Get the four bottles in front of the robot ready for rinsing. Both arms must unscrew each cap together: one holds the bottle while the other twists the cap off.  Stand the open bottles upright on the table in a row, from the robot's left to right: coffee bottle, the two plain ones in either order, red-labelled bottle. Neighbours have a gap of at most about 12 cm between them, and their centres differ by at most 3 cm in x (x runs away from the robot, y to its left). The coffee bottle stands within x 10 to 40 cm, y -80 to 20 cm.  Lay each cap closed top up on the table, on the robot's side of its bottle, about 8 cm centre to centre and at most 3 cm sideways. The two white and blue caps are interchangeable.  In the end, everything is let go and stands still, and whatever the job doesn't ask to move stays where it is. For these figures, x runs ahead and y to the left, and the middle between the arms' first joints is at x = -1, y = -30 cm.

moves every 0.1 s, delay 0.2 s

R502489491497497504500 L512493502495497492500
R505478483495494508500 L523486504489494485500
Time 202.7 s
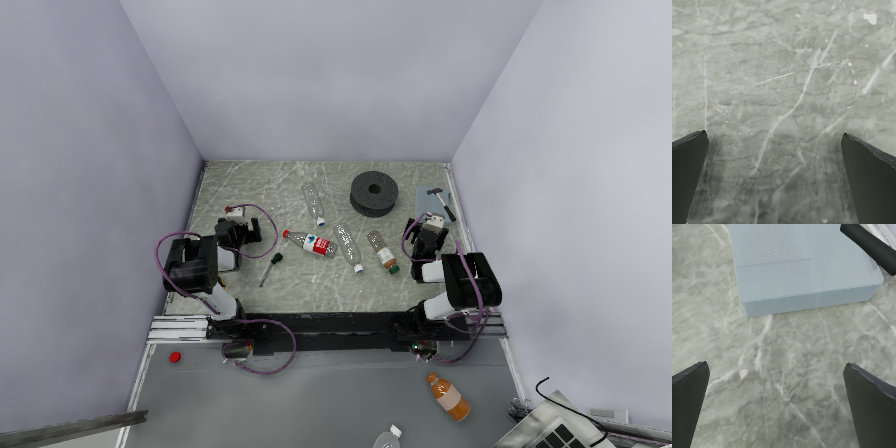C560 R594729376535527590594493466088 L422740381502543590600495501088

R506458469495495520500 L542474504480488474500
R505448460495497530500 L554460505476482467500
R497448460493501543500 L560461493468474465500
R491452462491504553500 L560474476459469465500
R479459461488507564500 L556482459453463470500
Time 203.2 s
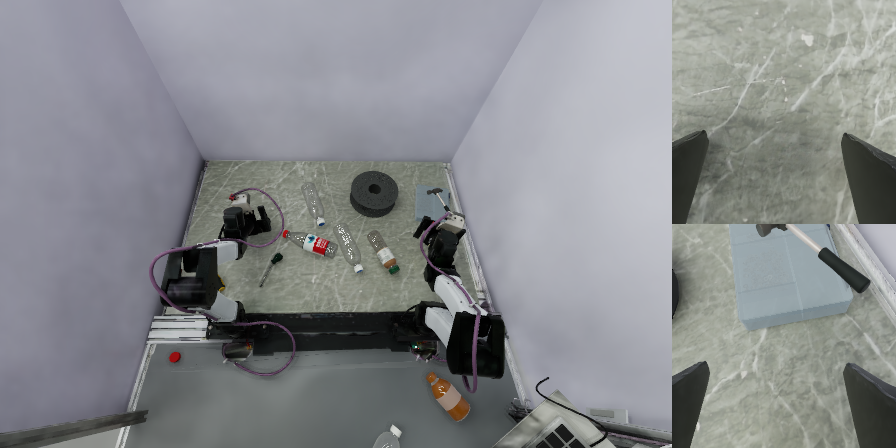C560 R599710369530526592594510467088 L436730385508554584596474507088

R471462460488510571500 L551481450451458476500
R460462457488512574500 L547477446452455484500
R456459457489514573500 L544476444453454492500
R455460460490514567500 L542482446456456500500
R456463463490514562500 L540485450459458507500
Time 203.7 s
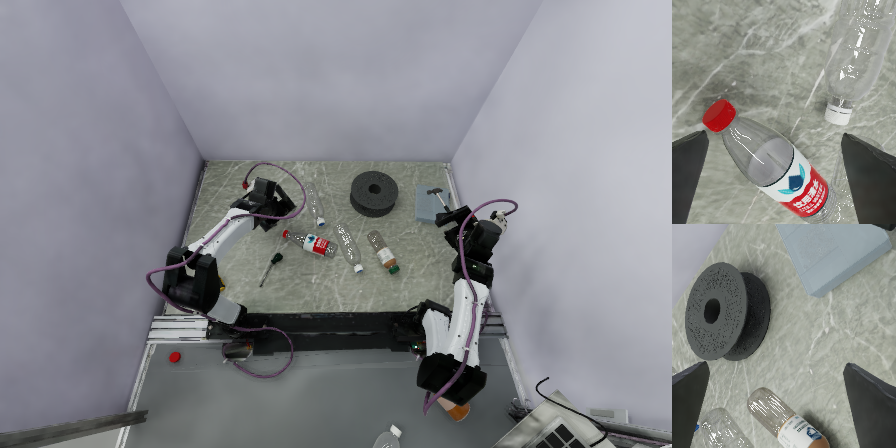C560 R596687357517545587562564454088 L463714379508583556574458553088

R461469468490513554500 L534501457464464512500
R466471472491512547500 L528513462469468515500
R473476478493510537500 L511527466476475515500
R478481483494508530500 L501530473483481513500
R485488489495505520500 L492525480490487510500
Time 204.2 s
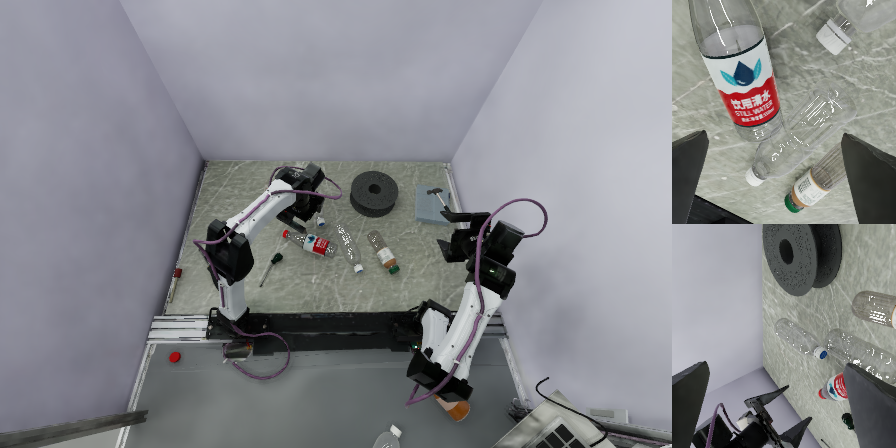C560 R584672346499557582505582443088 L486711369492598518548488587088

R491491494497503513500 L490519487495491507500
R495493497499501507500 L488514490496494506500
R498493499500501504500 L490509494498496505500
R498492499 L493502498499497504500
R499491500 L493501498500498504500
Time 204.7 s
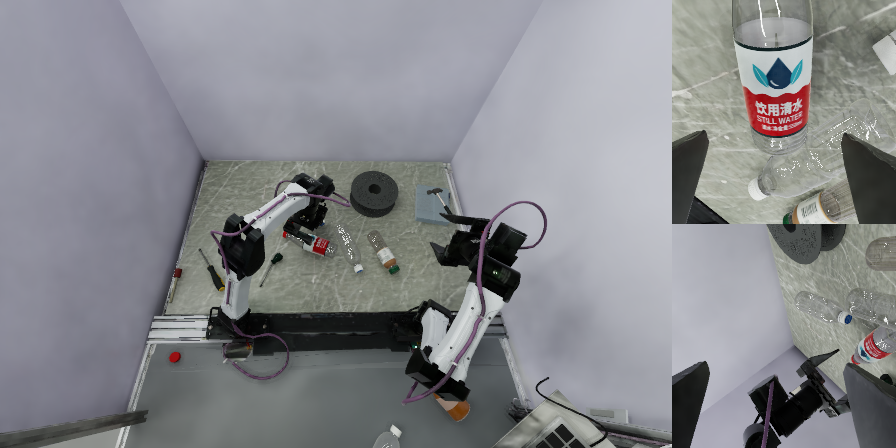C560 R580670342492561579486578439088 L487719363483598506538501592088

R499491500 L493501497499498504500
R499491500 L493501498499498504500
R499491500 L493501497499498504500
R499491500 L493501498499498504500
R499491500 L493501498499498504500
R499492500 L493501498500498504500
R499495500 L493501498500498504500
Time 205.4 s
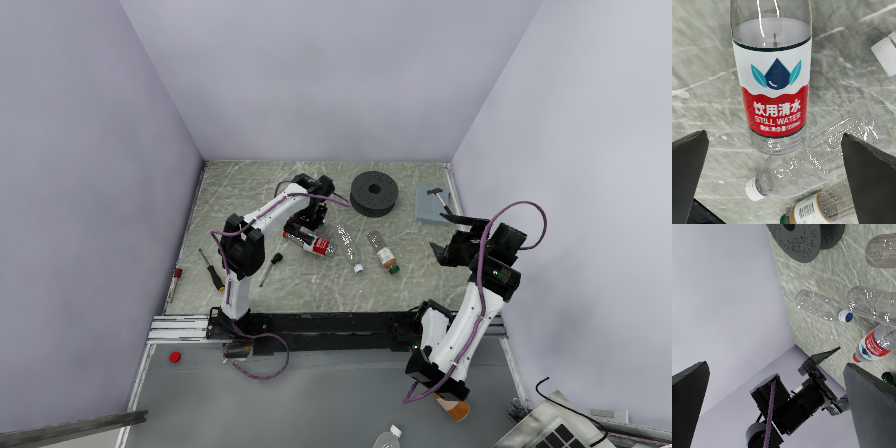C560 R580670342492561579485578439088 L487719364483598506537501593088

L493501498499498504500
L492501498499498504500
L492501497499499504500
L493501497499499504500
L493501497499499504500
L493501497499499504500
L493501497499499504500
L493501497499499504500
L493501498499499504500
L494501497499499503500
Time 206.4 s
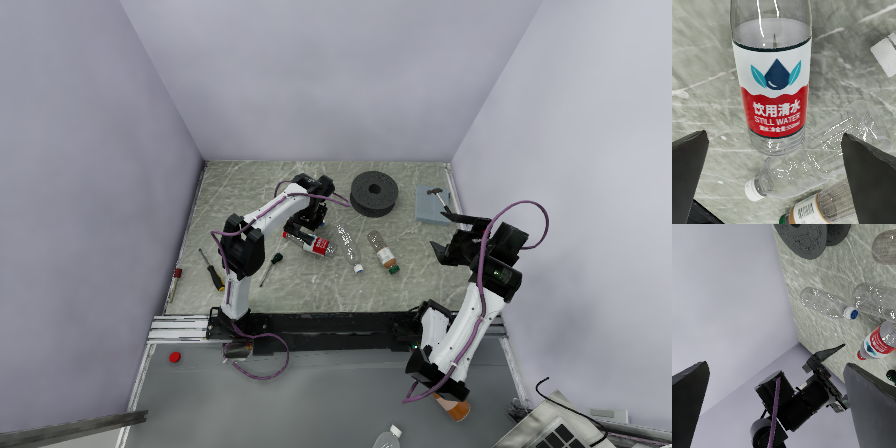C560 R580668342492560580485578440088 L487719364483598506537500593088

L495501497499499503500
L496501497
L496501497
L495501497
L496501496
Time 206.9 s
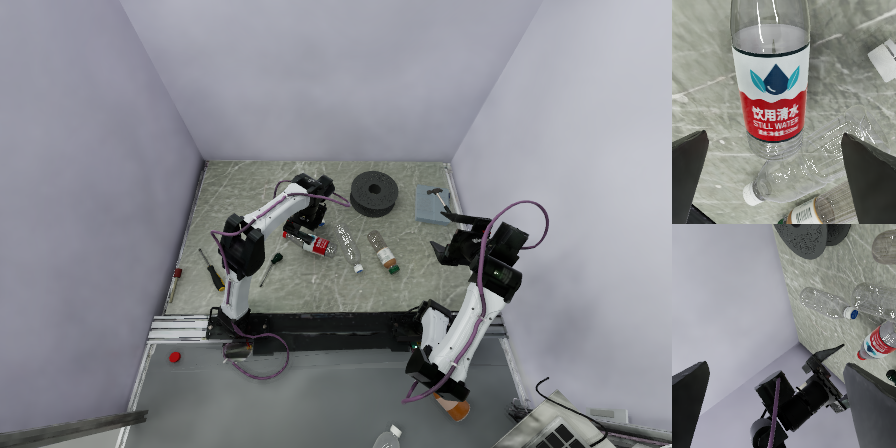C560 R580668342492560580485578440088 L486719364482598507536500593088

L496501496
L497501496
L497501497
L496511498
L495521499
L493535500
L496541503500499500500
L499532506
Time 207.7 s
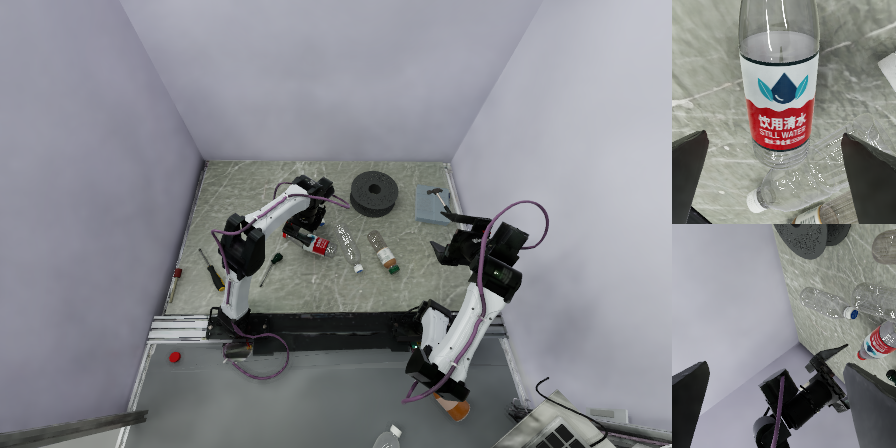C560 R580668342492560580485578440088 L485723363479598505536503593088

L500528510503499498500
L500524511503499498500
L498524509502499498500
L498519507
L498517506
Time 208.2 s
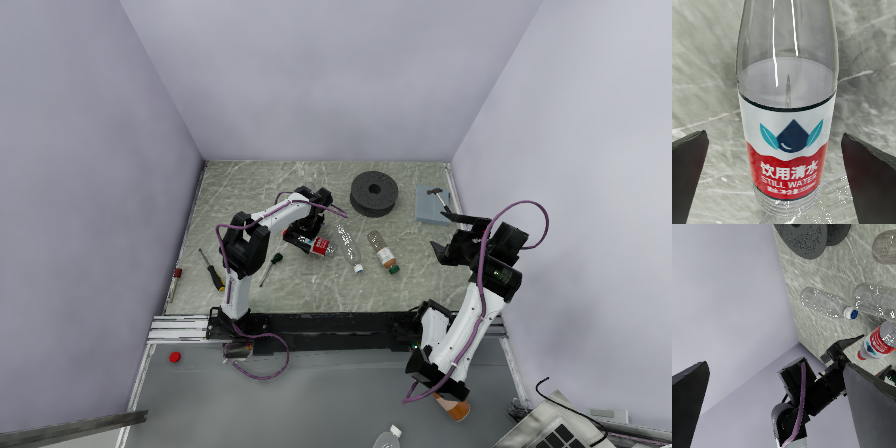C560 R580668342492560580485578440088 L484734362479598504535504593088

L498514506
L498513505
L497514504
L497512503
L497512503
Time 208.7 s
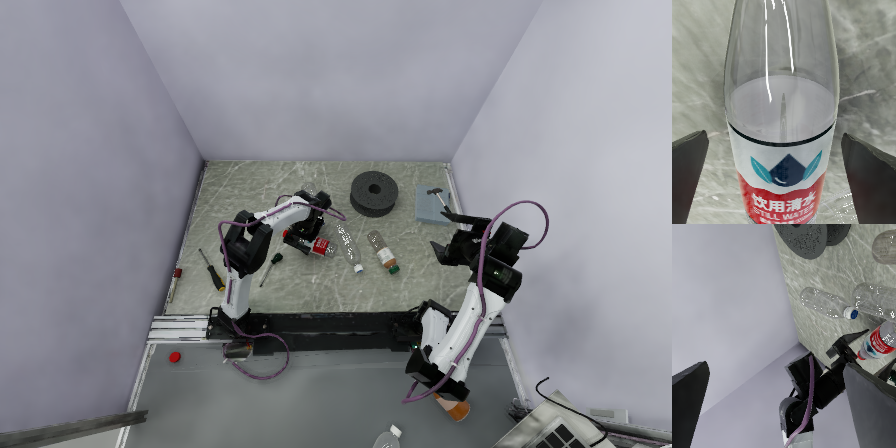C560 R580668342492560580485578440088 L483739363479598505534503594088

L497512503
L497512503
L497509502
L497506502
L498504503
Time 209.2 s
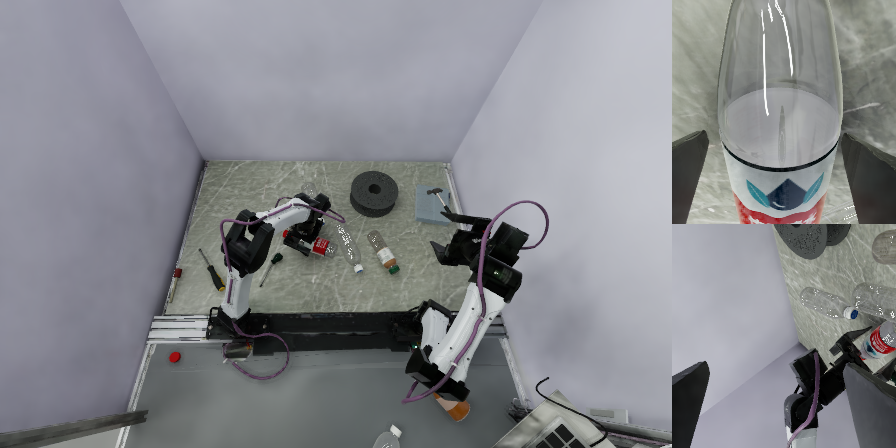C560 R580668342492560580485578440088 L483742363480598505534502594088

L498504502
L497504502
L497504502
L497504501
L497504501
L497504501
L497504501
L497504501
L497504501
L497503501
L498502501
hold
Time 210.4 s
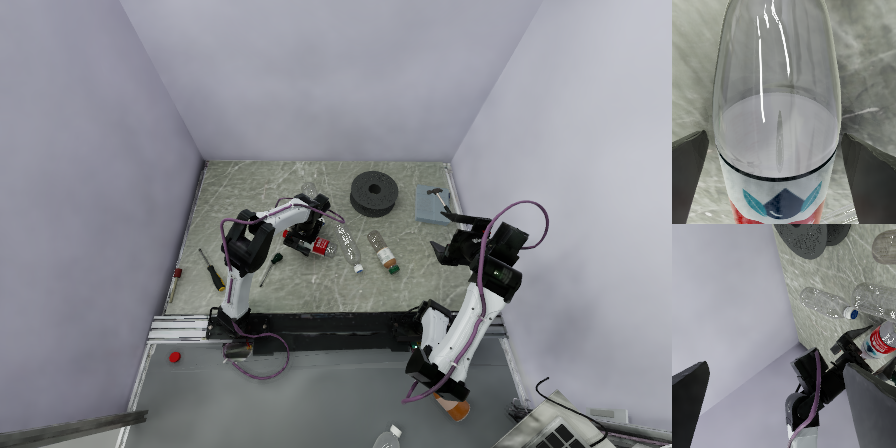C560 R580668342492560580485578440088 L482743364480598505534502594088

hold
hold
R500500500500500500477 L500500500500501500460
R500500500500500500477 L500500500500501500460
R500500500500500500484 L500500500500500500460
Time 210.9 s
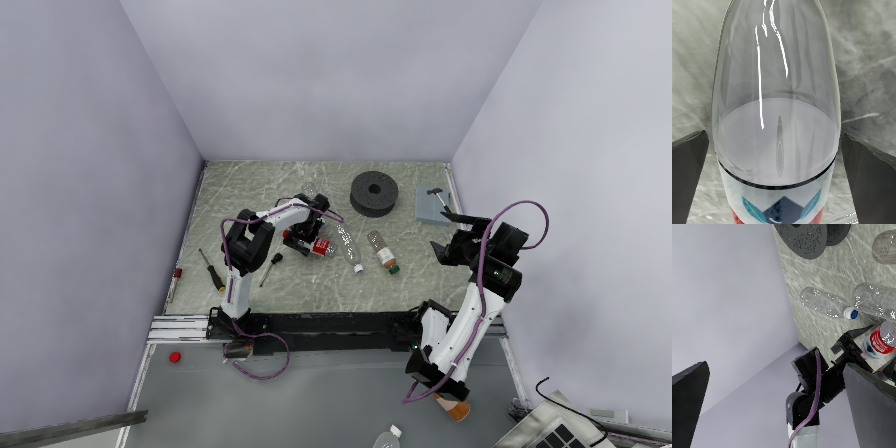C560 R580668342492560580485578440085 L482744364480598505534502594083

L500500500500500500471
L500500499500500500472
L500500500500500500472
L500500500500500500472
hold
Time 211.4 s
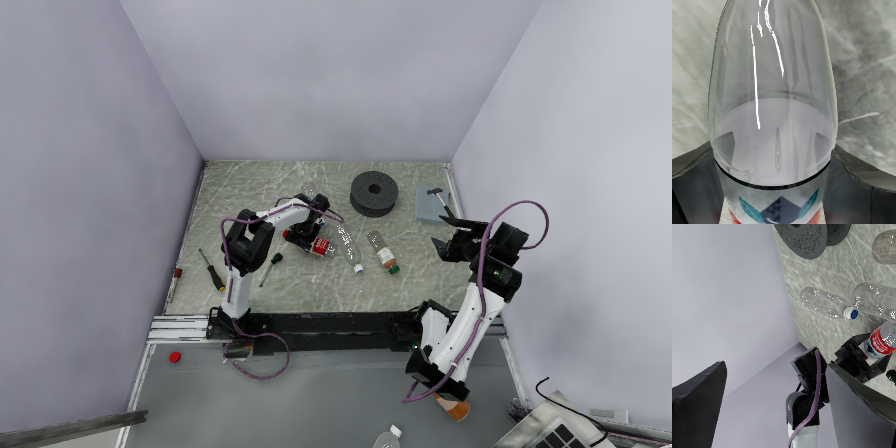C560 R580668342492560580485578440065 L482744364480598505535502594054

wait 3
L503485501500501499490
L506470502500503499490
L521450501500514495490
L536432501500523491490
L554431494500539486490
L566437485498551483490
L572452476499560482490
L573463475501565482490
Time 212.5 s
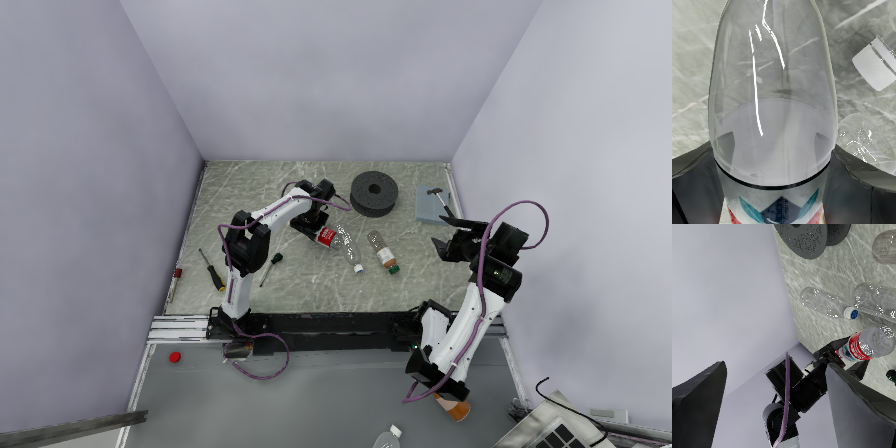C560 R580668342492560580485578440065 L492727369490599512554495584054

L570471476505566482490
L570470480510566480490
L570466485516565477490
L572462490521564474490
L573460493526563472490
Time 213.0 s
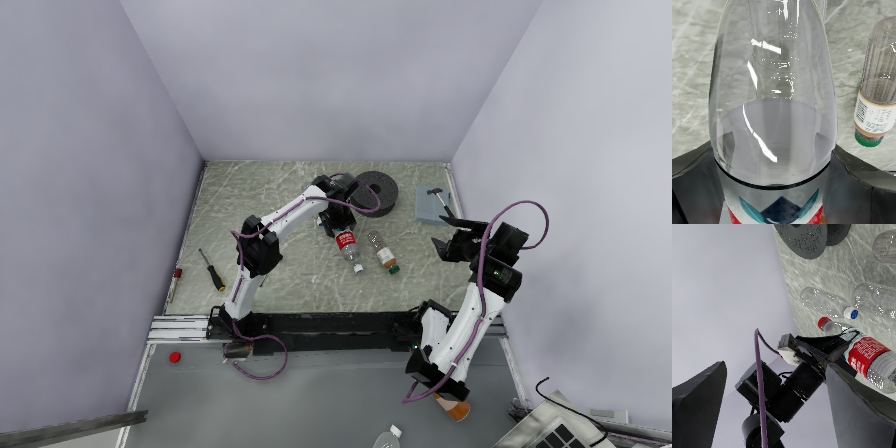C560 R580668342492560580485578440065 L516716362518598512594479527054

L574458495530562471490
L574459499534560470490
L575459504537559469490
L575462511541556467490
L575464517544555466490
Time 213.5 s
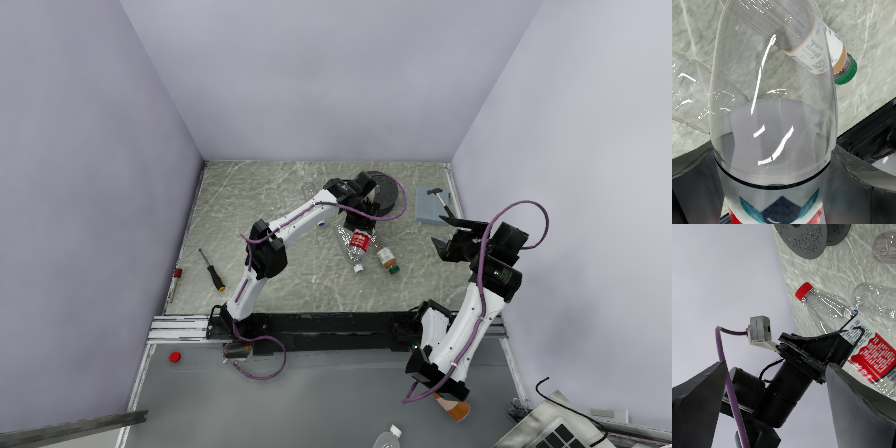C560 R580668342492560580485578440065 L537708359550586511579460455054

L573466522547552465490
L573465524550551463490
L570465526553549462490
L566462527556547460490
L560459526559544460490
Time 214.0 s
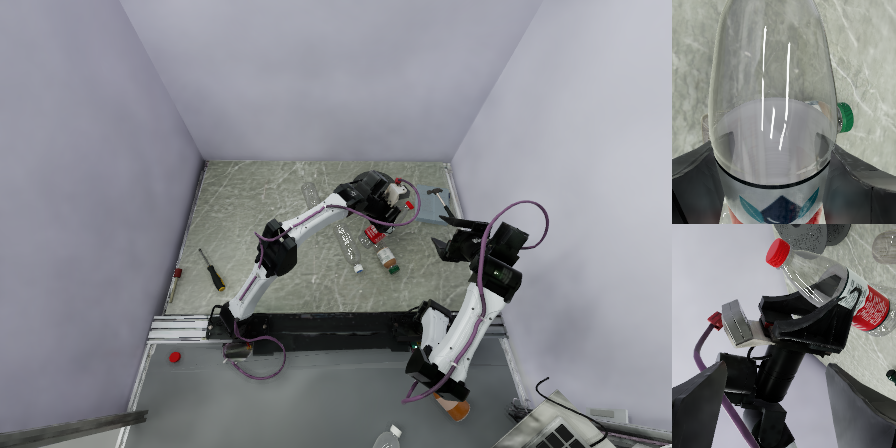C560 R580668342492560580485578440065 L557708367577563505527475407054

L553457526561541459490
R500508511 L542455525559536461490
R500516521 L533454522556532462490
R500525533 L525454516550527466490
R502532542 L520455509545523469490
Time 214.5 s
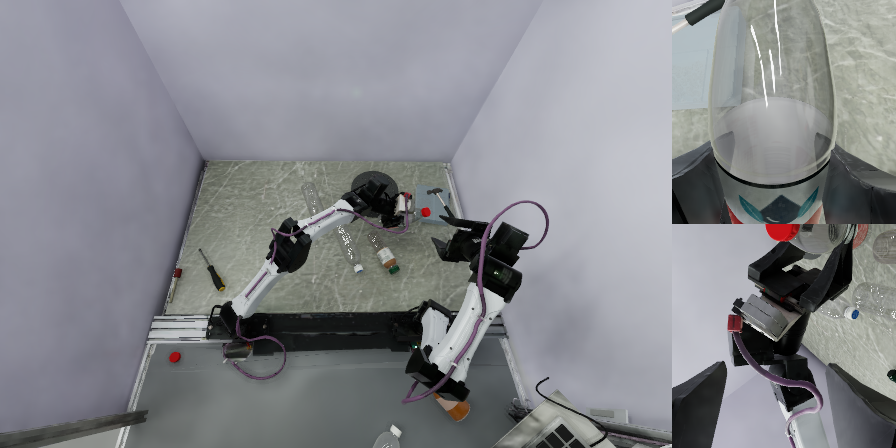C560 R579668343491560580485578440065 L573712377593535493482528406054

R504529542501503499500 L515455503538519473490
R506523540503505498500 L512457499532517477490
R506515532504505497500 L509459496524513482490
R504511526504504497500 L507463495517510486490
R504506518504504497500 L505466495511507489490
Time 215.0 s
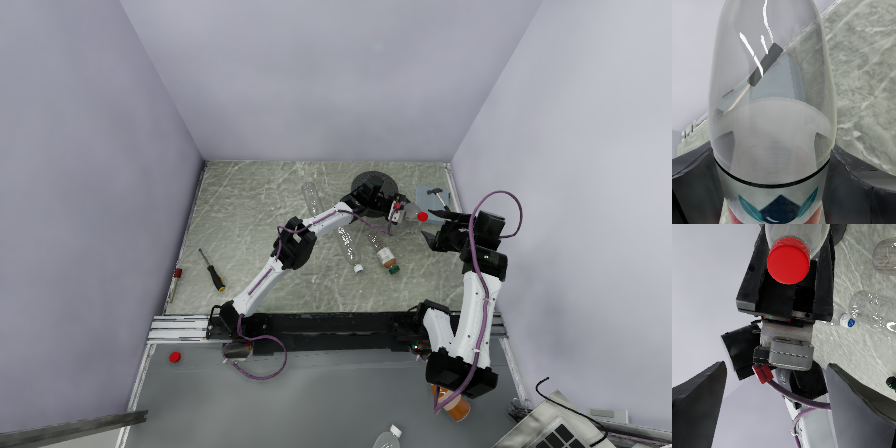C560 R577679355487563577484575436065 L578711382597518484476566429054

R504504511503503498500 L505467494508506490490
R503505506502502498500 L504469494507506491490
R503506504 L504470494506506491490
R502507503 L503472494506506492490
R502507503 L503472495506505492490
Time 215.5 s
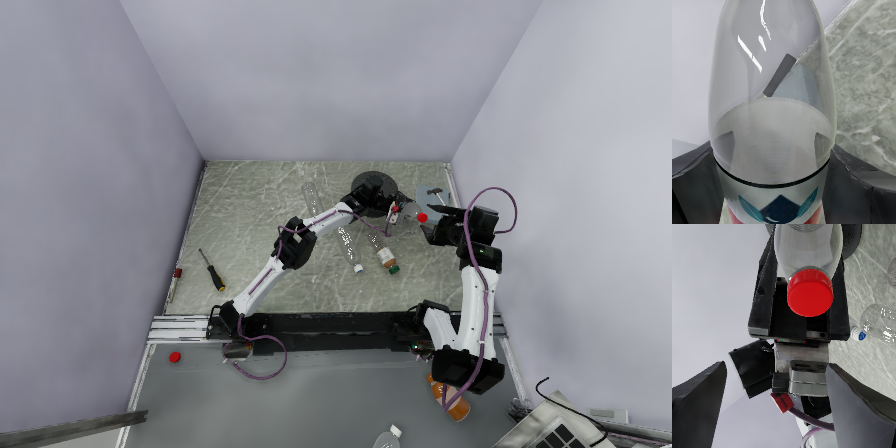C560 R578680360489561579484577438065 L578709383597515482477572434054

R502508502 L503473495506505493490
R502508502 L503473495505505493490
R502508502 L503474495505505493490
R502508502 L503474495505505493490
R502508502 L503474495505505493490
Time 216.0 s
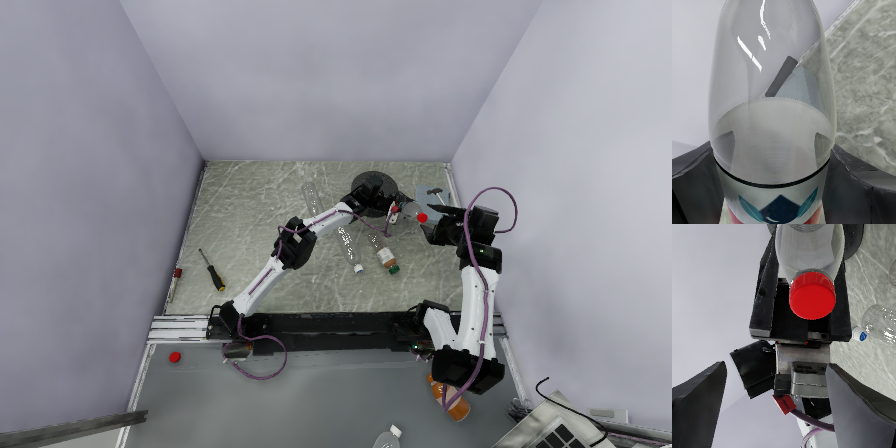C560 R578680360489561579484577439065 L579708382597514482477572435054

R501507502 L503474495505505493490
R501503501 L503474495505505493490
L503474495505505493490
L503475496505504493490
L502482497503503495490
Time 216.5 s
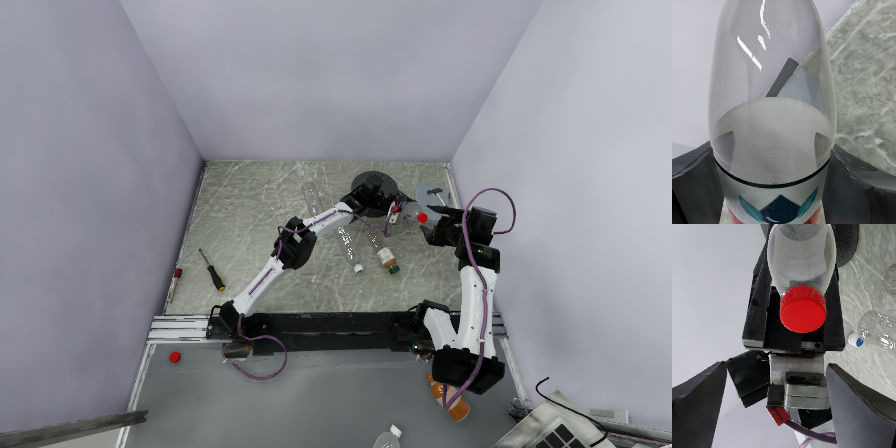C560 R579682360491561578484577438065 L579707382597513481477573436054

L501490498502502497490
L500495499
L500497500
L500498500
hold
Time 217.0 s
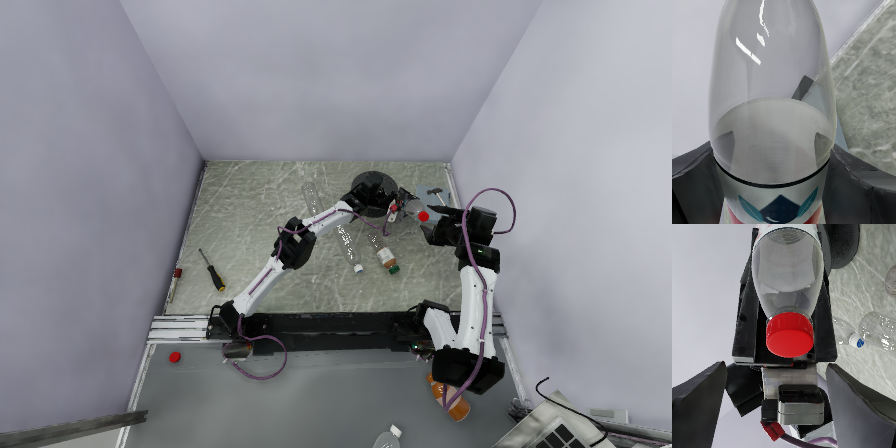C560 R579682360491561579484577438065 L580702381597509478479577439054

hold
hold
hold
R500504503500500500484
R501507505500500500484
R502509507500500500488
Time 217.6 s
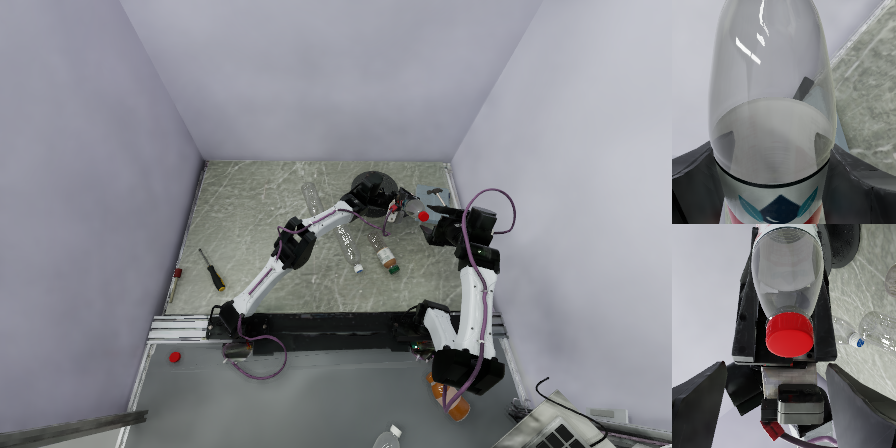C560 R579682360491561579484577439063 L580702381597509478479577440054

R502508507
R502507508
R503507508
R503507508
R502506507
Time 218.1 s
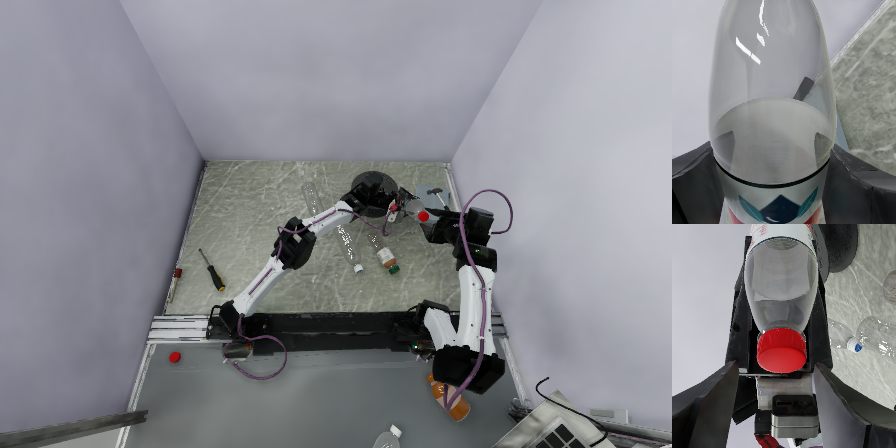C560 R579685362491561579484577439050 L580702381597509478479577440054

R502504505
R501502503
R501501502
R501502502
R501502501
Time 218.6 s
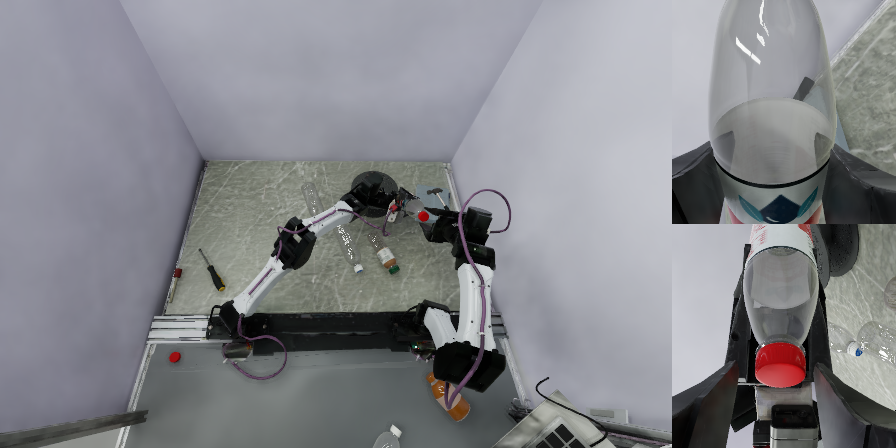C560 R579686363491560579485578439050 L580702381597509478479577440054

R501502501
R501502501
R501502501
R501502501
R501502501
R501502501
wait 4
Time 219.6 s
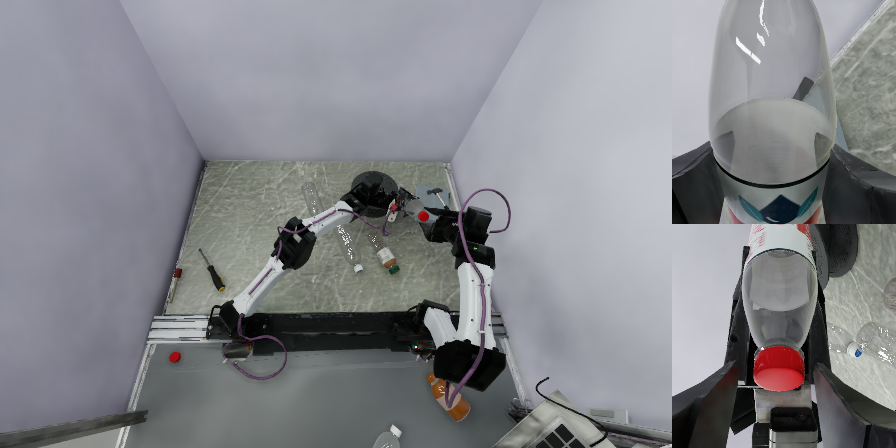C560 R579687364491561579484577438050 L580702381597509478479577439054

R501500500500500500462
R501501500500500500462
R501501500500500500473
R500501500500500500482
R500501500500500500482
R501501500500501500482
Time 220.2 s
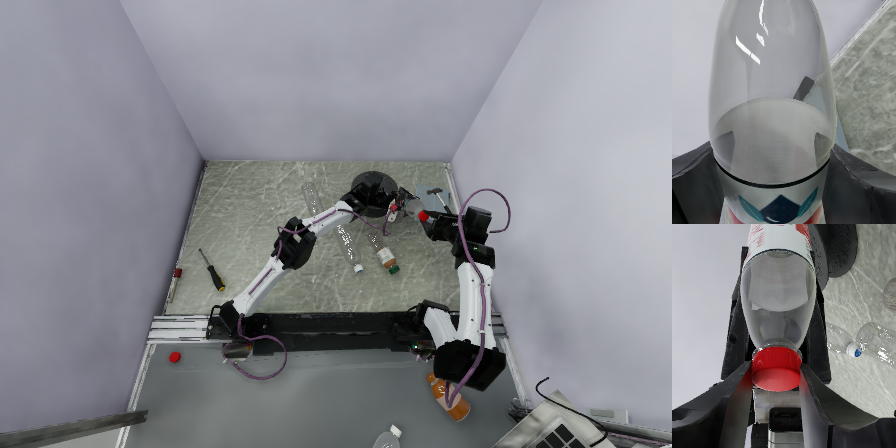C560 R579687364491561579485577438030 L580702381597509478479577439054

R501500500501496494490
R500500500501491488490
R500499501503479472490
R500498501504469458490
R500497500505459443490
R499496498506452434490 L500500497
R499497496507449428490 L501499495
R500497495507447426490 L502499495
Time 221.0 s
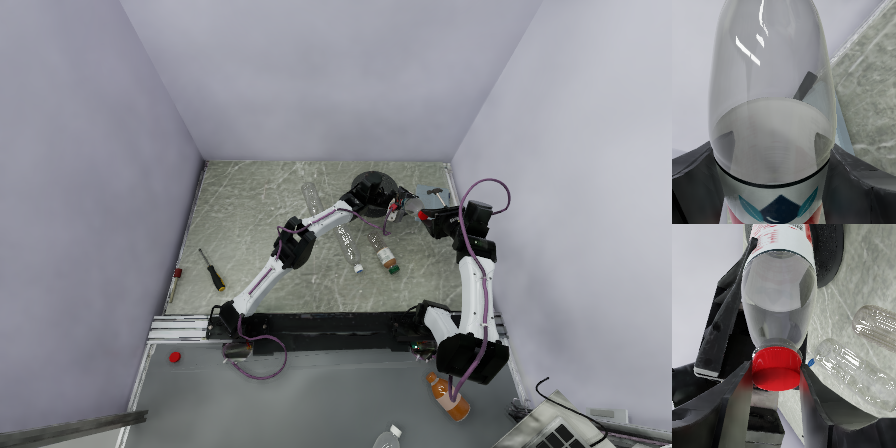C560 R579687365490560579527578444030 L579702383597509480480577439054

R501498494506448427490 L502499496
R502499493505450429490 L502500496
R503498491504454433490 L502499497
R504498489504457437490 L502499497
R505496486503463446490 L502499497
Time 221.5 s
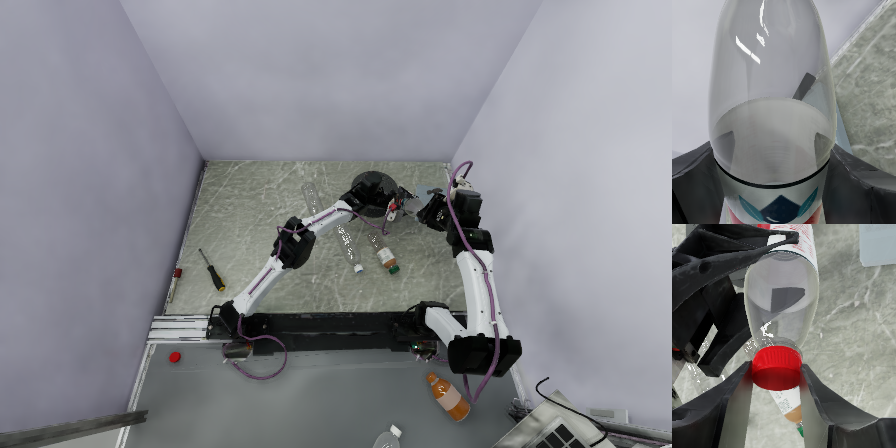C560 R577685366490559580596528491030 L579702382597509479480577439054

R506494482502468453490 L502498497
R508489476500477465490 L502498497
R508485471500484474490 L502498497
R507485477500491483490 L504492502491494501490
R504484486501494489490 L506487506482487501490
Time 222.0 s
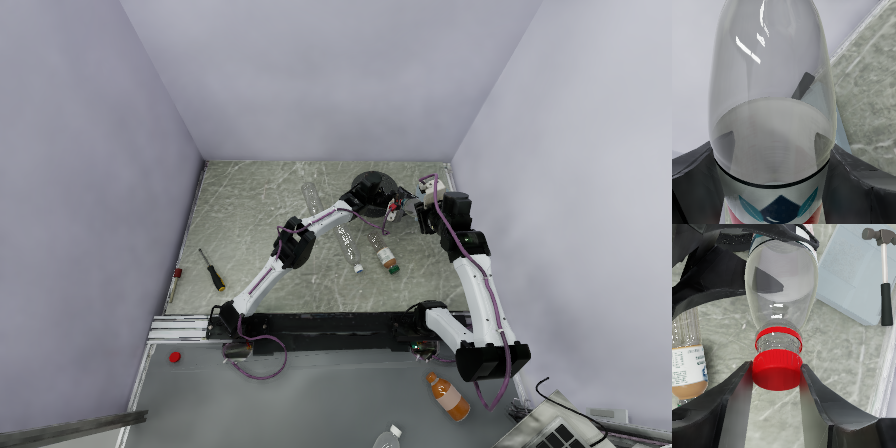C560 R577685362490561579591475532030 L579702382597509479479577439054

R509493483495501495490 L507482514468478500490
R516503476489507499490 L507478519458471498490
R526526469478517504490 L507476517455470494490
R533547466470526508490 L506473516456470490490
R535564462463534512490 L504473513462474487490
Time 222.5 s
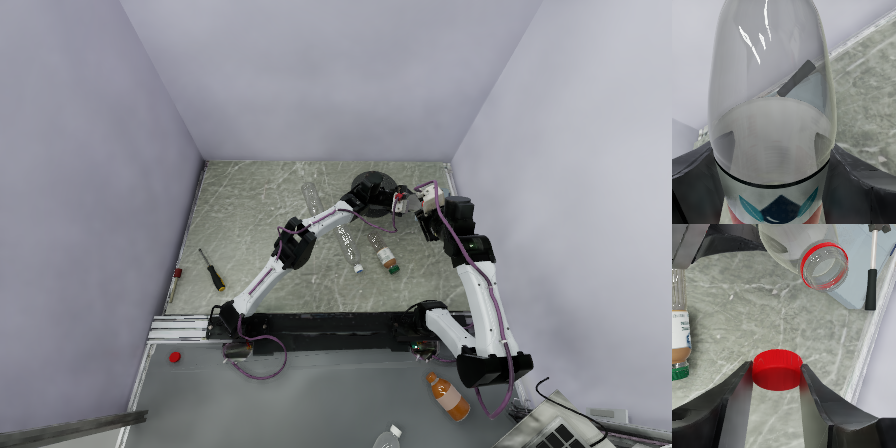C560 R579684355493566575588468536030 L580702387599509495491556417054

R532572458460537514490 L501476512466477486490
R526576449458539516490 L498479509473481487490
R522573443459540516490 L497477507479485488490
R514564439462540515490 L498474504488489490490
R508561438464540515490 L499469501495493491490
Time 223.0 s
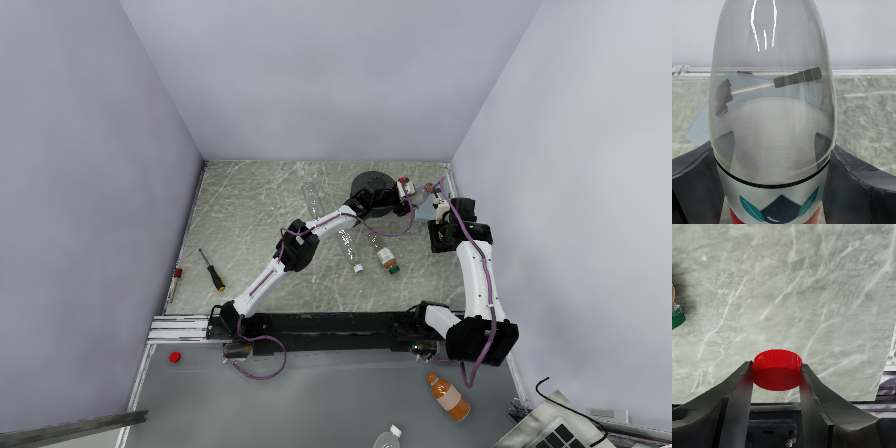C560 R593708344506592539599491506030 L582703391598504520519515403054

R502560450472530511490 L499469498499495493490
R498558463480521508490 L499471497501497494490
R496552481490511503490 L499473496502498495490
R499547494497506501490 L499473496503498496490
R502537501501504499490 L498473496503498496490
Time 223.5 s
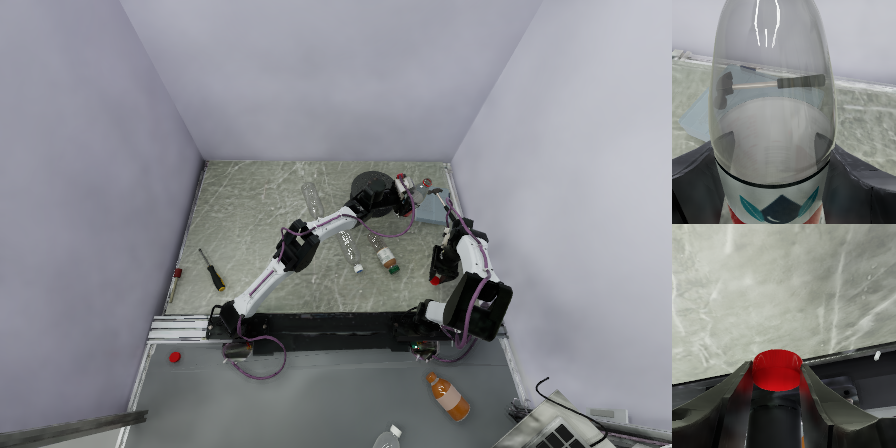C560 R595733325499600499595501469030 L582703392597502526526505403054

R503530502502503499490 L498474497503498496490
R503516503502503499490 L498474496503498496490
R502508501 L499473496503498496490
R501501499 L499473496503498496490
R500500495 L499473496503499496490
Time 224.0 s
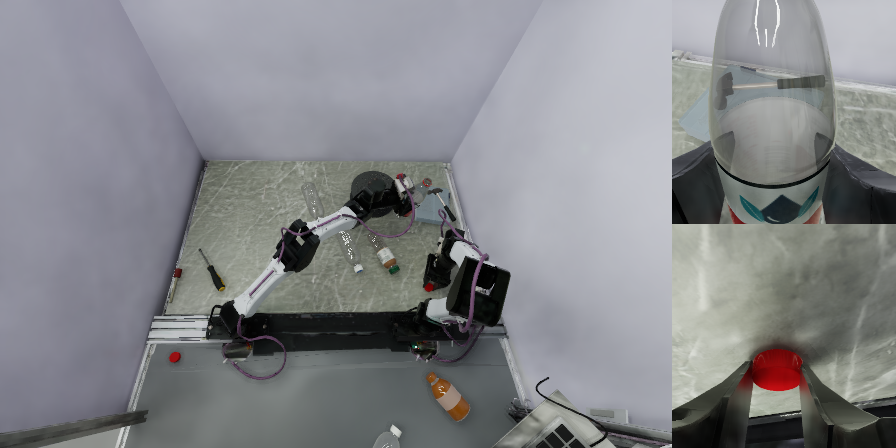C560 R595747325499600499594501466030 L582703392596502526526504404054

R499499492497502501490 L499473496503499496490
R499499492496501501490 L499473496503499496490
R499499492496501501490 L499473496503499496490
R499499493497501501490 L499473496503499496490
R499499493497501501490 L499473496503499496490
R499499492496501501490 L499474496503499497490
R499499492497501501490 L499479497503499497490
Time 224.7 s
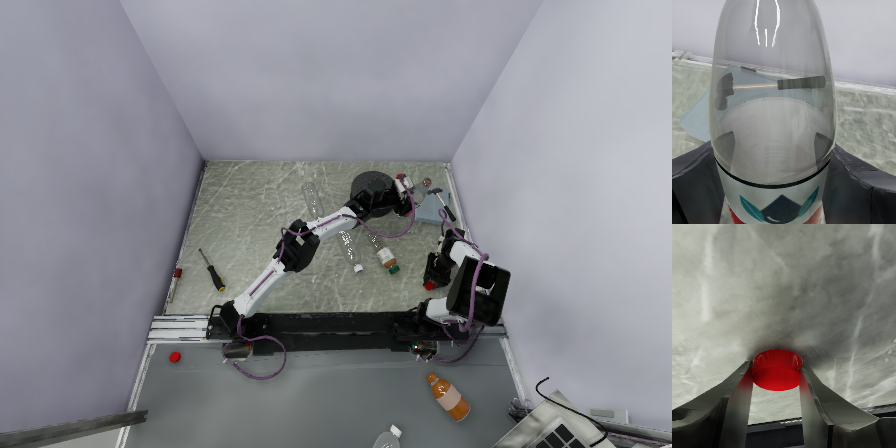C560 R596747326499600501594501466030 L582702392596502526526504404054

R499499492497501501490 L499489499
R499499492496501501490
R499499492496501501490 L499510502
R499499492497501501490 L500512502498499502490
R499499492497501501490 L500509502
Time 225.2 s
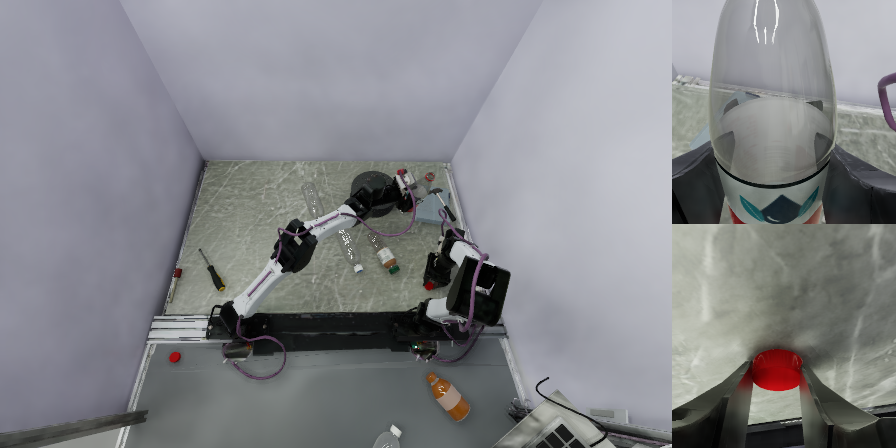C560 R596747326499600501594501466030 L582693391596496526527507404054

R499499492496501501490 L500507502
R499499493497501501490 L500507502
R499499492497501501490 L500507502
R499499492497501501490 L500507502
R499499492496501501490 L500507502
R499499492496501501490 L500507502
R499499493497501501490 L500507502
R499499492497501501490 L500507501
R499499492497501501490 L500506501
R499499492497501501524 L500506501
R499499492497501501524 L500506501
R499499492496501501521 L500507501
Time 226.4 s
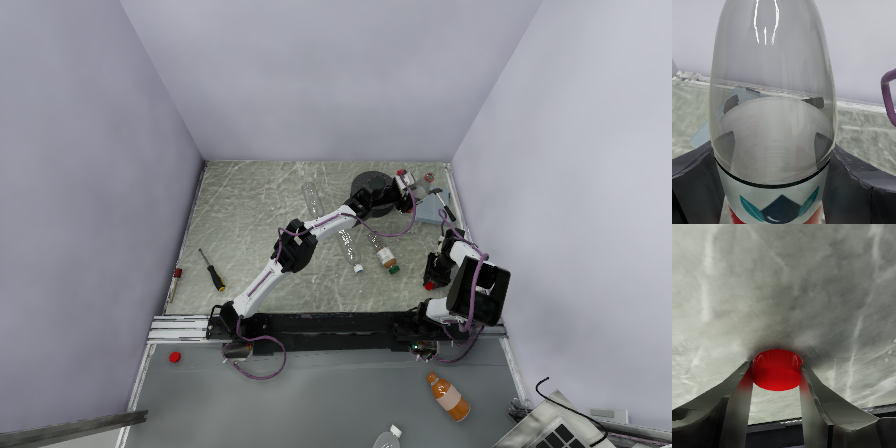C560 R596747326499600501594501466031 L582694391596497527527506404054

R498499492496501501500 L500506501
R498499493496501501500 L500506501
R498499493496501501500 L500506501
R498499493496501501500 L500506501
R498499493496501501500 L500506501
R498499493496501501500 L500506501
R498486494497501501500 L501506500
R499472497 L501506500
R501449500 L501506500
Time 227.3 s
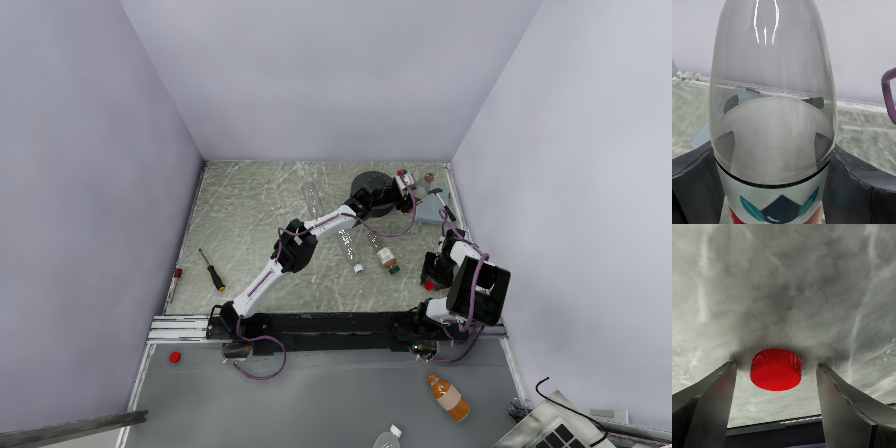C560 R596747326499600500594501465053 L582694391596497527527506404054

R503429506 L500506501
R508421495503498497500 L511508490500496500490
R511422479501496495500 L521510479501493498490
R515431461499497494500 L533514458502488496490
R519436454499496492500 L543515439504486493490
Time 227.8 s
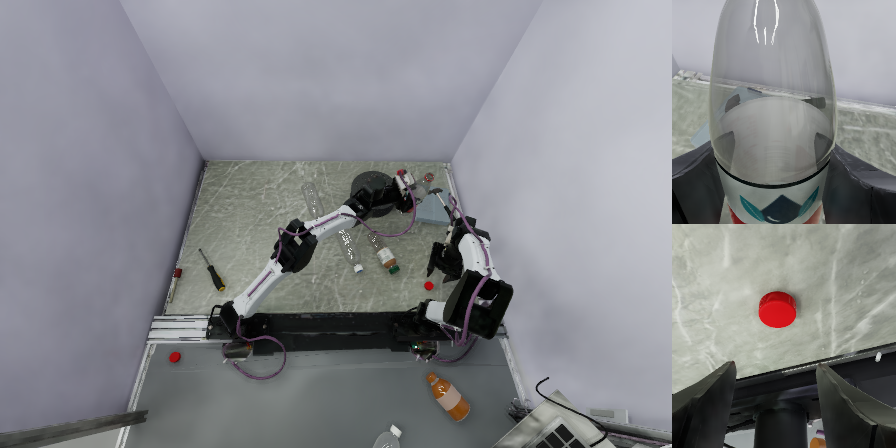C560 R598728328501600503593500463053 L582694391596497529529506405054

R518443457502498491500 L540513428504482490490
R515446464505500490500 L533502428506479487490
R510454471506501491500 L516501436505477485490
R507459476506502492500 L504502446504475485490
R504468482505501493500 L494515464503478487490
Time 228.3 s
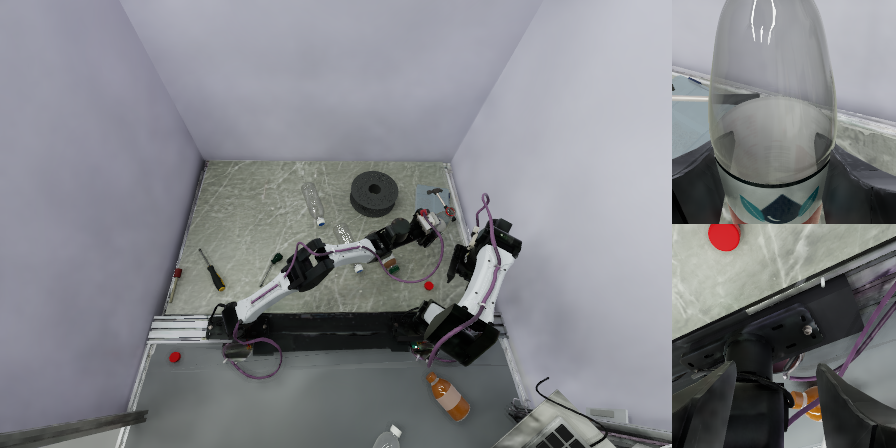C560 R604706314511599507590493458053 L599705362591495541541505409054

R502474487504500494500 L489524482502480489490
R501483493503498495500 L487534500502485492490
R502488496502498496500 L488548510501489497490
R503492499502498497500 L490547510502493500490
R504492501503498497500 L492538507502496500490
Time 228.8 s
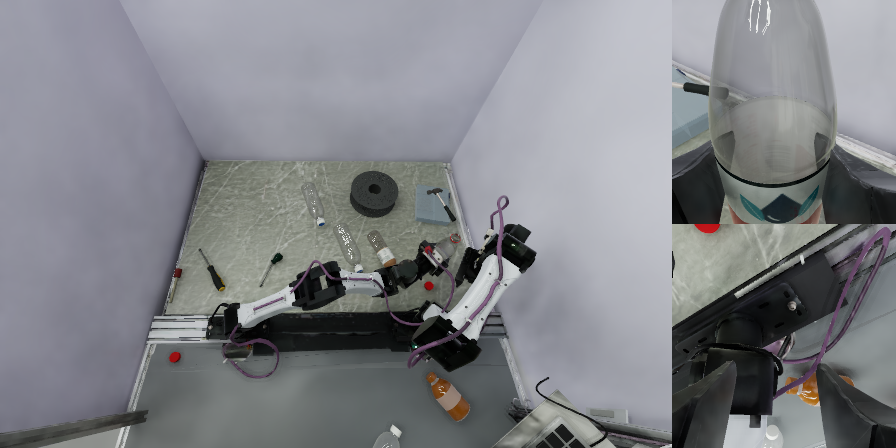C560 R605697308516598511588491453053 L601710345581483556557500418054

R504492502503497496500 L494522505503498500490
R504492503503497496500 L495511503503499499490
R503492503503497496500 L496510503
R503492503503497496500 L496511503
R503492503503497496500 L496512503
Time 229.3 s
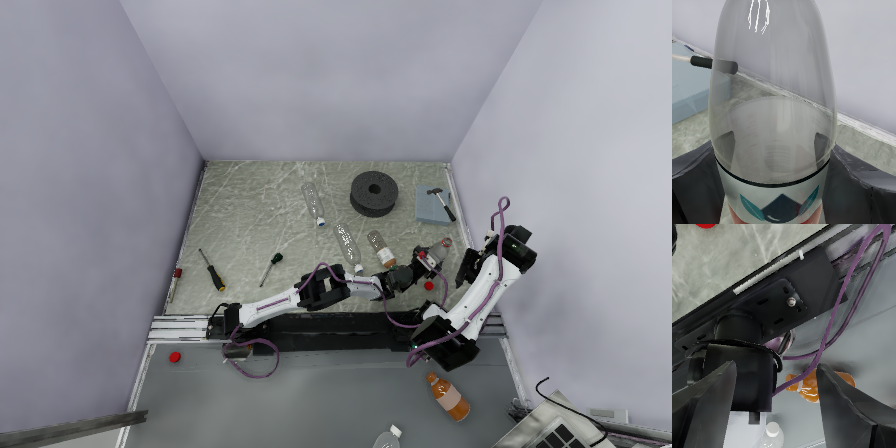C560 R605697308516598510587491452053 L600718346578482559560499420054

R504492503503497496500 L496513503502499502490
R504492503503497496500 L496513503502499502490
R503493503503497497500 L496514503502499502490
R503494503503497497500 L496513503502499502490
R503495503502497497500 L496514503502499502490
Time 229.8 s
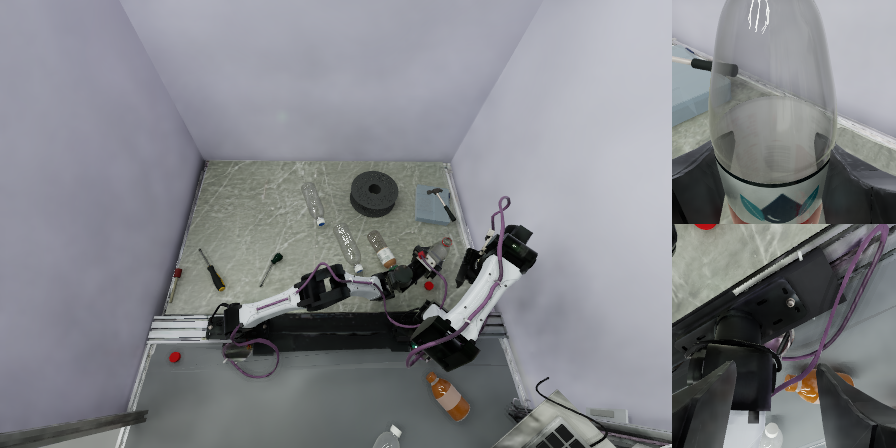C560 R605696308516598510587490452053 L600718346578481559560499420054

R502495503502498497500 L496514503502499502490
R502495503503498497500 L496514503502499502490
R503495502503498497500 L496514503502499502490
R503495502503498497500 L496514503502499503490
R502495503502498498500 L497514503502500503490
R502495503502498498500 L498511502
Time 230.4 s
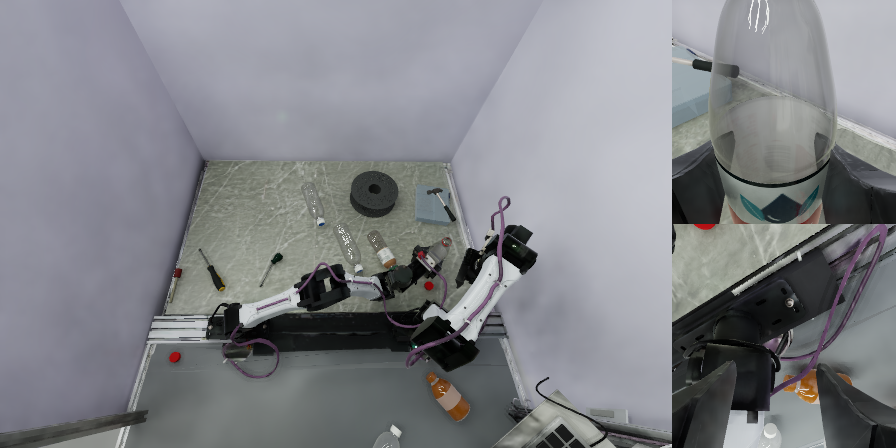C560 R605696308517598511588490453053 L599718347578481560561499420054

R502495503502498498500 L498509502
R503495503502498498500 L498509503
R503496503502498498500 L498509503
R502496503502498498500 L498509503
R502496503502498498500 L498509503
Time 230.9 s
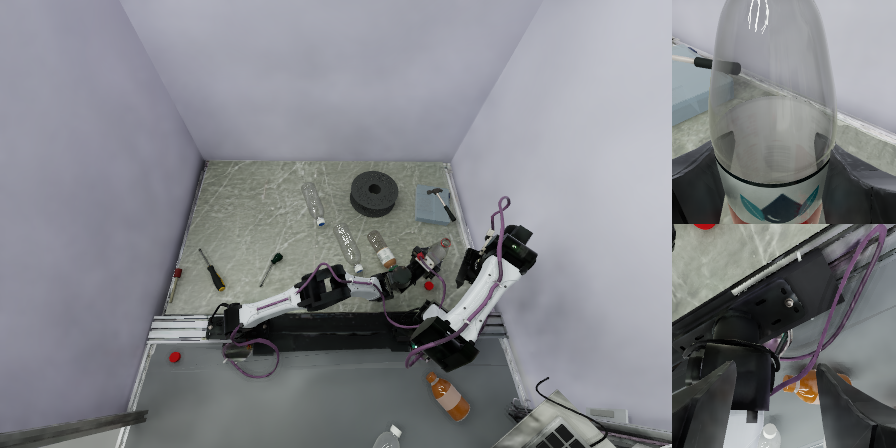C560 R605696308517598511588490453053 L599719347578481560561500421054

R502496503502498498500 L498509503
R502496503502498498500 L498509503
R502496503502498498500 L498509503
R502496503502498498500 L498509503
R502496502502499498500 L499508503
R502498502 L499508502
R502499502 L500508501
R501499502 L500508501
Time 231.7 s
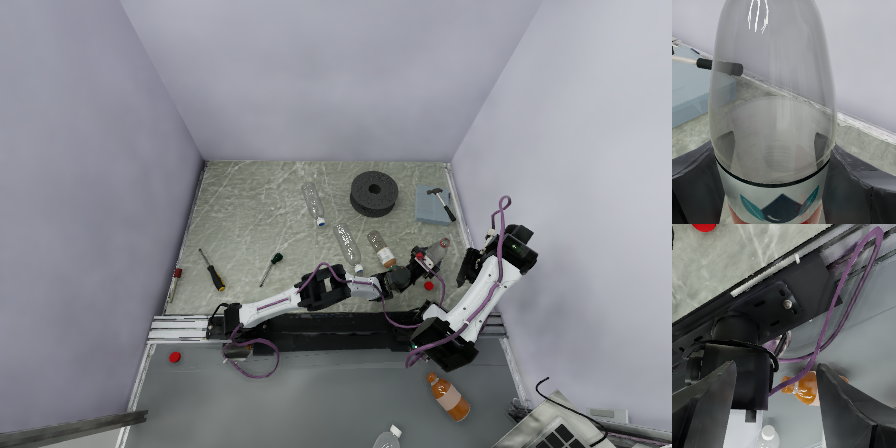C560 R606695308518598512588490454053 L599719347578480560561500421054

R501499502 L500508501
R501499502 L500508501
R502499502 L500508500
R501499501501499499535 L500508500499500502535
R501499501501499499535 L501508500499500502535
R502499502501499499525 L501508500499500502531
R501499502 L501504500
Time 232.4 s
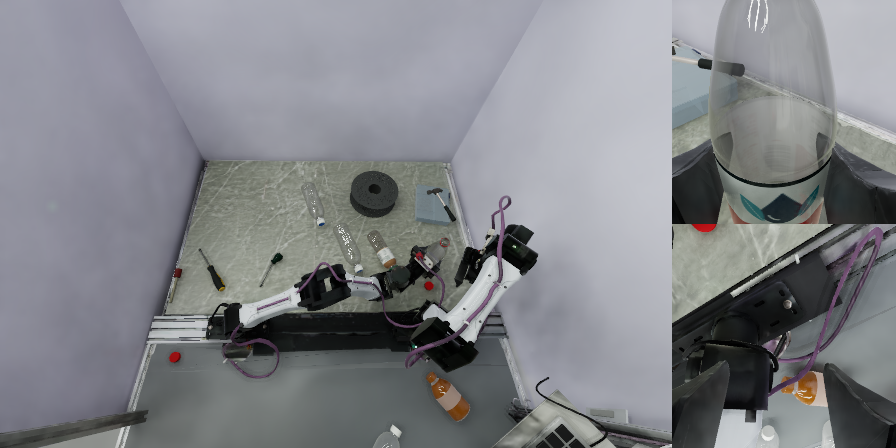C560 R606695308518598512588490454074 L598719347578480560561501421070

R501499502 L502498499
R501499502 L502496498
R501499502 L502496498
R501499502 L502496498
R501499502 L502496498
R501500501 L502496498
L502496498
L490491489
L479486479
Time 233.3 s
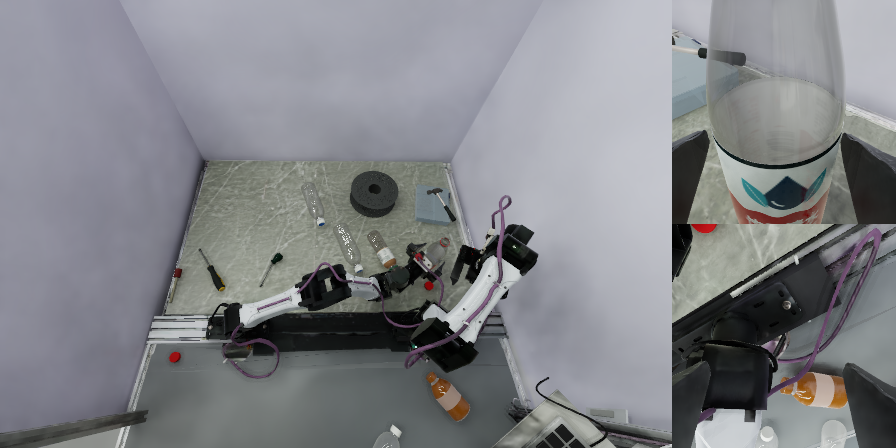C560 R606695308518598512588489454087 L598722348578482560561501421087

L460476465501500499500
L450445456503500493500
L444420460510499502500
L441412470516497514500
L437424488521496528500
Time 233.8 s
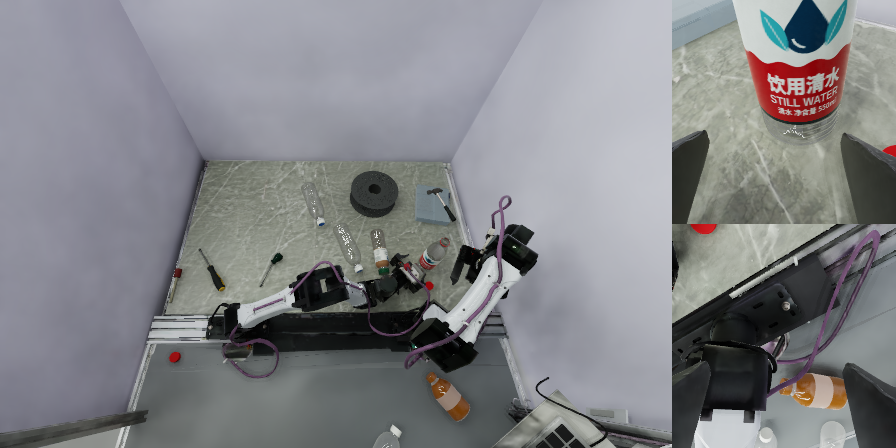C560 R606695308519597513588489454087 L583735340580498561560510421087

L433448499523495541500
R487508508505493502500 L431474501522496553500
R475515517510485503500 L429494497521497561500
R453527526517472507500 L431489486520497565500
R437536531521463511500 L432477477520497565500
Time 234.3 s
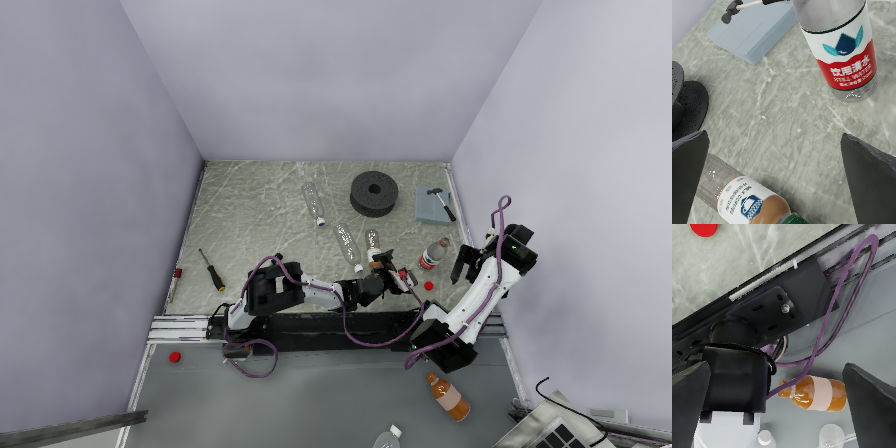C560 R605695309519597515590489457087 L560711334577512563551548429087

R427539531522458517500 L440465466522499565500
R422537531521457521500 L448454462523500564500
R418530530515458524500 L453461465526503567500
R413526529508457525500 L453473470528505570500
R422515542509466517500 L458488474530509573500
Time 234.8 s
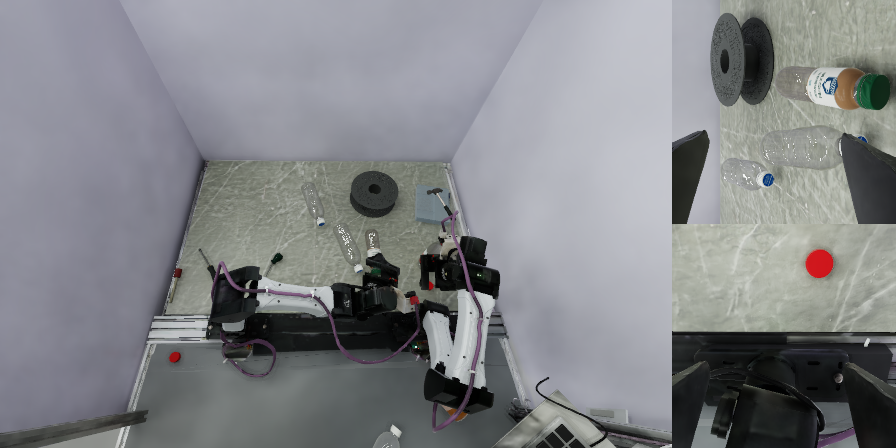C560 R582708317492590542599505509087 L543700323557545569501584445087

R434508556511476510500 L463500476531511575500
R459500569517494502500 L470499478529512570500
R480497576522506497500 L477490480527513562500
R495504566522512496500 L483483484524512551500
R500512554520513497500 L487480487522512544500
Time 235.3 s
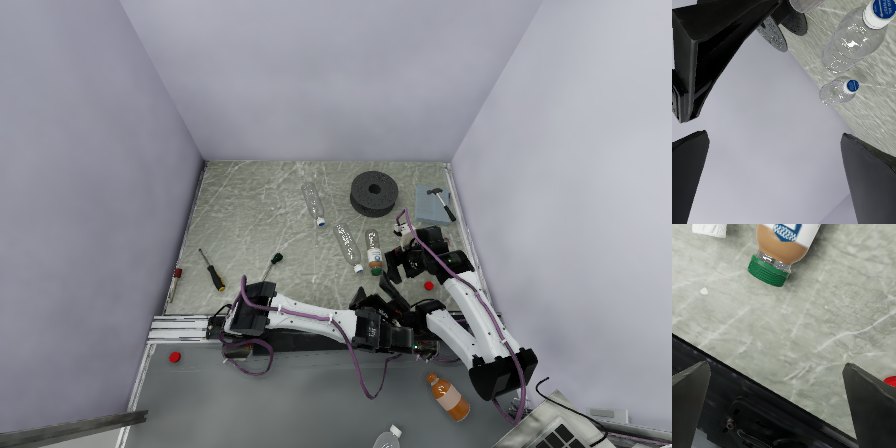C560 R558714331463584539585513551087 L535698311528556578432569475087

R501521534513510498500 L490481490519510535500
R501524520508507499500 L493483492516509529500
R500515513506505500500 L494484496513506520500
R499507509504504501500 L495485498510504512500
R498503507503503502500 L497485500508503507500
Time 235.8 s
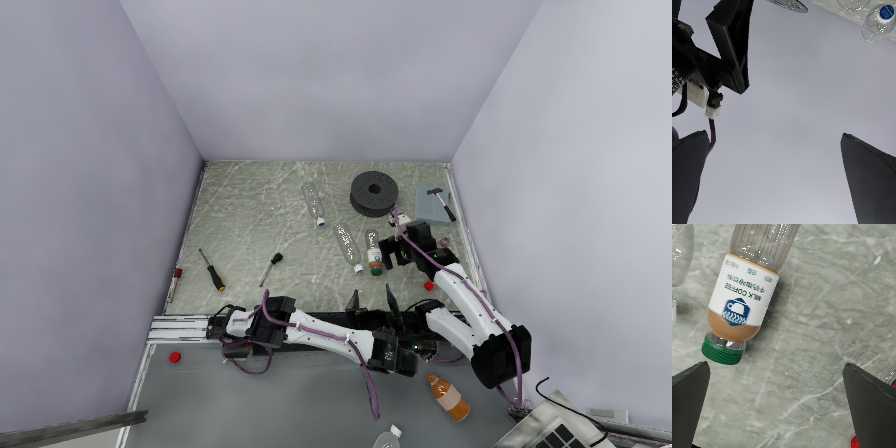C560 R558720345472578556589501545087 L533696305515551585407535495087

R498503504501502502500 L498486500507502504500
R498504502 L499487499506502503500
R499505501 L499488499506502503500
R499506500 L499488499506502503500
R499506500 L499488499506502502500
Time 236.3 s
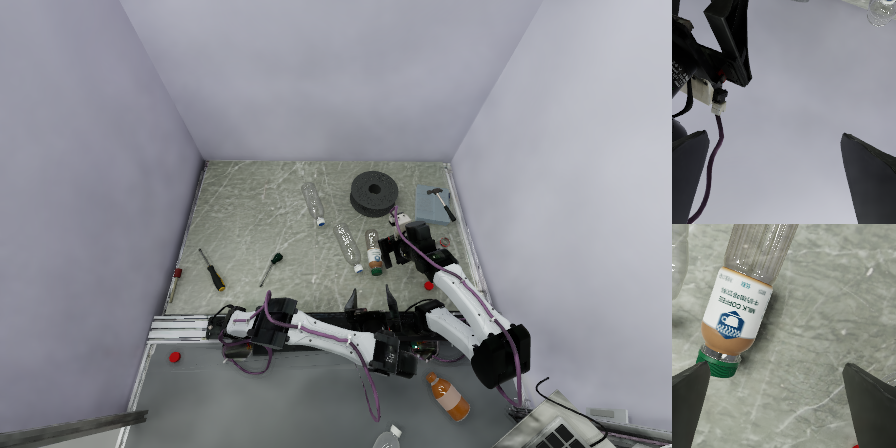C560 R558720347472576559590499544087 L532696305513550586405530497087

R499506500 L499488499506502502500
R499506500 L500488499506502502500
R499506500 L499488499505502502500
R499505500 L499489498505502502500
R499504500 L499489499505502502500
R499502500 L499489499505502502500
L499489499505502502500
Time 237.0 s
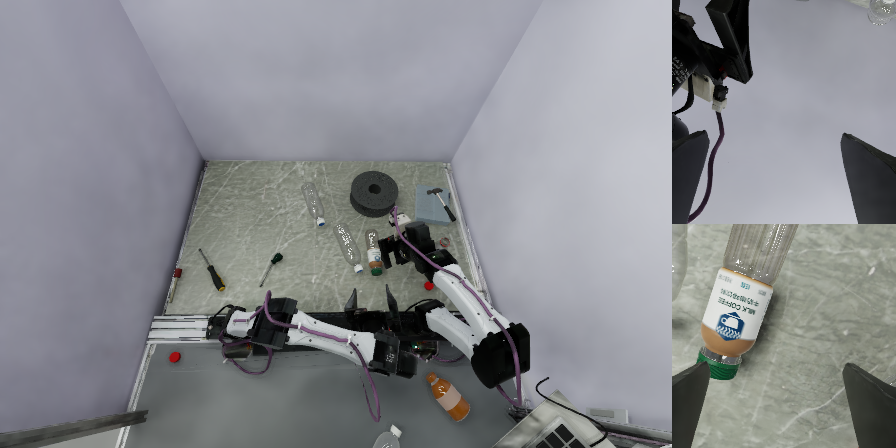C560 R557721347472576558590500543087 L532696305513550586405530497087

L499489498505502502500
L499489498505502502500
L499489499505502502500
L499490499504501502500
L499490499504501502500
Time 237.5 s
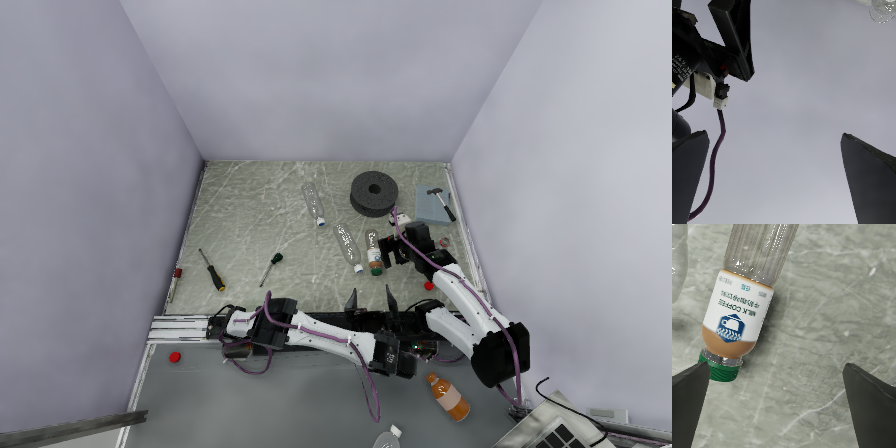C560 R557721348472576559590501543087 L532695305513549586404529498087

L499491499504501502500
L500492499504501501500
L500493499504501501500
L500493499504501501500
L500493499504501501500
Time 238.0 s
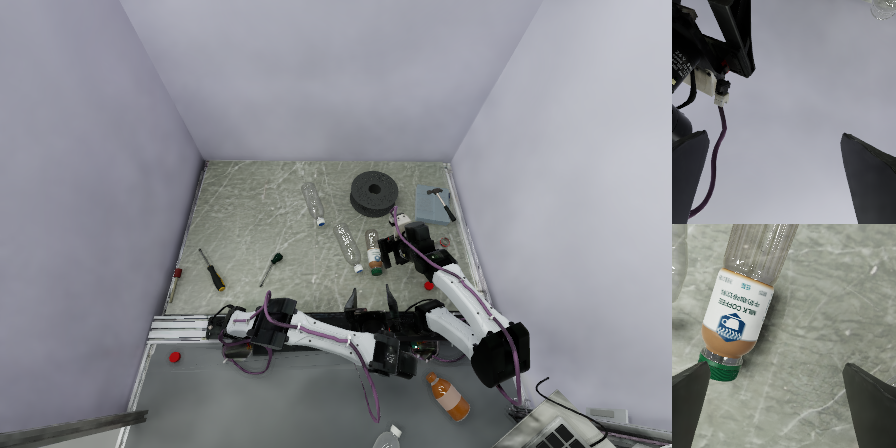C560 R557721347472576558591501542087 L532694305513549587404529498087

R493503498496507499478 L500493499504501501500
R485506496491515499478 L500493499504501501500
R472512496490525498484 L500494499503501501500
R466512500491535497500 L500496499
R475517510497532497500 L500498499
R488524518501527498500
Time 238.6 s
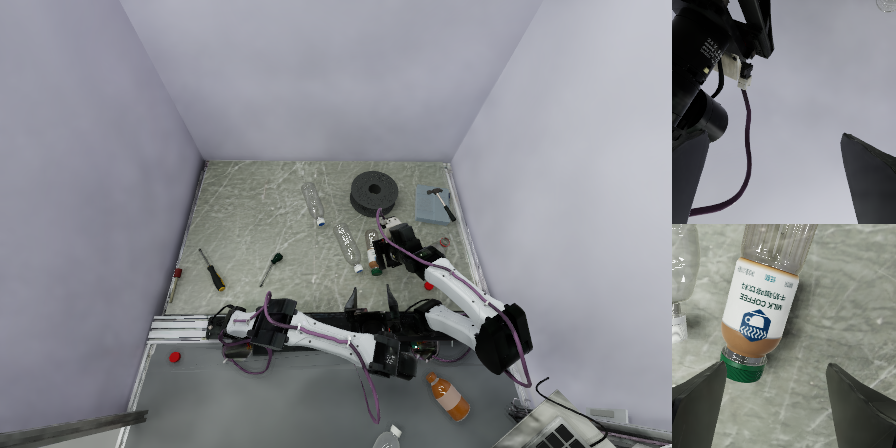C560 R550727344479583552594502535066 L532693305513546588404528500087

R502526522505520500500
R504526523506513501500
R504525519505508501500
R504521519505505501500
R503515517505504501500
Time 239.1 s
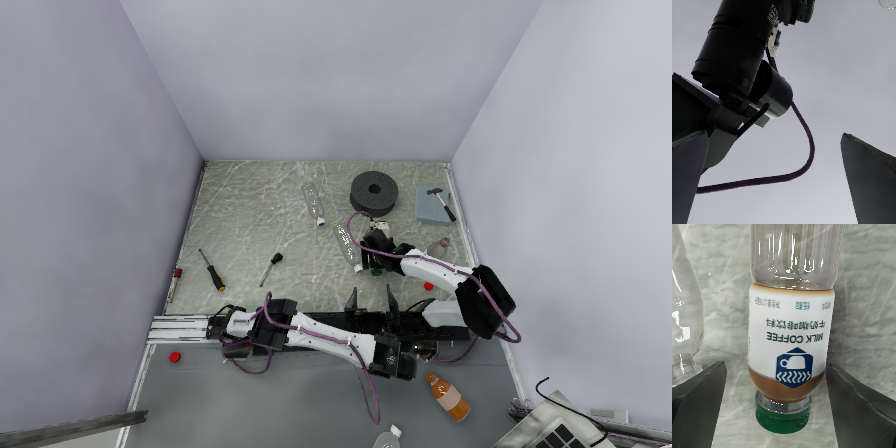C560 R544739346493585552599499515066 L532693305513546588404527500087

R503510515504503501500
R504504512504503500500
R505501509503503499500
R506499506502502499500
R507499505501502498500
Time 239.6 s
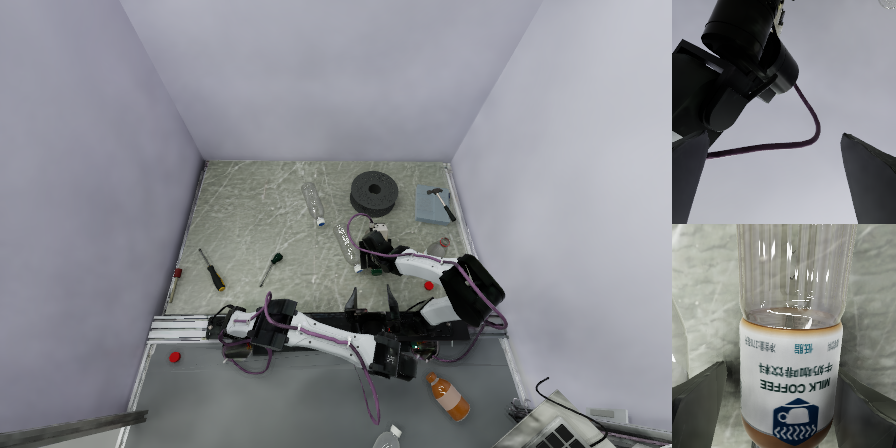C560 R544745349493584554599501512066 L532693305513546588404527500087

R508499504501502498500
R508500504501502498500
R508500504501502498500
R508500503500502498500
R508500503500502497500
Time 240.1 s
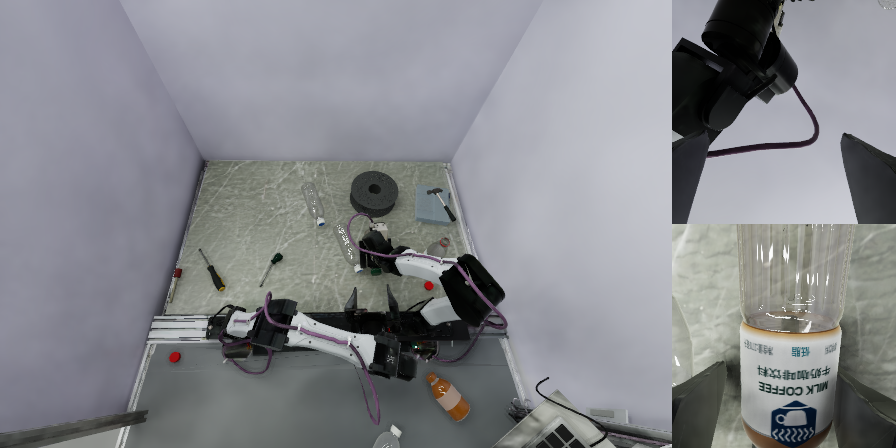C560 R543745350492583555599501512066 L532693305513546588404528500087

R508500503500502497500
R508500503500502497500
R508499503500502497500
R508499503500502497500
R508499503500502498500
R507499503
R507499503
R506499502
R506499502
R506499502
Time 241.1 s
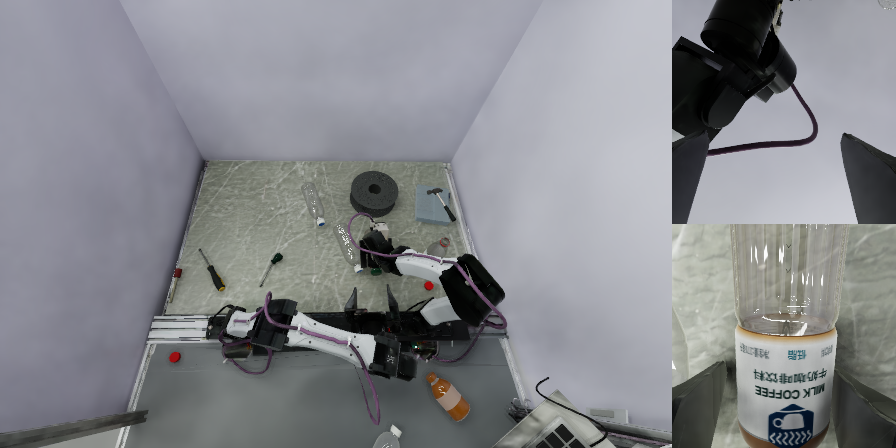C560 R544745350493583555599501511066 L532693305513546588404528500087

R506499502
R506499502
R505499502
R505499501
R503499501
R503499500
R503499500
R503499500500500498460 L500500500500500500478
R503499500500500498460 L500500500500500500478
R503499500500500498470 L500500501500500500484
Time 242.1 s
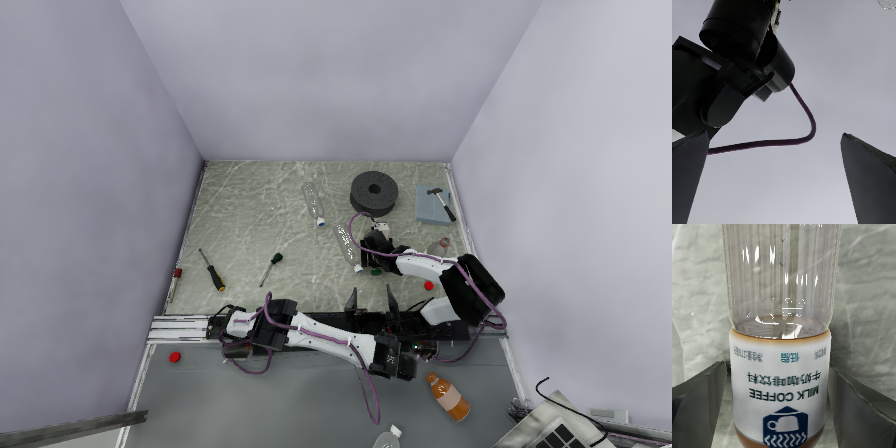C560 R544745351493583555599501510060 L532693305513546588404528500084

R502500500500500498481
R502500500500500498481
R502499500500500498481
hold
hold
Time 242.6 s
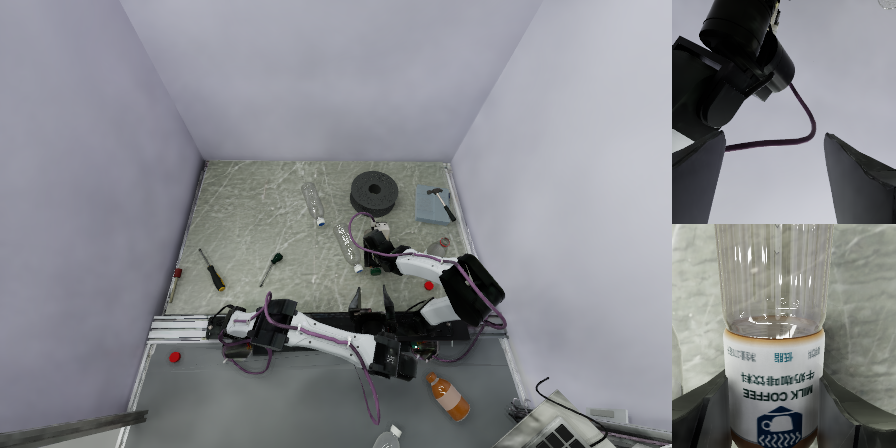C560 R545745351494583556600500510044 L532693305513546588404528500066

hold
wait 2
R498484501499502502490 L492498508494501493500
R495469503498504504490 L484495516487502485500
R491443502494517514490 L474485526479506473500
R488423500491529524490 L471468534470509461500
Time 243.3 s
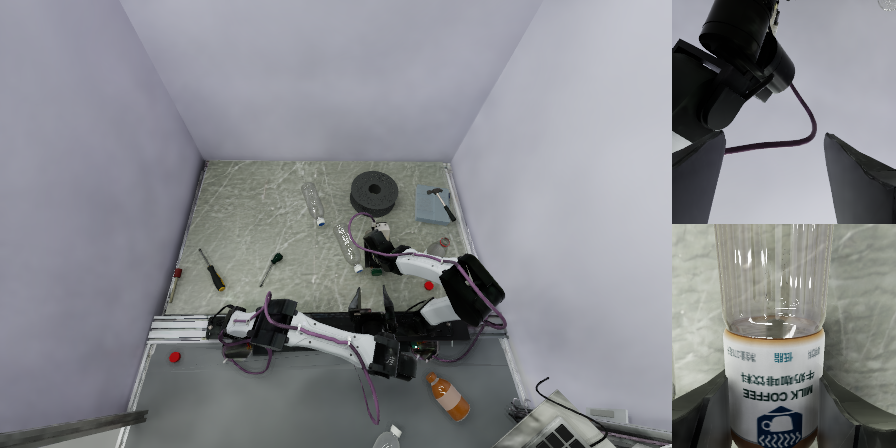C560 R546745350496584554600498509044 L532694305514546588404528501066

R490419491486542533490 L480455535470515453500
R494426480480549537490 L494452529473521451500
R498444470475549536490 L522476525482521462500
R499454468473548534490 L545498524489520474500
R498463471476542530490 L557516522494516486500
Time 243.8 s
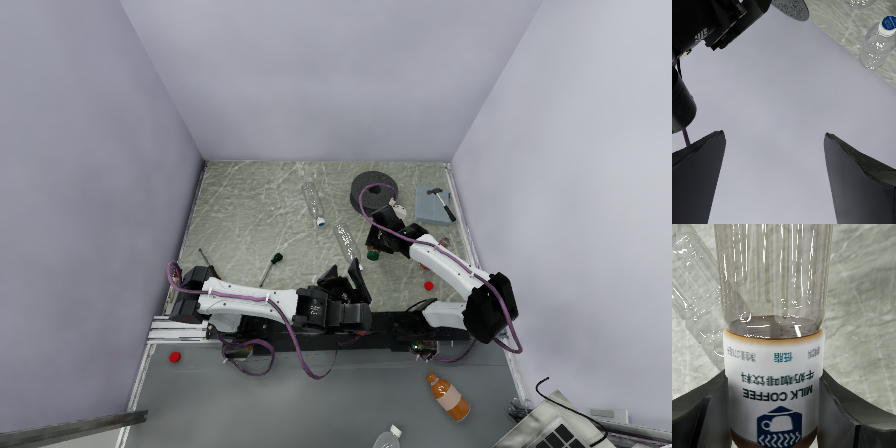C560 R542716354491585552592526472044 L514683321541557572423563494066

R497466475479538526490 L555524519496513492500
R496472480484530521490 L544518513497510493500
R496475484487525518490 L535509509498509491500
R496483489492517513490 L525501504498507491500
R496487492495511510490 L518498501498506492500
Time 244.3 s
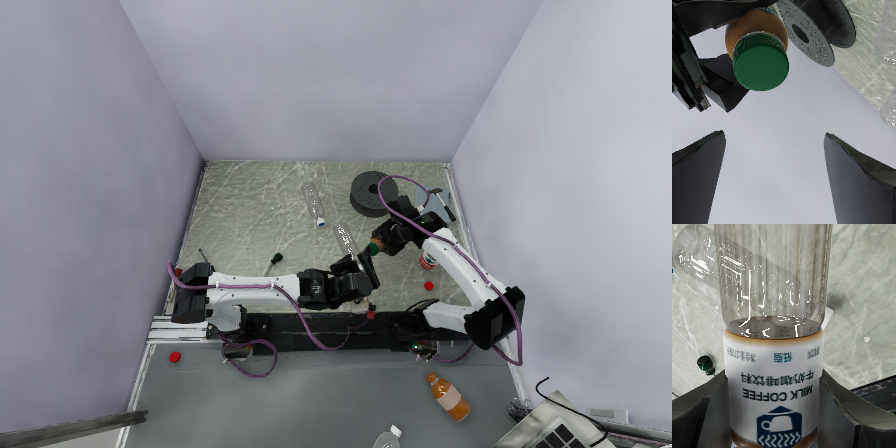C560 R543704347487592537560537429044 L526690330553556564429570497066

R496490495497506507490 L513498499498505493500
R495491497499503506490 L511498498498505494500
R495491499500502506490 L510499498498504495500
R495490500500502505490 L509500498498504495500
R495490500500502505490 L509500499498504495500
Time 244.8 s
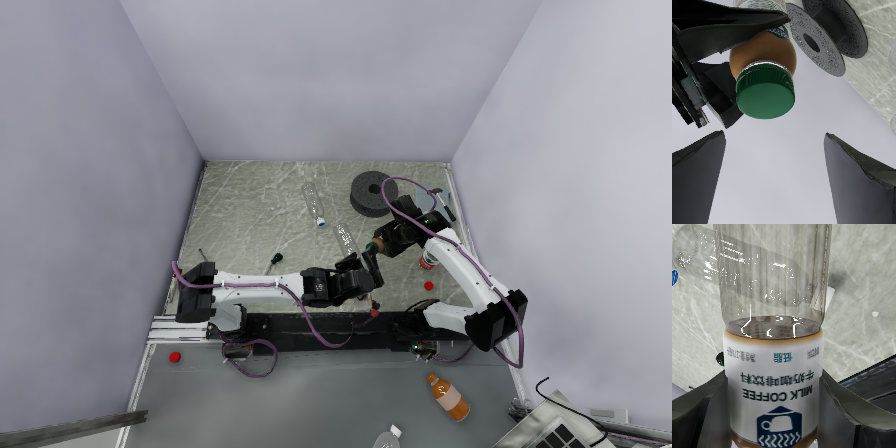C560 R543702345486593533550535421044 L529689331556554562431572499066

R496491500500502505490 L509500499498504495500
R496491500500501505490 L509500499498504495500
R496492499500501505490 L508501499498503496500
R496492499500501505490 L508501499497503496500
R495492499500501505490 L508501499497503496500
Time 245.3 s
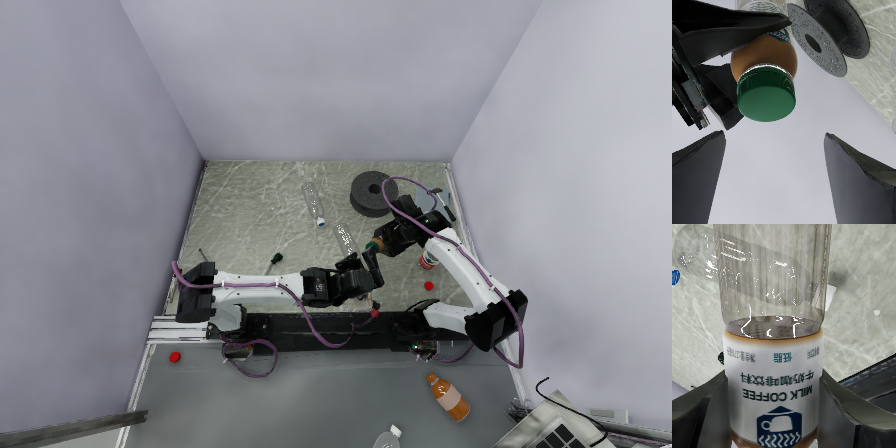C560 R543702345486593533549535420044 L530689331557554562431573499066

R495492499500501505490 L508501499497503496500
R496492499500501505490 L508501499497503496500
R496492500500501505490 L508500499498503495500
R496492500500501505490 L507500499498503496500
R496492500501501504490 L506499499499502496500
R495492499501501504490 L504500499499502497500
R495492499501501504490 L503500499
R495492499501501504490 L503501499
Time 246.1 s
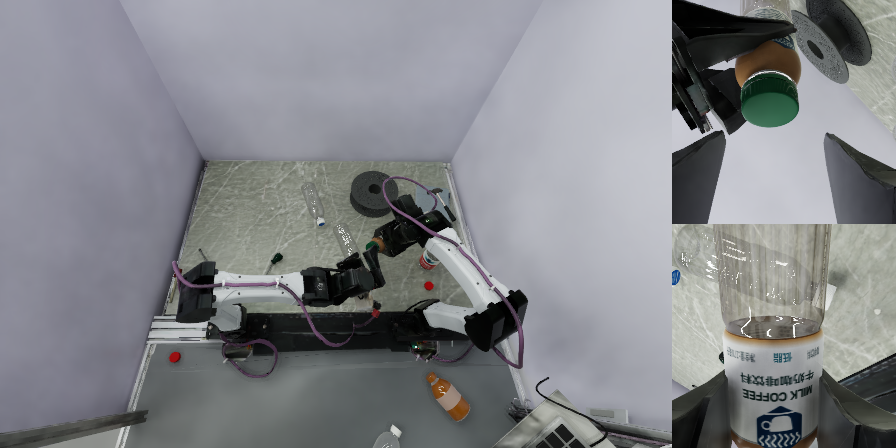C560 R543702345486593533549535420044 L531689331559554561433574499066

R496492500501501504490 L503501499
R496492500501501504490 L502501499
R496493500501501504490 L502500499
R496493499501500504490 L502500499
R495493499501500504490 L502500499
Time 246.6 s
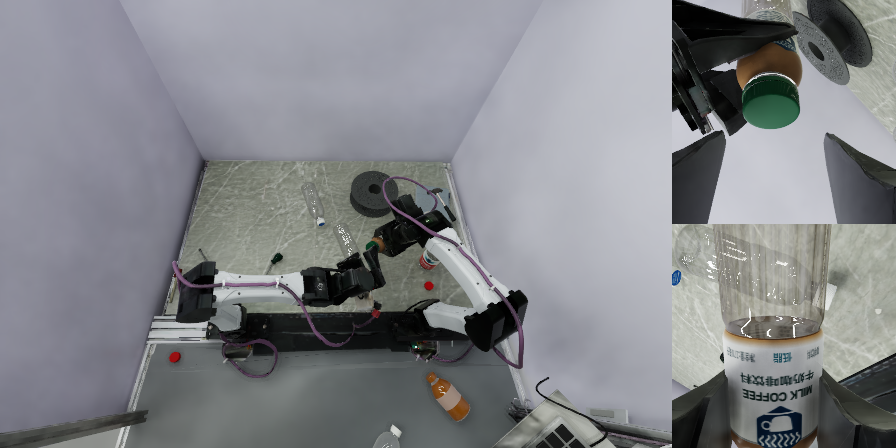C560 R543702345485593533548536420044 L531689331559554560433574499066

R496493499501500504490 L502500499
R496493499500500504490 L502500499
R495493499500500504490 L502500499
R496494499500500504490 L506501504499501498492
R496493500501500503490 L508502507500501498492
R496494500501500503490 L510501510500501499494
R496494500501500503490 L511501509
R496494500501500503490 L511498508
R496494500501500503490 L510493505
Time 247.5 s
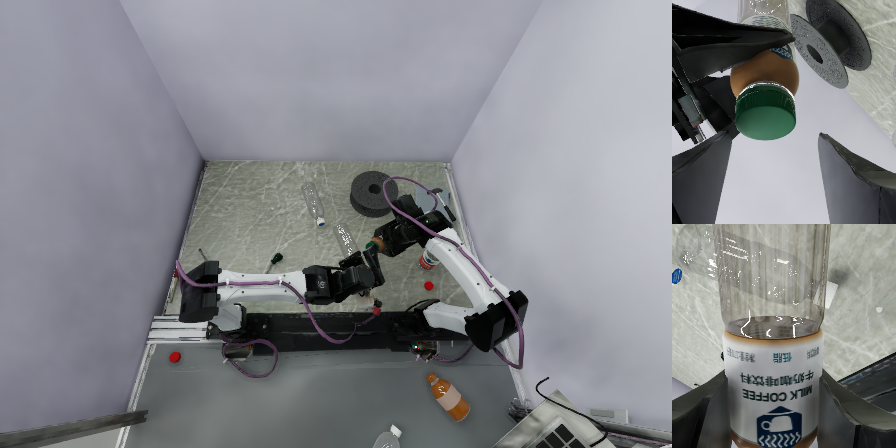C560 R543701345485593533548536420044 L532692333559554560433574499058

R496493499500500504490 L510492506
R495494499500500504490 L511492507
R496494500501500503490 L511492507
R498496500 L509492506
R498496500 L508491503
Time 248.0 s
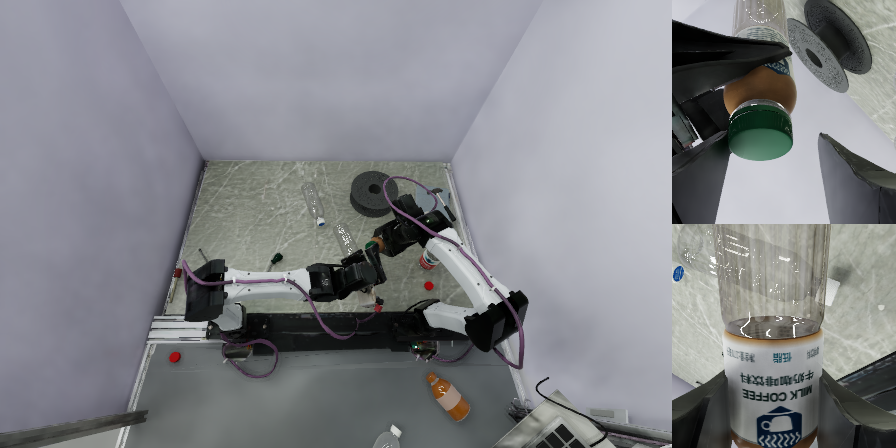C560 R542701345484593533548536420044 L534693335559555560432574499058

R498496500 L507490502500501497500
R498497500 L506490501
R499497500 L506490501
R499497500 L506490501
R498497500 L506489501
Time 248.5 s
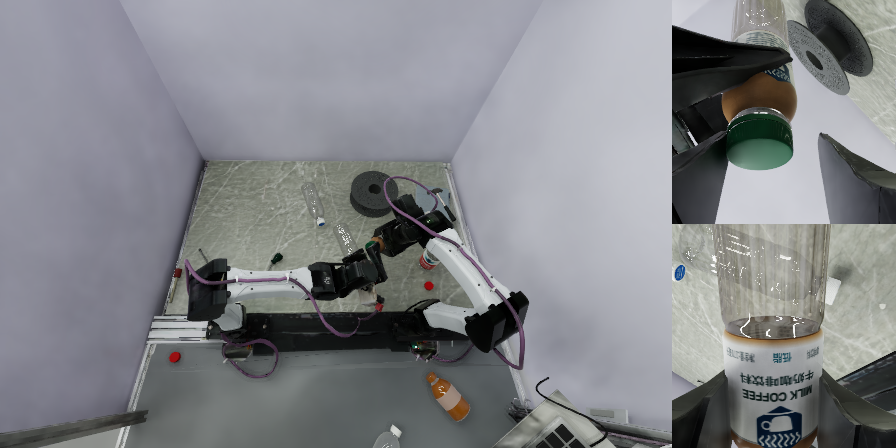C560 R542701345484593533547537420044 L535694336559555559432574499058

R498497500 L506490501
R498497500 L505491501
R499497500 L503493501
R499497500 L503493501
R499497500 L503493501
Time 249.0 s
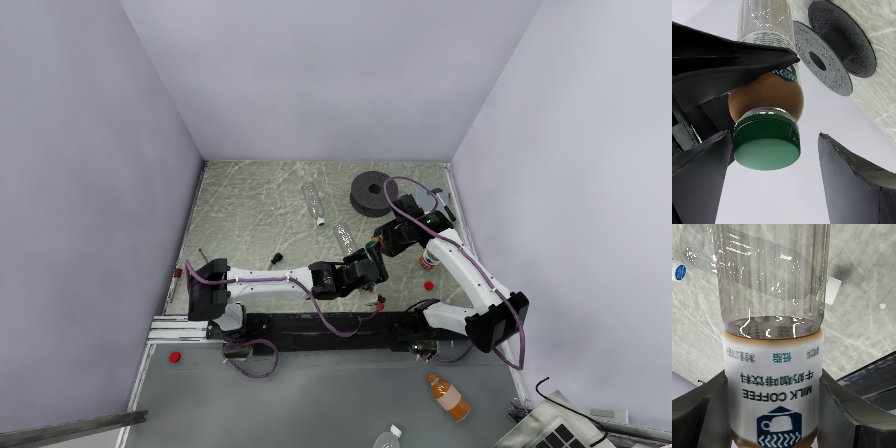C560 R542700345483593533547537420044 L535693336560554559433574499058

R498498500 L503493501
R498498500 L503493501
R498498500 L503493501
R499498501 L503494501
R499498501 L502496500
R499498501
R499498501
R499498501
hold
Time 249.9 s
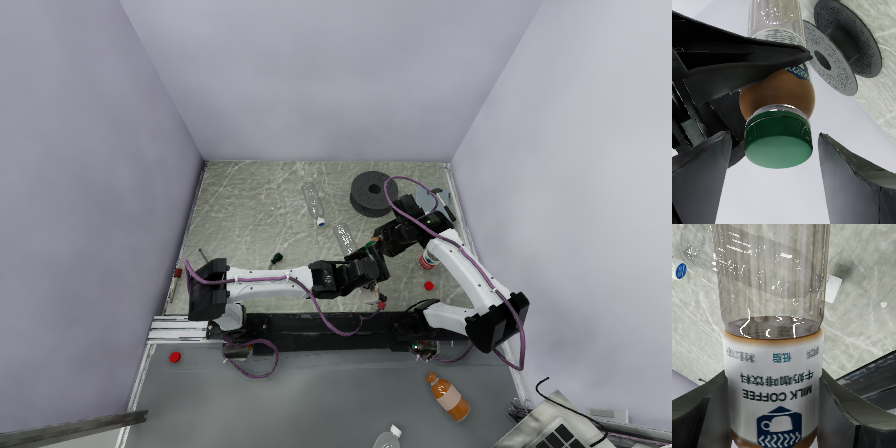C560 R542700345483593533547537420044 L536691337561553559434575499058

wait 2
L499500499501500500460
L499500498500500500460
L499500498500500500465
L499500498500499500473
L499500498500500500473
L499500498500500500473
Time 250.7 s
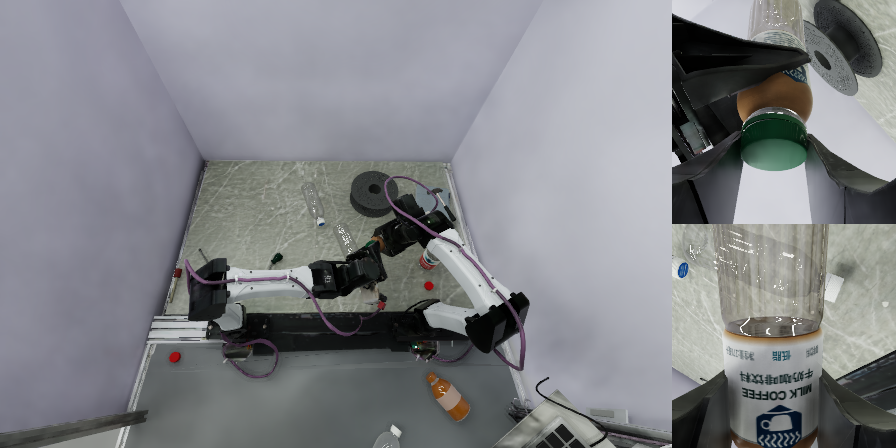C560 R542700345483593533547538420044 L536691337560553559434575500039

L500500498495495495490
L500500498491491490490
L500499498479481478490
L500498499468473468490
L500497499458464458490
L500496499452458451490
L499497500448455447490
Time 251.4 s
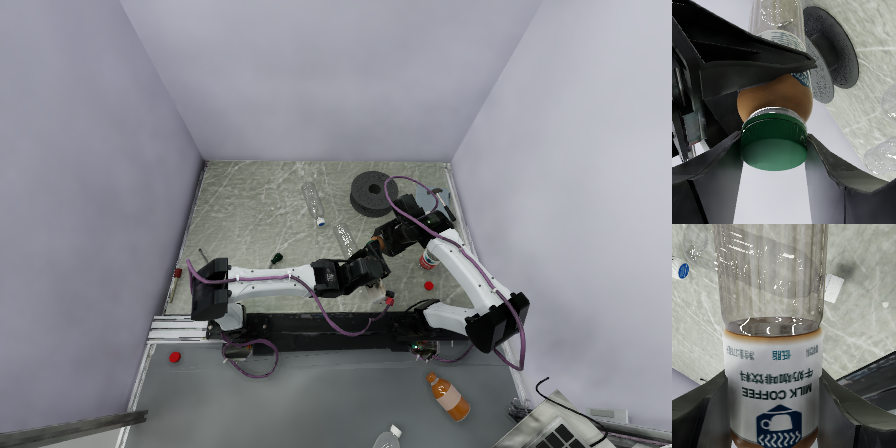C560 R542700345483593534547538420044 L537690336560554559449583477039

L499497500446453444490
R500502499 L498498500446454444490
R501503499 L498498499446455446490
R501503498 L496498498449458449490
R501503498 L494496496452460452490
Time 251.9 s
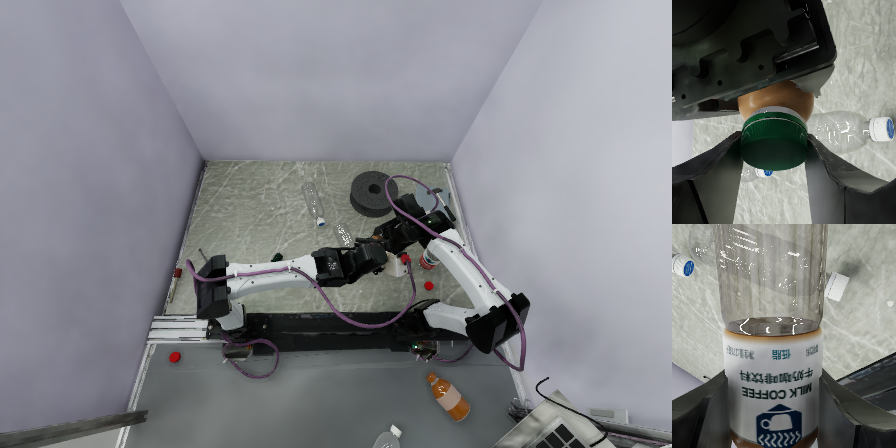C560 R542699346482592535546539420044 L537689337560553560521561424039

R499503497 L490493492459466459490
R499502497 L487492489464470465490
R499503497 L482488485474477473490
R500503497 L478485480481484480490
R497504498498492498490 L469487476487491492490
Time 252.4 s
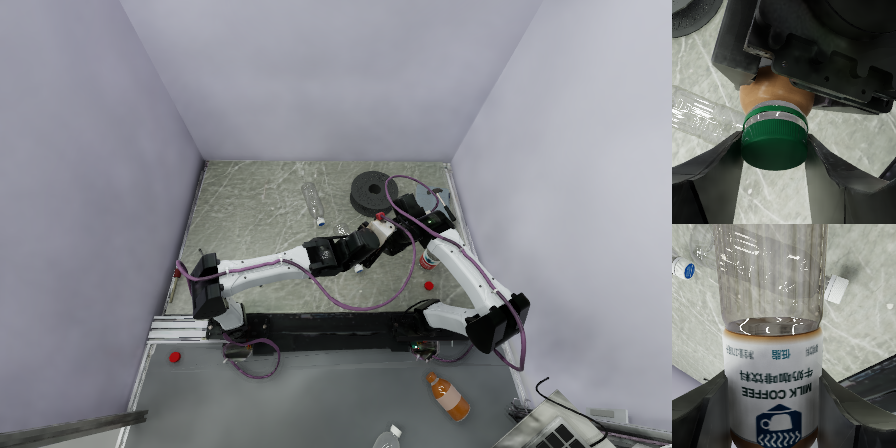C560 R542699346482592535546539420044 L536688337560554560570501429039

R495504499498484496490 L461493473491496501490
R493505500499478495490 L448520478491501518490
R492506500499474494490 L438544481489506531490
R495507498499476494490 L430566485486510541490
R496506499499479495490 L424576487483513545490
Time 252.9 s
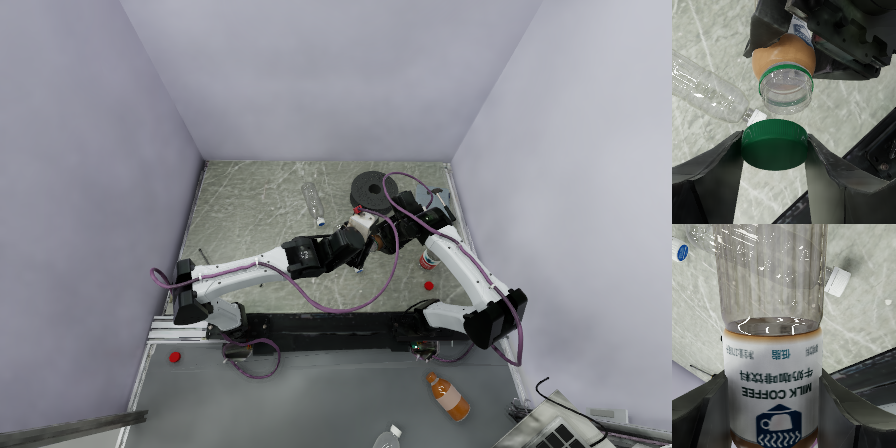C560 R539699346479592532555538426044 L526683332558557558576487437039

R499505498499485496490 L420579485479515545490
R501505498499490496490 L420580480476516544490
R503504497499494497490 L422578473472517541490
R503504498499496497490 L422573468470517538490
R503504498499497497490 L426568464469516532490
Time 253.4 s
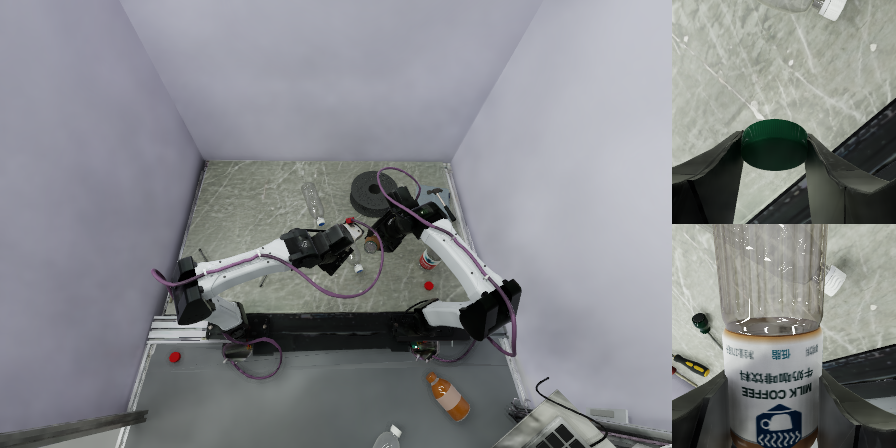C560 R537700346475593528569537438044 L503705330531587538569507428039

R503504498499498497490 L430565462469514527490
R503504499499498497490 L448563467476511519490
R503504499499498497490 L464561474483508513490
R503504499498499497490 L481554482490505507490
R503504499498498497490 L491548490495503502490
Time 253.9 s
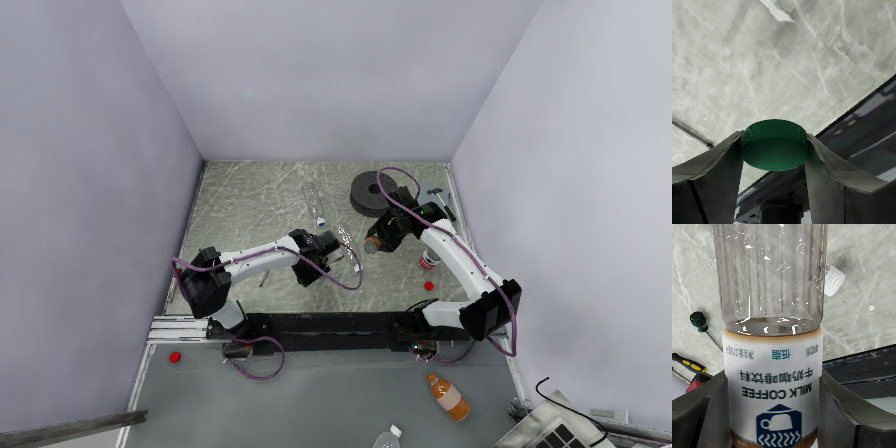C560 R537700346475593528570537439044 L480729322502600506557504418039

R503504499499498497490 L495538494497502500490
R503505498498498497490 L495531495
R503505498498498497490 L494520495
R504505498498498497490 L492512494
R503505498498498497490 L490507492498501502490
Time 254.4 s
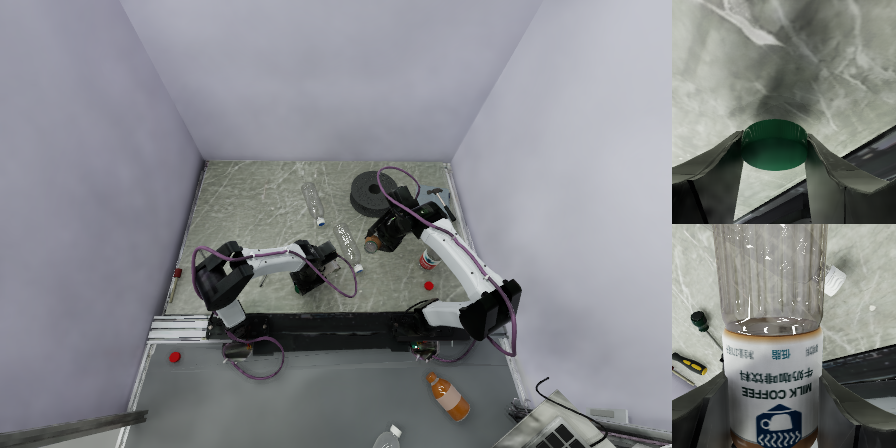C560 R537699346475593528570537439044 L478744320500600501554501416039

R503505498498498497490 L488506490497500503490
R503505498498499497490 L487506489497500504490
R503505498498499497490 L487505489496500504490
R503505498498499497490 L487505489496500504490
R504505498498499497490 L486505489496500504490
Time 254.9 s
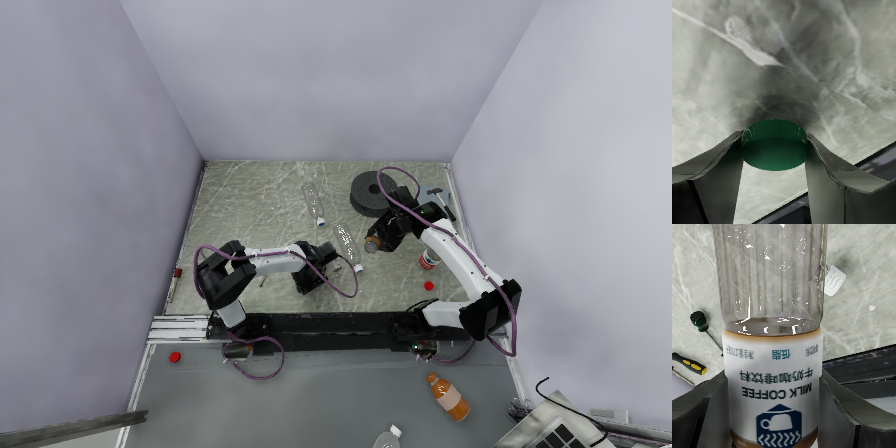C560 R537699346475593528570537439044 L480746320502600502554501416039

R504505498498499497490 L486505489496500504490
R503505499499499498490 L486505489496500504490
R503505499 L486505489496500505490
R503505499 L486505489496500505490
R503504499 L487504490497500504490
R503505499 L488503491497500504490
R503504499 L488503491497500504490
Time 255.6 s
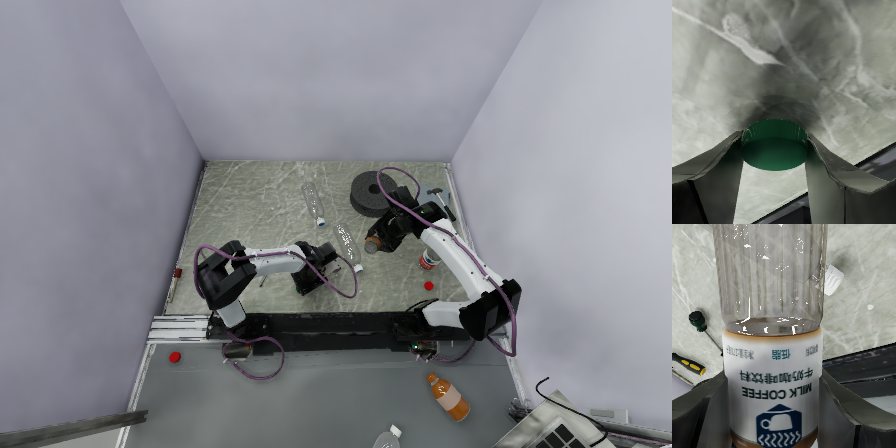C560 R537699346475593527570537439044 L479746320501600502554501416039

R503505499 L490502492497500504490
R503505499 L490502492497500503490
R503505499 L490502492497500503490
R503505499 L490502492497500503490
R503504499 L490502492497500504490
R503504499 L490502492497500504490
R502504499 L490502492497500503490
R502504499 L490502492497500503490
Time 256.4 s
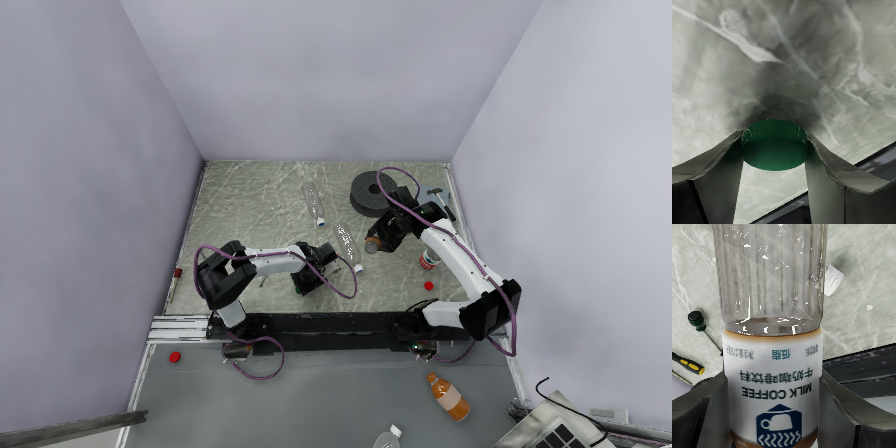C560 R537699346475593527570537439044 L479746320501600501554501416039

R502504499 L490502492498500503490
R502504500 L491501494498500503490
R502504500 L492500494498500503490
R502504499 L493500495498500503490
R502504499 L493500495498500503490
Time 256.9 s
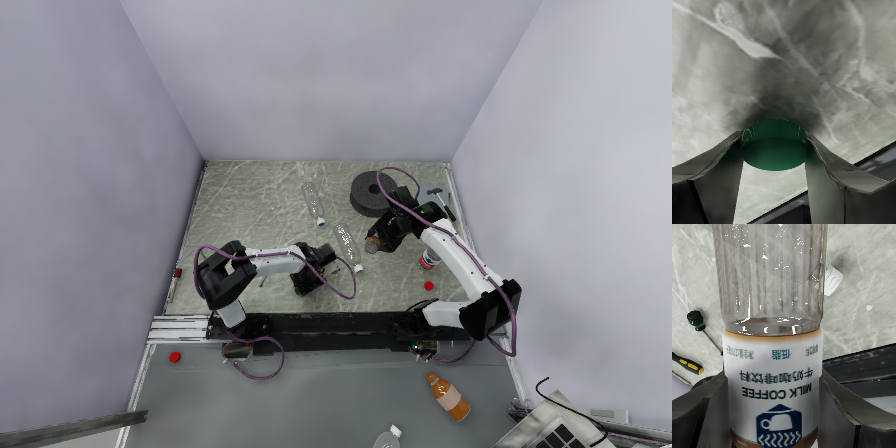C560 R537699346475593527571537439044 L478747319500600501554500416039

R502504499 L493500495498500503490
R502504500 L493500495498500503490
R502504499 L493500495498500503490
R502504500 L493500495
R502504492501489493490 L494500496499500502523
R501503485504478487490 L496500497499500501523
R502501476508461479490 L497500498499500501522
R502497470512448473490 L497500498
R505492472514439469490 L498486498
R510490476516436466490 L499472499
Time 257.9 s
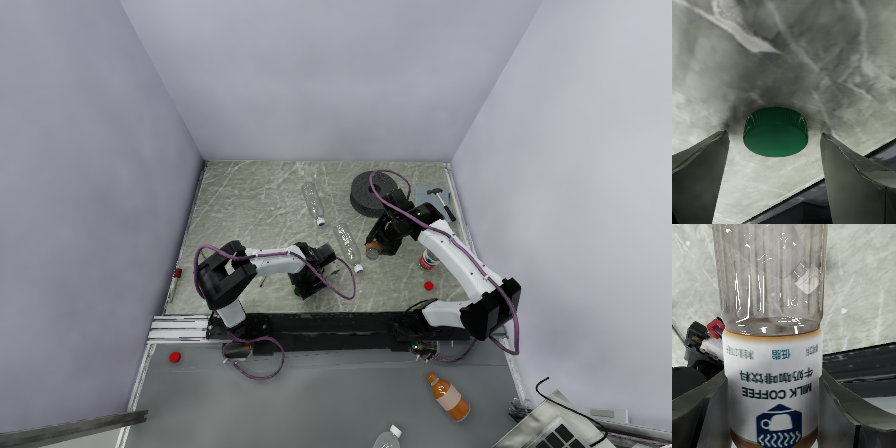C560 R537700341479594526585530458044 L477747319499600500554500416061

R512488483516435464490 L500448501500499500500
R513487488516435463490 L503427506501498497500
R509484495516435462490 L497429527501482490500
R505482500516434461490 L486442544499467486500
R495481505516435460490 L476460558500458482500
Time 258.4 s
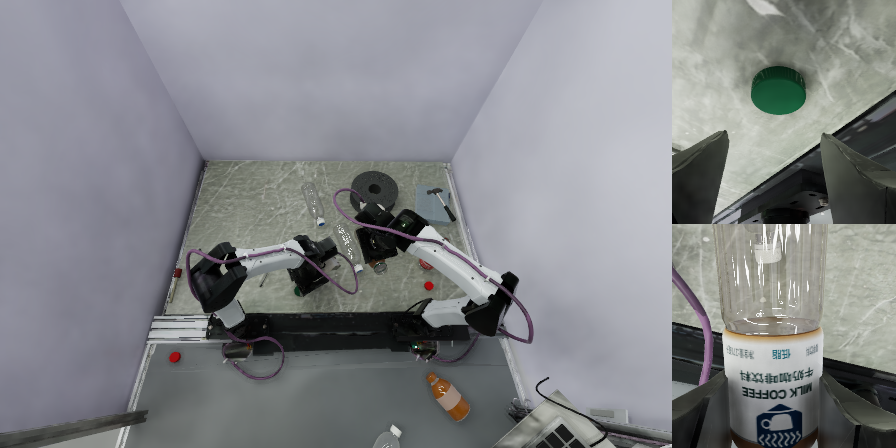C560 R536697331490595531593498537044 L478734320500600499555500417061

R487481508516435459490 L478469564504458480500
R470484511516437458490 L492464561511465476500
R458487513517438457490 L505455564519471474500
R445492514518439456490 L515450564522473473500
R439495514519440456490 L520450562521472472500
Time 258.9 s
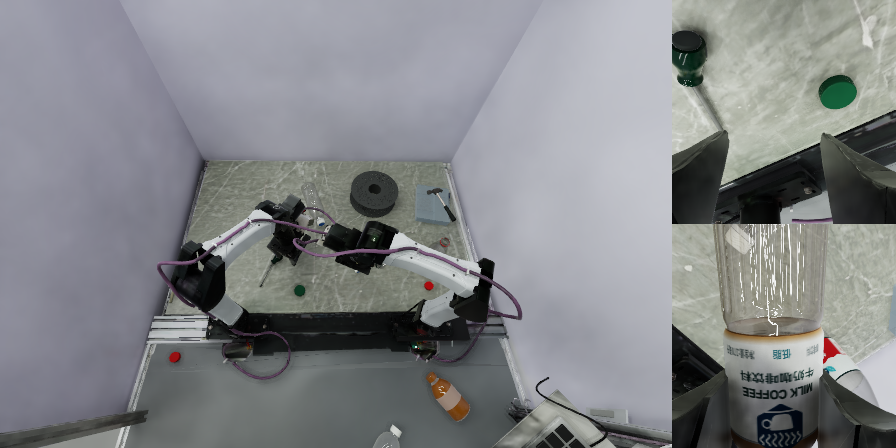C560 R528692330501591543527459587044 L468722341516599505587488453061

R435498516520442455490 L522456555516474474500
R432499518520442456490 L522460549512475475500
R429503523521444455490 L521464541510480478500
R427505527521445453490 L519467536509483480500
R428512528522449452490 L516475527508489485500
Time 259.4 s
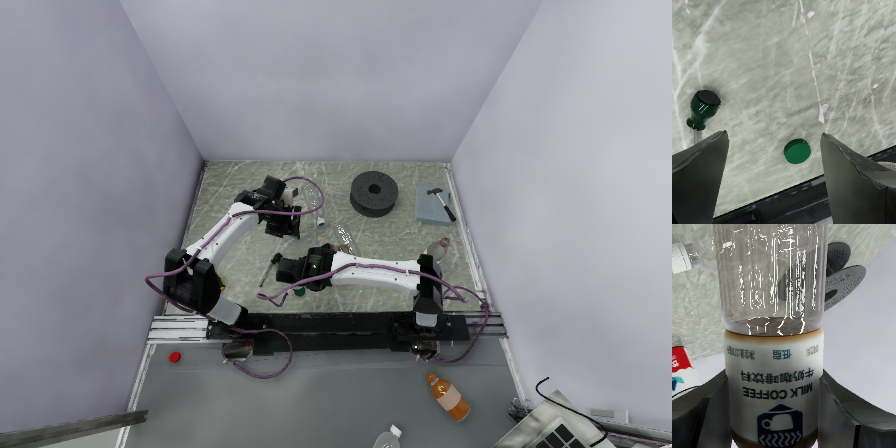C560 R503696333507580560441455567044 L470711359533590528594471480061

R430518527521452451490 L513479520507493489500
R446527519518464462490 L511481517507496492500
R460532512515474472490 L509483515507497494500
R476531506511484485490 L508483514507498495500
R489532502509491491490 L508483514507498495500
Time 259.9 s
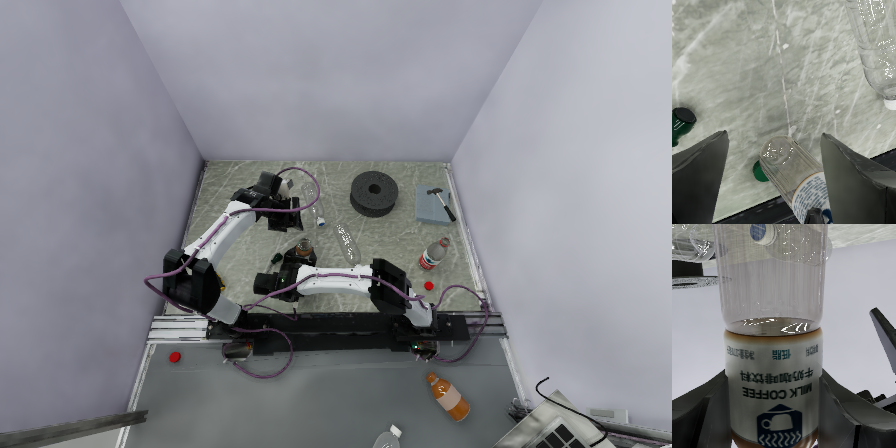C560 R480709342507565576401493516044 L473708363539586533592462490061

R495529500507495495490 L508483514507499495500
R497523499506497497490 L508484514507499495500
R498513498505498498490 L508484514507499495500
R499505498505498499490 L508484514507499495500
R500504497504499498490 L508484514507499495500
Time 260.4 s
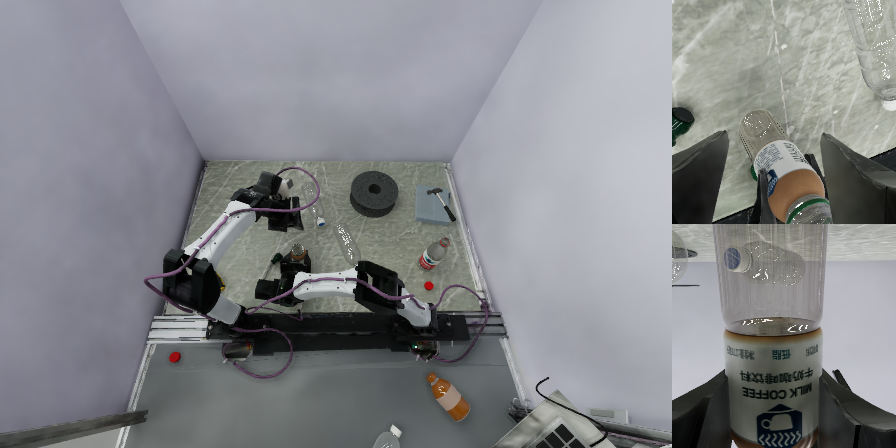C560 R476721344505561579400501505044 L473708363539586533592462491061

R502504497504499497490 L507484514507499496500
R502504497503499497490 L507484514507499496500
R502504497503499497490 L507486513507499496500
R503504497503499496490 L506489510505499497500
R504504497503499496490 L505490509505499497500
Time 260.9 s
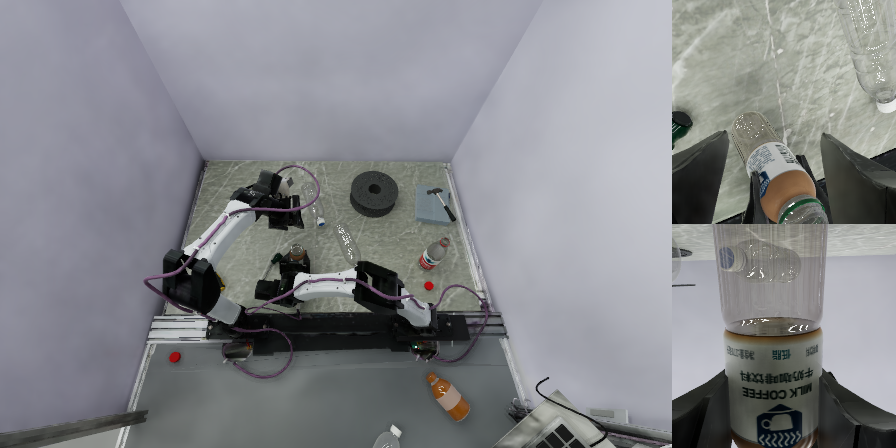C560 R475721344503560580400499505044 L474706364540585535592461490061

R504504496503499496490 L505491508505499497500
R504504496503499496490 L505491508505499497500
R504504496502499496490 L505491508505499497500
R504504496502499496490 L504491508504499497500
R504504496502499496490 L504492507504500497500
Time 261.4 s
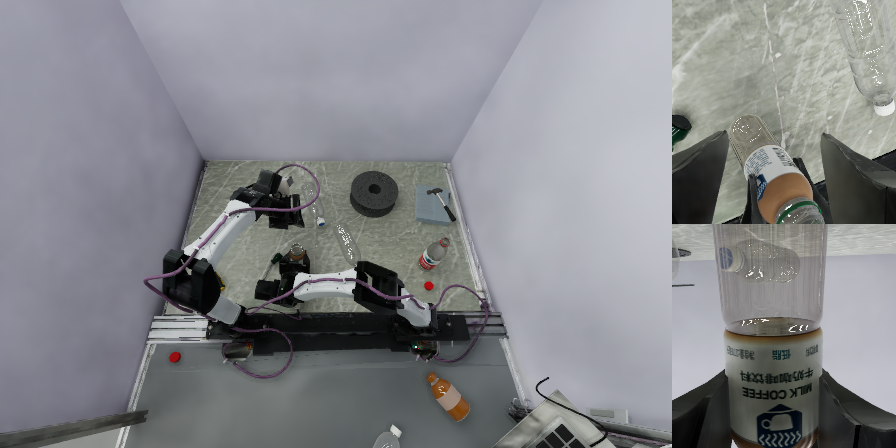C560 R475721344503559580400499505044 L474706365540584536591461490061

R504504496502499496490 L504492507504500498500
R504504496502499496490 L504492507504500498500
R504504497502500496490 L504492507504499498500
R504504498501500496490 L504492507504499498500
R503504499500500497490 L504492507504499498500
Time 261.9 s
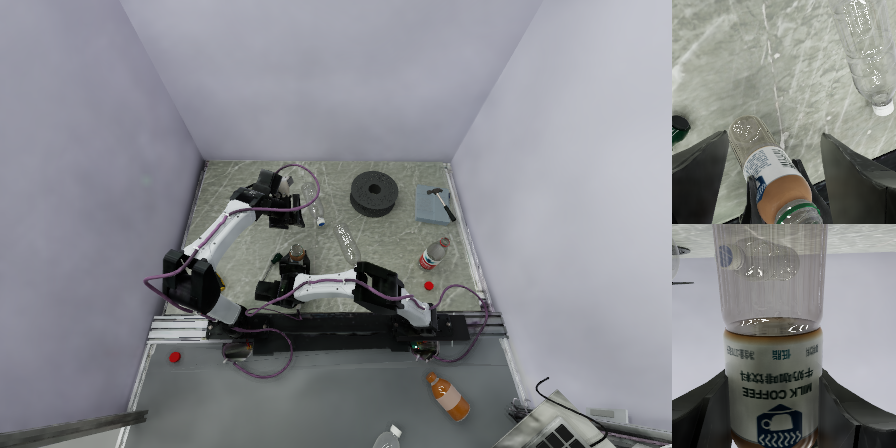C560 R475721343503558581400499504044 L474706365541584536591460490061

R503504500 L504492507504499498500
R503503499 L504492507504500498500
R503504499 L503492507504500498500
R503504500 L503493506504500498500
R503504500 L502494504503500499500
R503504499 L502494504
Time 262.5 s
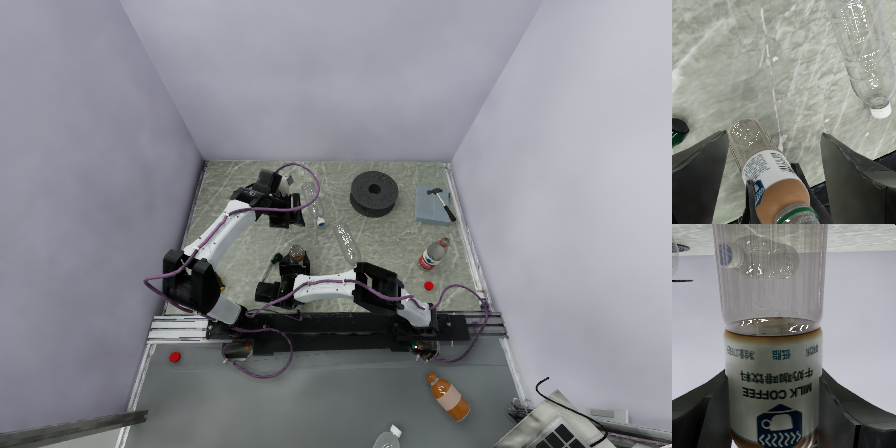C560 R475721343503558582400500504044 L474706365541584537591460490061

R503504500 L502494503
R503504500 L502494503
R503504500500500497538 L502494503502500499526
R503504500500500497538 L502495503502500499526
R503504499500500497532 L502495503502500499519
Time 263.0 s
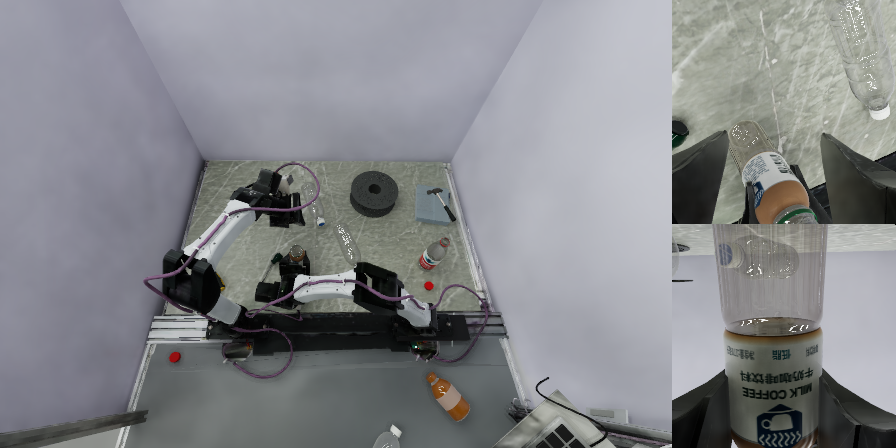C560 R475721343503558582400500504047 L474705366541583537591460490065

R502503500 L502495502
R502502500 L502495503
R502502500 L502495503
R502502500 L502495503
R502502500 L502495503
R502502500 L502495503
R502502500 L502496502
R502501500 L501497501
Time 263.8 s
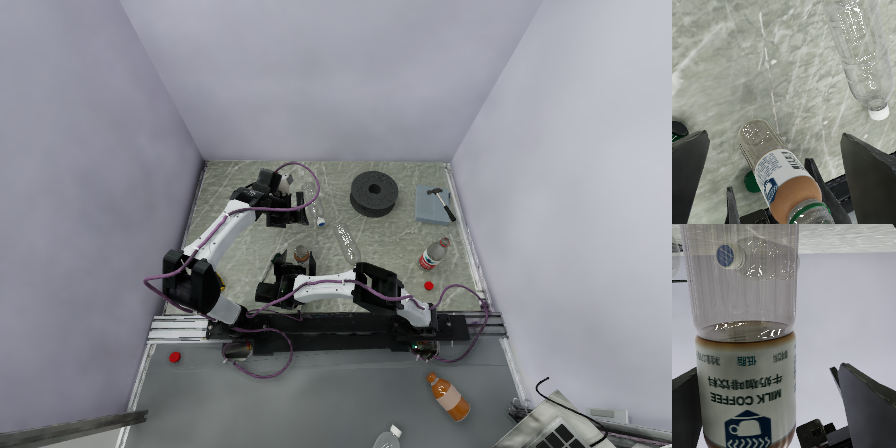C560 R475721343503558582400500504081 L474705366541583538591459490087

R500490489 L501498501
R499479479
R497462463 L514499501496496503500
R494446453501501504500 L528499502491491507500
R510441450502509521500 L548504500487484515500
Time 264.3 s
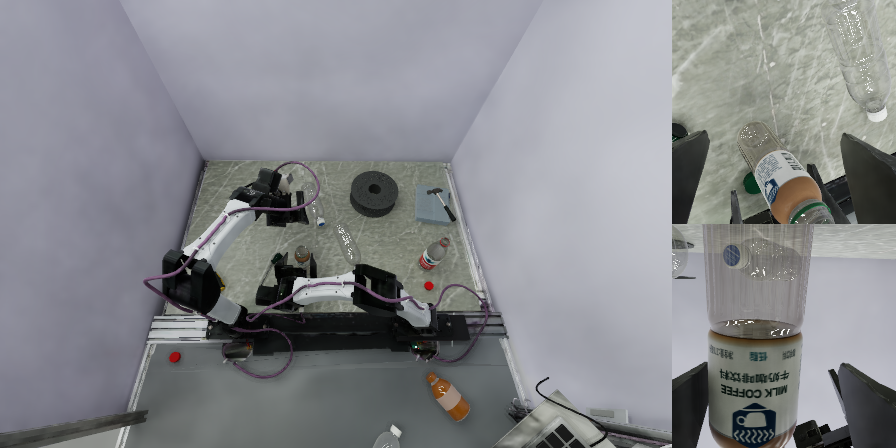C560 R476720340505558581400505502081 L475704367541583538591459490087

R529445451503516535500 L561515492483479522500
R550457459501523549500 L560526480485473527500
R558455466500527562500 L553531474490469531500
R558461473498528570500 L540532469498469531500
R552470477496528574500 L532530469505471531500
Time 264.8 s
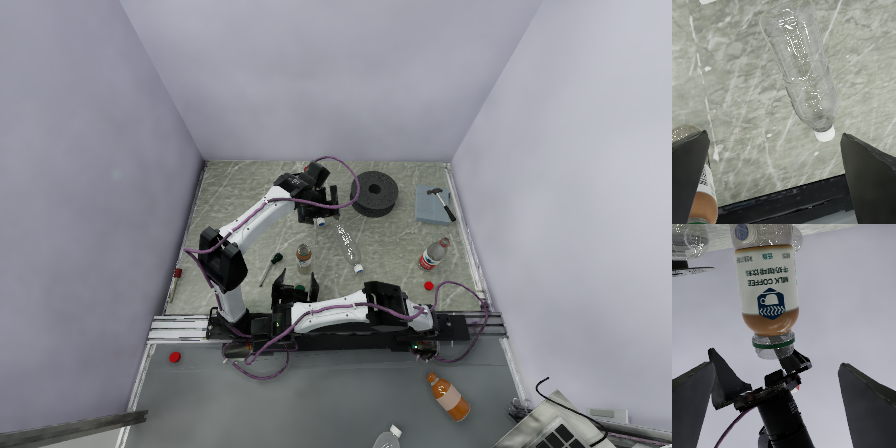C560 R481707319497557582402481510081 L502703368526590535596471504087

R542484481494526570500 L521530471511475527500
R535494484492524566500 L513528474514478525500
R526498488491521558500 L503527480515482521500
R521499490491518552500 L498525486515486518500
R513497493492514544500 L490523493512489514500
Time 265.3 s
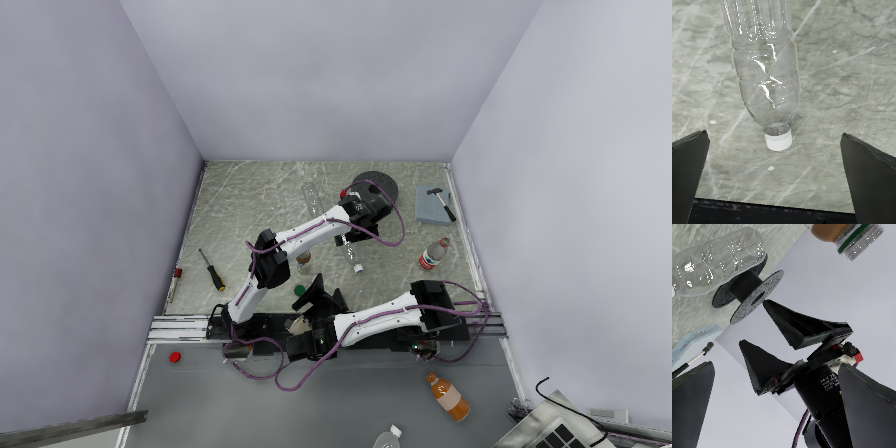C560 R501701311481553583440427533081 L525713354496590542597493525087

R508496494494512538500 L485520499510492512500
R502494497496509528500 L482515503507494511500
R498492498497506521500 L481513504505496510500
R497491500498504516500 L484510503504498509500
R497490500499503513500 L484510502503499510500
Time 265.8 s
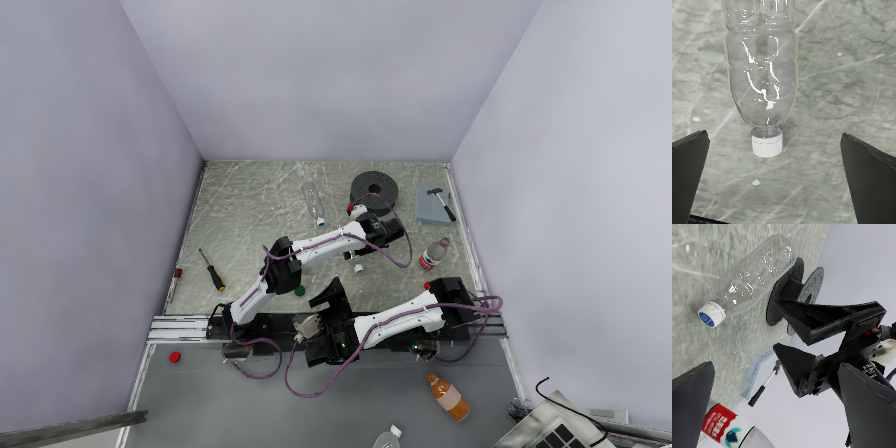C560 R508704308474550582473414544081 L528719351486585550594496533087

R497489500499503512500 L484509501502499510500
R497489500499502511500 L484508502502499509500
R497489500499502511500 L484508502502499509500
R497489500499502510500 L484508501502500510500
R497489500500502510500 L485508500502500510500
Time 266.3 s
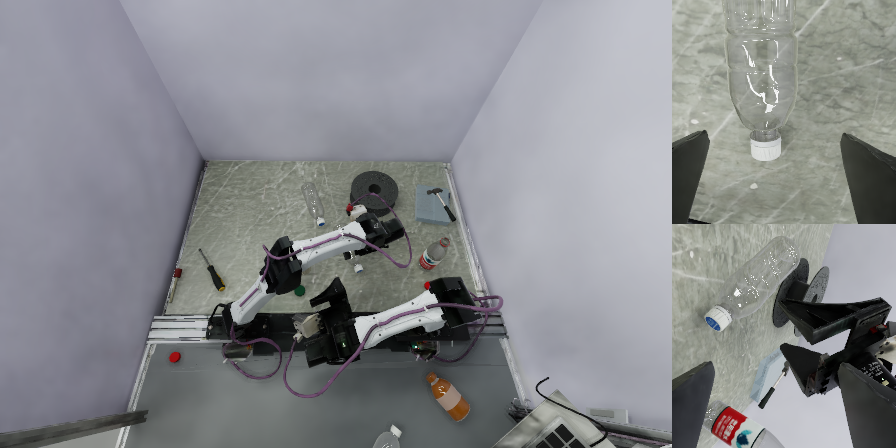C560 R508704308473550582477414545081 L528719351485585551594496534087

R497489500500502510500 L485508501502500510500
R497489500499502510500 L484508501502500510500
R497489501499502510500 L484508501502499510500
R497489501499502510500 L484508501502500510500
R497489501499502510500 L484508501502500510500
R497489501499502510500 L484508501502500510500
R497489501499502510500 L484508501502500510500
R497489501500502509500 L484508501502500510500
R498492501500501507500 L485509501502500509500
R498496500500501504500 L486509500501500508500
R498499500 L490507499500500506500
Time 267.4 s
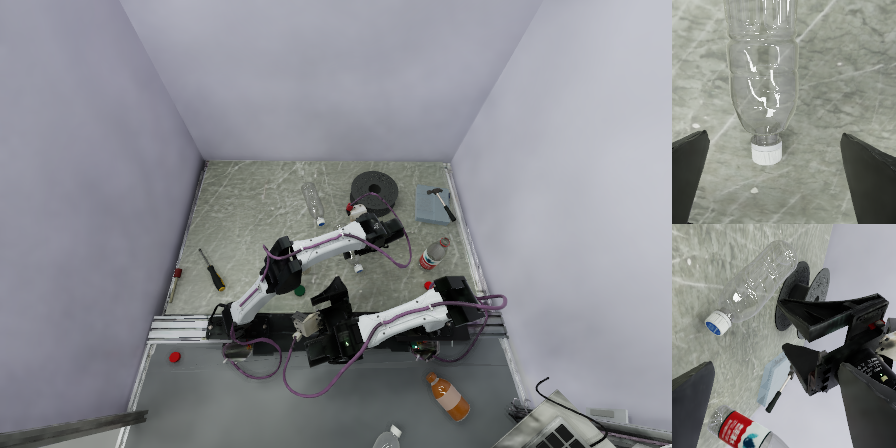C560 R508702308471549582483413546081 L527719352484584552594497535087

L494503499500500504500
L495502499499500503500
L496502499
L496501499
L497500498
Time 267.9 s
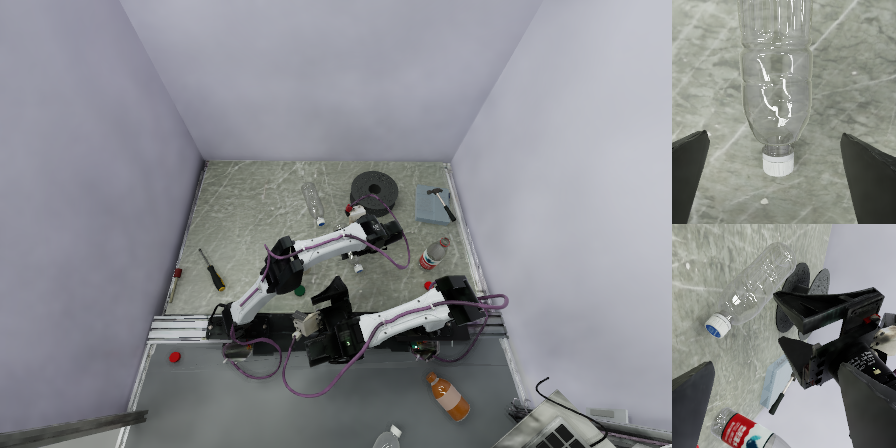C560 R507702308470548582485413546081 L525721352480582553594501535087

L498500498
L498500498
L498509502
L498519505
L497533508500499501500
L498540511
L500533512
L502528515
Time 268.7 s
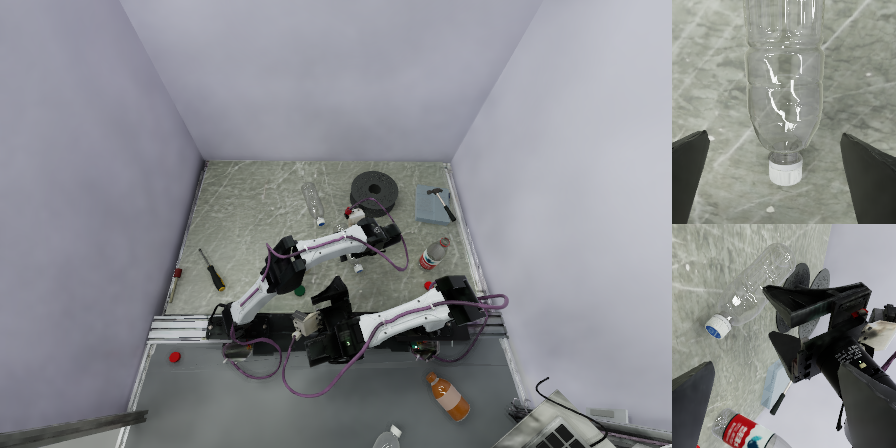C560 R507702308470548582486412546081 L523726351477583552594504535087

L502522514
L501521513
L500516510
L500514510
L500512509
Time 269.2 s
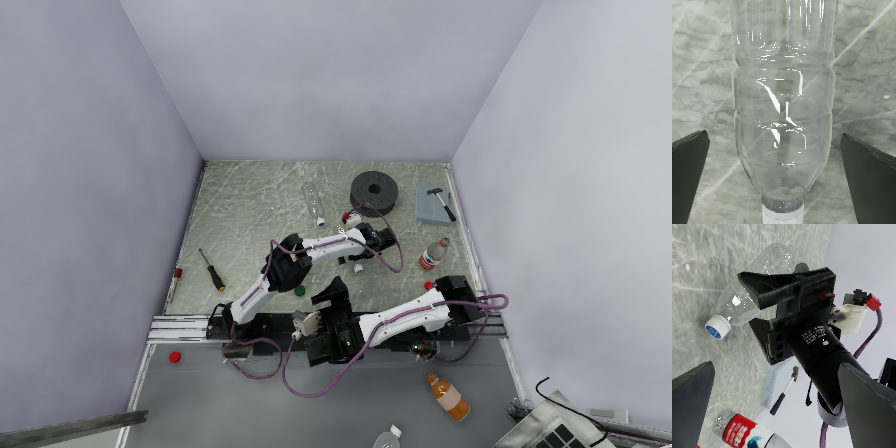C560 R507702308470548582486412546081 L522737354477583552593503537087

L499512508
L498513507
L497511506
L497511506
L497511507
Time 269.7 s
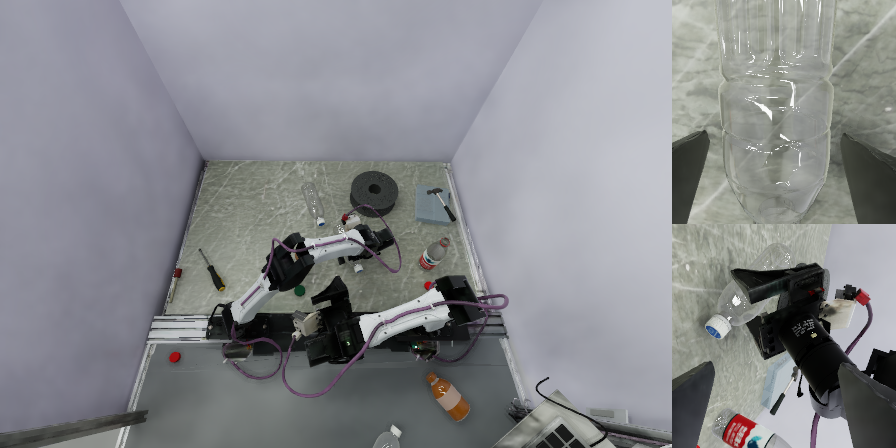C560 R507702308470548582486412546081 L523741356478583552593502536087

L497511507
L497509506
L497506505
L498503504
L498503504
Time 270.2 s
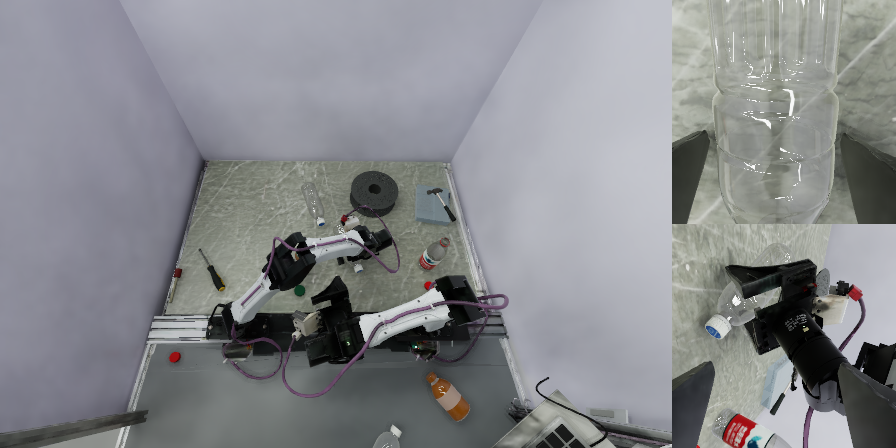C560 R507702308470548582486412546081 L522743356478583552593502536087

L497503504
L497503504
L497503504
L497503504
L497503504
L496503503
L496503504
L497503503
L497502504
L497502504
L497502504
L497502504
L497502504
L497502503
L498502502
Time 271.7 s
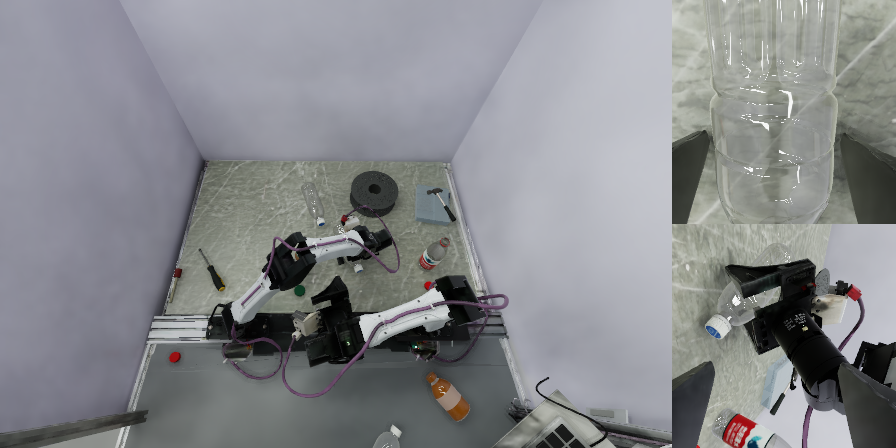C560 R507702308470548582486412546081 L522744357478582552593501536087

hold
hold
hold
R500500500500500499484 L500501500500499501460
R500500500500500499484 L500500500500499501460
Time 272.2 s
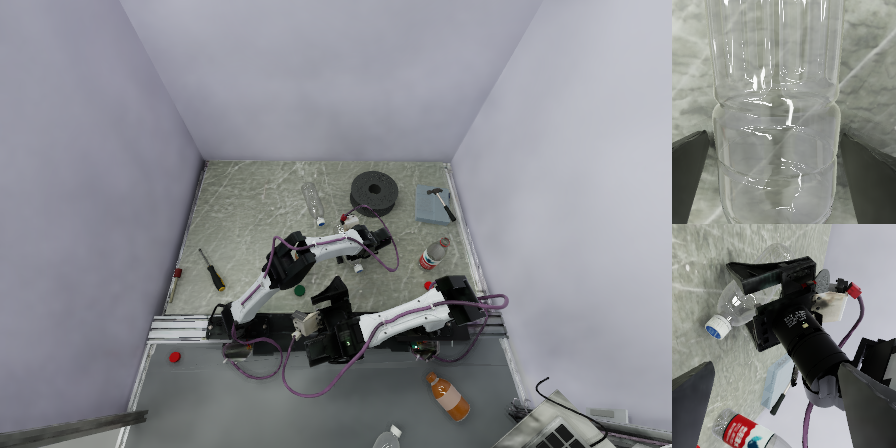C560 R507701308470548582486412546081 L521744358478582552593502536087

R500500500500500499488 L500500500500499500460
L501499499499500500472
L501499499499500500472
L501499499499500500472
hold
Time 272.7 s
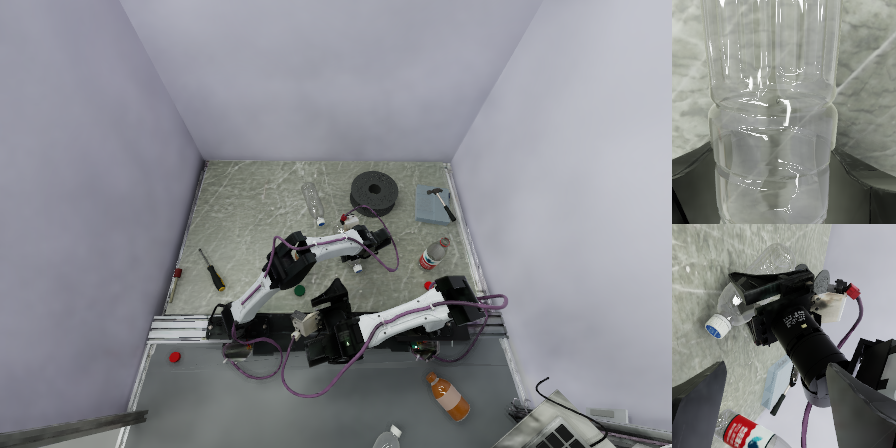C560 R507701308470548582486412546066 L521744358478582552593503536053

hold
hold
hold
L501485498497500499490
L501470497494500497490
R507500503494507505500 L498456489484501490490
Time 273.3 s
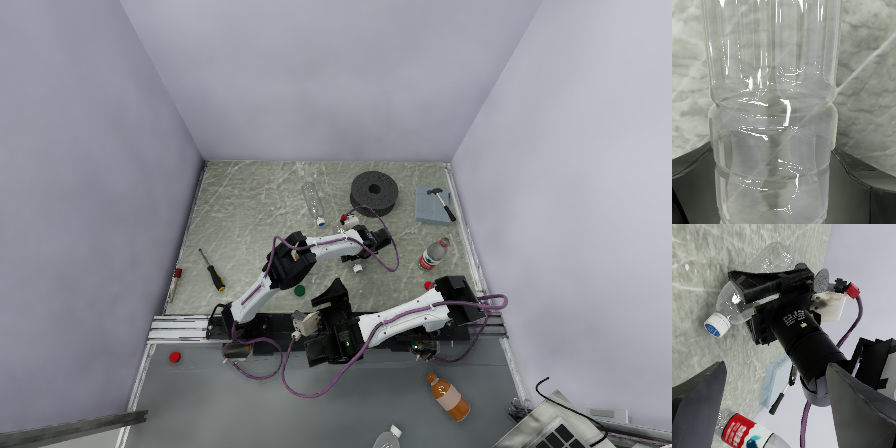C560 R507701308470548582486412546066 L521744358478582552593503536053

R514500505488515509500 L494447480474503484490
R525493510480527517500 L491447470467505478490
R535487515475537522500 L494441465465507472490
R535478521476541525500 L500443462469509469490
R532471522479542527500 L503452458471510470490
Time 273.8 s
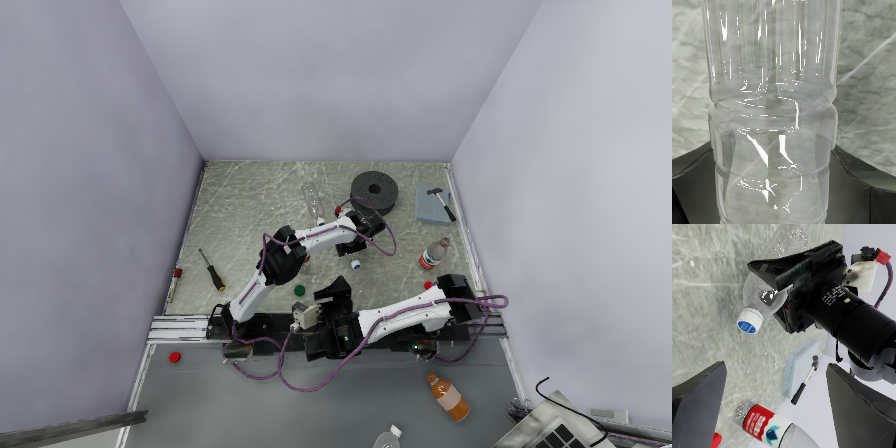C560 R509699310477553582501416555066 L518736356486593533593502536053

R523483524485532522500 L505463459475511474490
R516499525490522516500 L508467464478510475490
R512514521493512508500 L507470470483508479490
R506518516495505505500 L507469476488507480490
R501516508496501503500 L508471483493505484490
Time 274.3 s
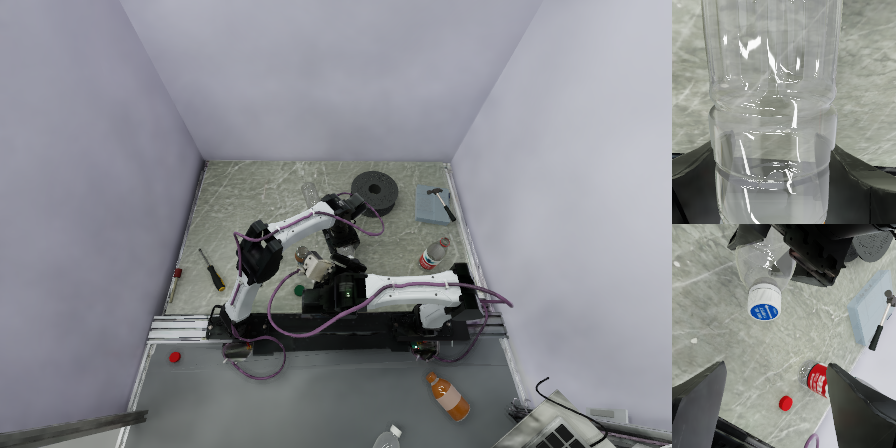C560 R516692322496563578547433557066 L516725347512599503594487533053

R499510502497499503500 L509473487496504487490
R499505499497498503500 L509476491499503489490
R502504499497499502500 L508478493500502490490
R503504499497499501500 L507479494500502491490
R504504499497499501500 L507479494500502491490
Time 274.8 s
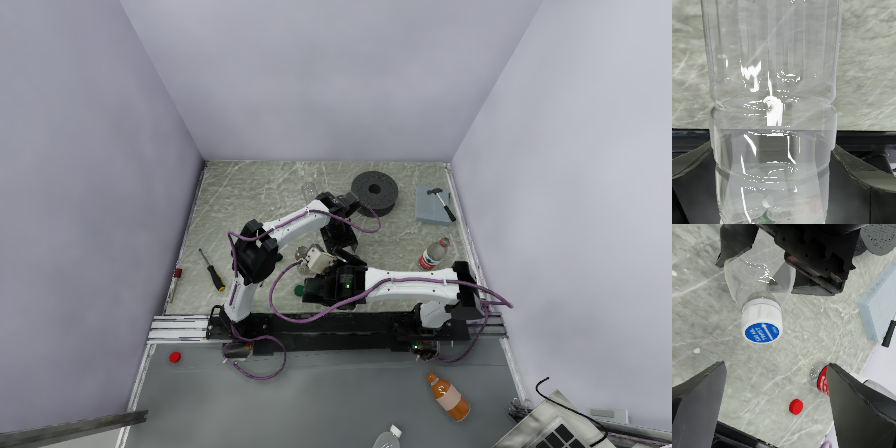C560 R517695325497564577551435557066 L516723344520598494593483531053

R504504499 L507479494500502491490
R504504499 L507479495501501491490
R504503499 L507479495501501492490
R504503499 L506479495501501492490
R504503499 L506479495501501492490
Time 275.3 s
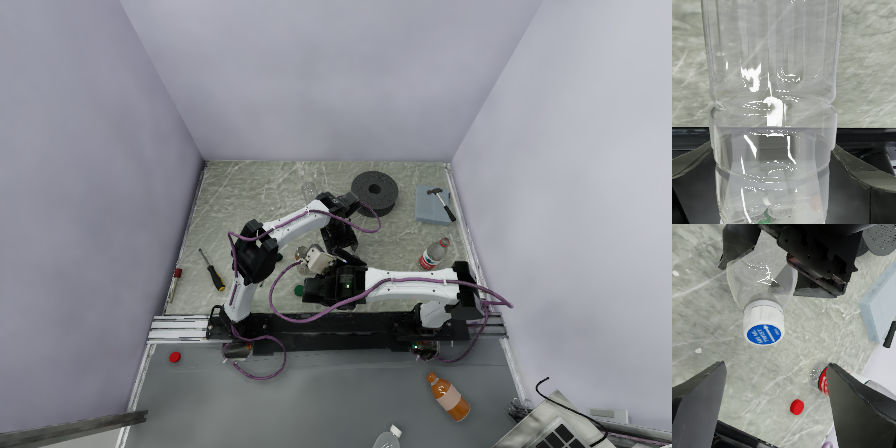C560 R516695325497565576551435557066 L517722343520598494594483531053

R503503500 L506479495501501492490
R503503500 L506480495501501492490
R503503500 L506479495501501492490
R503503499 L506481496501501492490
R503503499 L506485496500501493490
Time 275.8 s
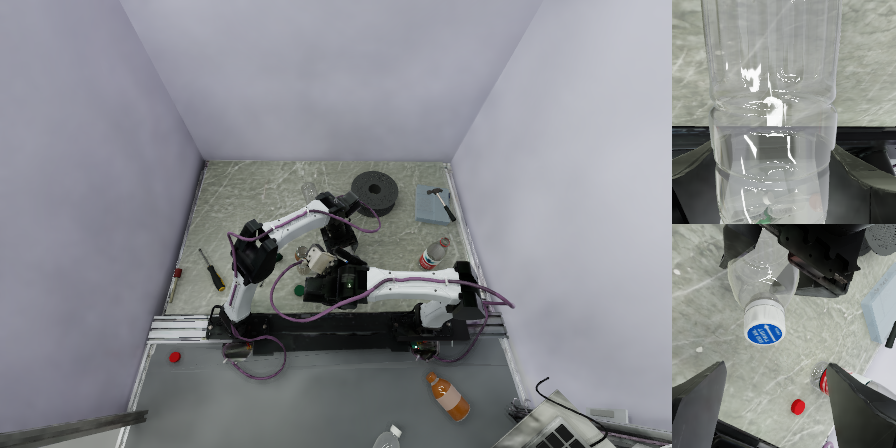C560 R517695325496565576551436558066 L517722343521598494593482531053

R503503499 L505487497500501494490
R503503499 L505488497500501494490
R503503499 L504488497500501495490
R502502500 L504488497500501495490
L504488497500501495490
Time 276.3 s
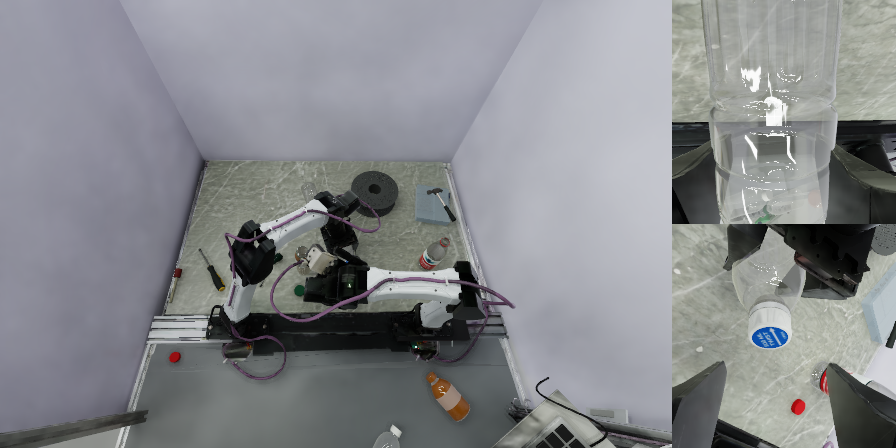C560 R517696325496565575551436558066 L517720343523597494593480531053

L504488497500501495490
L504488497500501495490
L504489498501500495490
L503490499501500496490
L502494499
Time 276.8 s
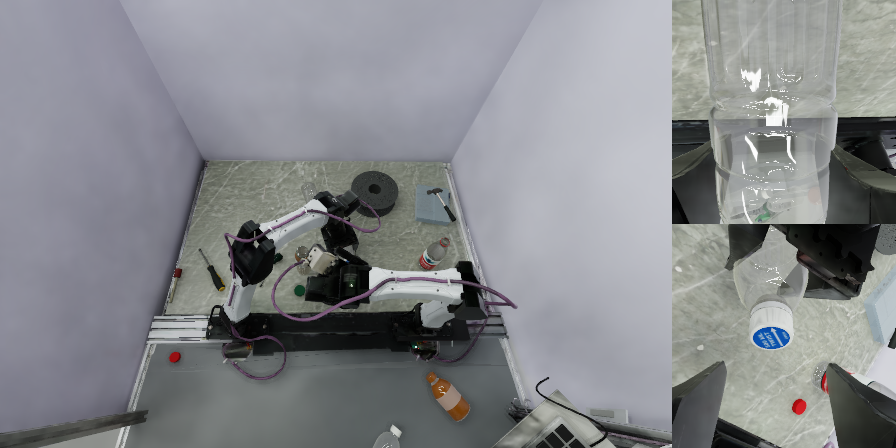C560 R517696325496566575551437559066 L518719342524597493593479530053

hold
L501502500
L501502500
R500503504500500500482 L501502500
R500505508500500500483 L501502500
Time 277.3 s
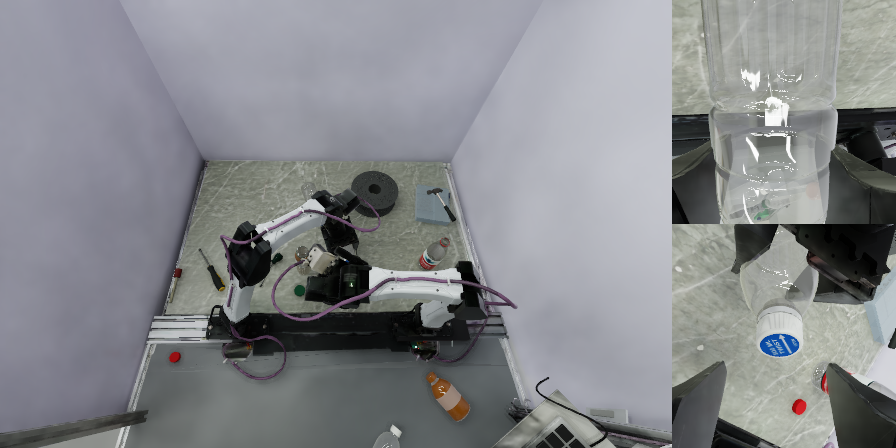C560 R517696325496566575551437559066 L518717342527596494592476530053

R500507510500500500488
R499505509
R497504508
R496503507
R497503508
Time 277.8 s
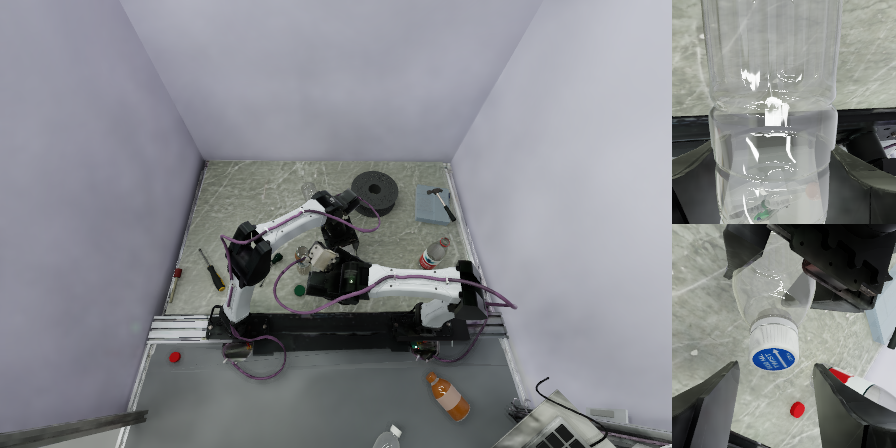C560 R518698328497566575551437558049 L518717342527596494592476530053

R497503507
R497502504
R497500502
R497500500
R498500500
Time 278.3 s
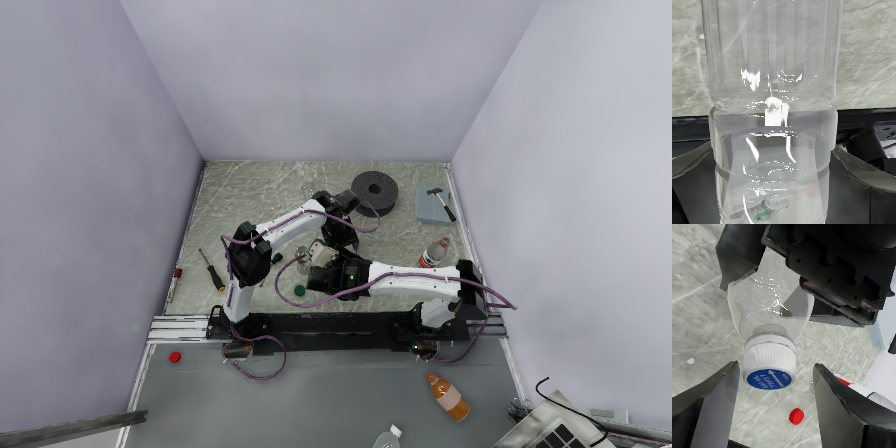C560 R518700330497566575551437559049 L518717342527596494592476530053

hold
hold
hold
hold
R499500499500500501463
R499501499500500500463
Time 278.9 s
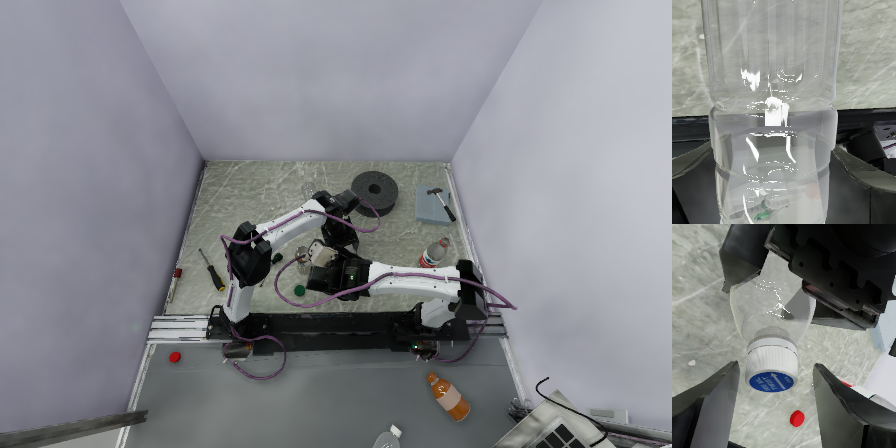C560 R518700330496566575551437559049 L518717342527596494592476530053

R499501499500500500473
R500499500501500500483
R500499500501500500483
R500499500501500500483
R499500500502495494490
R499500500502489488490
R499501499503477473490
R499501499504466460490
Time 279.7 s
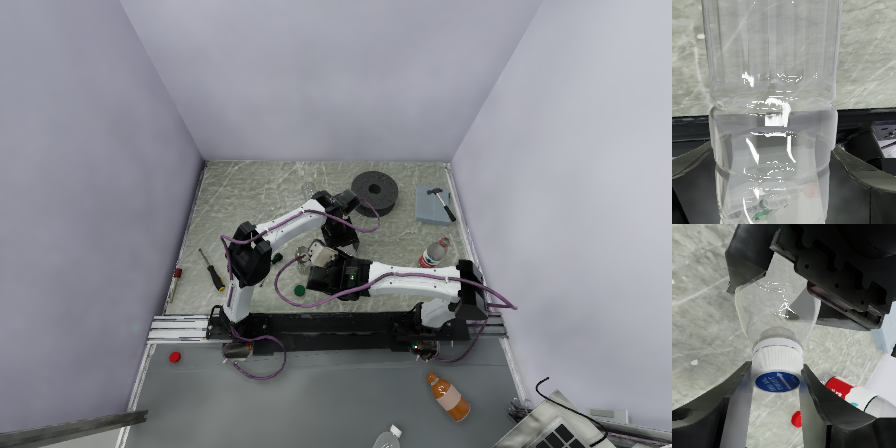C560 R517700330495567574550437560029 L519717342528596494592475531053

R499502498506455447490 L498501498
R500504497507448438490 L498501499
R500504497507444433490 L498501500
R501504498507442430490
R502504498507443430490 L498501501
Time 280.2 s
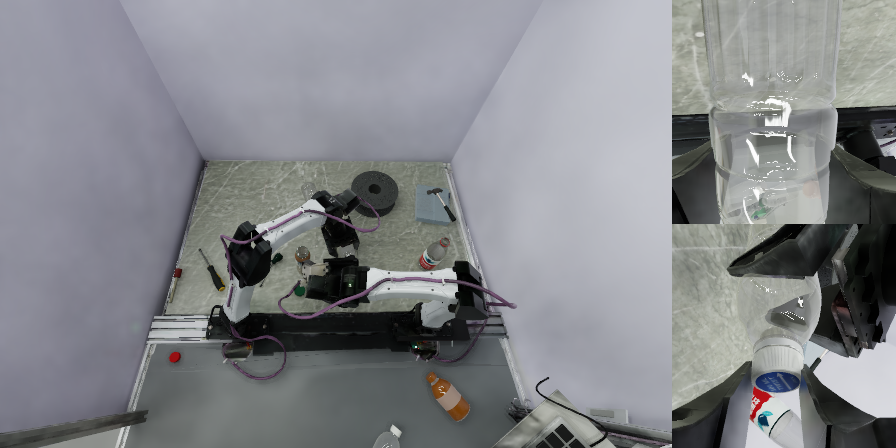C560 R518700330494567574491425566029 L519717342528596494592475531053

R502503497506444432490 L498501501
R503501495505448436490
R504499493504451439490
R504497491504458447490
R504494488503463453490
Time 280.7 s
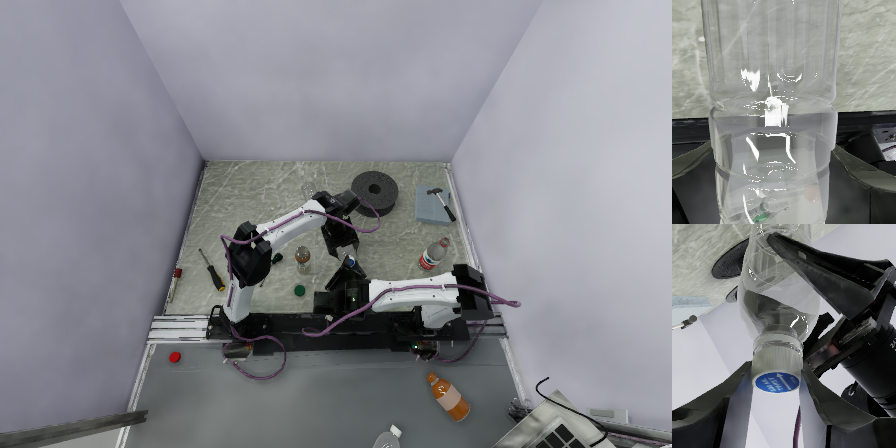C560 R518700329493565576413460527029 L518717343527596495592476530053

R504489482503473464490
R505485478502480472490
R510484473498489482490 L514496501495496496490
R513481471494497490490 L529492501489491492490
R520491477488504495490 L552486501478483486490
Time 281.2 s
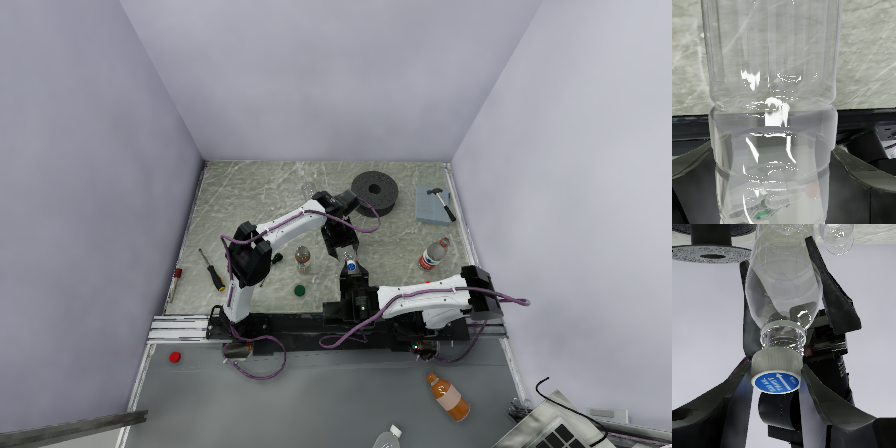C560 R519698324494565575400501491029 L518717342527596494592476530053

R527502484484509497490 L570483502469477483490
R528510491484510498490 L577483498459474483490
R525511493485509499490 L577482495453473484490
R518509495490507499490 L569481493449475487490
R513508497494505497490 L563481492448478488490
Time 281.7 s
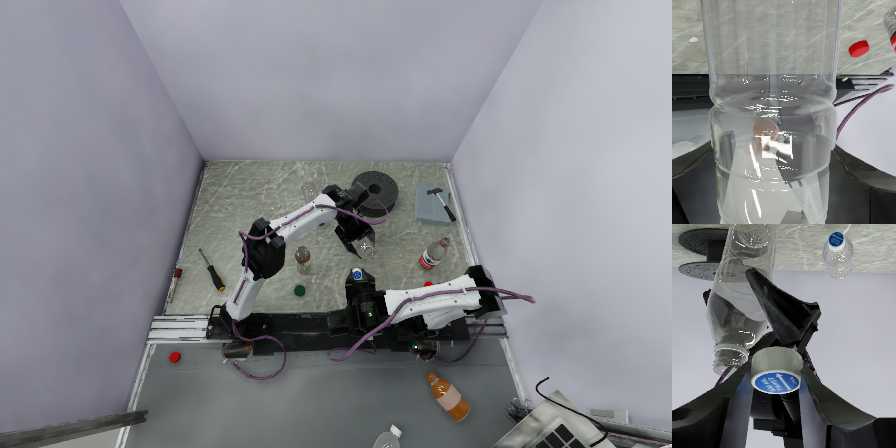C560 R523696317496575566400502492029 L537712344545586478580472553053

R510507497497503495490 L549496492457484491490
R508505498498502495490 L536513491466489494490
R508504499499502495490 L524524494478494495490
R508504500499502495490 L516533496486496496490
R508503500499502495490 L512532498492498497490
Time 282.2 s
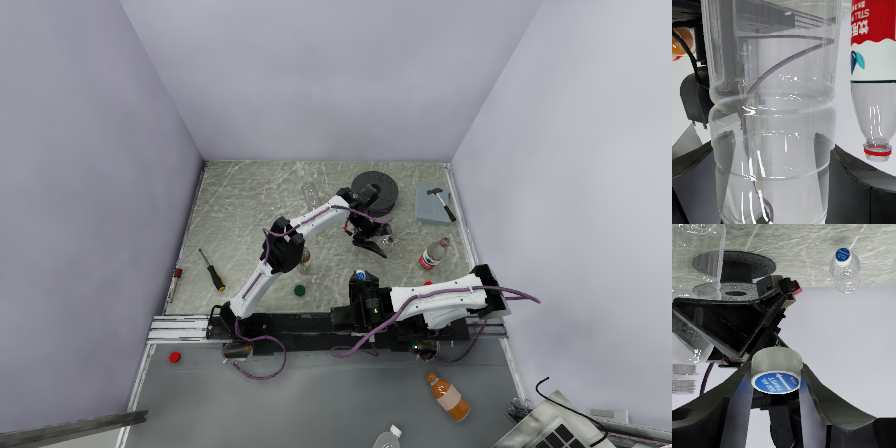C560 R525697316496579561400499495029 L553712343561565454562497578053

R508503500499502495490 L510529499495499497490
R508503500499502495490 L510518500497499497490
R508503500499502495490 L509512498497500497490
R508503500500502495490 L508508498496500498490
R508503500500501495490 L507507497496500498490
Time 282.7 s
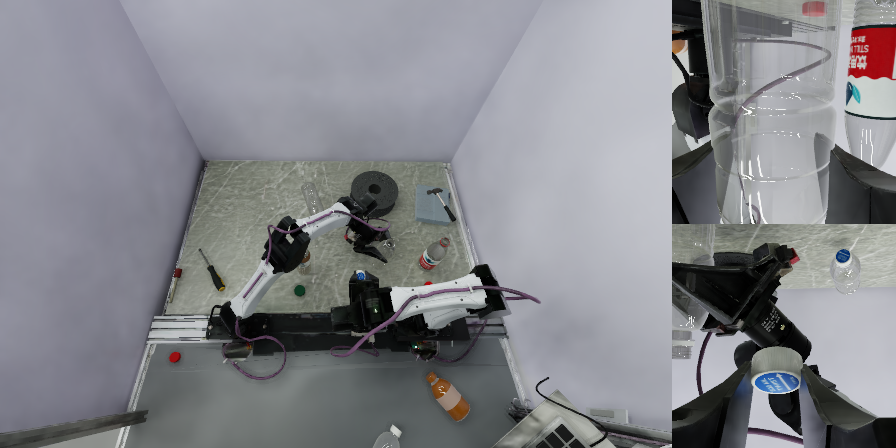C560 R525697316496579561400499495029 L555720343563561452560501580053

R507503500500501495490 L507507497496500499490
R507503500500501495490 L507507497496500499490
R507502500500501495490 L506507497496500499490
R507502500500501495490 L507507497496500499490
R507502500500501495490 L507507497496500499490
R507502500500502495490 L507507497496500499490
R507502500500501495490 L506507497496500499490
R506502499500501496490 L506507497496500499490
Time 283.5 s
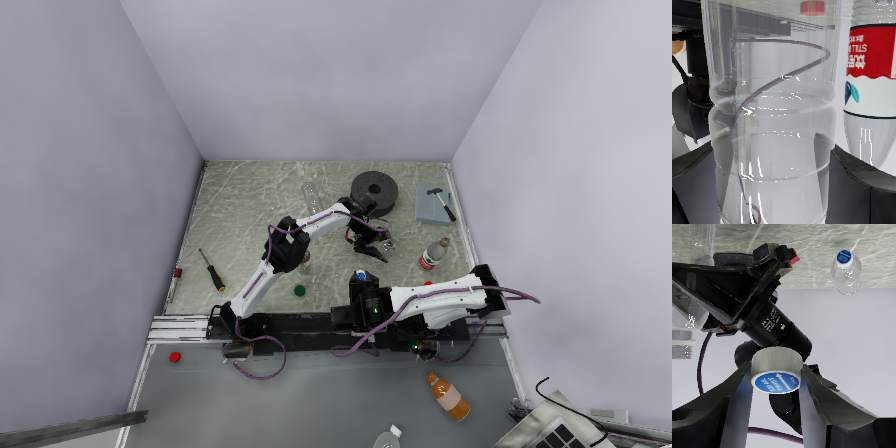C560 R525697317497579561400499495029 L555720343563561452560500580053

R505502499500501496490 L506507497496500499490
R505502499500501497490 L505504497497500499490
R505502499499501497490 L505504497497500499490
R504502499500501497490 L505504497
R504502499500501497490 L505505497
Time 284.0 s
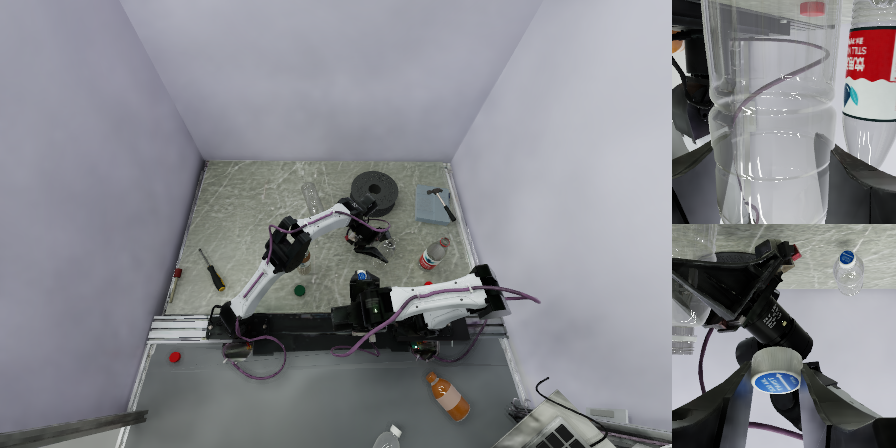C560 R526697317498579561400500495029 L556721343564560451560501580053

R504502499500501497490 L505505497
R504502499500501497490 L504505497
R504502499500501497490 L504505497
R504502499500501497490 L504505497
R503502499 L504505497
R501502500 L504505497
R500502500 L504505497
R500502499 L503504498
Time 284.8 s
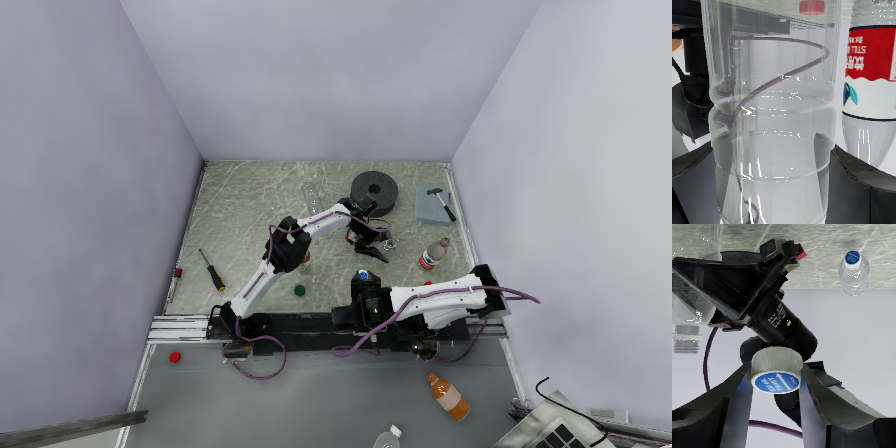C560 R527697317499579561400502497029 L556721343564559451560501580053

R499502499 L501504498
R499502499 L500504499
R499502499 L500504500
R499502499 L500504500
R499502499 L500504500500500502536
R499502499 L500504500500500502536
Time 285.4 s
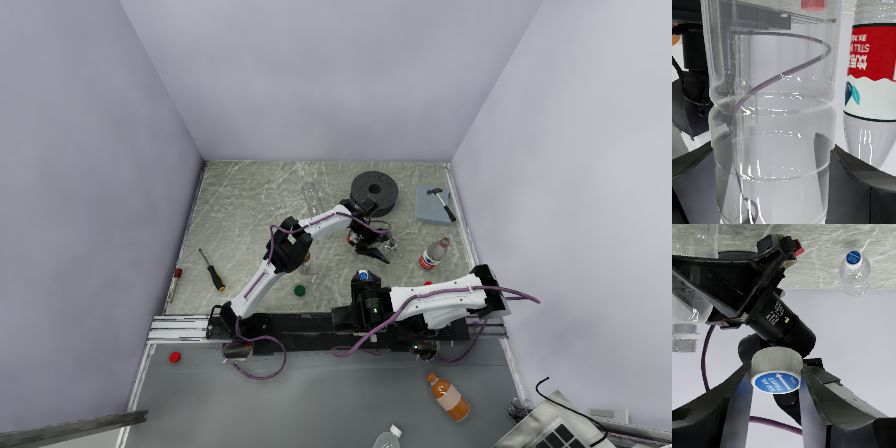C560 R527697317500579561400502497029 L557721342565557450561502580053

R499502499 L500504500500500502532
R499502499
hold
L499498501
L499498501
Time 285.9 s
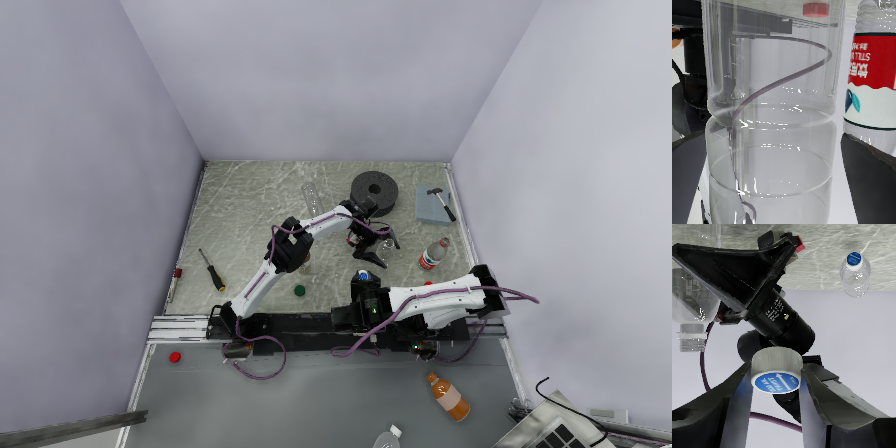C560 R527698317500579561400503497029 L557723342564557449561503579087

R511509503493505500490
R523519505487509500490
R540535505476516502490
R550546502467519505490
R549555493461518507490 L491488509
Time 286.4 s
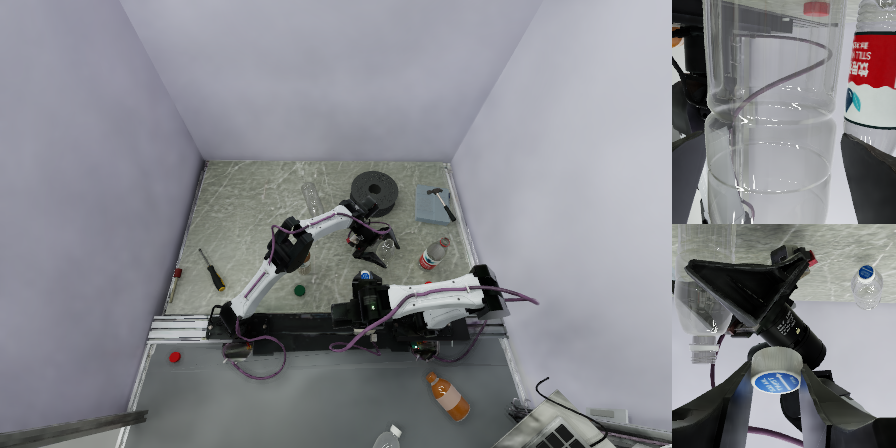C560 R531702318506583556400505503029 L557723342564558449561503579087

R542562485458513508490 L483477517
R529560494463511512490 L468461528503500500500
R520555507470512517490 L454453537505500501500
R503551511482507517490 L444474543518502507500
R489552508491499515490 L440499543530505513500
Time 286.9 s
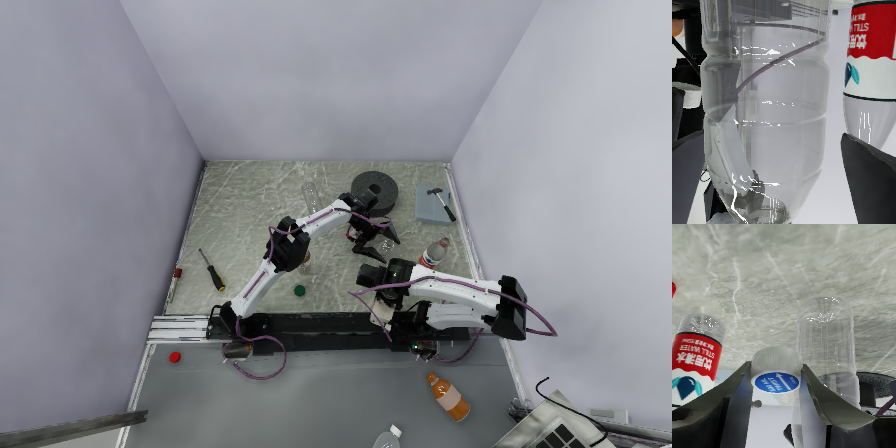C560 R556722319516598512407511534029 L554714345564558450561501579087

R480549503497491512490 L441527538539509521500
R480544504500493510490 L443536537544512525500
R481533507502495509490 L443528543548515527500
R482525508503496509490 L441518551551515527500
R484514508503496508490 L436505558551515529500
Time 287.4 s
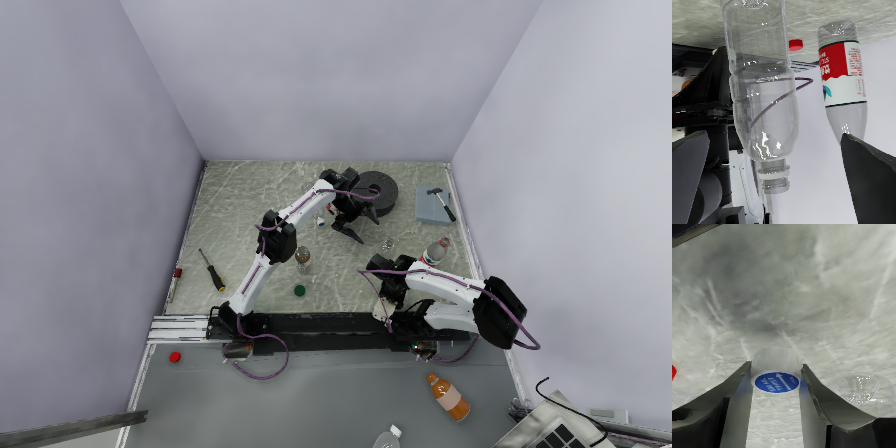C560 R560741319509600497408510539029 L536715362552580471566484573087

R486507507503497507490 L430497564551514531500
R488502505502497506490 L427488568549513533500
R491502503501497505490 L425484568547512535500
R493502501500497504490 L428482564542510535500
R494502501500497503490 L430482558538508534500
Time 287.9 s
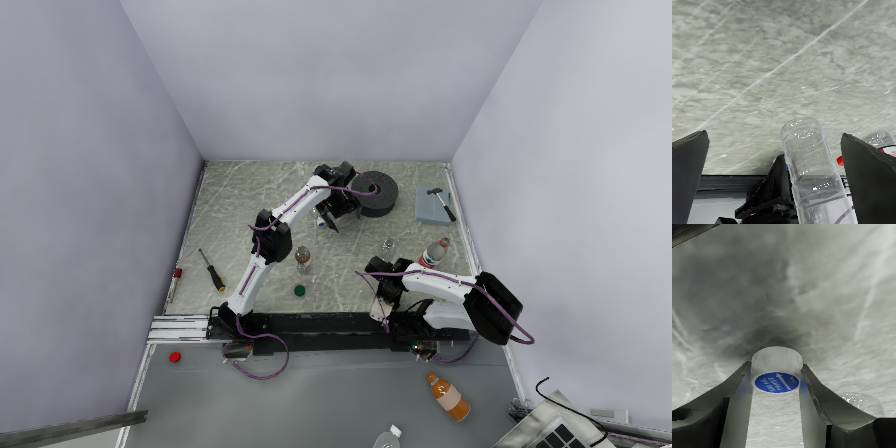C560 R557746321505600500408505538029 L516722378519598509585479548087

R494501501500497503490 L438483551532506530500
R494501501500497503490 L444485545529504527500
R494501501500497503490 L458488537524502520500
R494501501500497503490 L469491529519501514500
R494501501500497503490 L480487523516500508500
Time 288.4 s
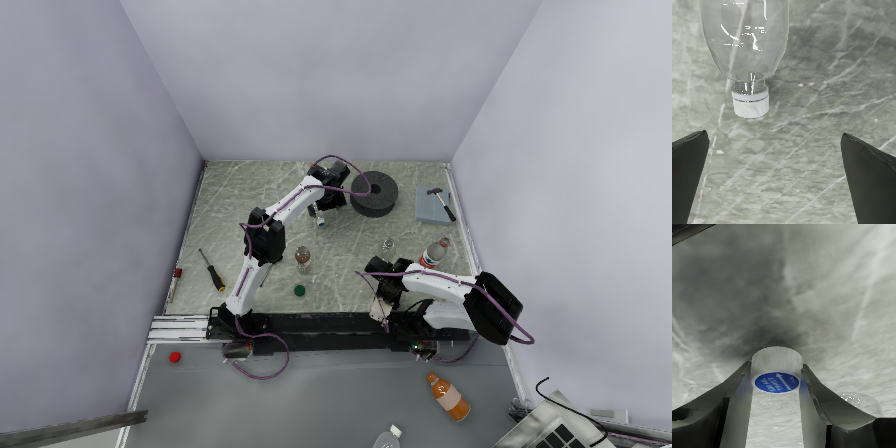C560 R557746321504600500408504538029 L497724391488592539594498533087

R495501500500498503490 L486482520513499504500
R497501500 L488477517512499502500
L489475516511499501500
L489476514510498501500
L489476513510498501500
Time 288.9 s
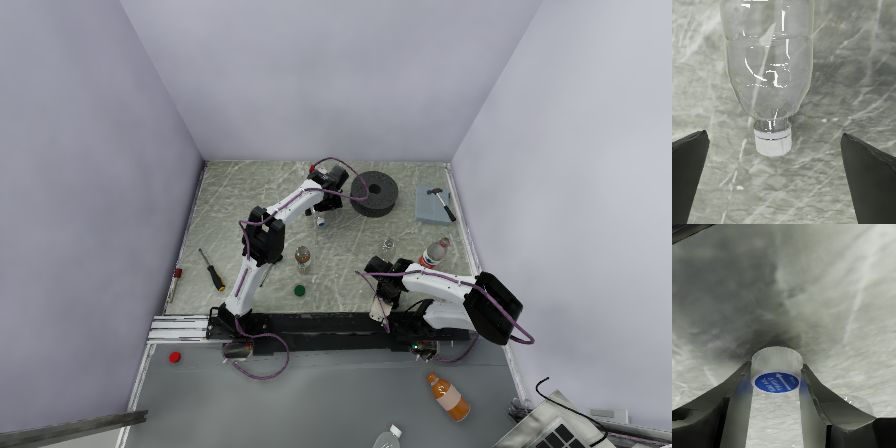C560 R556746321502600500407502536029 L493728394482588545595504530087

L488477512509498501500
L489477512509498501500
L489478512509498501500
L489477512509498501500
L489478512509498501500
L489477512509498501500
L489478512509498501500
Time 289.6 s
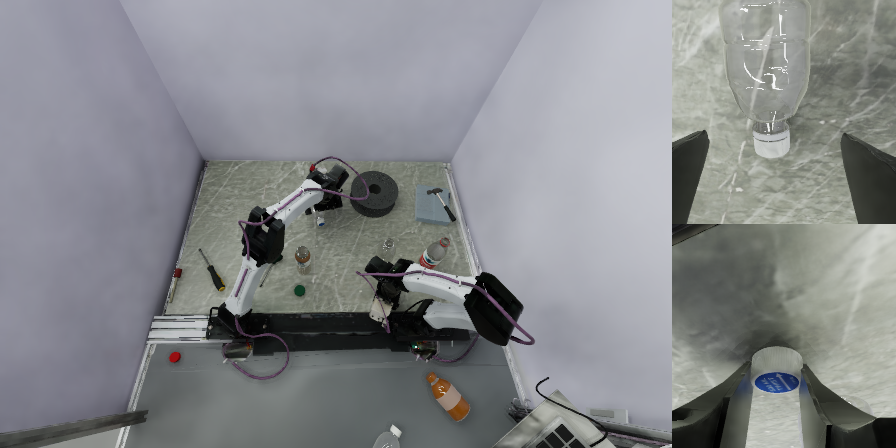C560 R556746321502600500407502536029 L493727395482587545595504530087

L489478512509498501500
L489477512509498501500
L489477512509498501500
L489478512509498501500
L489477512509498501500
L489478512509498501500
L489478512509498501500
L489478512509498501500
L489478512509498501500
L489478512509498501500
L490479511508498501500
L492485508506499501500
L496494504503499501500
L499503501
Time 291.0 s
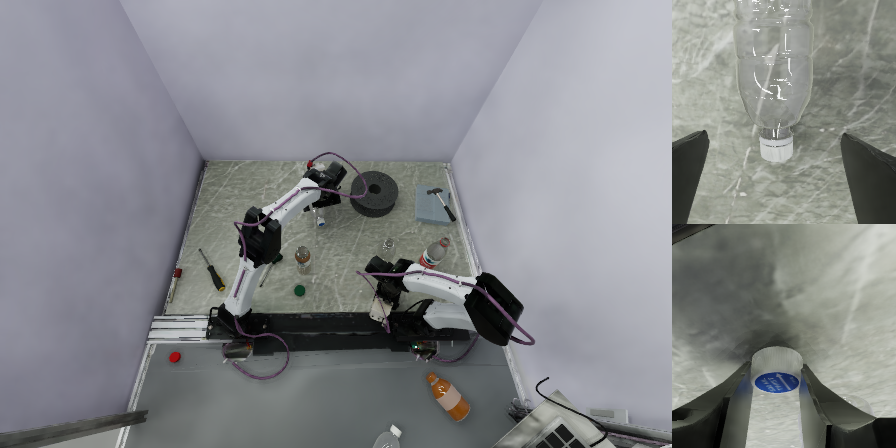C560 R556746321501600500407501536029 L491722397481584551595502532087

L500506499
L500506499
R500500500500500500524 L499515501
R500500500500500500524 L499525504
R500500500500500500521 L498538508
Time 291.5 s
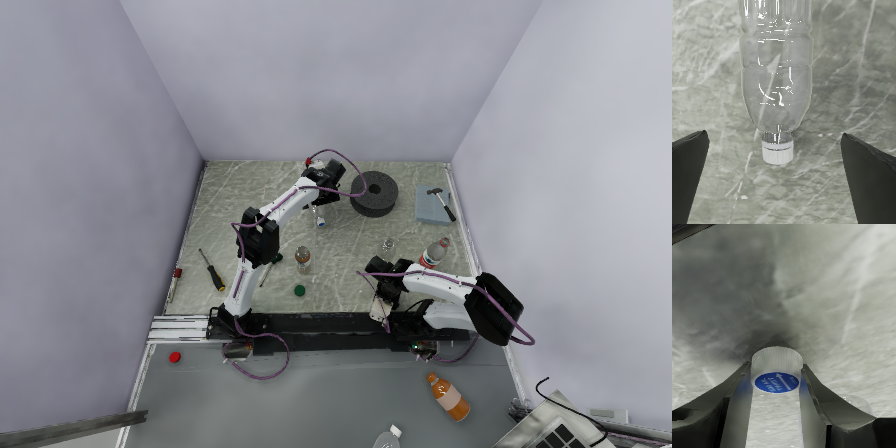C560 R556746321501600500407501536030 L490720398481583553595501532087

L497547512
R499484501 L498550514499501500500
R498468501 L498554514
R496443501500503502500 L500554512
R493423501501506504500 L501554509497502501500
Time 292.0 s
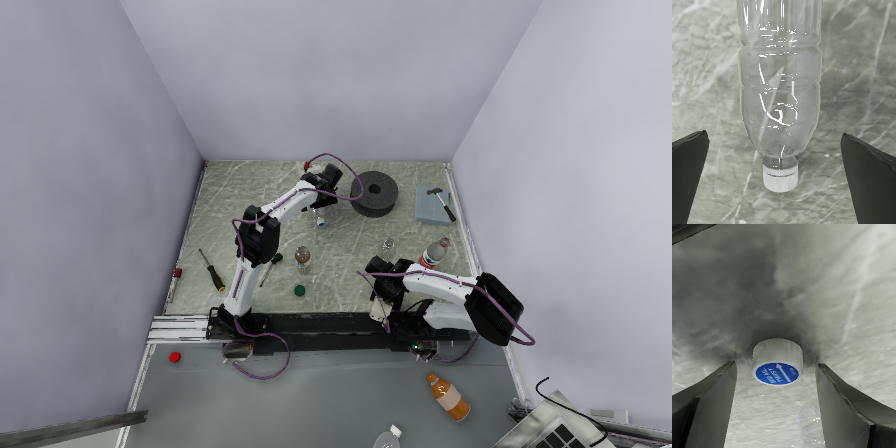C560 R556745321502600500407502536052 L488728401481582554594501533087

R486437496500522512500 L502549505497502501500
R481459490497537519500 L502543503496502501500
R471471494491550524500 L502535501496501500500
R458466503488557529500 L502530500496501500500
R446453518487561534500 L502528498496501501500
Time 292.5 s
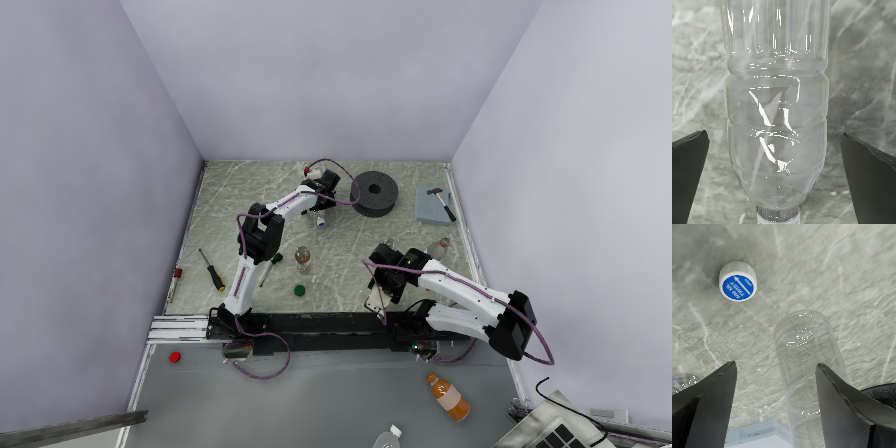C560 R550725323487599506416486553052 L487737404481581555595500532087

R439446529487563537500 L502528496495501501500
R442449535486563539500 L501528495494501501500
R445454537486562540500 L501528494494501501500
R450458538486558542500 L501528494494501502500
R452457541488556544500 L501528494494501502500
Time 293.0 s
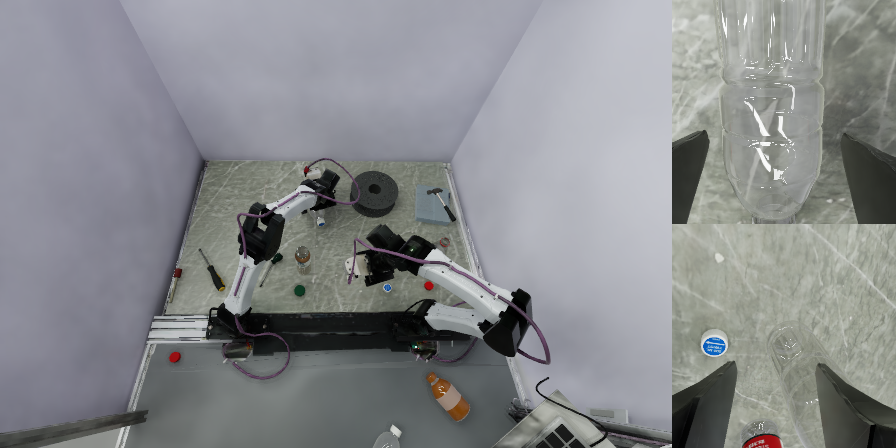C560 R536711329459590513477476595052 L488737406481581556595499532087

R455456542490550544500 L501528494494501501500
R458455541492545544500 L501528494494501501500
R465458536493536540500 L501528494494501502500
R471462531494531536500 L501528494494501501500
R477467524496523530500 L501528494494501501500
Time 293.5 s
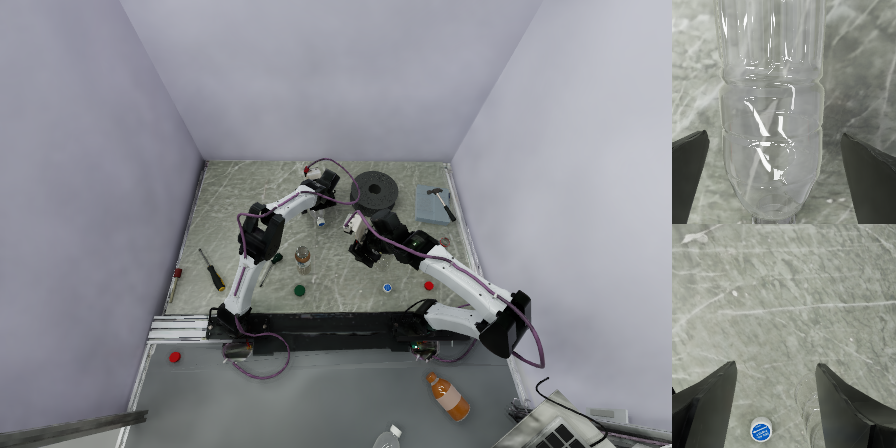C560 R524702341440572534544495589052 L488737406481581556595499532087

R481469520498518526500 L501528494494501502500
R486474516501512519500 L501528494494501501500
R489477513502508514500 L501528494494501501500
R490481509503505510500 L501528494494501501500
R492483508504503508500 L501528494494501502500
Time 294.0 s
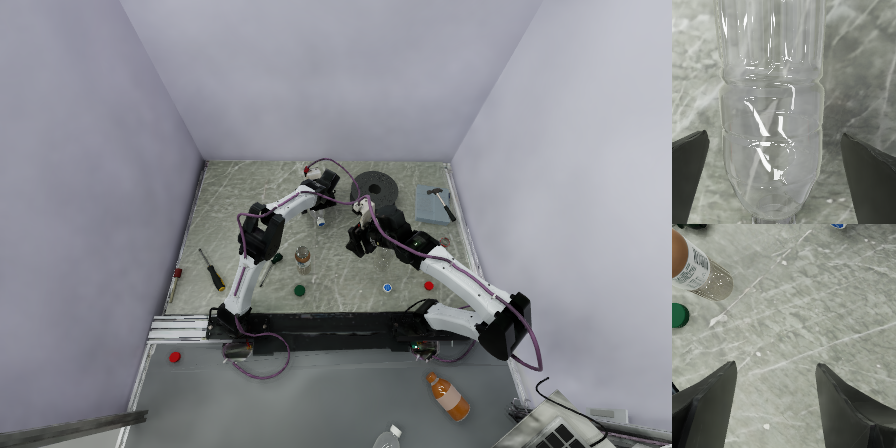C560 R519697347433559545564515575052 L488737406481581556595499532087

R493484508504502507500 L501528494494501502500
R493485508505502506500 L501526494494501501500
R494485507505502506500 L502521495495501501500
R494485507504502506500 L502517496496501500500
R494486507504502506500 L502517496496501500500
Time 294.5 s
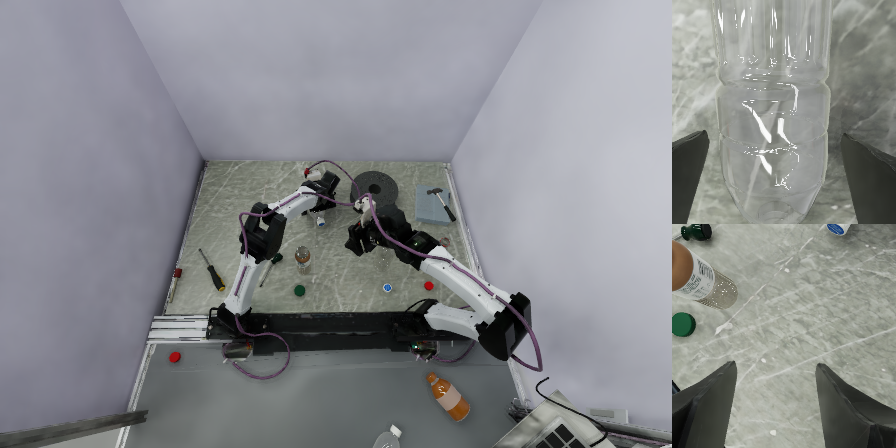C560 R519696347433558546565517574052 L487740405481581555595501532087

R494486507504502506500 L502517495496501500500
R494486507504502506500 L502517495496501500500
R494486507505502506500 L502517495496501500500
R494486507505502506500 L502517496496501500500
R494486507505501506500 L502516496496501500500
R494485507505501505500 L502516496496501500500
R494485507505501505500 L502514496497501500500
R494485507505501505500 L502513497497501500500
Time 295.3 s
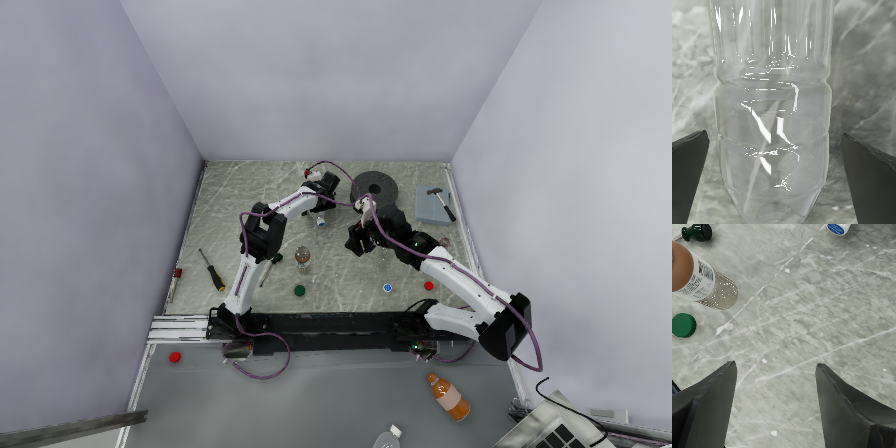C560 R519696347433558546565517574052 L487741405481582554595501532087

R494485507505501505500 L501513497
R494485507505501505500 L502512497
R494486507504501505500 L501512497
R495488506503501504500 L501512497
R497490504502501503500 L501512497
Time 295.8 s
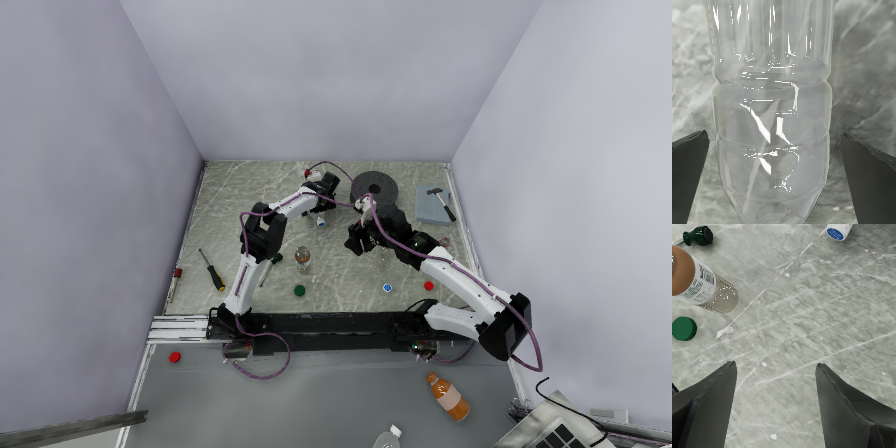C560 R518695348432556547565517574052 L487741405481582554595501532087

R498492503502501502500 L501512497
R498493502 L501512497
R498493502 L501511497
R498493502 L500509497
R498494502 L500504498
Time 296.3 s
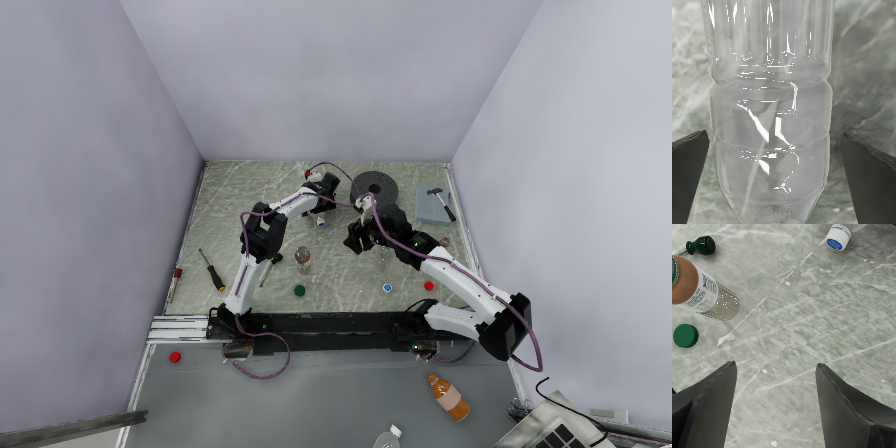C560 R517694348431554548565517574052 L488743404481582553595501532087

R498494502
R498494502
R498494501
R498494501
R498494502
R498494501501501502513 L501499501500500500460
R498494501501501502513 L501499501500500500460
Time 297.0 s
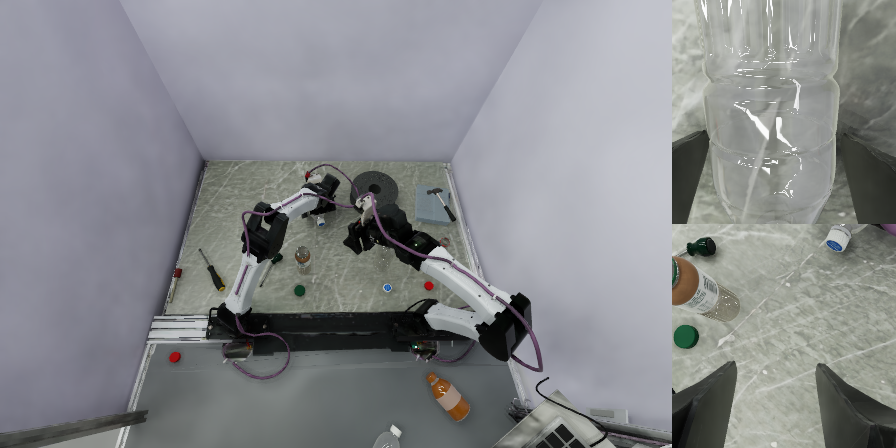C560 R517694348431554548565517574052 L488745404481583552595502531087

R498494501501501502510 L501499501500500500460
R499495501 L501499501500500500471
R499496501 L501499501500500500472
R499497501 L501499501500500500472
R499497501 L501499501500500500472
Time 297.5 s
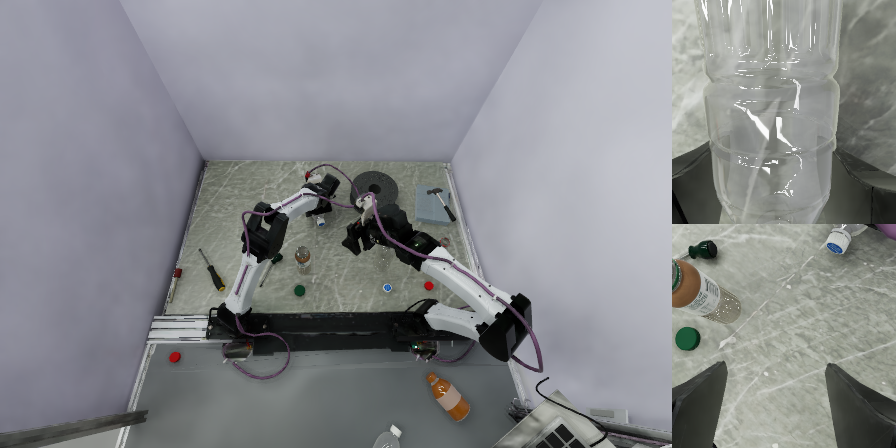C560 R517693348431553549565518574065 L488745404481583552595502531054

R499498501
R499498501
R499498501
R499498501
R492494511495507506500 L500483498499498499490
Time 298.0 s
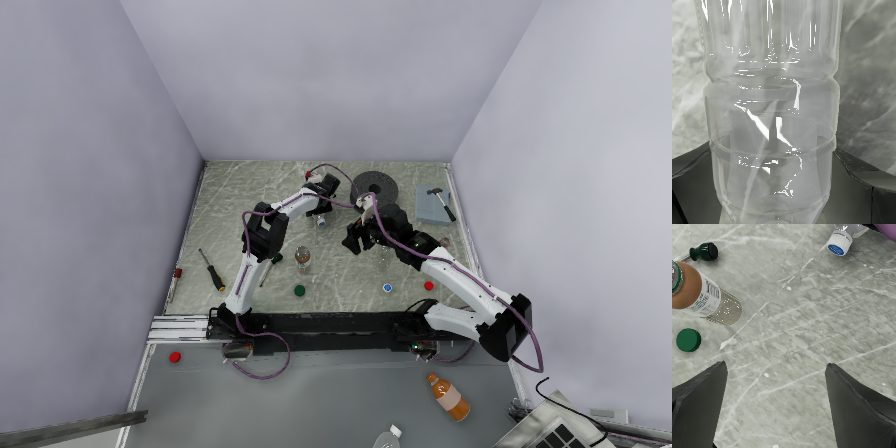C560 R517693349430553549565518574065 L488745404481583552595502531054

R485490522490514511500 L500467496498497497490
R473491537486520516500 L496446484493488489490
R465491549485524519500 L492432471489479482490
R463498549490519515500 L487430457484471477490
R463504544495513511500 L484427449482465474490
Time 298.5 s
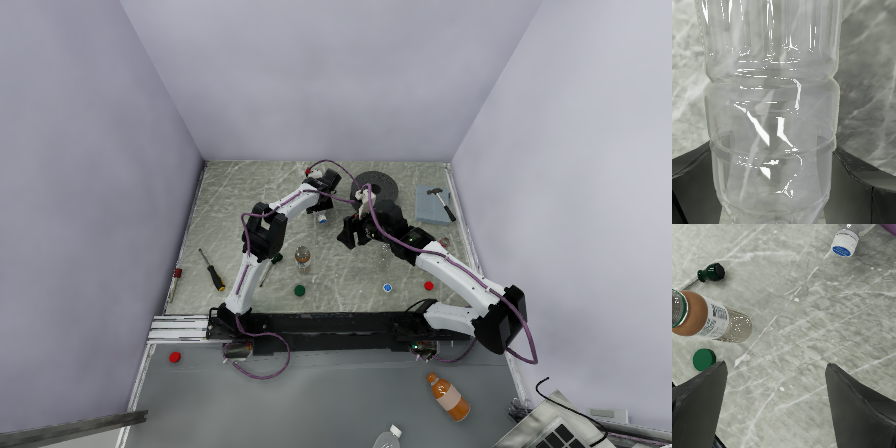C560 R512693354432552551571530564065 L489739403482586548594500534054

R467505536500507507500 L487434449483466476490
R470504531502504505500 L491445451483468479490
R475500524503502504500 L495459458485473484490
R478497518503501503500 L497469465487478487490
R483494511503500503500 L498475475492485491490
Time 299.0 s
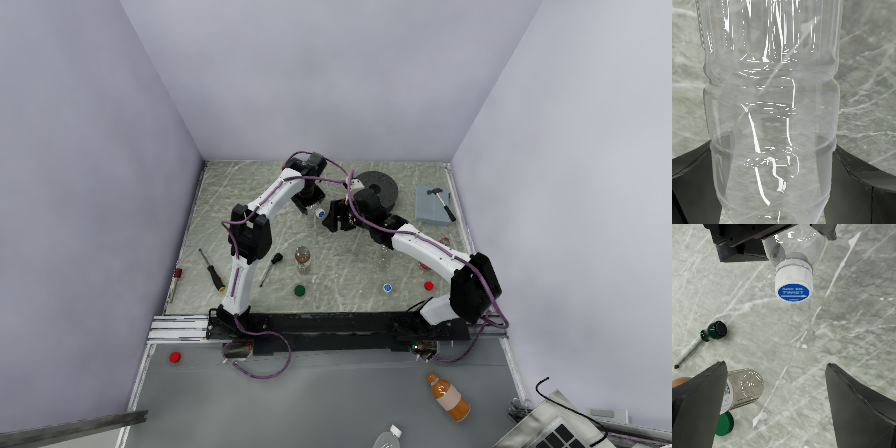C560 R502700368436552556576541550065 L484720391491596525575489566054

R488493507503500502500 L498477483497490493490
R491494504503500502500 L499476490501493495490
R492495503 L499477492502495496490
R493496502 L498479493502496497490
R494497501 L497481493501497498490
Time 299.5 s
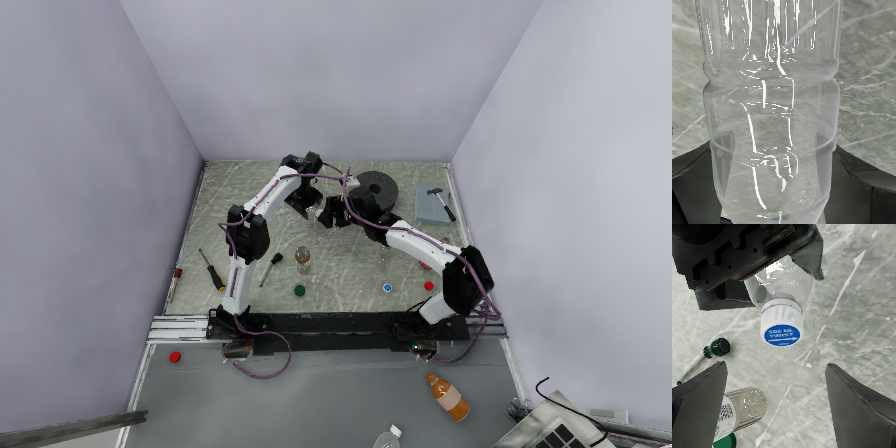C560 R499699371435549558576542550065 L484718385495599514564492576054

R494498501 L497482493502497498490
R494499501 L497482494502497498490
R494499501 L498482495502497498490
R494499501 L498482495502497498490
R494499501 L497482495502497498490
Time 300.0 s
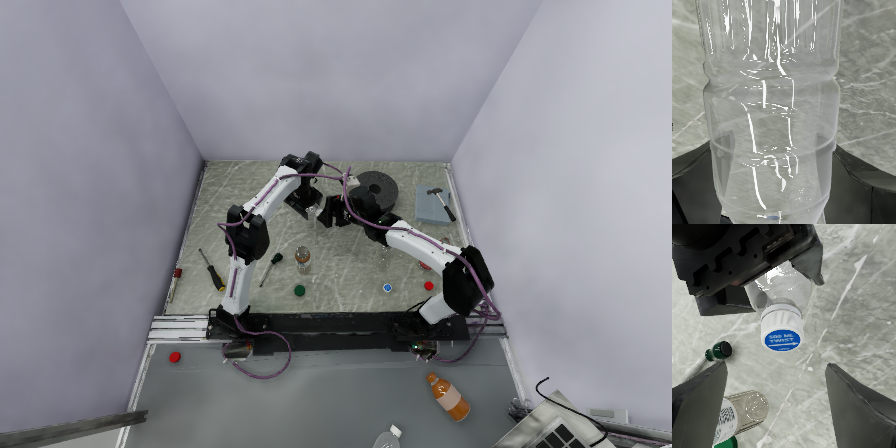C560 R499699371434548558576542550065 L484718385495599514563492577054

R494499501 L498481495502498498490
R495499501 L498482495502498498490
R497498501 L498481495503498498490
R499497502 L498482496503498498490
R499497501 L498482496503498498490
R499497501 L498482495503498498490
R499497501 L498482495503498498490
R499497501 L498482495503498498490
R499497501 L498482496503498498490
R499498501 L498482496503498498490
R499498501 L498483496502498498490
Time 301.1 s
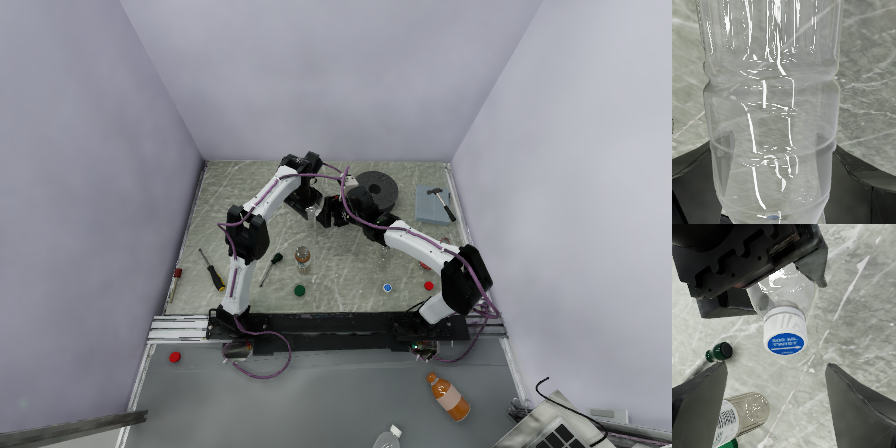C560 R497699371435548558576542550065 L484718384495599514563492577054

R499498501 L498486496502498498490
L498489496
L498489496
L498489496
L498489496
L498489496
L498490496
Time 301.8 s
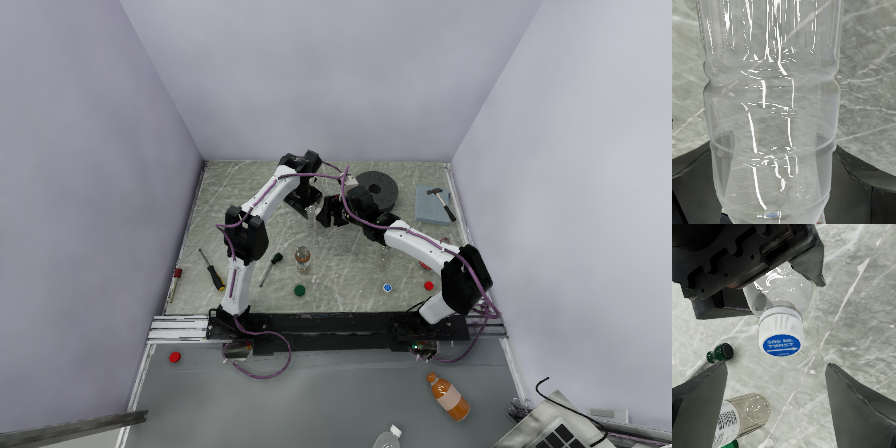C560 R497699371434548558575542551065 L484716384496599515563491577054

L498494498
L499499498
L499504499
R496501502500499499483 L499505499
R493502505500499499483 L499505499
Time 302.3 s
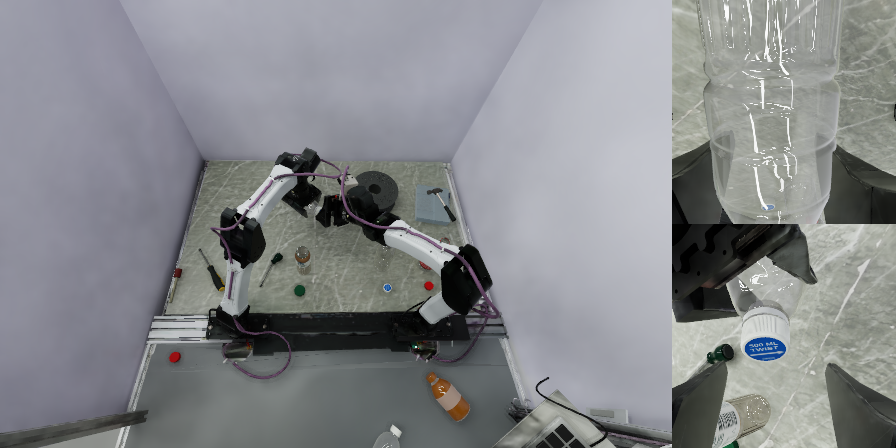C560 R497699372434548558575542551065 L484712384498598518562488578054

R492503506500500499488 L499505499
R493505505 L499505499
R495505504 L499505499
R494502505 L499505500
R494501505 L499505500
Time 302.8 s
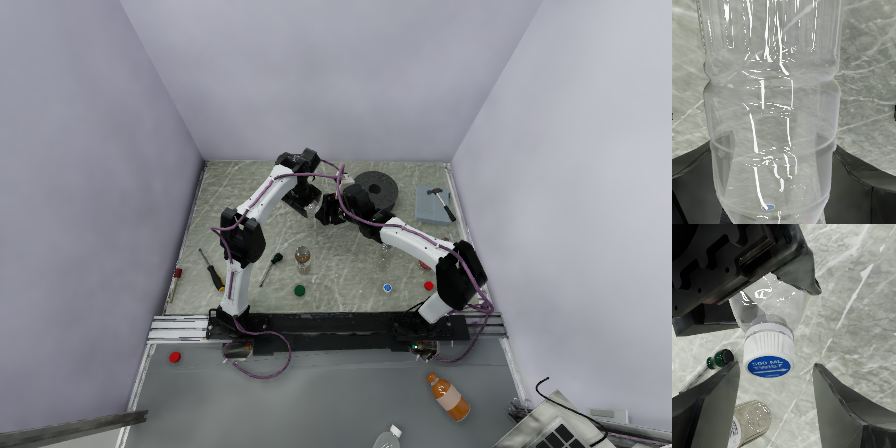C560 R495700373435549558576541551048 L484712383498598517562488578054

R494500505 L499505500
R497500503 L499505500
R499499502 L499505499
L500504499
L500504500
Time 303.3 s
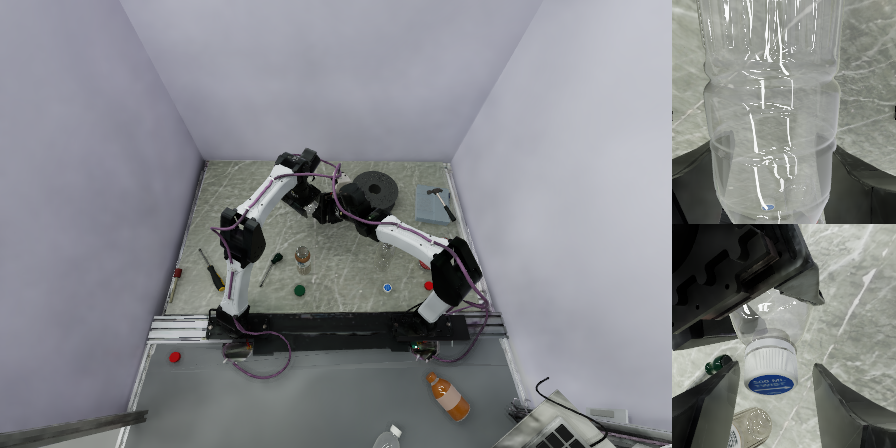C560 R493701375435549558576541551048 L483712383498598517562488578054

L500503501
L500502500
L500503500
L500502500
L500503500
L501502501
L501502501
L501502501
L501502501
L501502501
L501502501
L501502501
L500502501
L500502501
L500502501
L500502501
L501502501
L501502501
hold
L500502500
L500503500
L500503500
R500500499500500500463 L500503500
R501500498500500500463 L500503500
R501500498500500500473 L500503500
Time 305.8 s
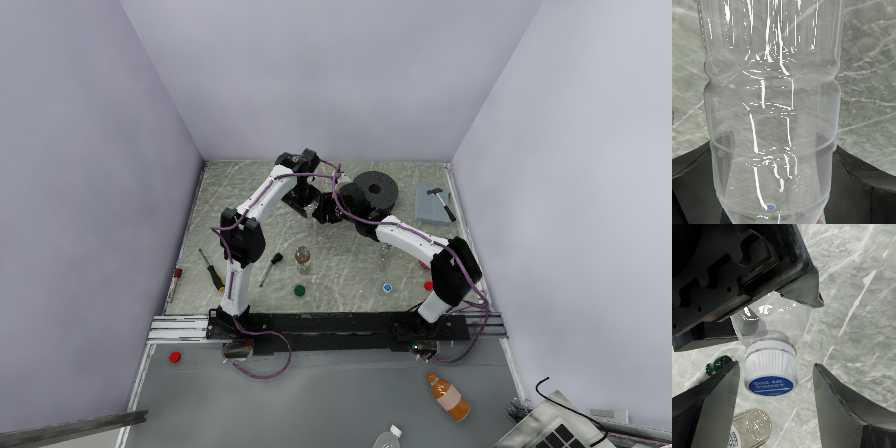C560 R492700375435548558576541551043 L483712383497599517562488578054

R502501499500500500483 L499503499
R502501499500500500483 L499503499
R502501499500500500483 L499503499
R501501498505496495490 L499502499
R501501498510492490490 L499503499
R500500497523483479490 L499503499
R500500497535476468490 L499502499
R500500497547468458490 L499502499
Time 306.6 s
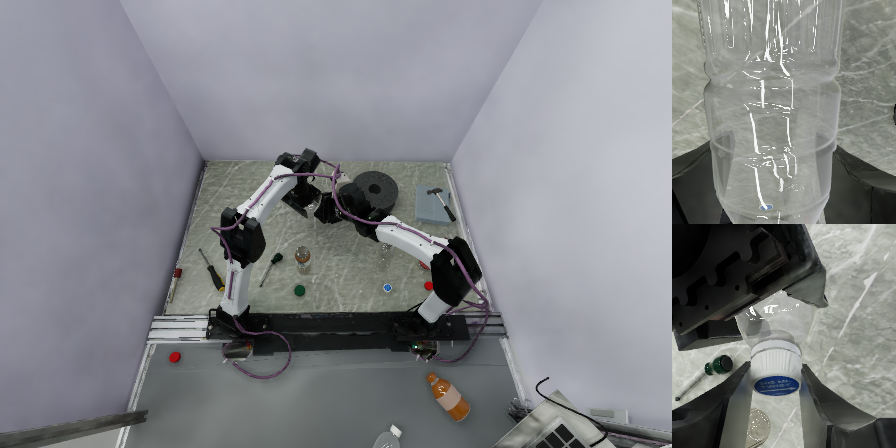C560 R492700375434548558575538554029 L484712384498599517561488578054

R500499496554463451490
R500500495557460448490
R501500495559459446490
R502501494558459447490
R503501494558459448490
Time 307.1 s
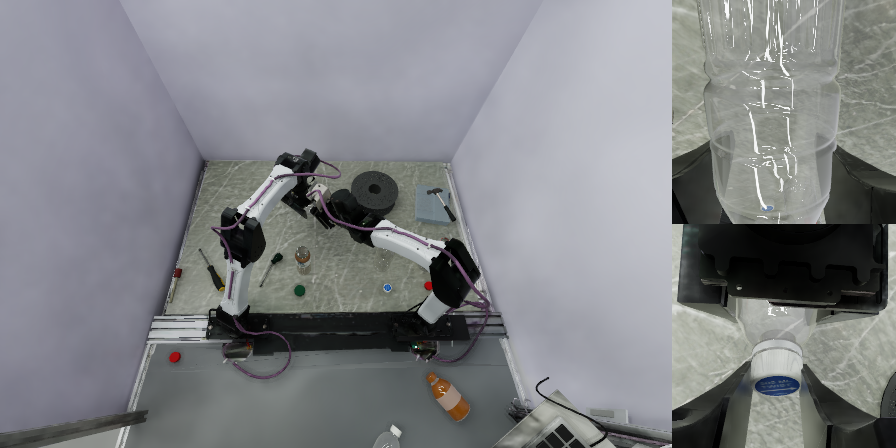C560 R492701374435548559551470581029 L483713383497599516561489579054

R505500492554462451490
R506500491551464453490
R508499489543469460490
R510497487537473465490
R515494483527480474490
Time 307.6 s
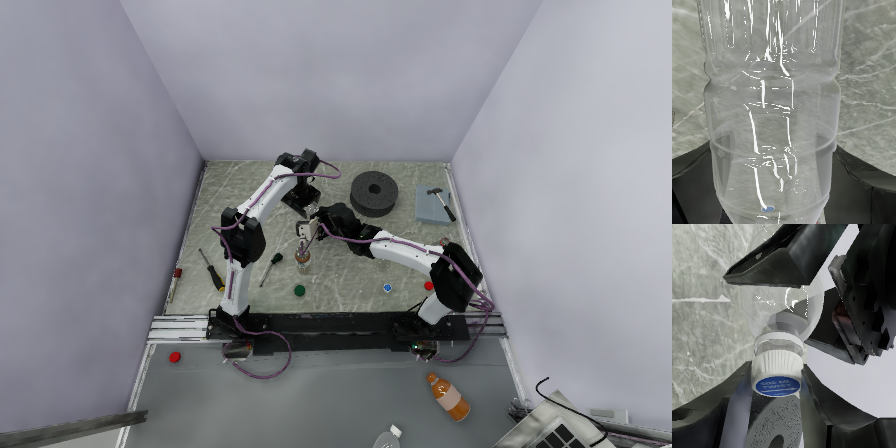C560 R492700373435548559484415550029 L483713383497599516561489579054

R518491480520485481490
R518498472507490486490 L500500501
R517507465496493488490 L499499502
R513534453480497485490
R511559444467499481490
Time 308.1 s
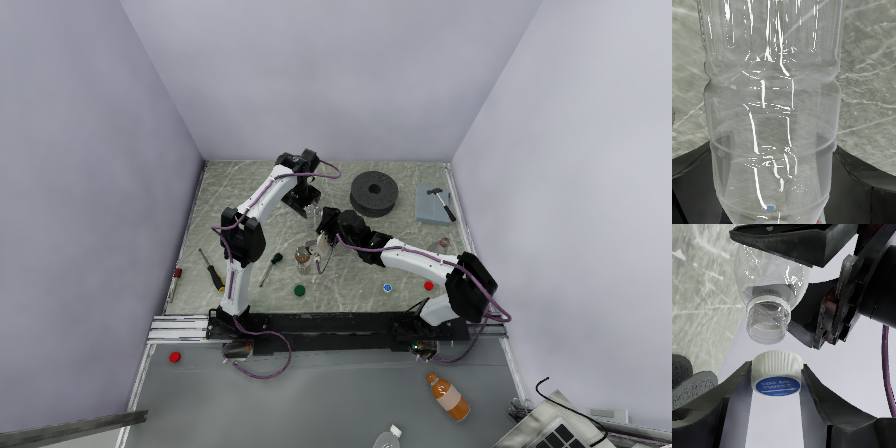C560 R497694369434546560457412519029 L483713383497599516561489578054

R512574439458504477490
R515574437455508475490
R522572435455512471490
R531570430456515468490
R541563427458518465490
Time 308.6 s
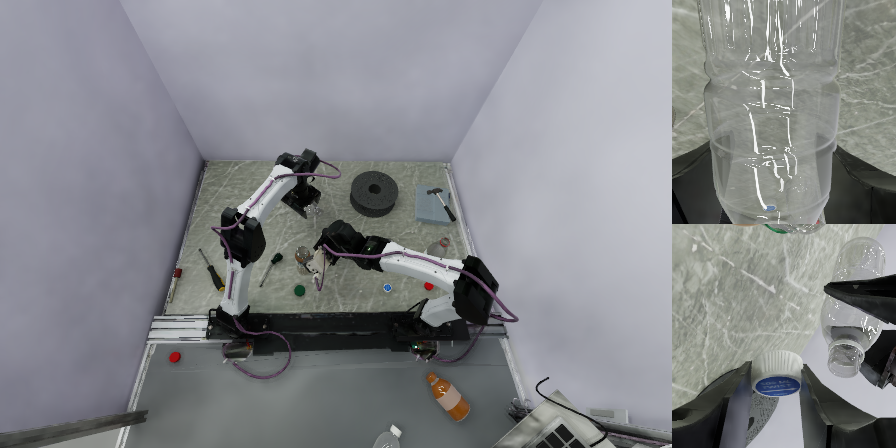C560 R497707352444572541443431544029 L483713383497599516561489578054

R548554425461520463490
R553548428466521462490
R556544431470521461490
R549548448478516469490
R539551464485511477490
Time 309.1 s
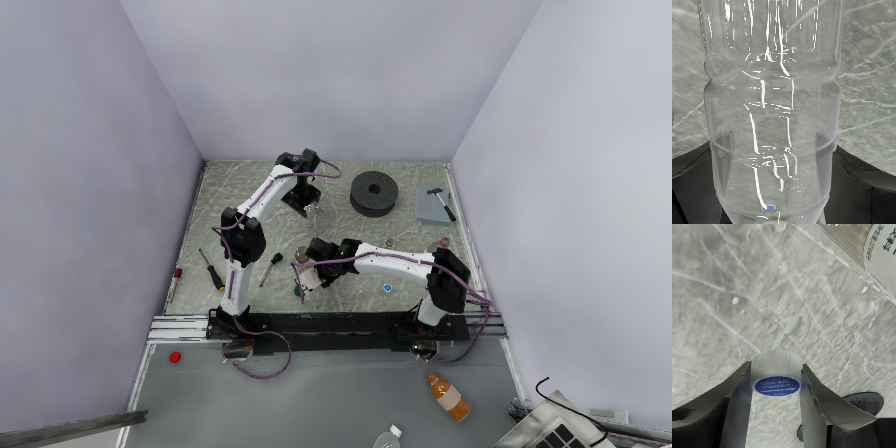C560 R504725331478597514439475575029 L483713384497599516561489578054

R529548478491507485490
R525548483493504489490
R519540485494502492490
R516533486495501494490
R515523487495500494490
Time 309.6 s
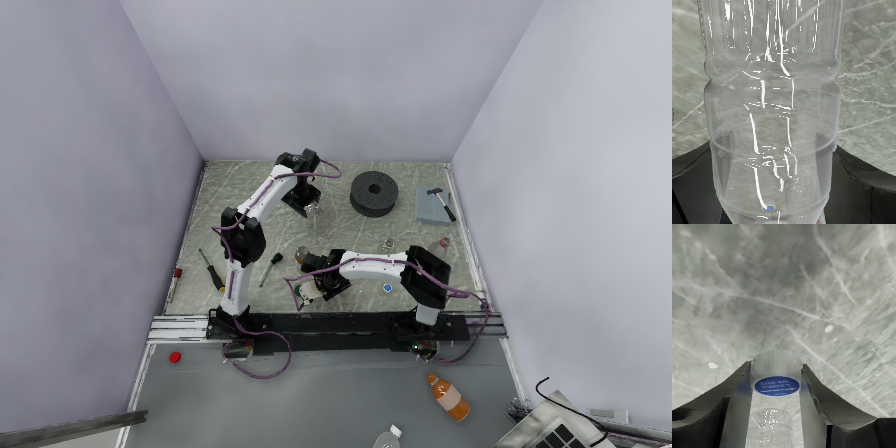C560 R512740323497600504446495584029 L483713384497599516561489578054

R516517487495500494490
R517513486494500493490
R519512485494500492490
R521511485494499491490
R521511485494499491490
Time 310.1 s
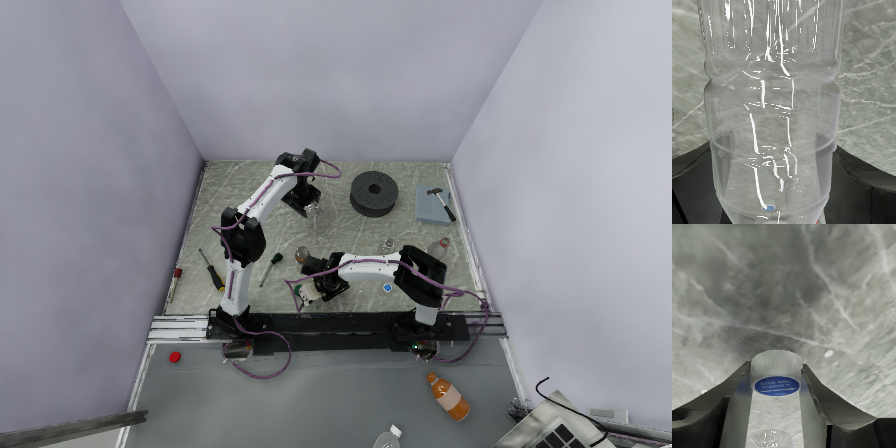C560 R511744323495600505446493584029 L483713384497599516561489578054

R522512485494499491490
R521511485494499491490
R521511485494499491490
R522511485494499491490
R522511485494499491490
R522511485494499491490
R522511485494499490490
R522511485494499491490
R520510486494499491490
R519508487495500492490
R517508488495500492490
R517507488495500492490
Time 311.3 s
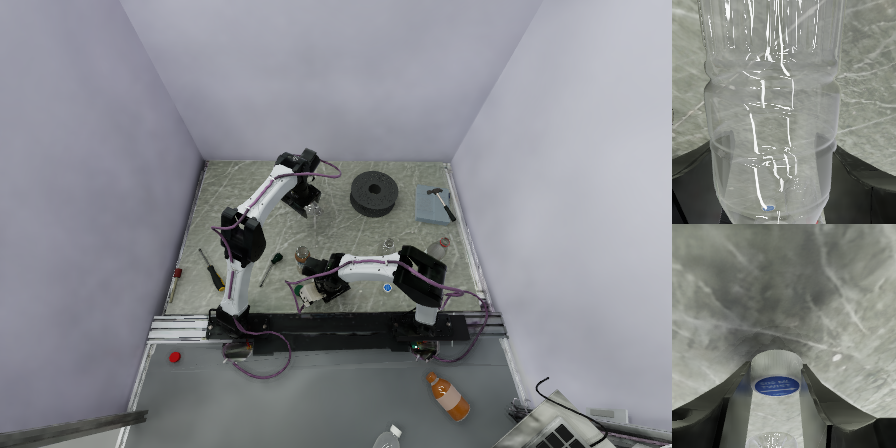C560 R511745323496600504446495584029 L483713384497599516561489578054

R517507489495500492490
R517507489495500492490
R517506489495500493490
R517506489496500493490
R517506489496499493490
R517506489496500493490
R517506489496500493490
R516506490496500493490
R516506490496499493490
R516506490496499493490
R516506490496499493490
R516506490496499493490
R516506490496499493490
R515505490496500493490
R513504492497500494490
R508502495498500496490
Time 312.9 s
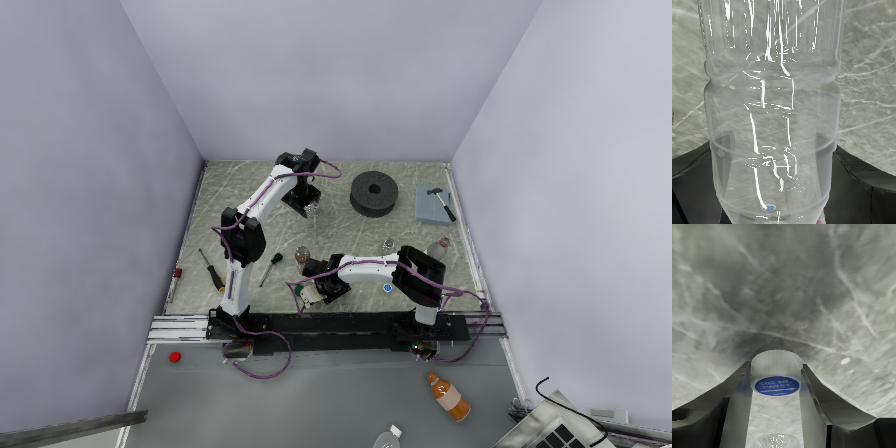C560 R513746321498600502446497584029 L483713383497599516561489578054

R505501497
R503501498
R503501499
R503501499
R503501499499500499523
R503501499499500499523
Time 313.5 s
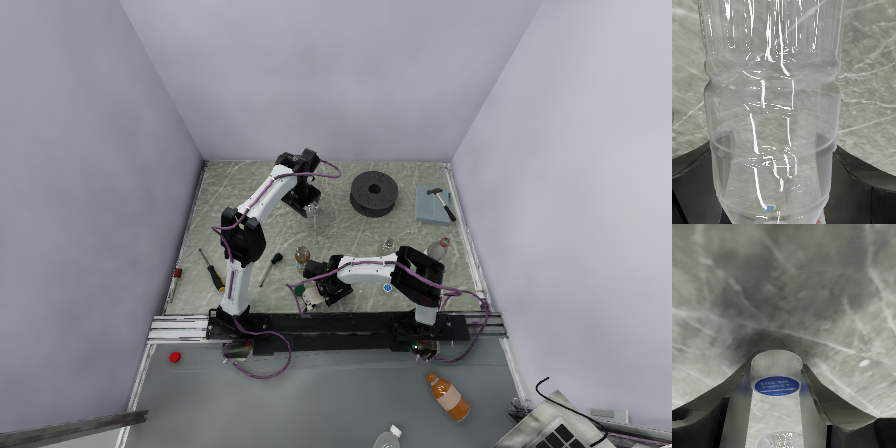C560 R515747320501600501446500584029 L483713383497599516561489578054

R503501499499500499521
R503501499
R503501499
R503501499
hold
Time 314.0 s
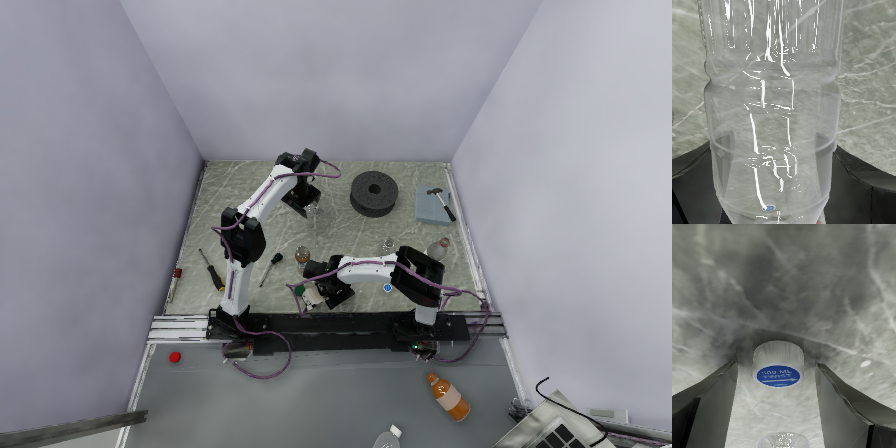C560 R515747320501600500446500584051 L483713383497599516561489578054

hold
hold
R499484501
R498468501
R498443504501503502500 L502500498502512504490
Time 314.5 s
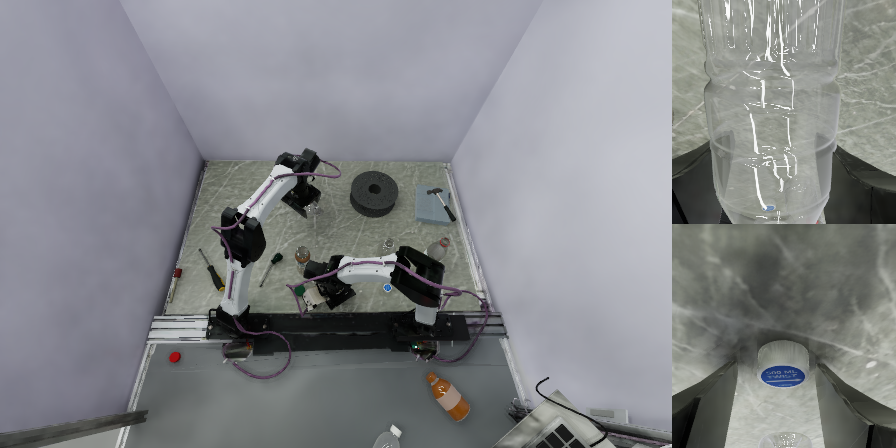C560 R516747319502600500446502584051 L483713383497599516561489578054

R494420510503505506500 L503500496504524507490
R502408522506514514500 L505499494507542513490
R514407531508524519500 L506499494510556518490
R532415538510533521500 L510497494512567522490
R538421540511538523500 L509495494513572525490
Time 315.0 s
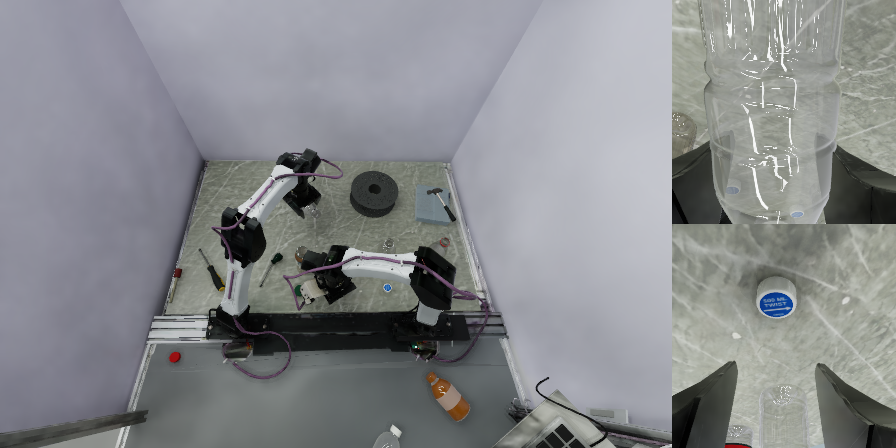C560 R515728322498600501449498586051 L482713383494598519576492564054

R541424536513539525500 L507487497513574528490
R543425535515541527500 L506479501515574528490
R549426531517543528500 L508472503515573530490
R553428527518544529500 L509471503514572532490
R559433521519548529500 L513470502514571535490
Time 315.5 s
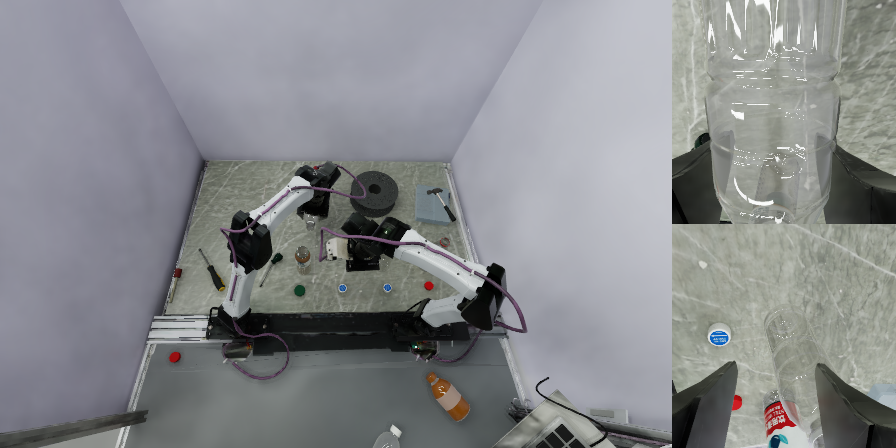C560 R532702334476595519496480598051 L486716378488594532597517485054

R564438516519550530500 L515471500513570537490
R567454514516555529500 L519470497512569539490
R568469513512558528500 L523467495512568540490
R561490527505558524500 L527466489512566542490
R554501544501557522500 L530467484512565543490
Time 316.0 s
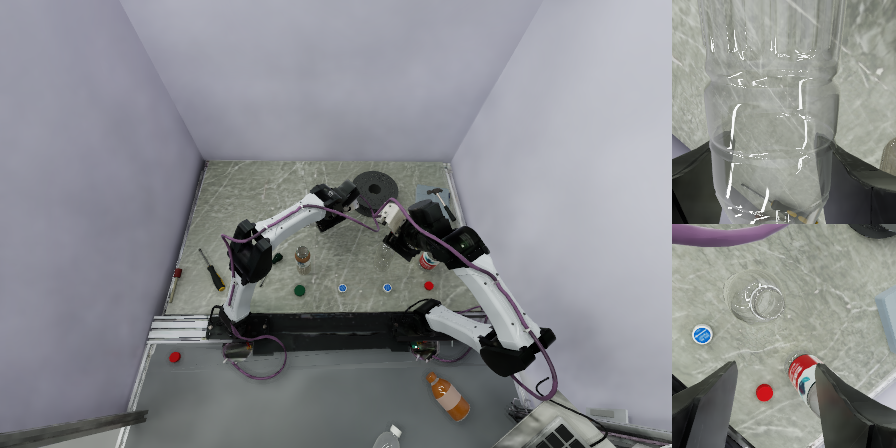C560 R557681339470578555560471574051 L491712374487586549539550423054

R543504557501548518500 L532470476512563545490
R536505563501539514500 L533472470512562546490
R529501558504528510500 L533475465513560547490
R526495552507522507500 L533476461514559547490
R521485543512517505500 L532481459515556547490
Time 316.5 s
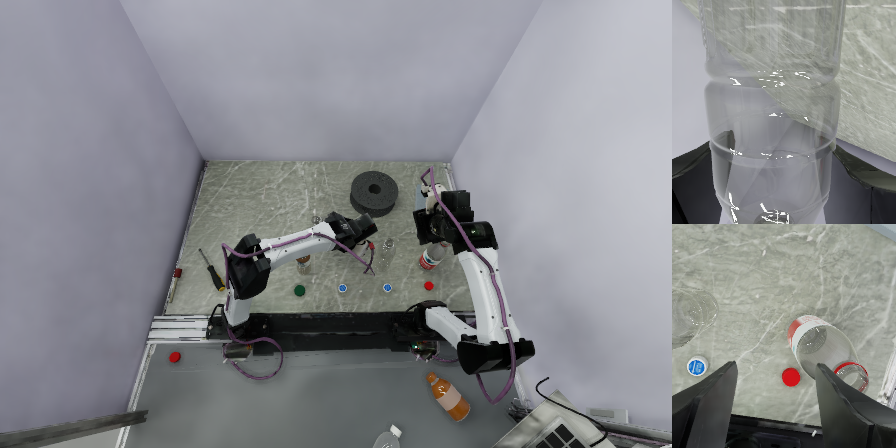C560 R578688351495581559597489523051 L501707364489576564446550432054

R518480538513513504500 L531485457516553546490
R512477531513509502500 L524500466515543538490
R509475526513506501500 L518514474514533529490
R505475521513504500500 L510522487511520517490
R505475519513504500500 L507524496508511507490
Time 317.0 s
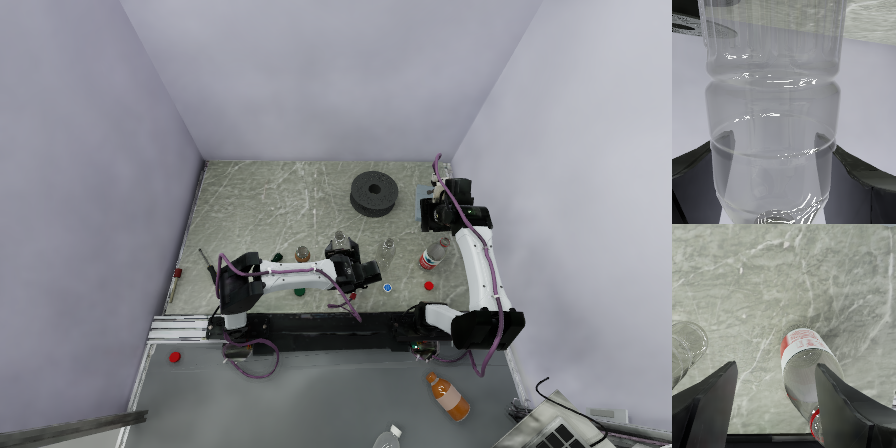C560 R584692360502583556600494507051 L512708347498565576401508491054

R505475518512504500500 L507519500507505500490
R505476518512503500500 L506519500505503498490
R505476518512503500500 L504515499504502499490
R505476517512503500500 L502508499503501499490
R505476517512503500500 L502503498503501499490
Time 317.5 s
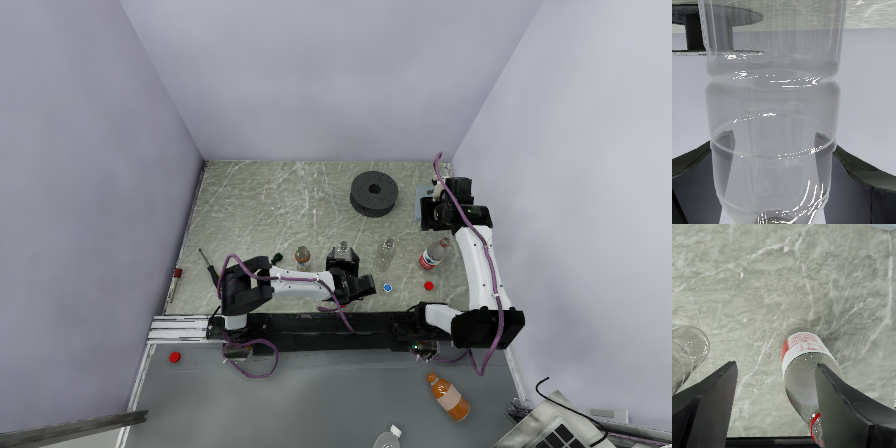C560 R584692360502582557600494506051 L513717345501561579400498503054

R505476517512503500500 L500504498
R505476517512503500500 L499504497
R505476517512503500500 L499504498
R504478516511503500500 L498504497502501502490
R503484512508502499500 L498504498
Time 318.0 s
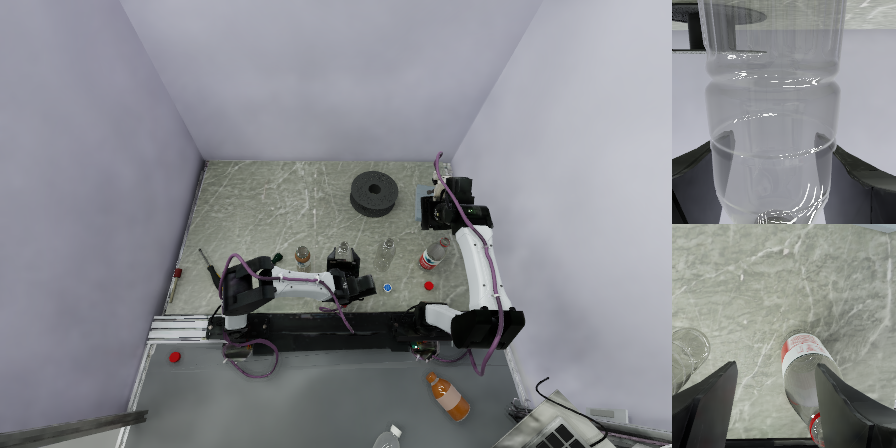C560 R584691361502581558600494505051 L514718346502560580400499503054

R502491506505501499500 L498503497502501502490
R501496502 L498504497
R501497501 L498504497502501502490
R501497501 L498504498
R501498500 L498503498
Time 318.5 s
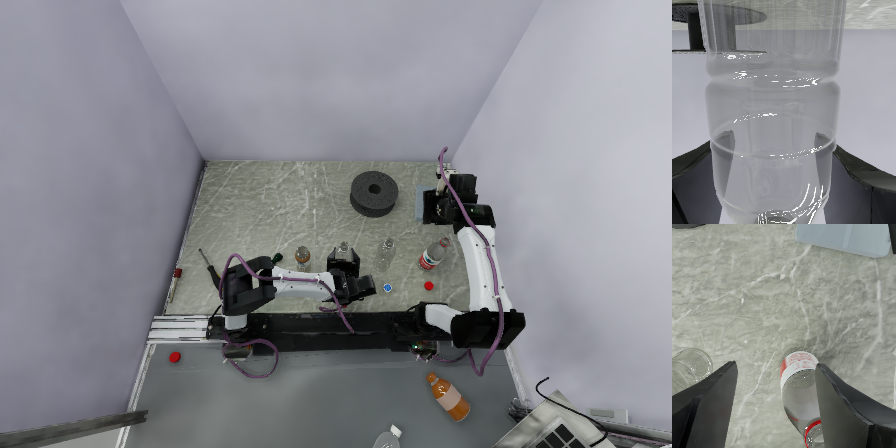C560 R585687365502577564600494504051 L514718346502560580400499503054

R501498500 L498503498
R501498500 L498504497
R501498500 L498503497502501502490
R501498500 L498503497
R501498500 L498504497
R501498499 L498504498
L498503498
L498503498
L498503497
L498503497
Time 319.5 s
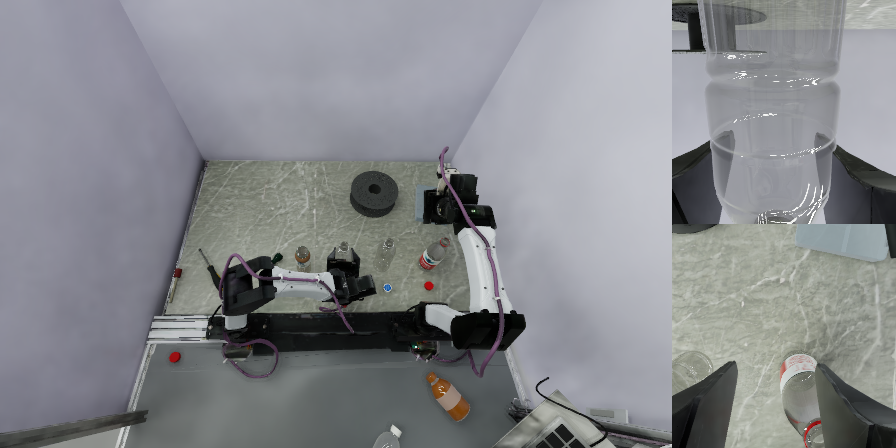C560 R585686365502576565600494503051 L514718346502560580400499503054

L498503497502501502490
L498503497
L498503497502501502535
L498503498502501502535
L498504499502501501531
L498504498
L498504498
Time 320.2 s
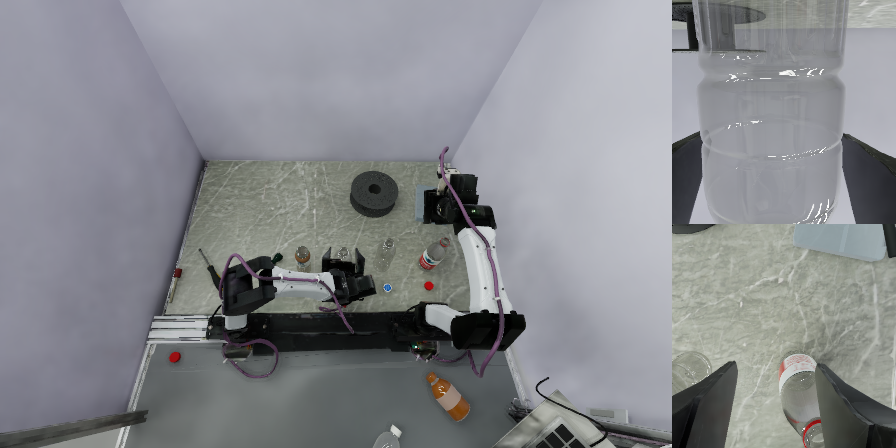C560 R585686365503576565600494503051 L514718346502560580400499503086

L499502498
L499502499
L499502499
L499502499
L499502498
L499502498
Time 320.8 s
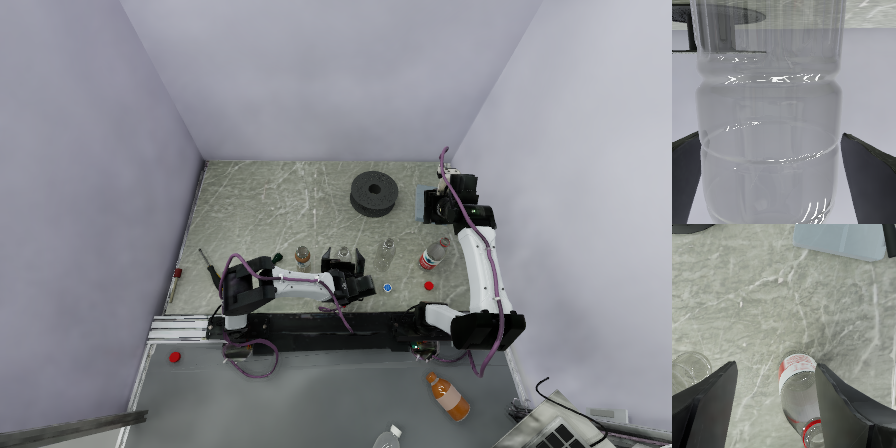C560 R585686365503576565600493503051 L513718346502560580400499504087

L499491487
L500480476
L499462460
L498443449
L486426469502489480500
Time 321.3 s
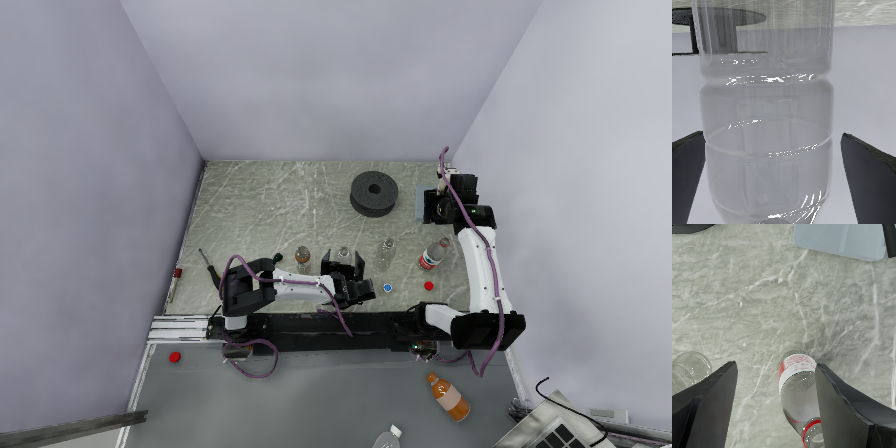C560 R585686365503576565600493503051 L514718342502559580400496505087

L471418493502479463500
L453422523503469448500
L447427543503463439500
L442441550501460437500
L441455550499460437500
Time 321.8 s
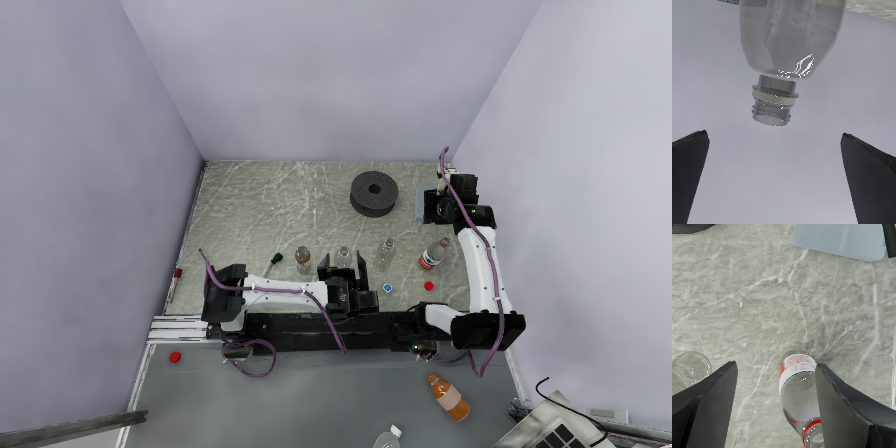C560 R585686365503576565600493503051 L510695335508557582404526492087

L437468545495460439500
L436478540492462440500
L433486531490462439500
L432488524489462438500
L432492516489460438500
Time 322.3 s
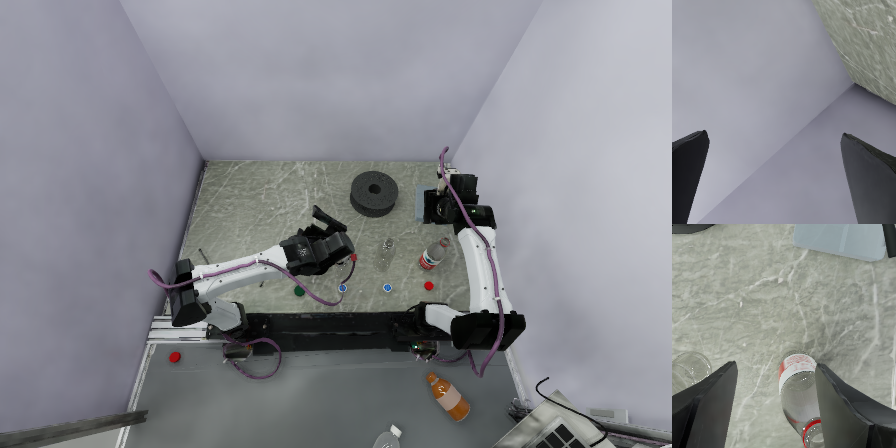C560 R585686365503576565600493503051 L484679355499553585456576452087

L431496511490459438500
L432503504492457439500
L434510500493455439500
L439514495496455441500
L443518493499455442500
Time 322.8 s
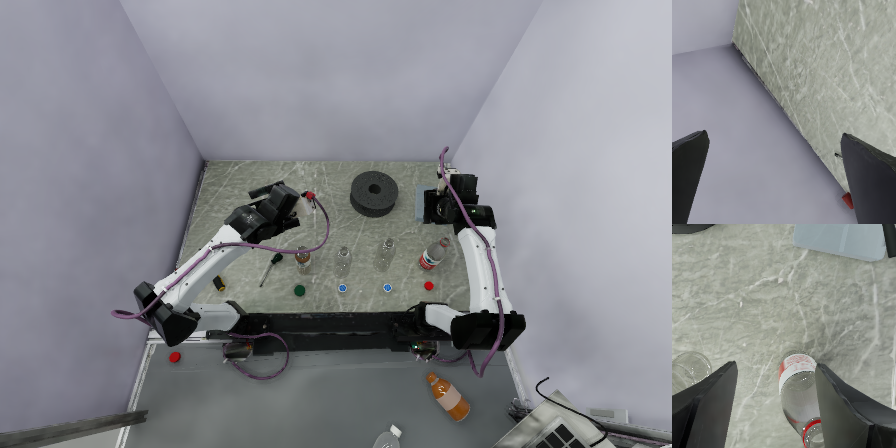C560 R585686365503576565600493503051 L451678364489564576541573445087

L453519490502459448500
L461520490504462452500
L473515492506469459500
L480511496508473464500
L489505499510480471500
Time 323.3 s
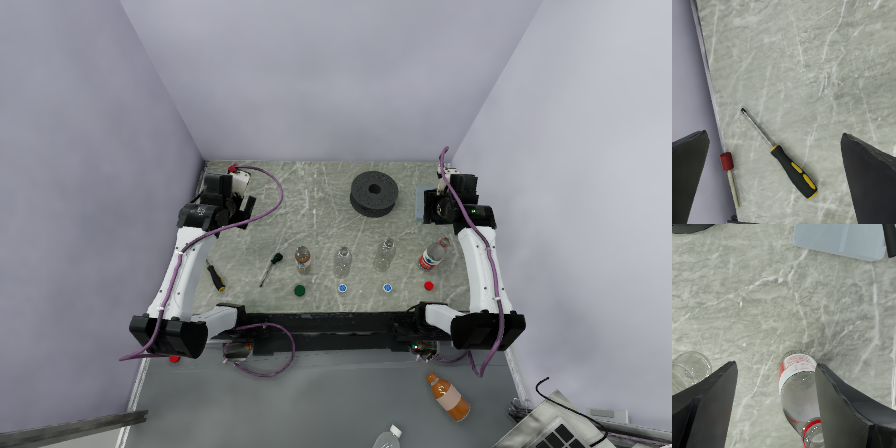C560 R585686365503576565600493503051 L421685361481573566594532491087

L494500502511485476500
L502495506510492484500
L507492508510497489500
L510491509509500492500
L509491509508501494500
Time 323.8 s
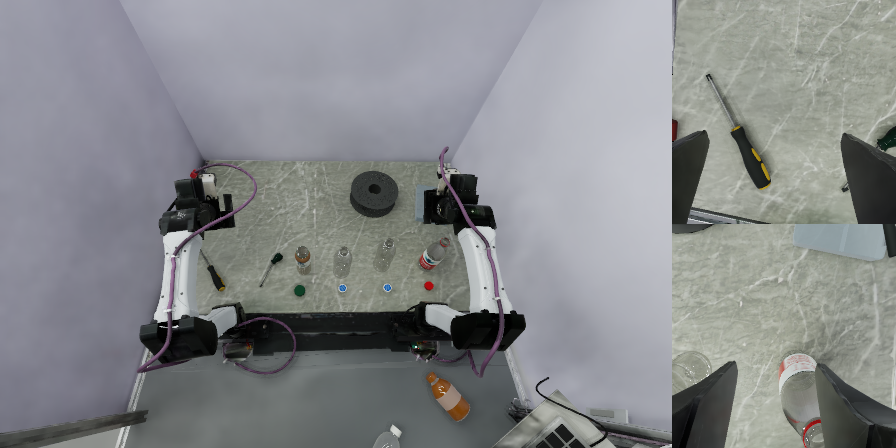C560 R585686365503576565600493503051 L413690358482576562598508519087

L508491508508501495500
L507491508508501496500
L507491508508501496500
L507491508507501496500
L507492507507501496500
L507491507507501496500
L507491507507502496500
L507491507507502496500
L507492507507502496500
L507491507507501496500
L506491507507501496500
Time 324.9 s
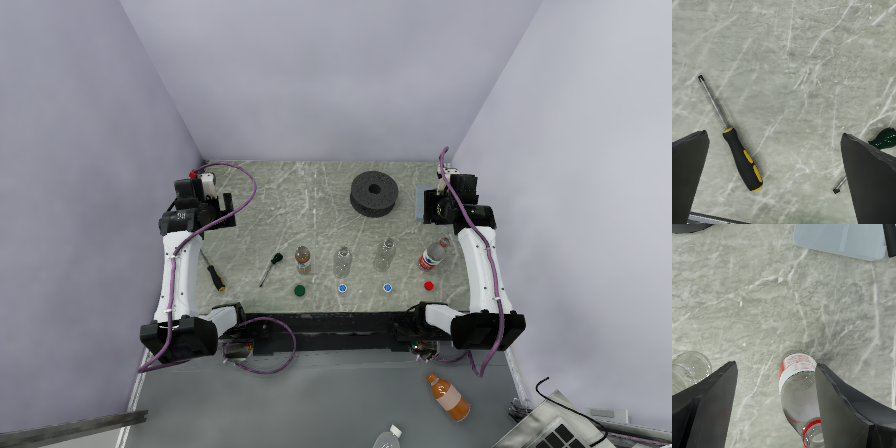C560 R585686365503576565600493503051 L414690358484576563598505519087

L506491507507501496500
L506491507507501496500
L506492507507501496500
L506491507507501496500
L505492506507501497500
L504493506506501497500
L504494505505501498500
L504495505505501498500
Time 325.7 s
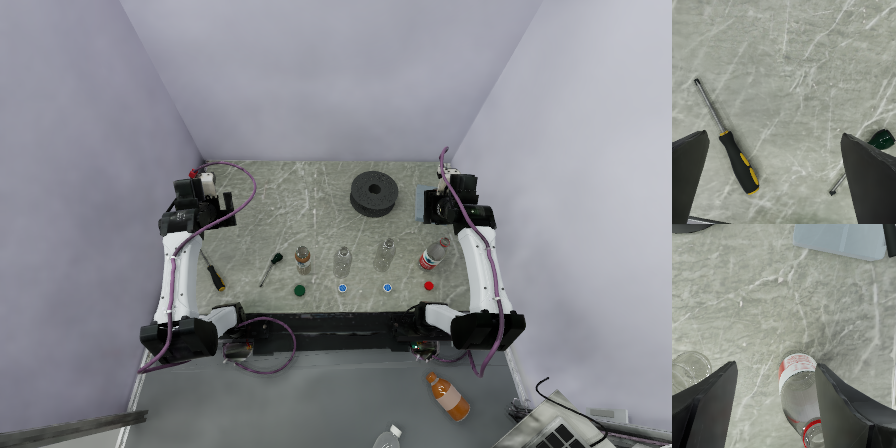C560 R585686365503576565600493503051 L414689359485575564598503519087

L503495505505501498500
L503495505505501498500
L504495505504501498500
L504494504504501498500
L503494504504500498500
L503494504504501498500
L503494504504501498500
L503494504504501498500
L503494504504501498500
L503494504504501498500
L503494504504500498500
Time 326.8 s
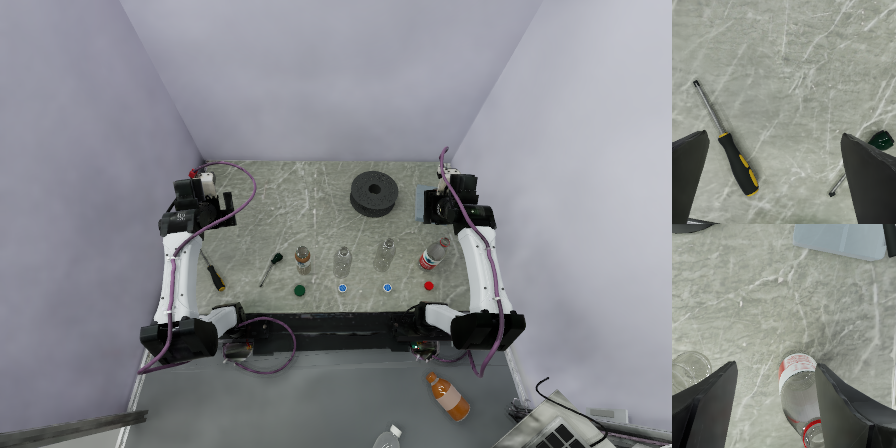C560 R585686365503576565600493503051 L414689359485575565598503519087

L502495504504500499500
L501496503503500499500
L501498502
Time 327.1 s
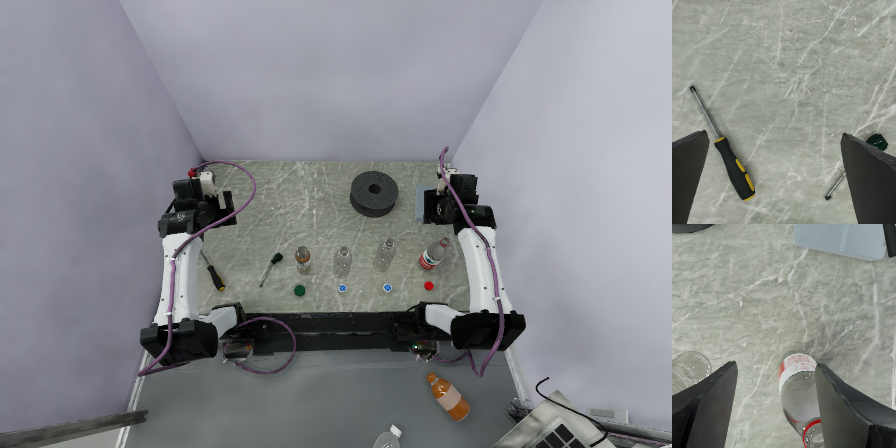C560 R585686365503576565600493503051 L415688360487573567598501518087

done
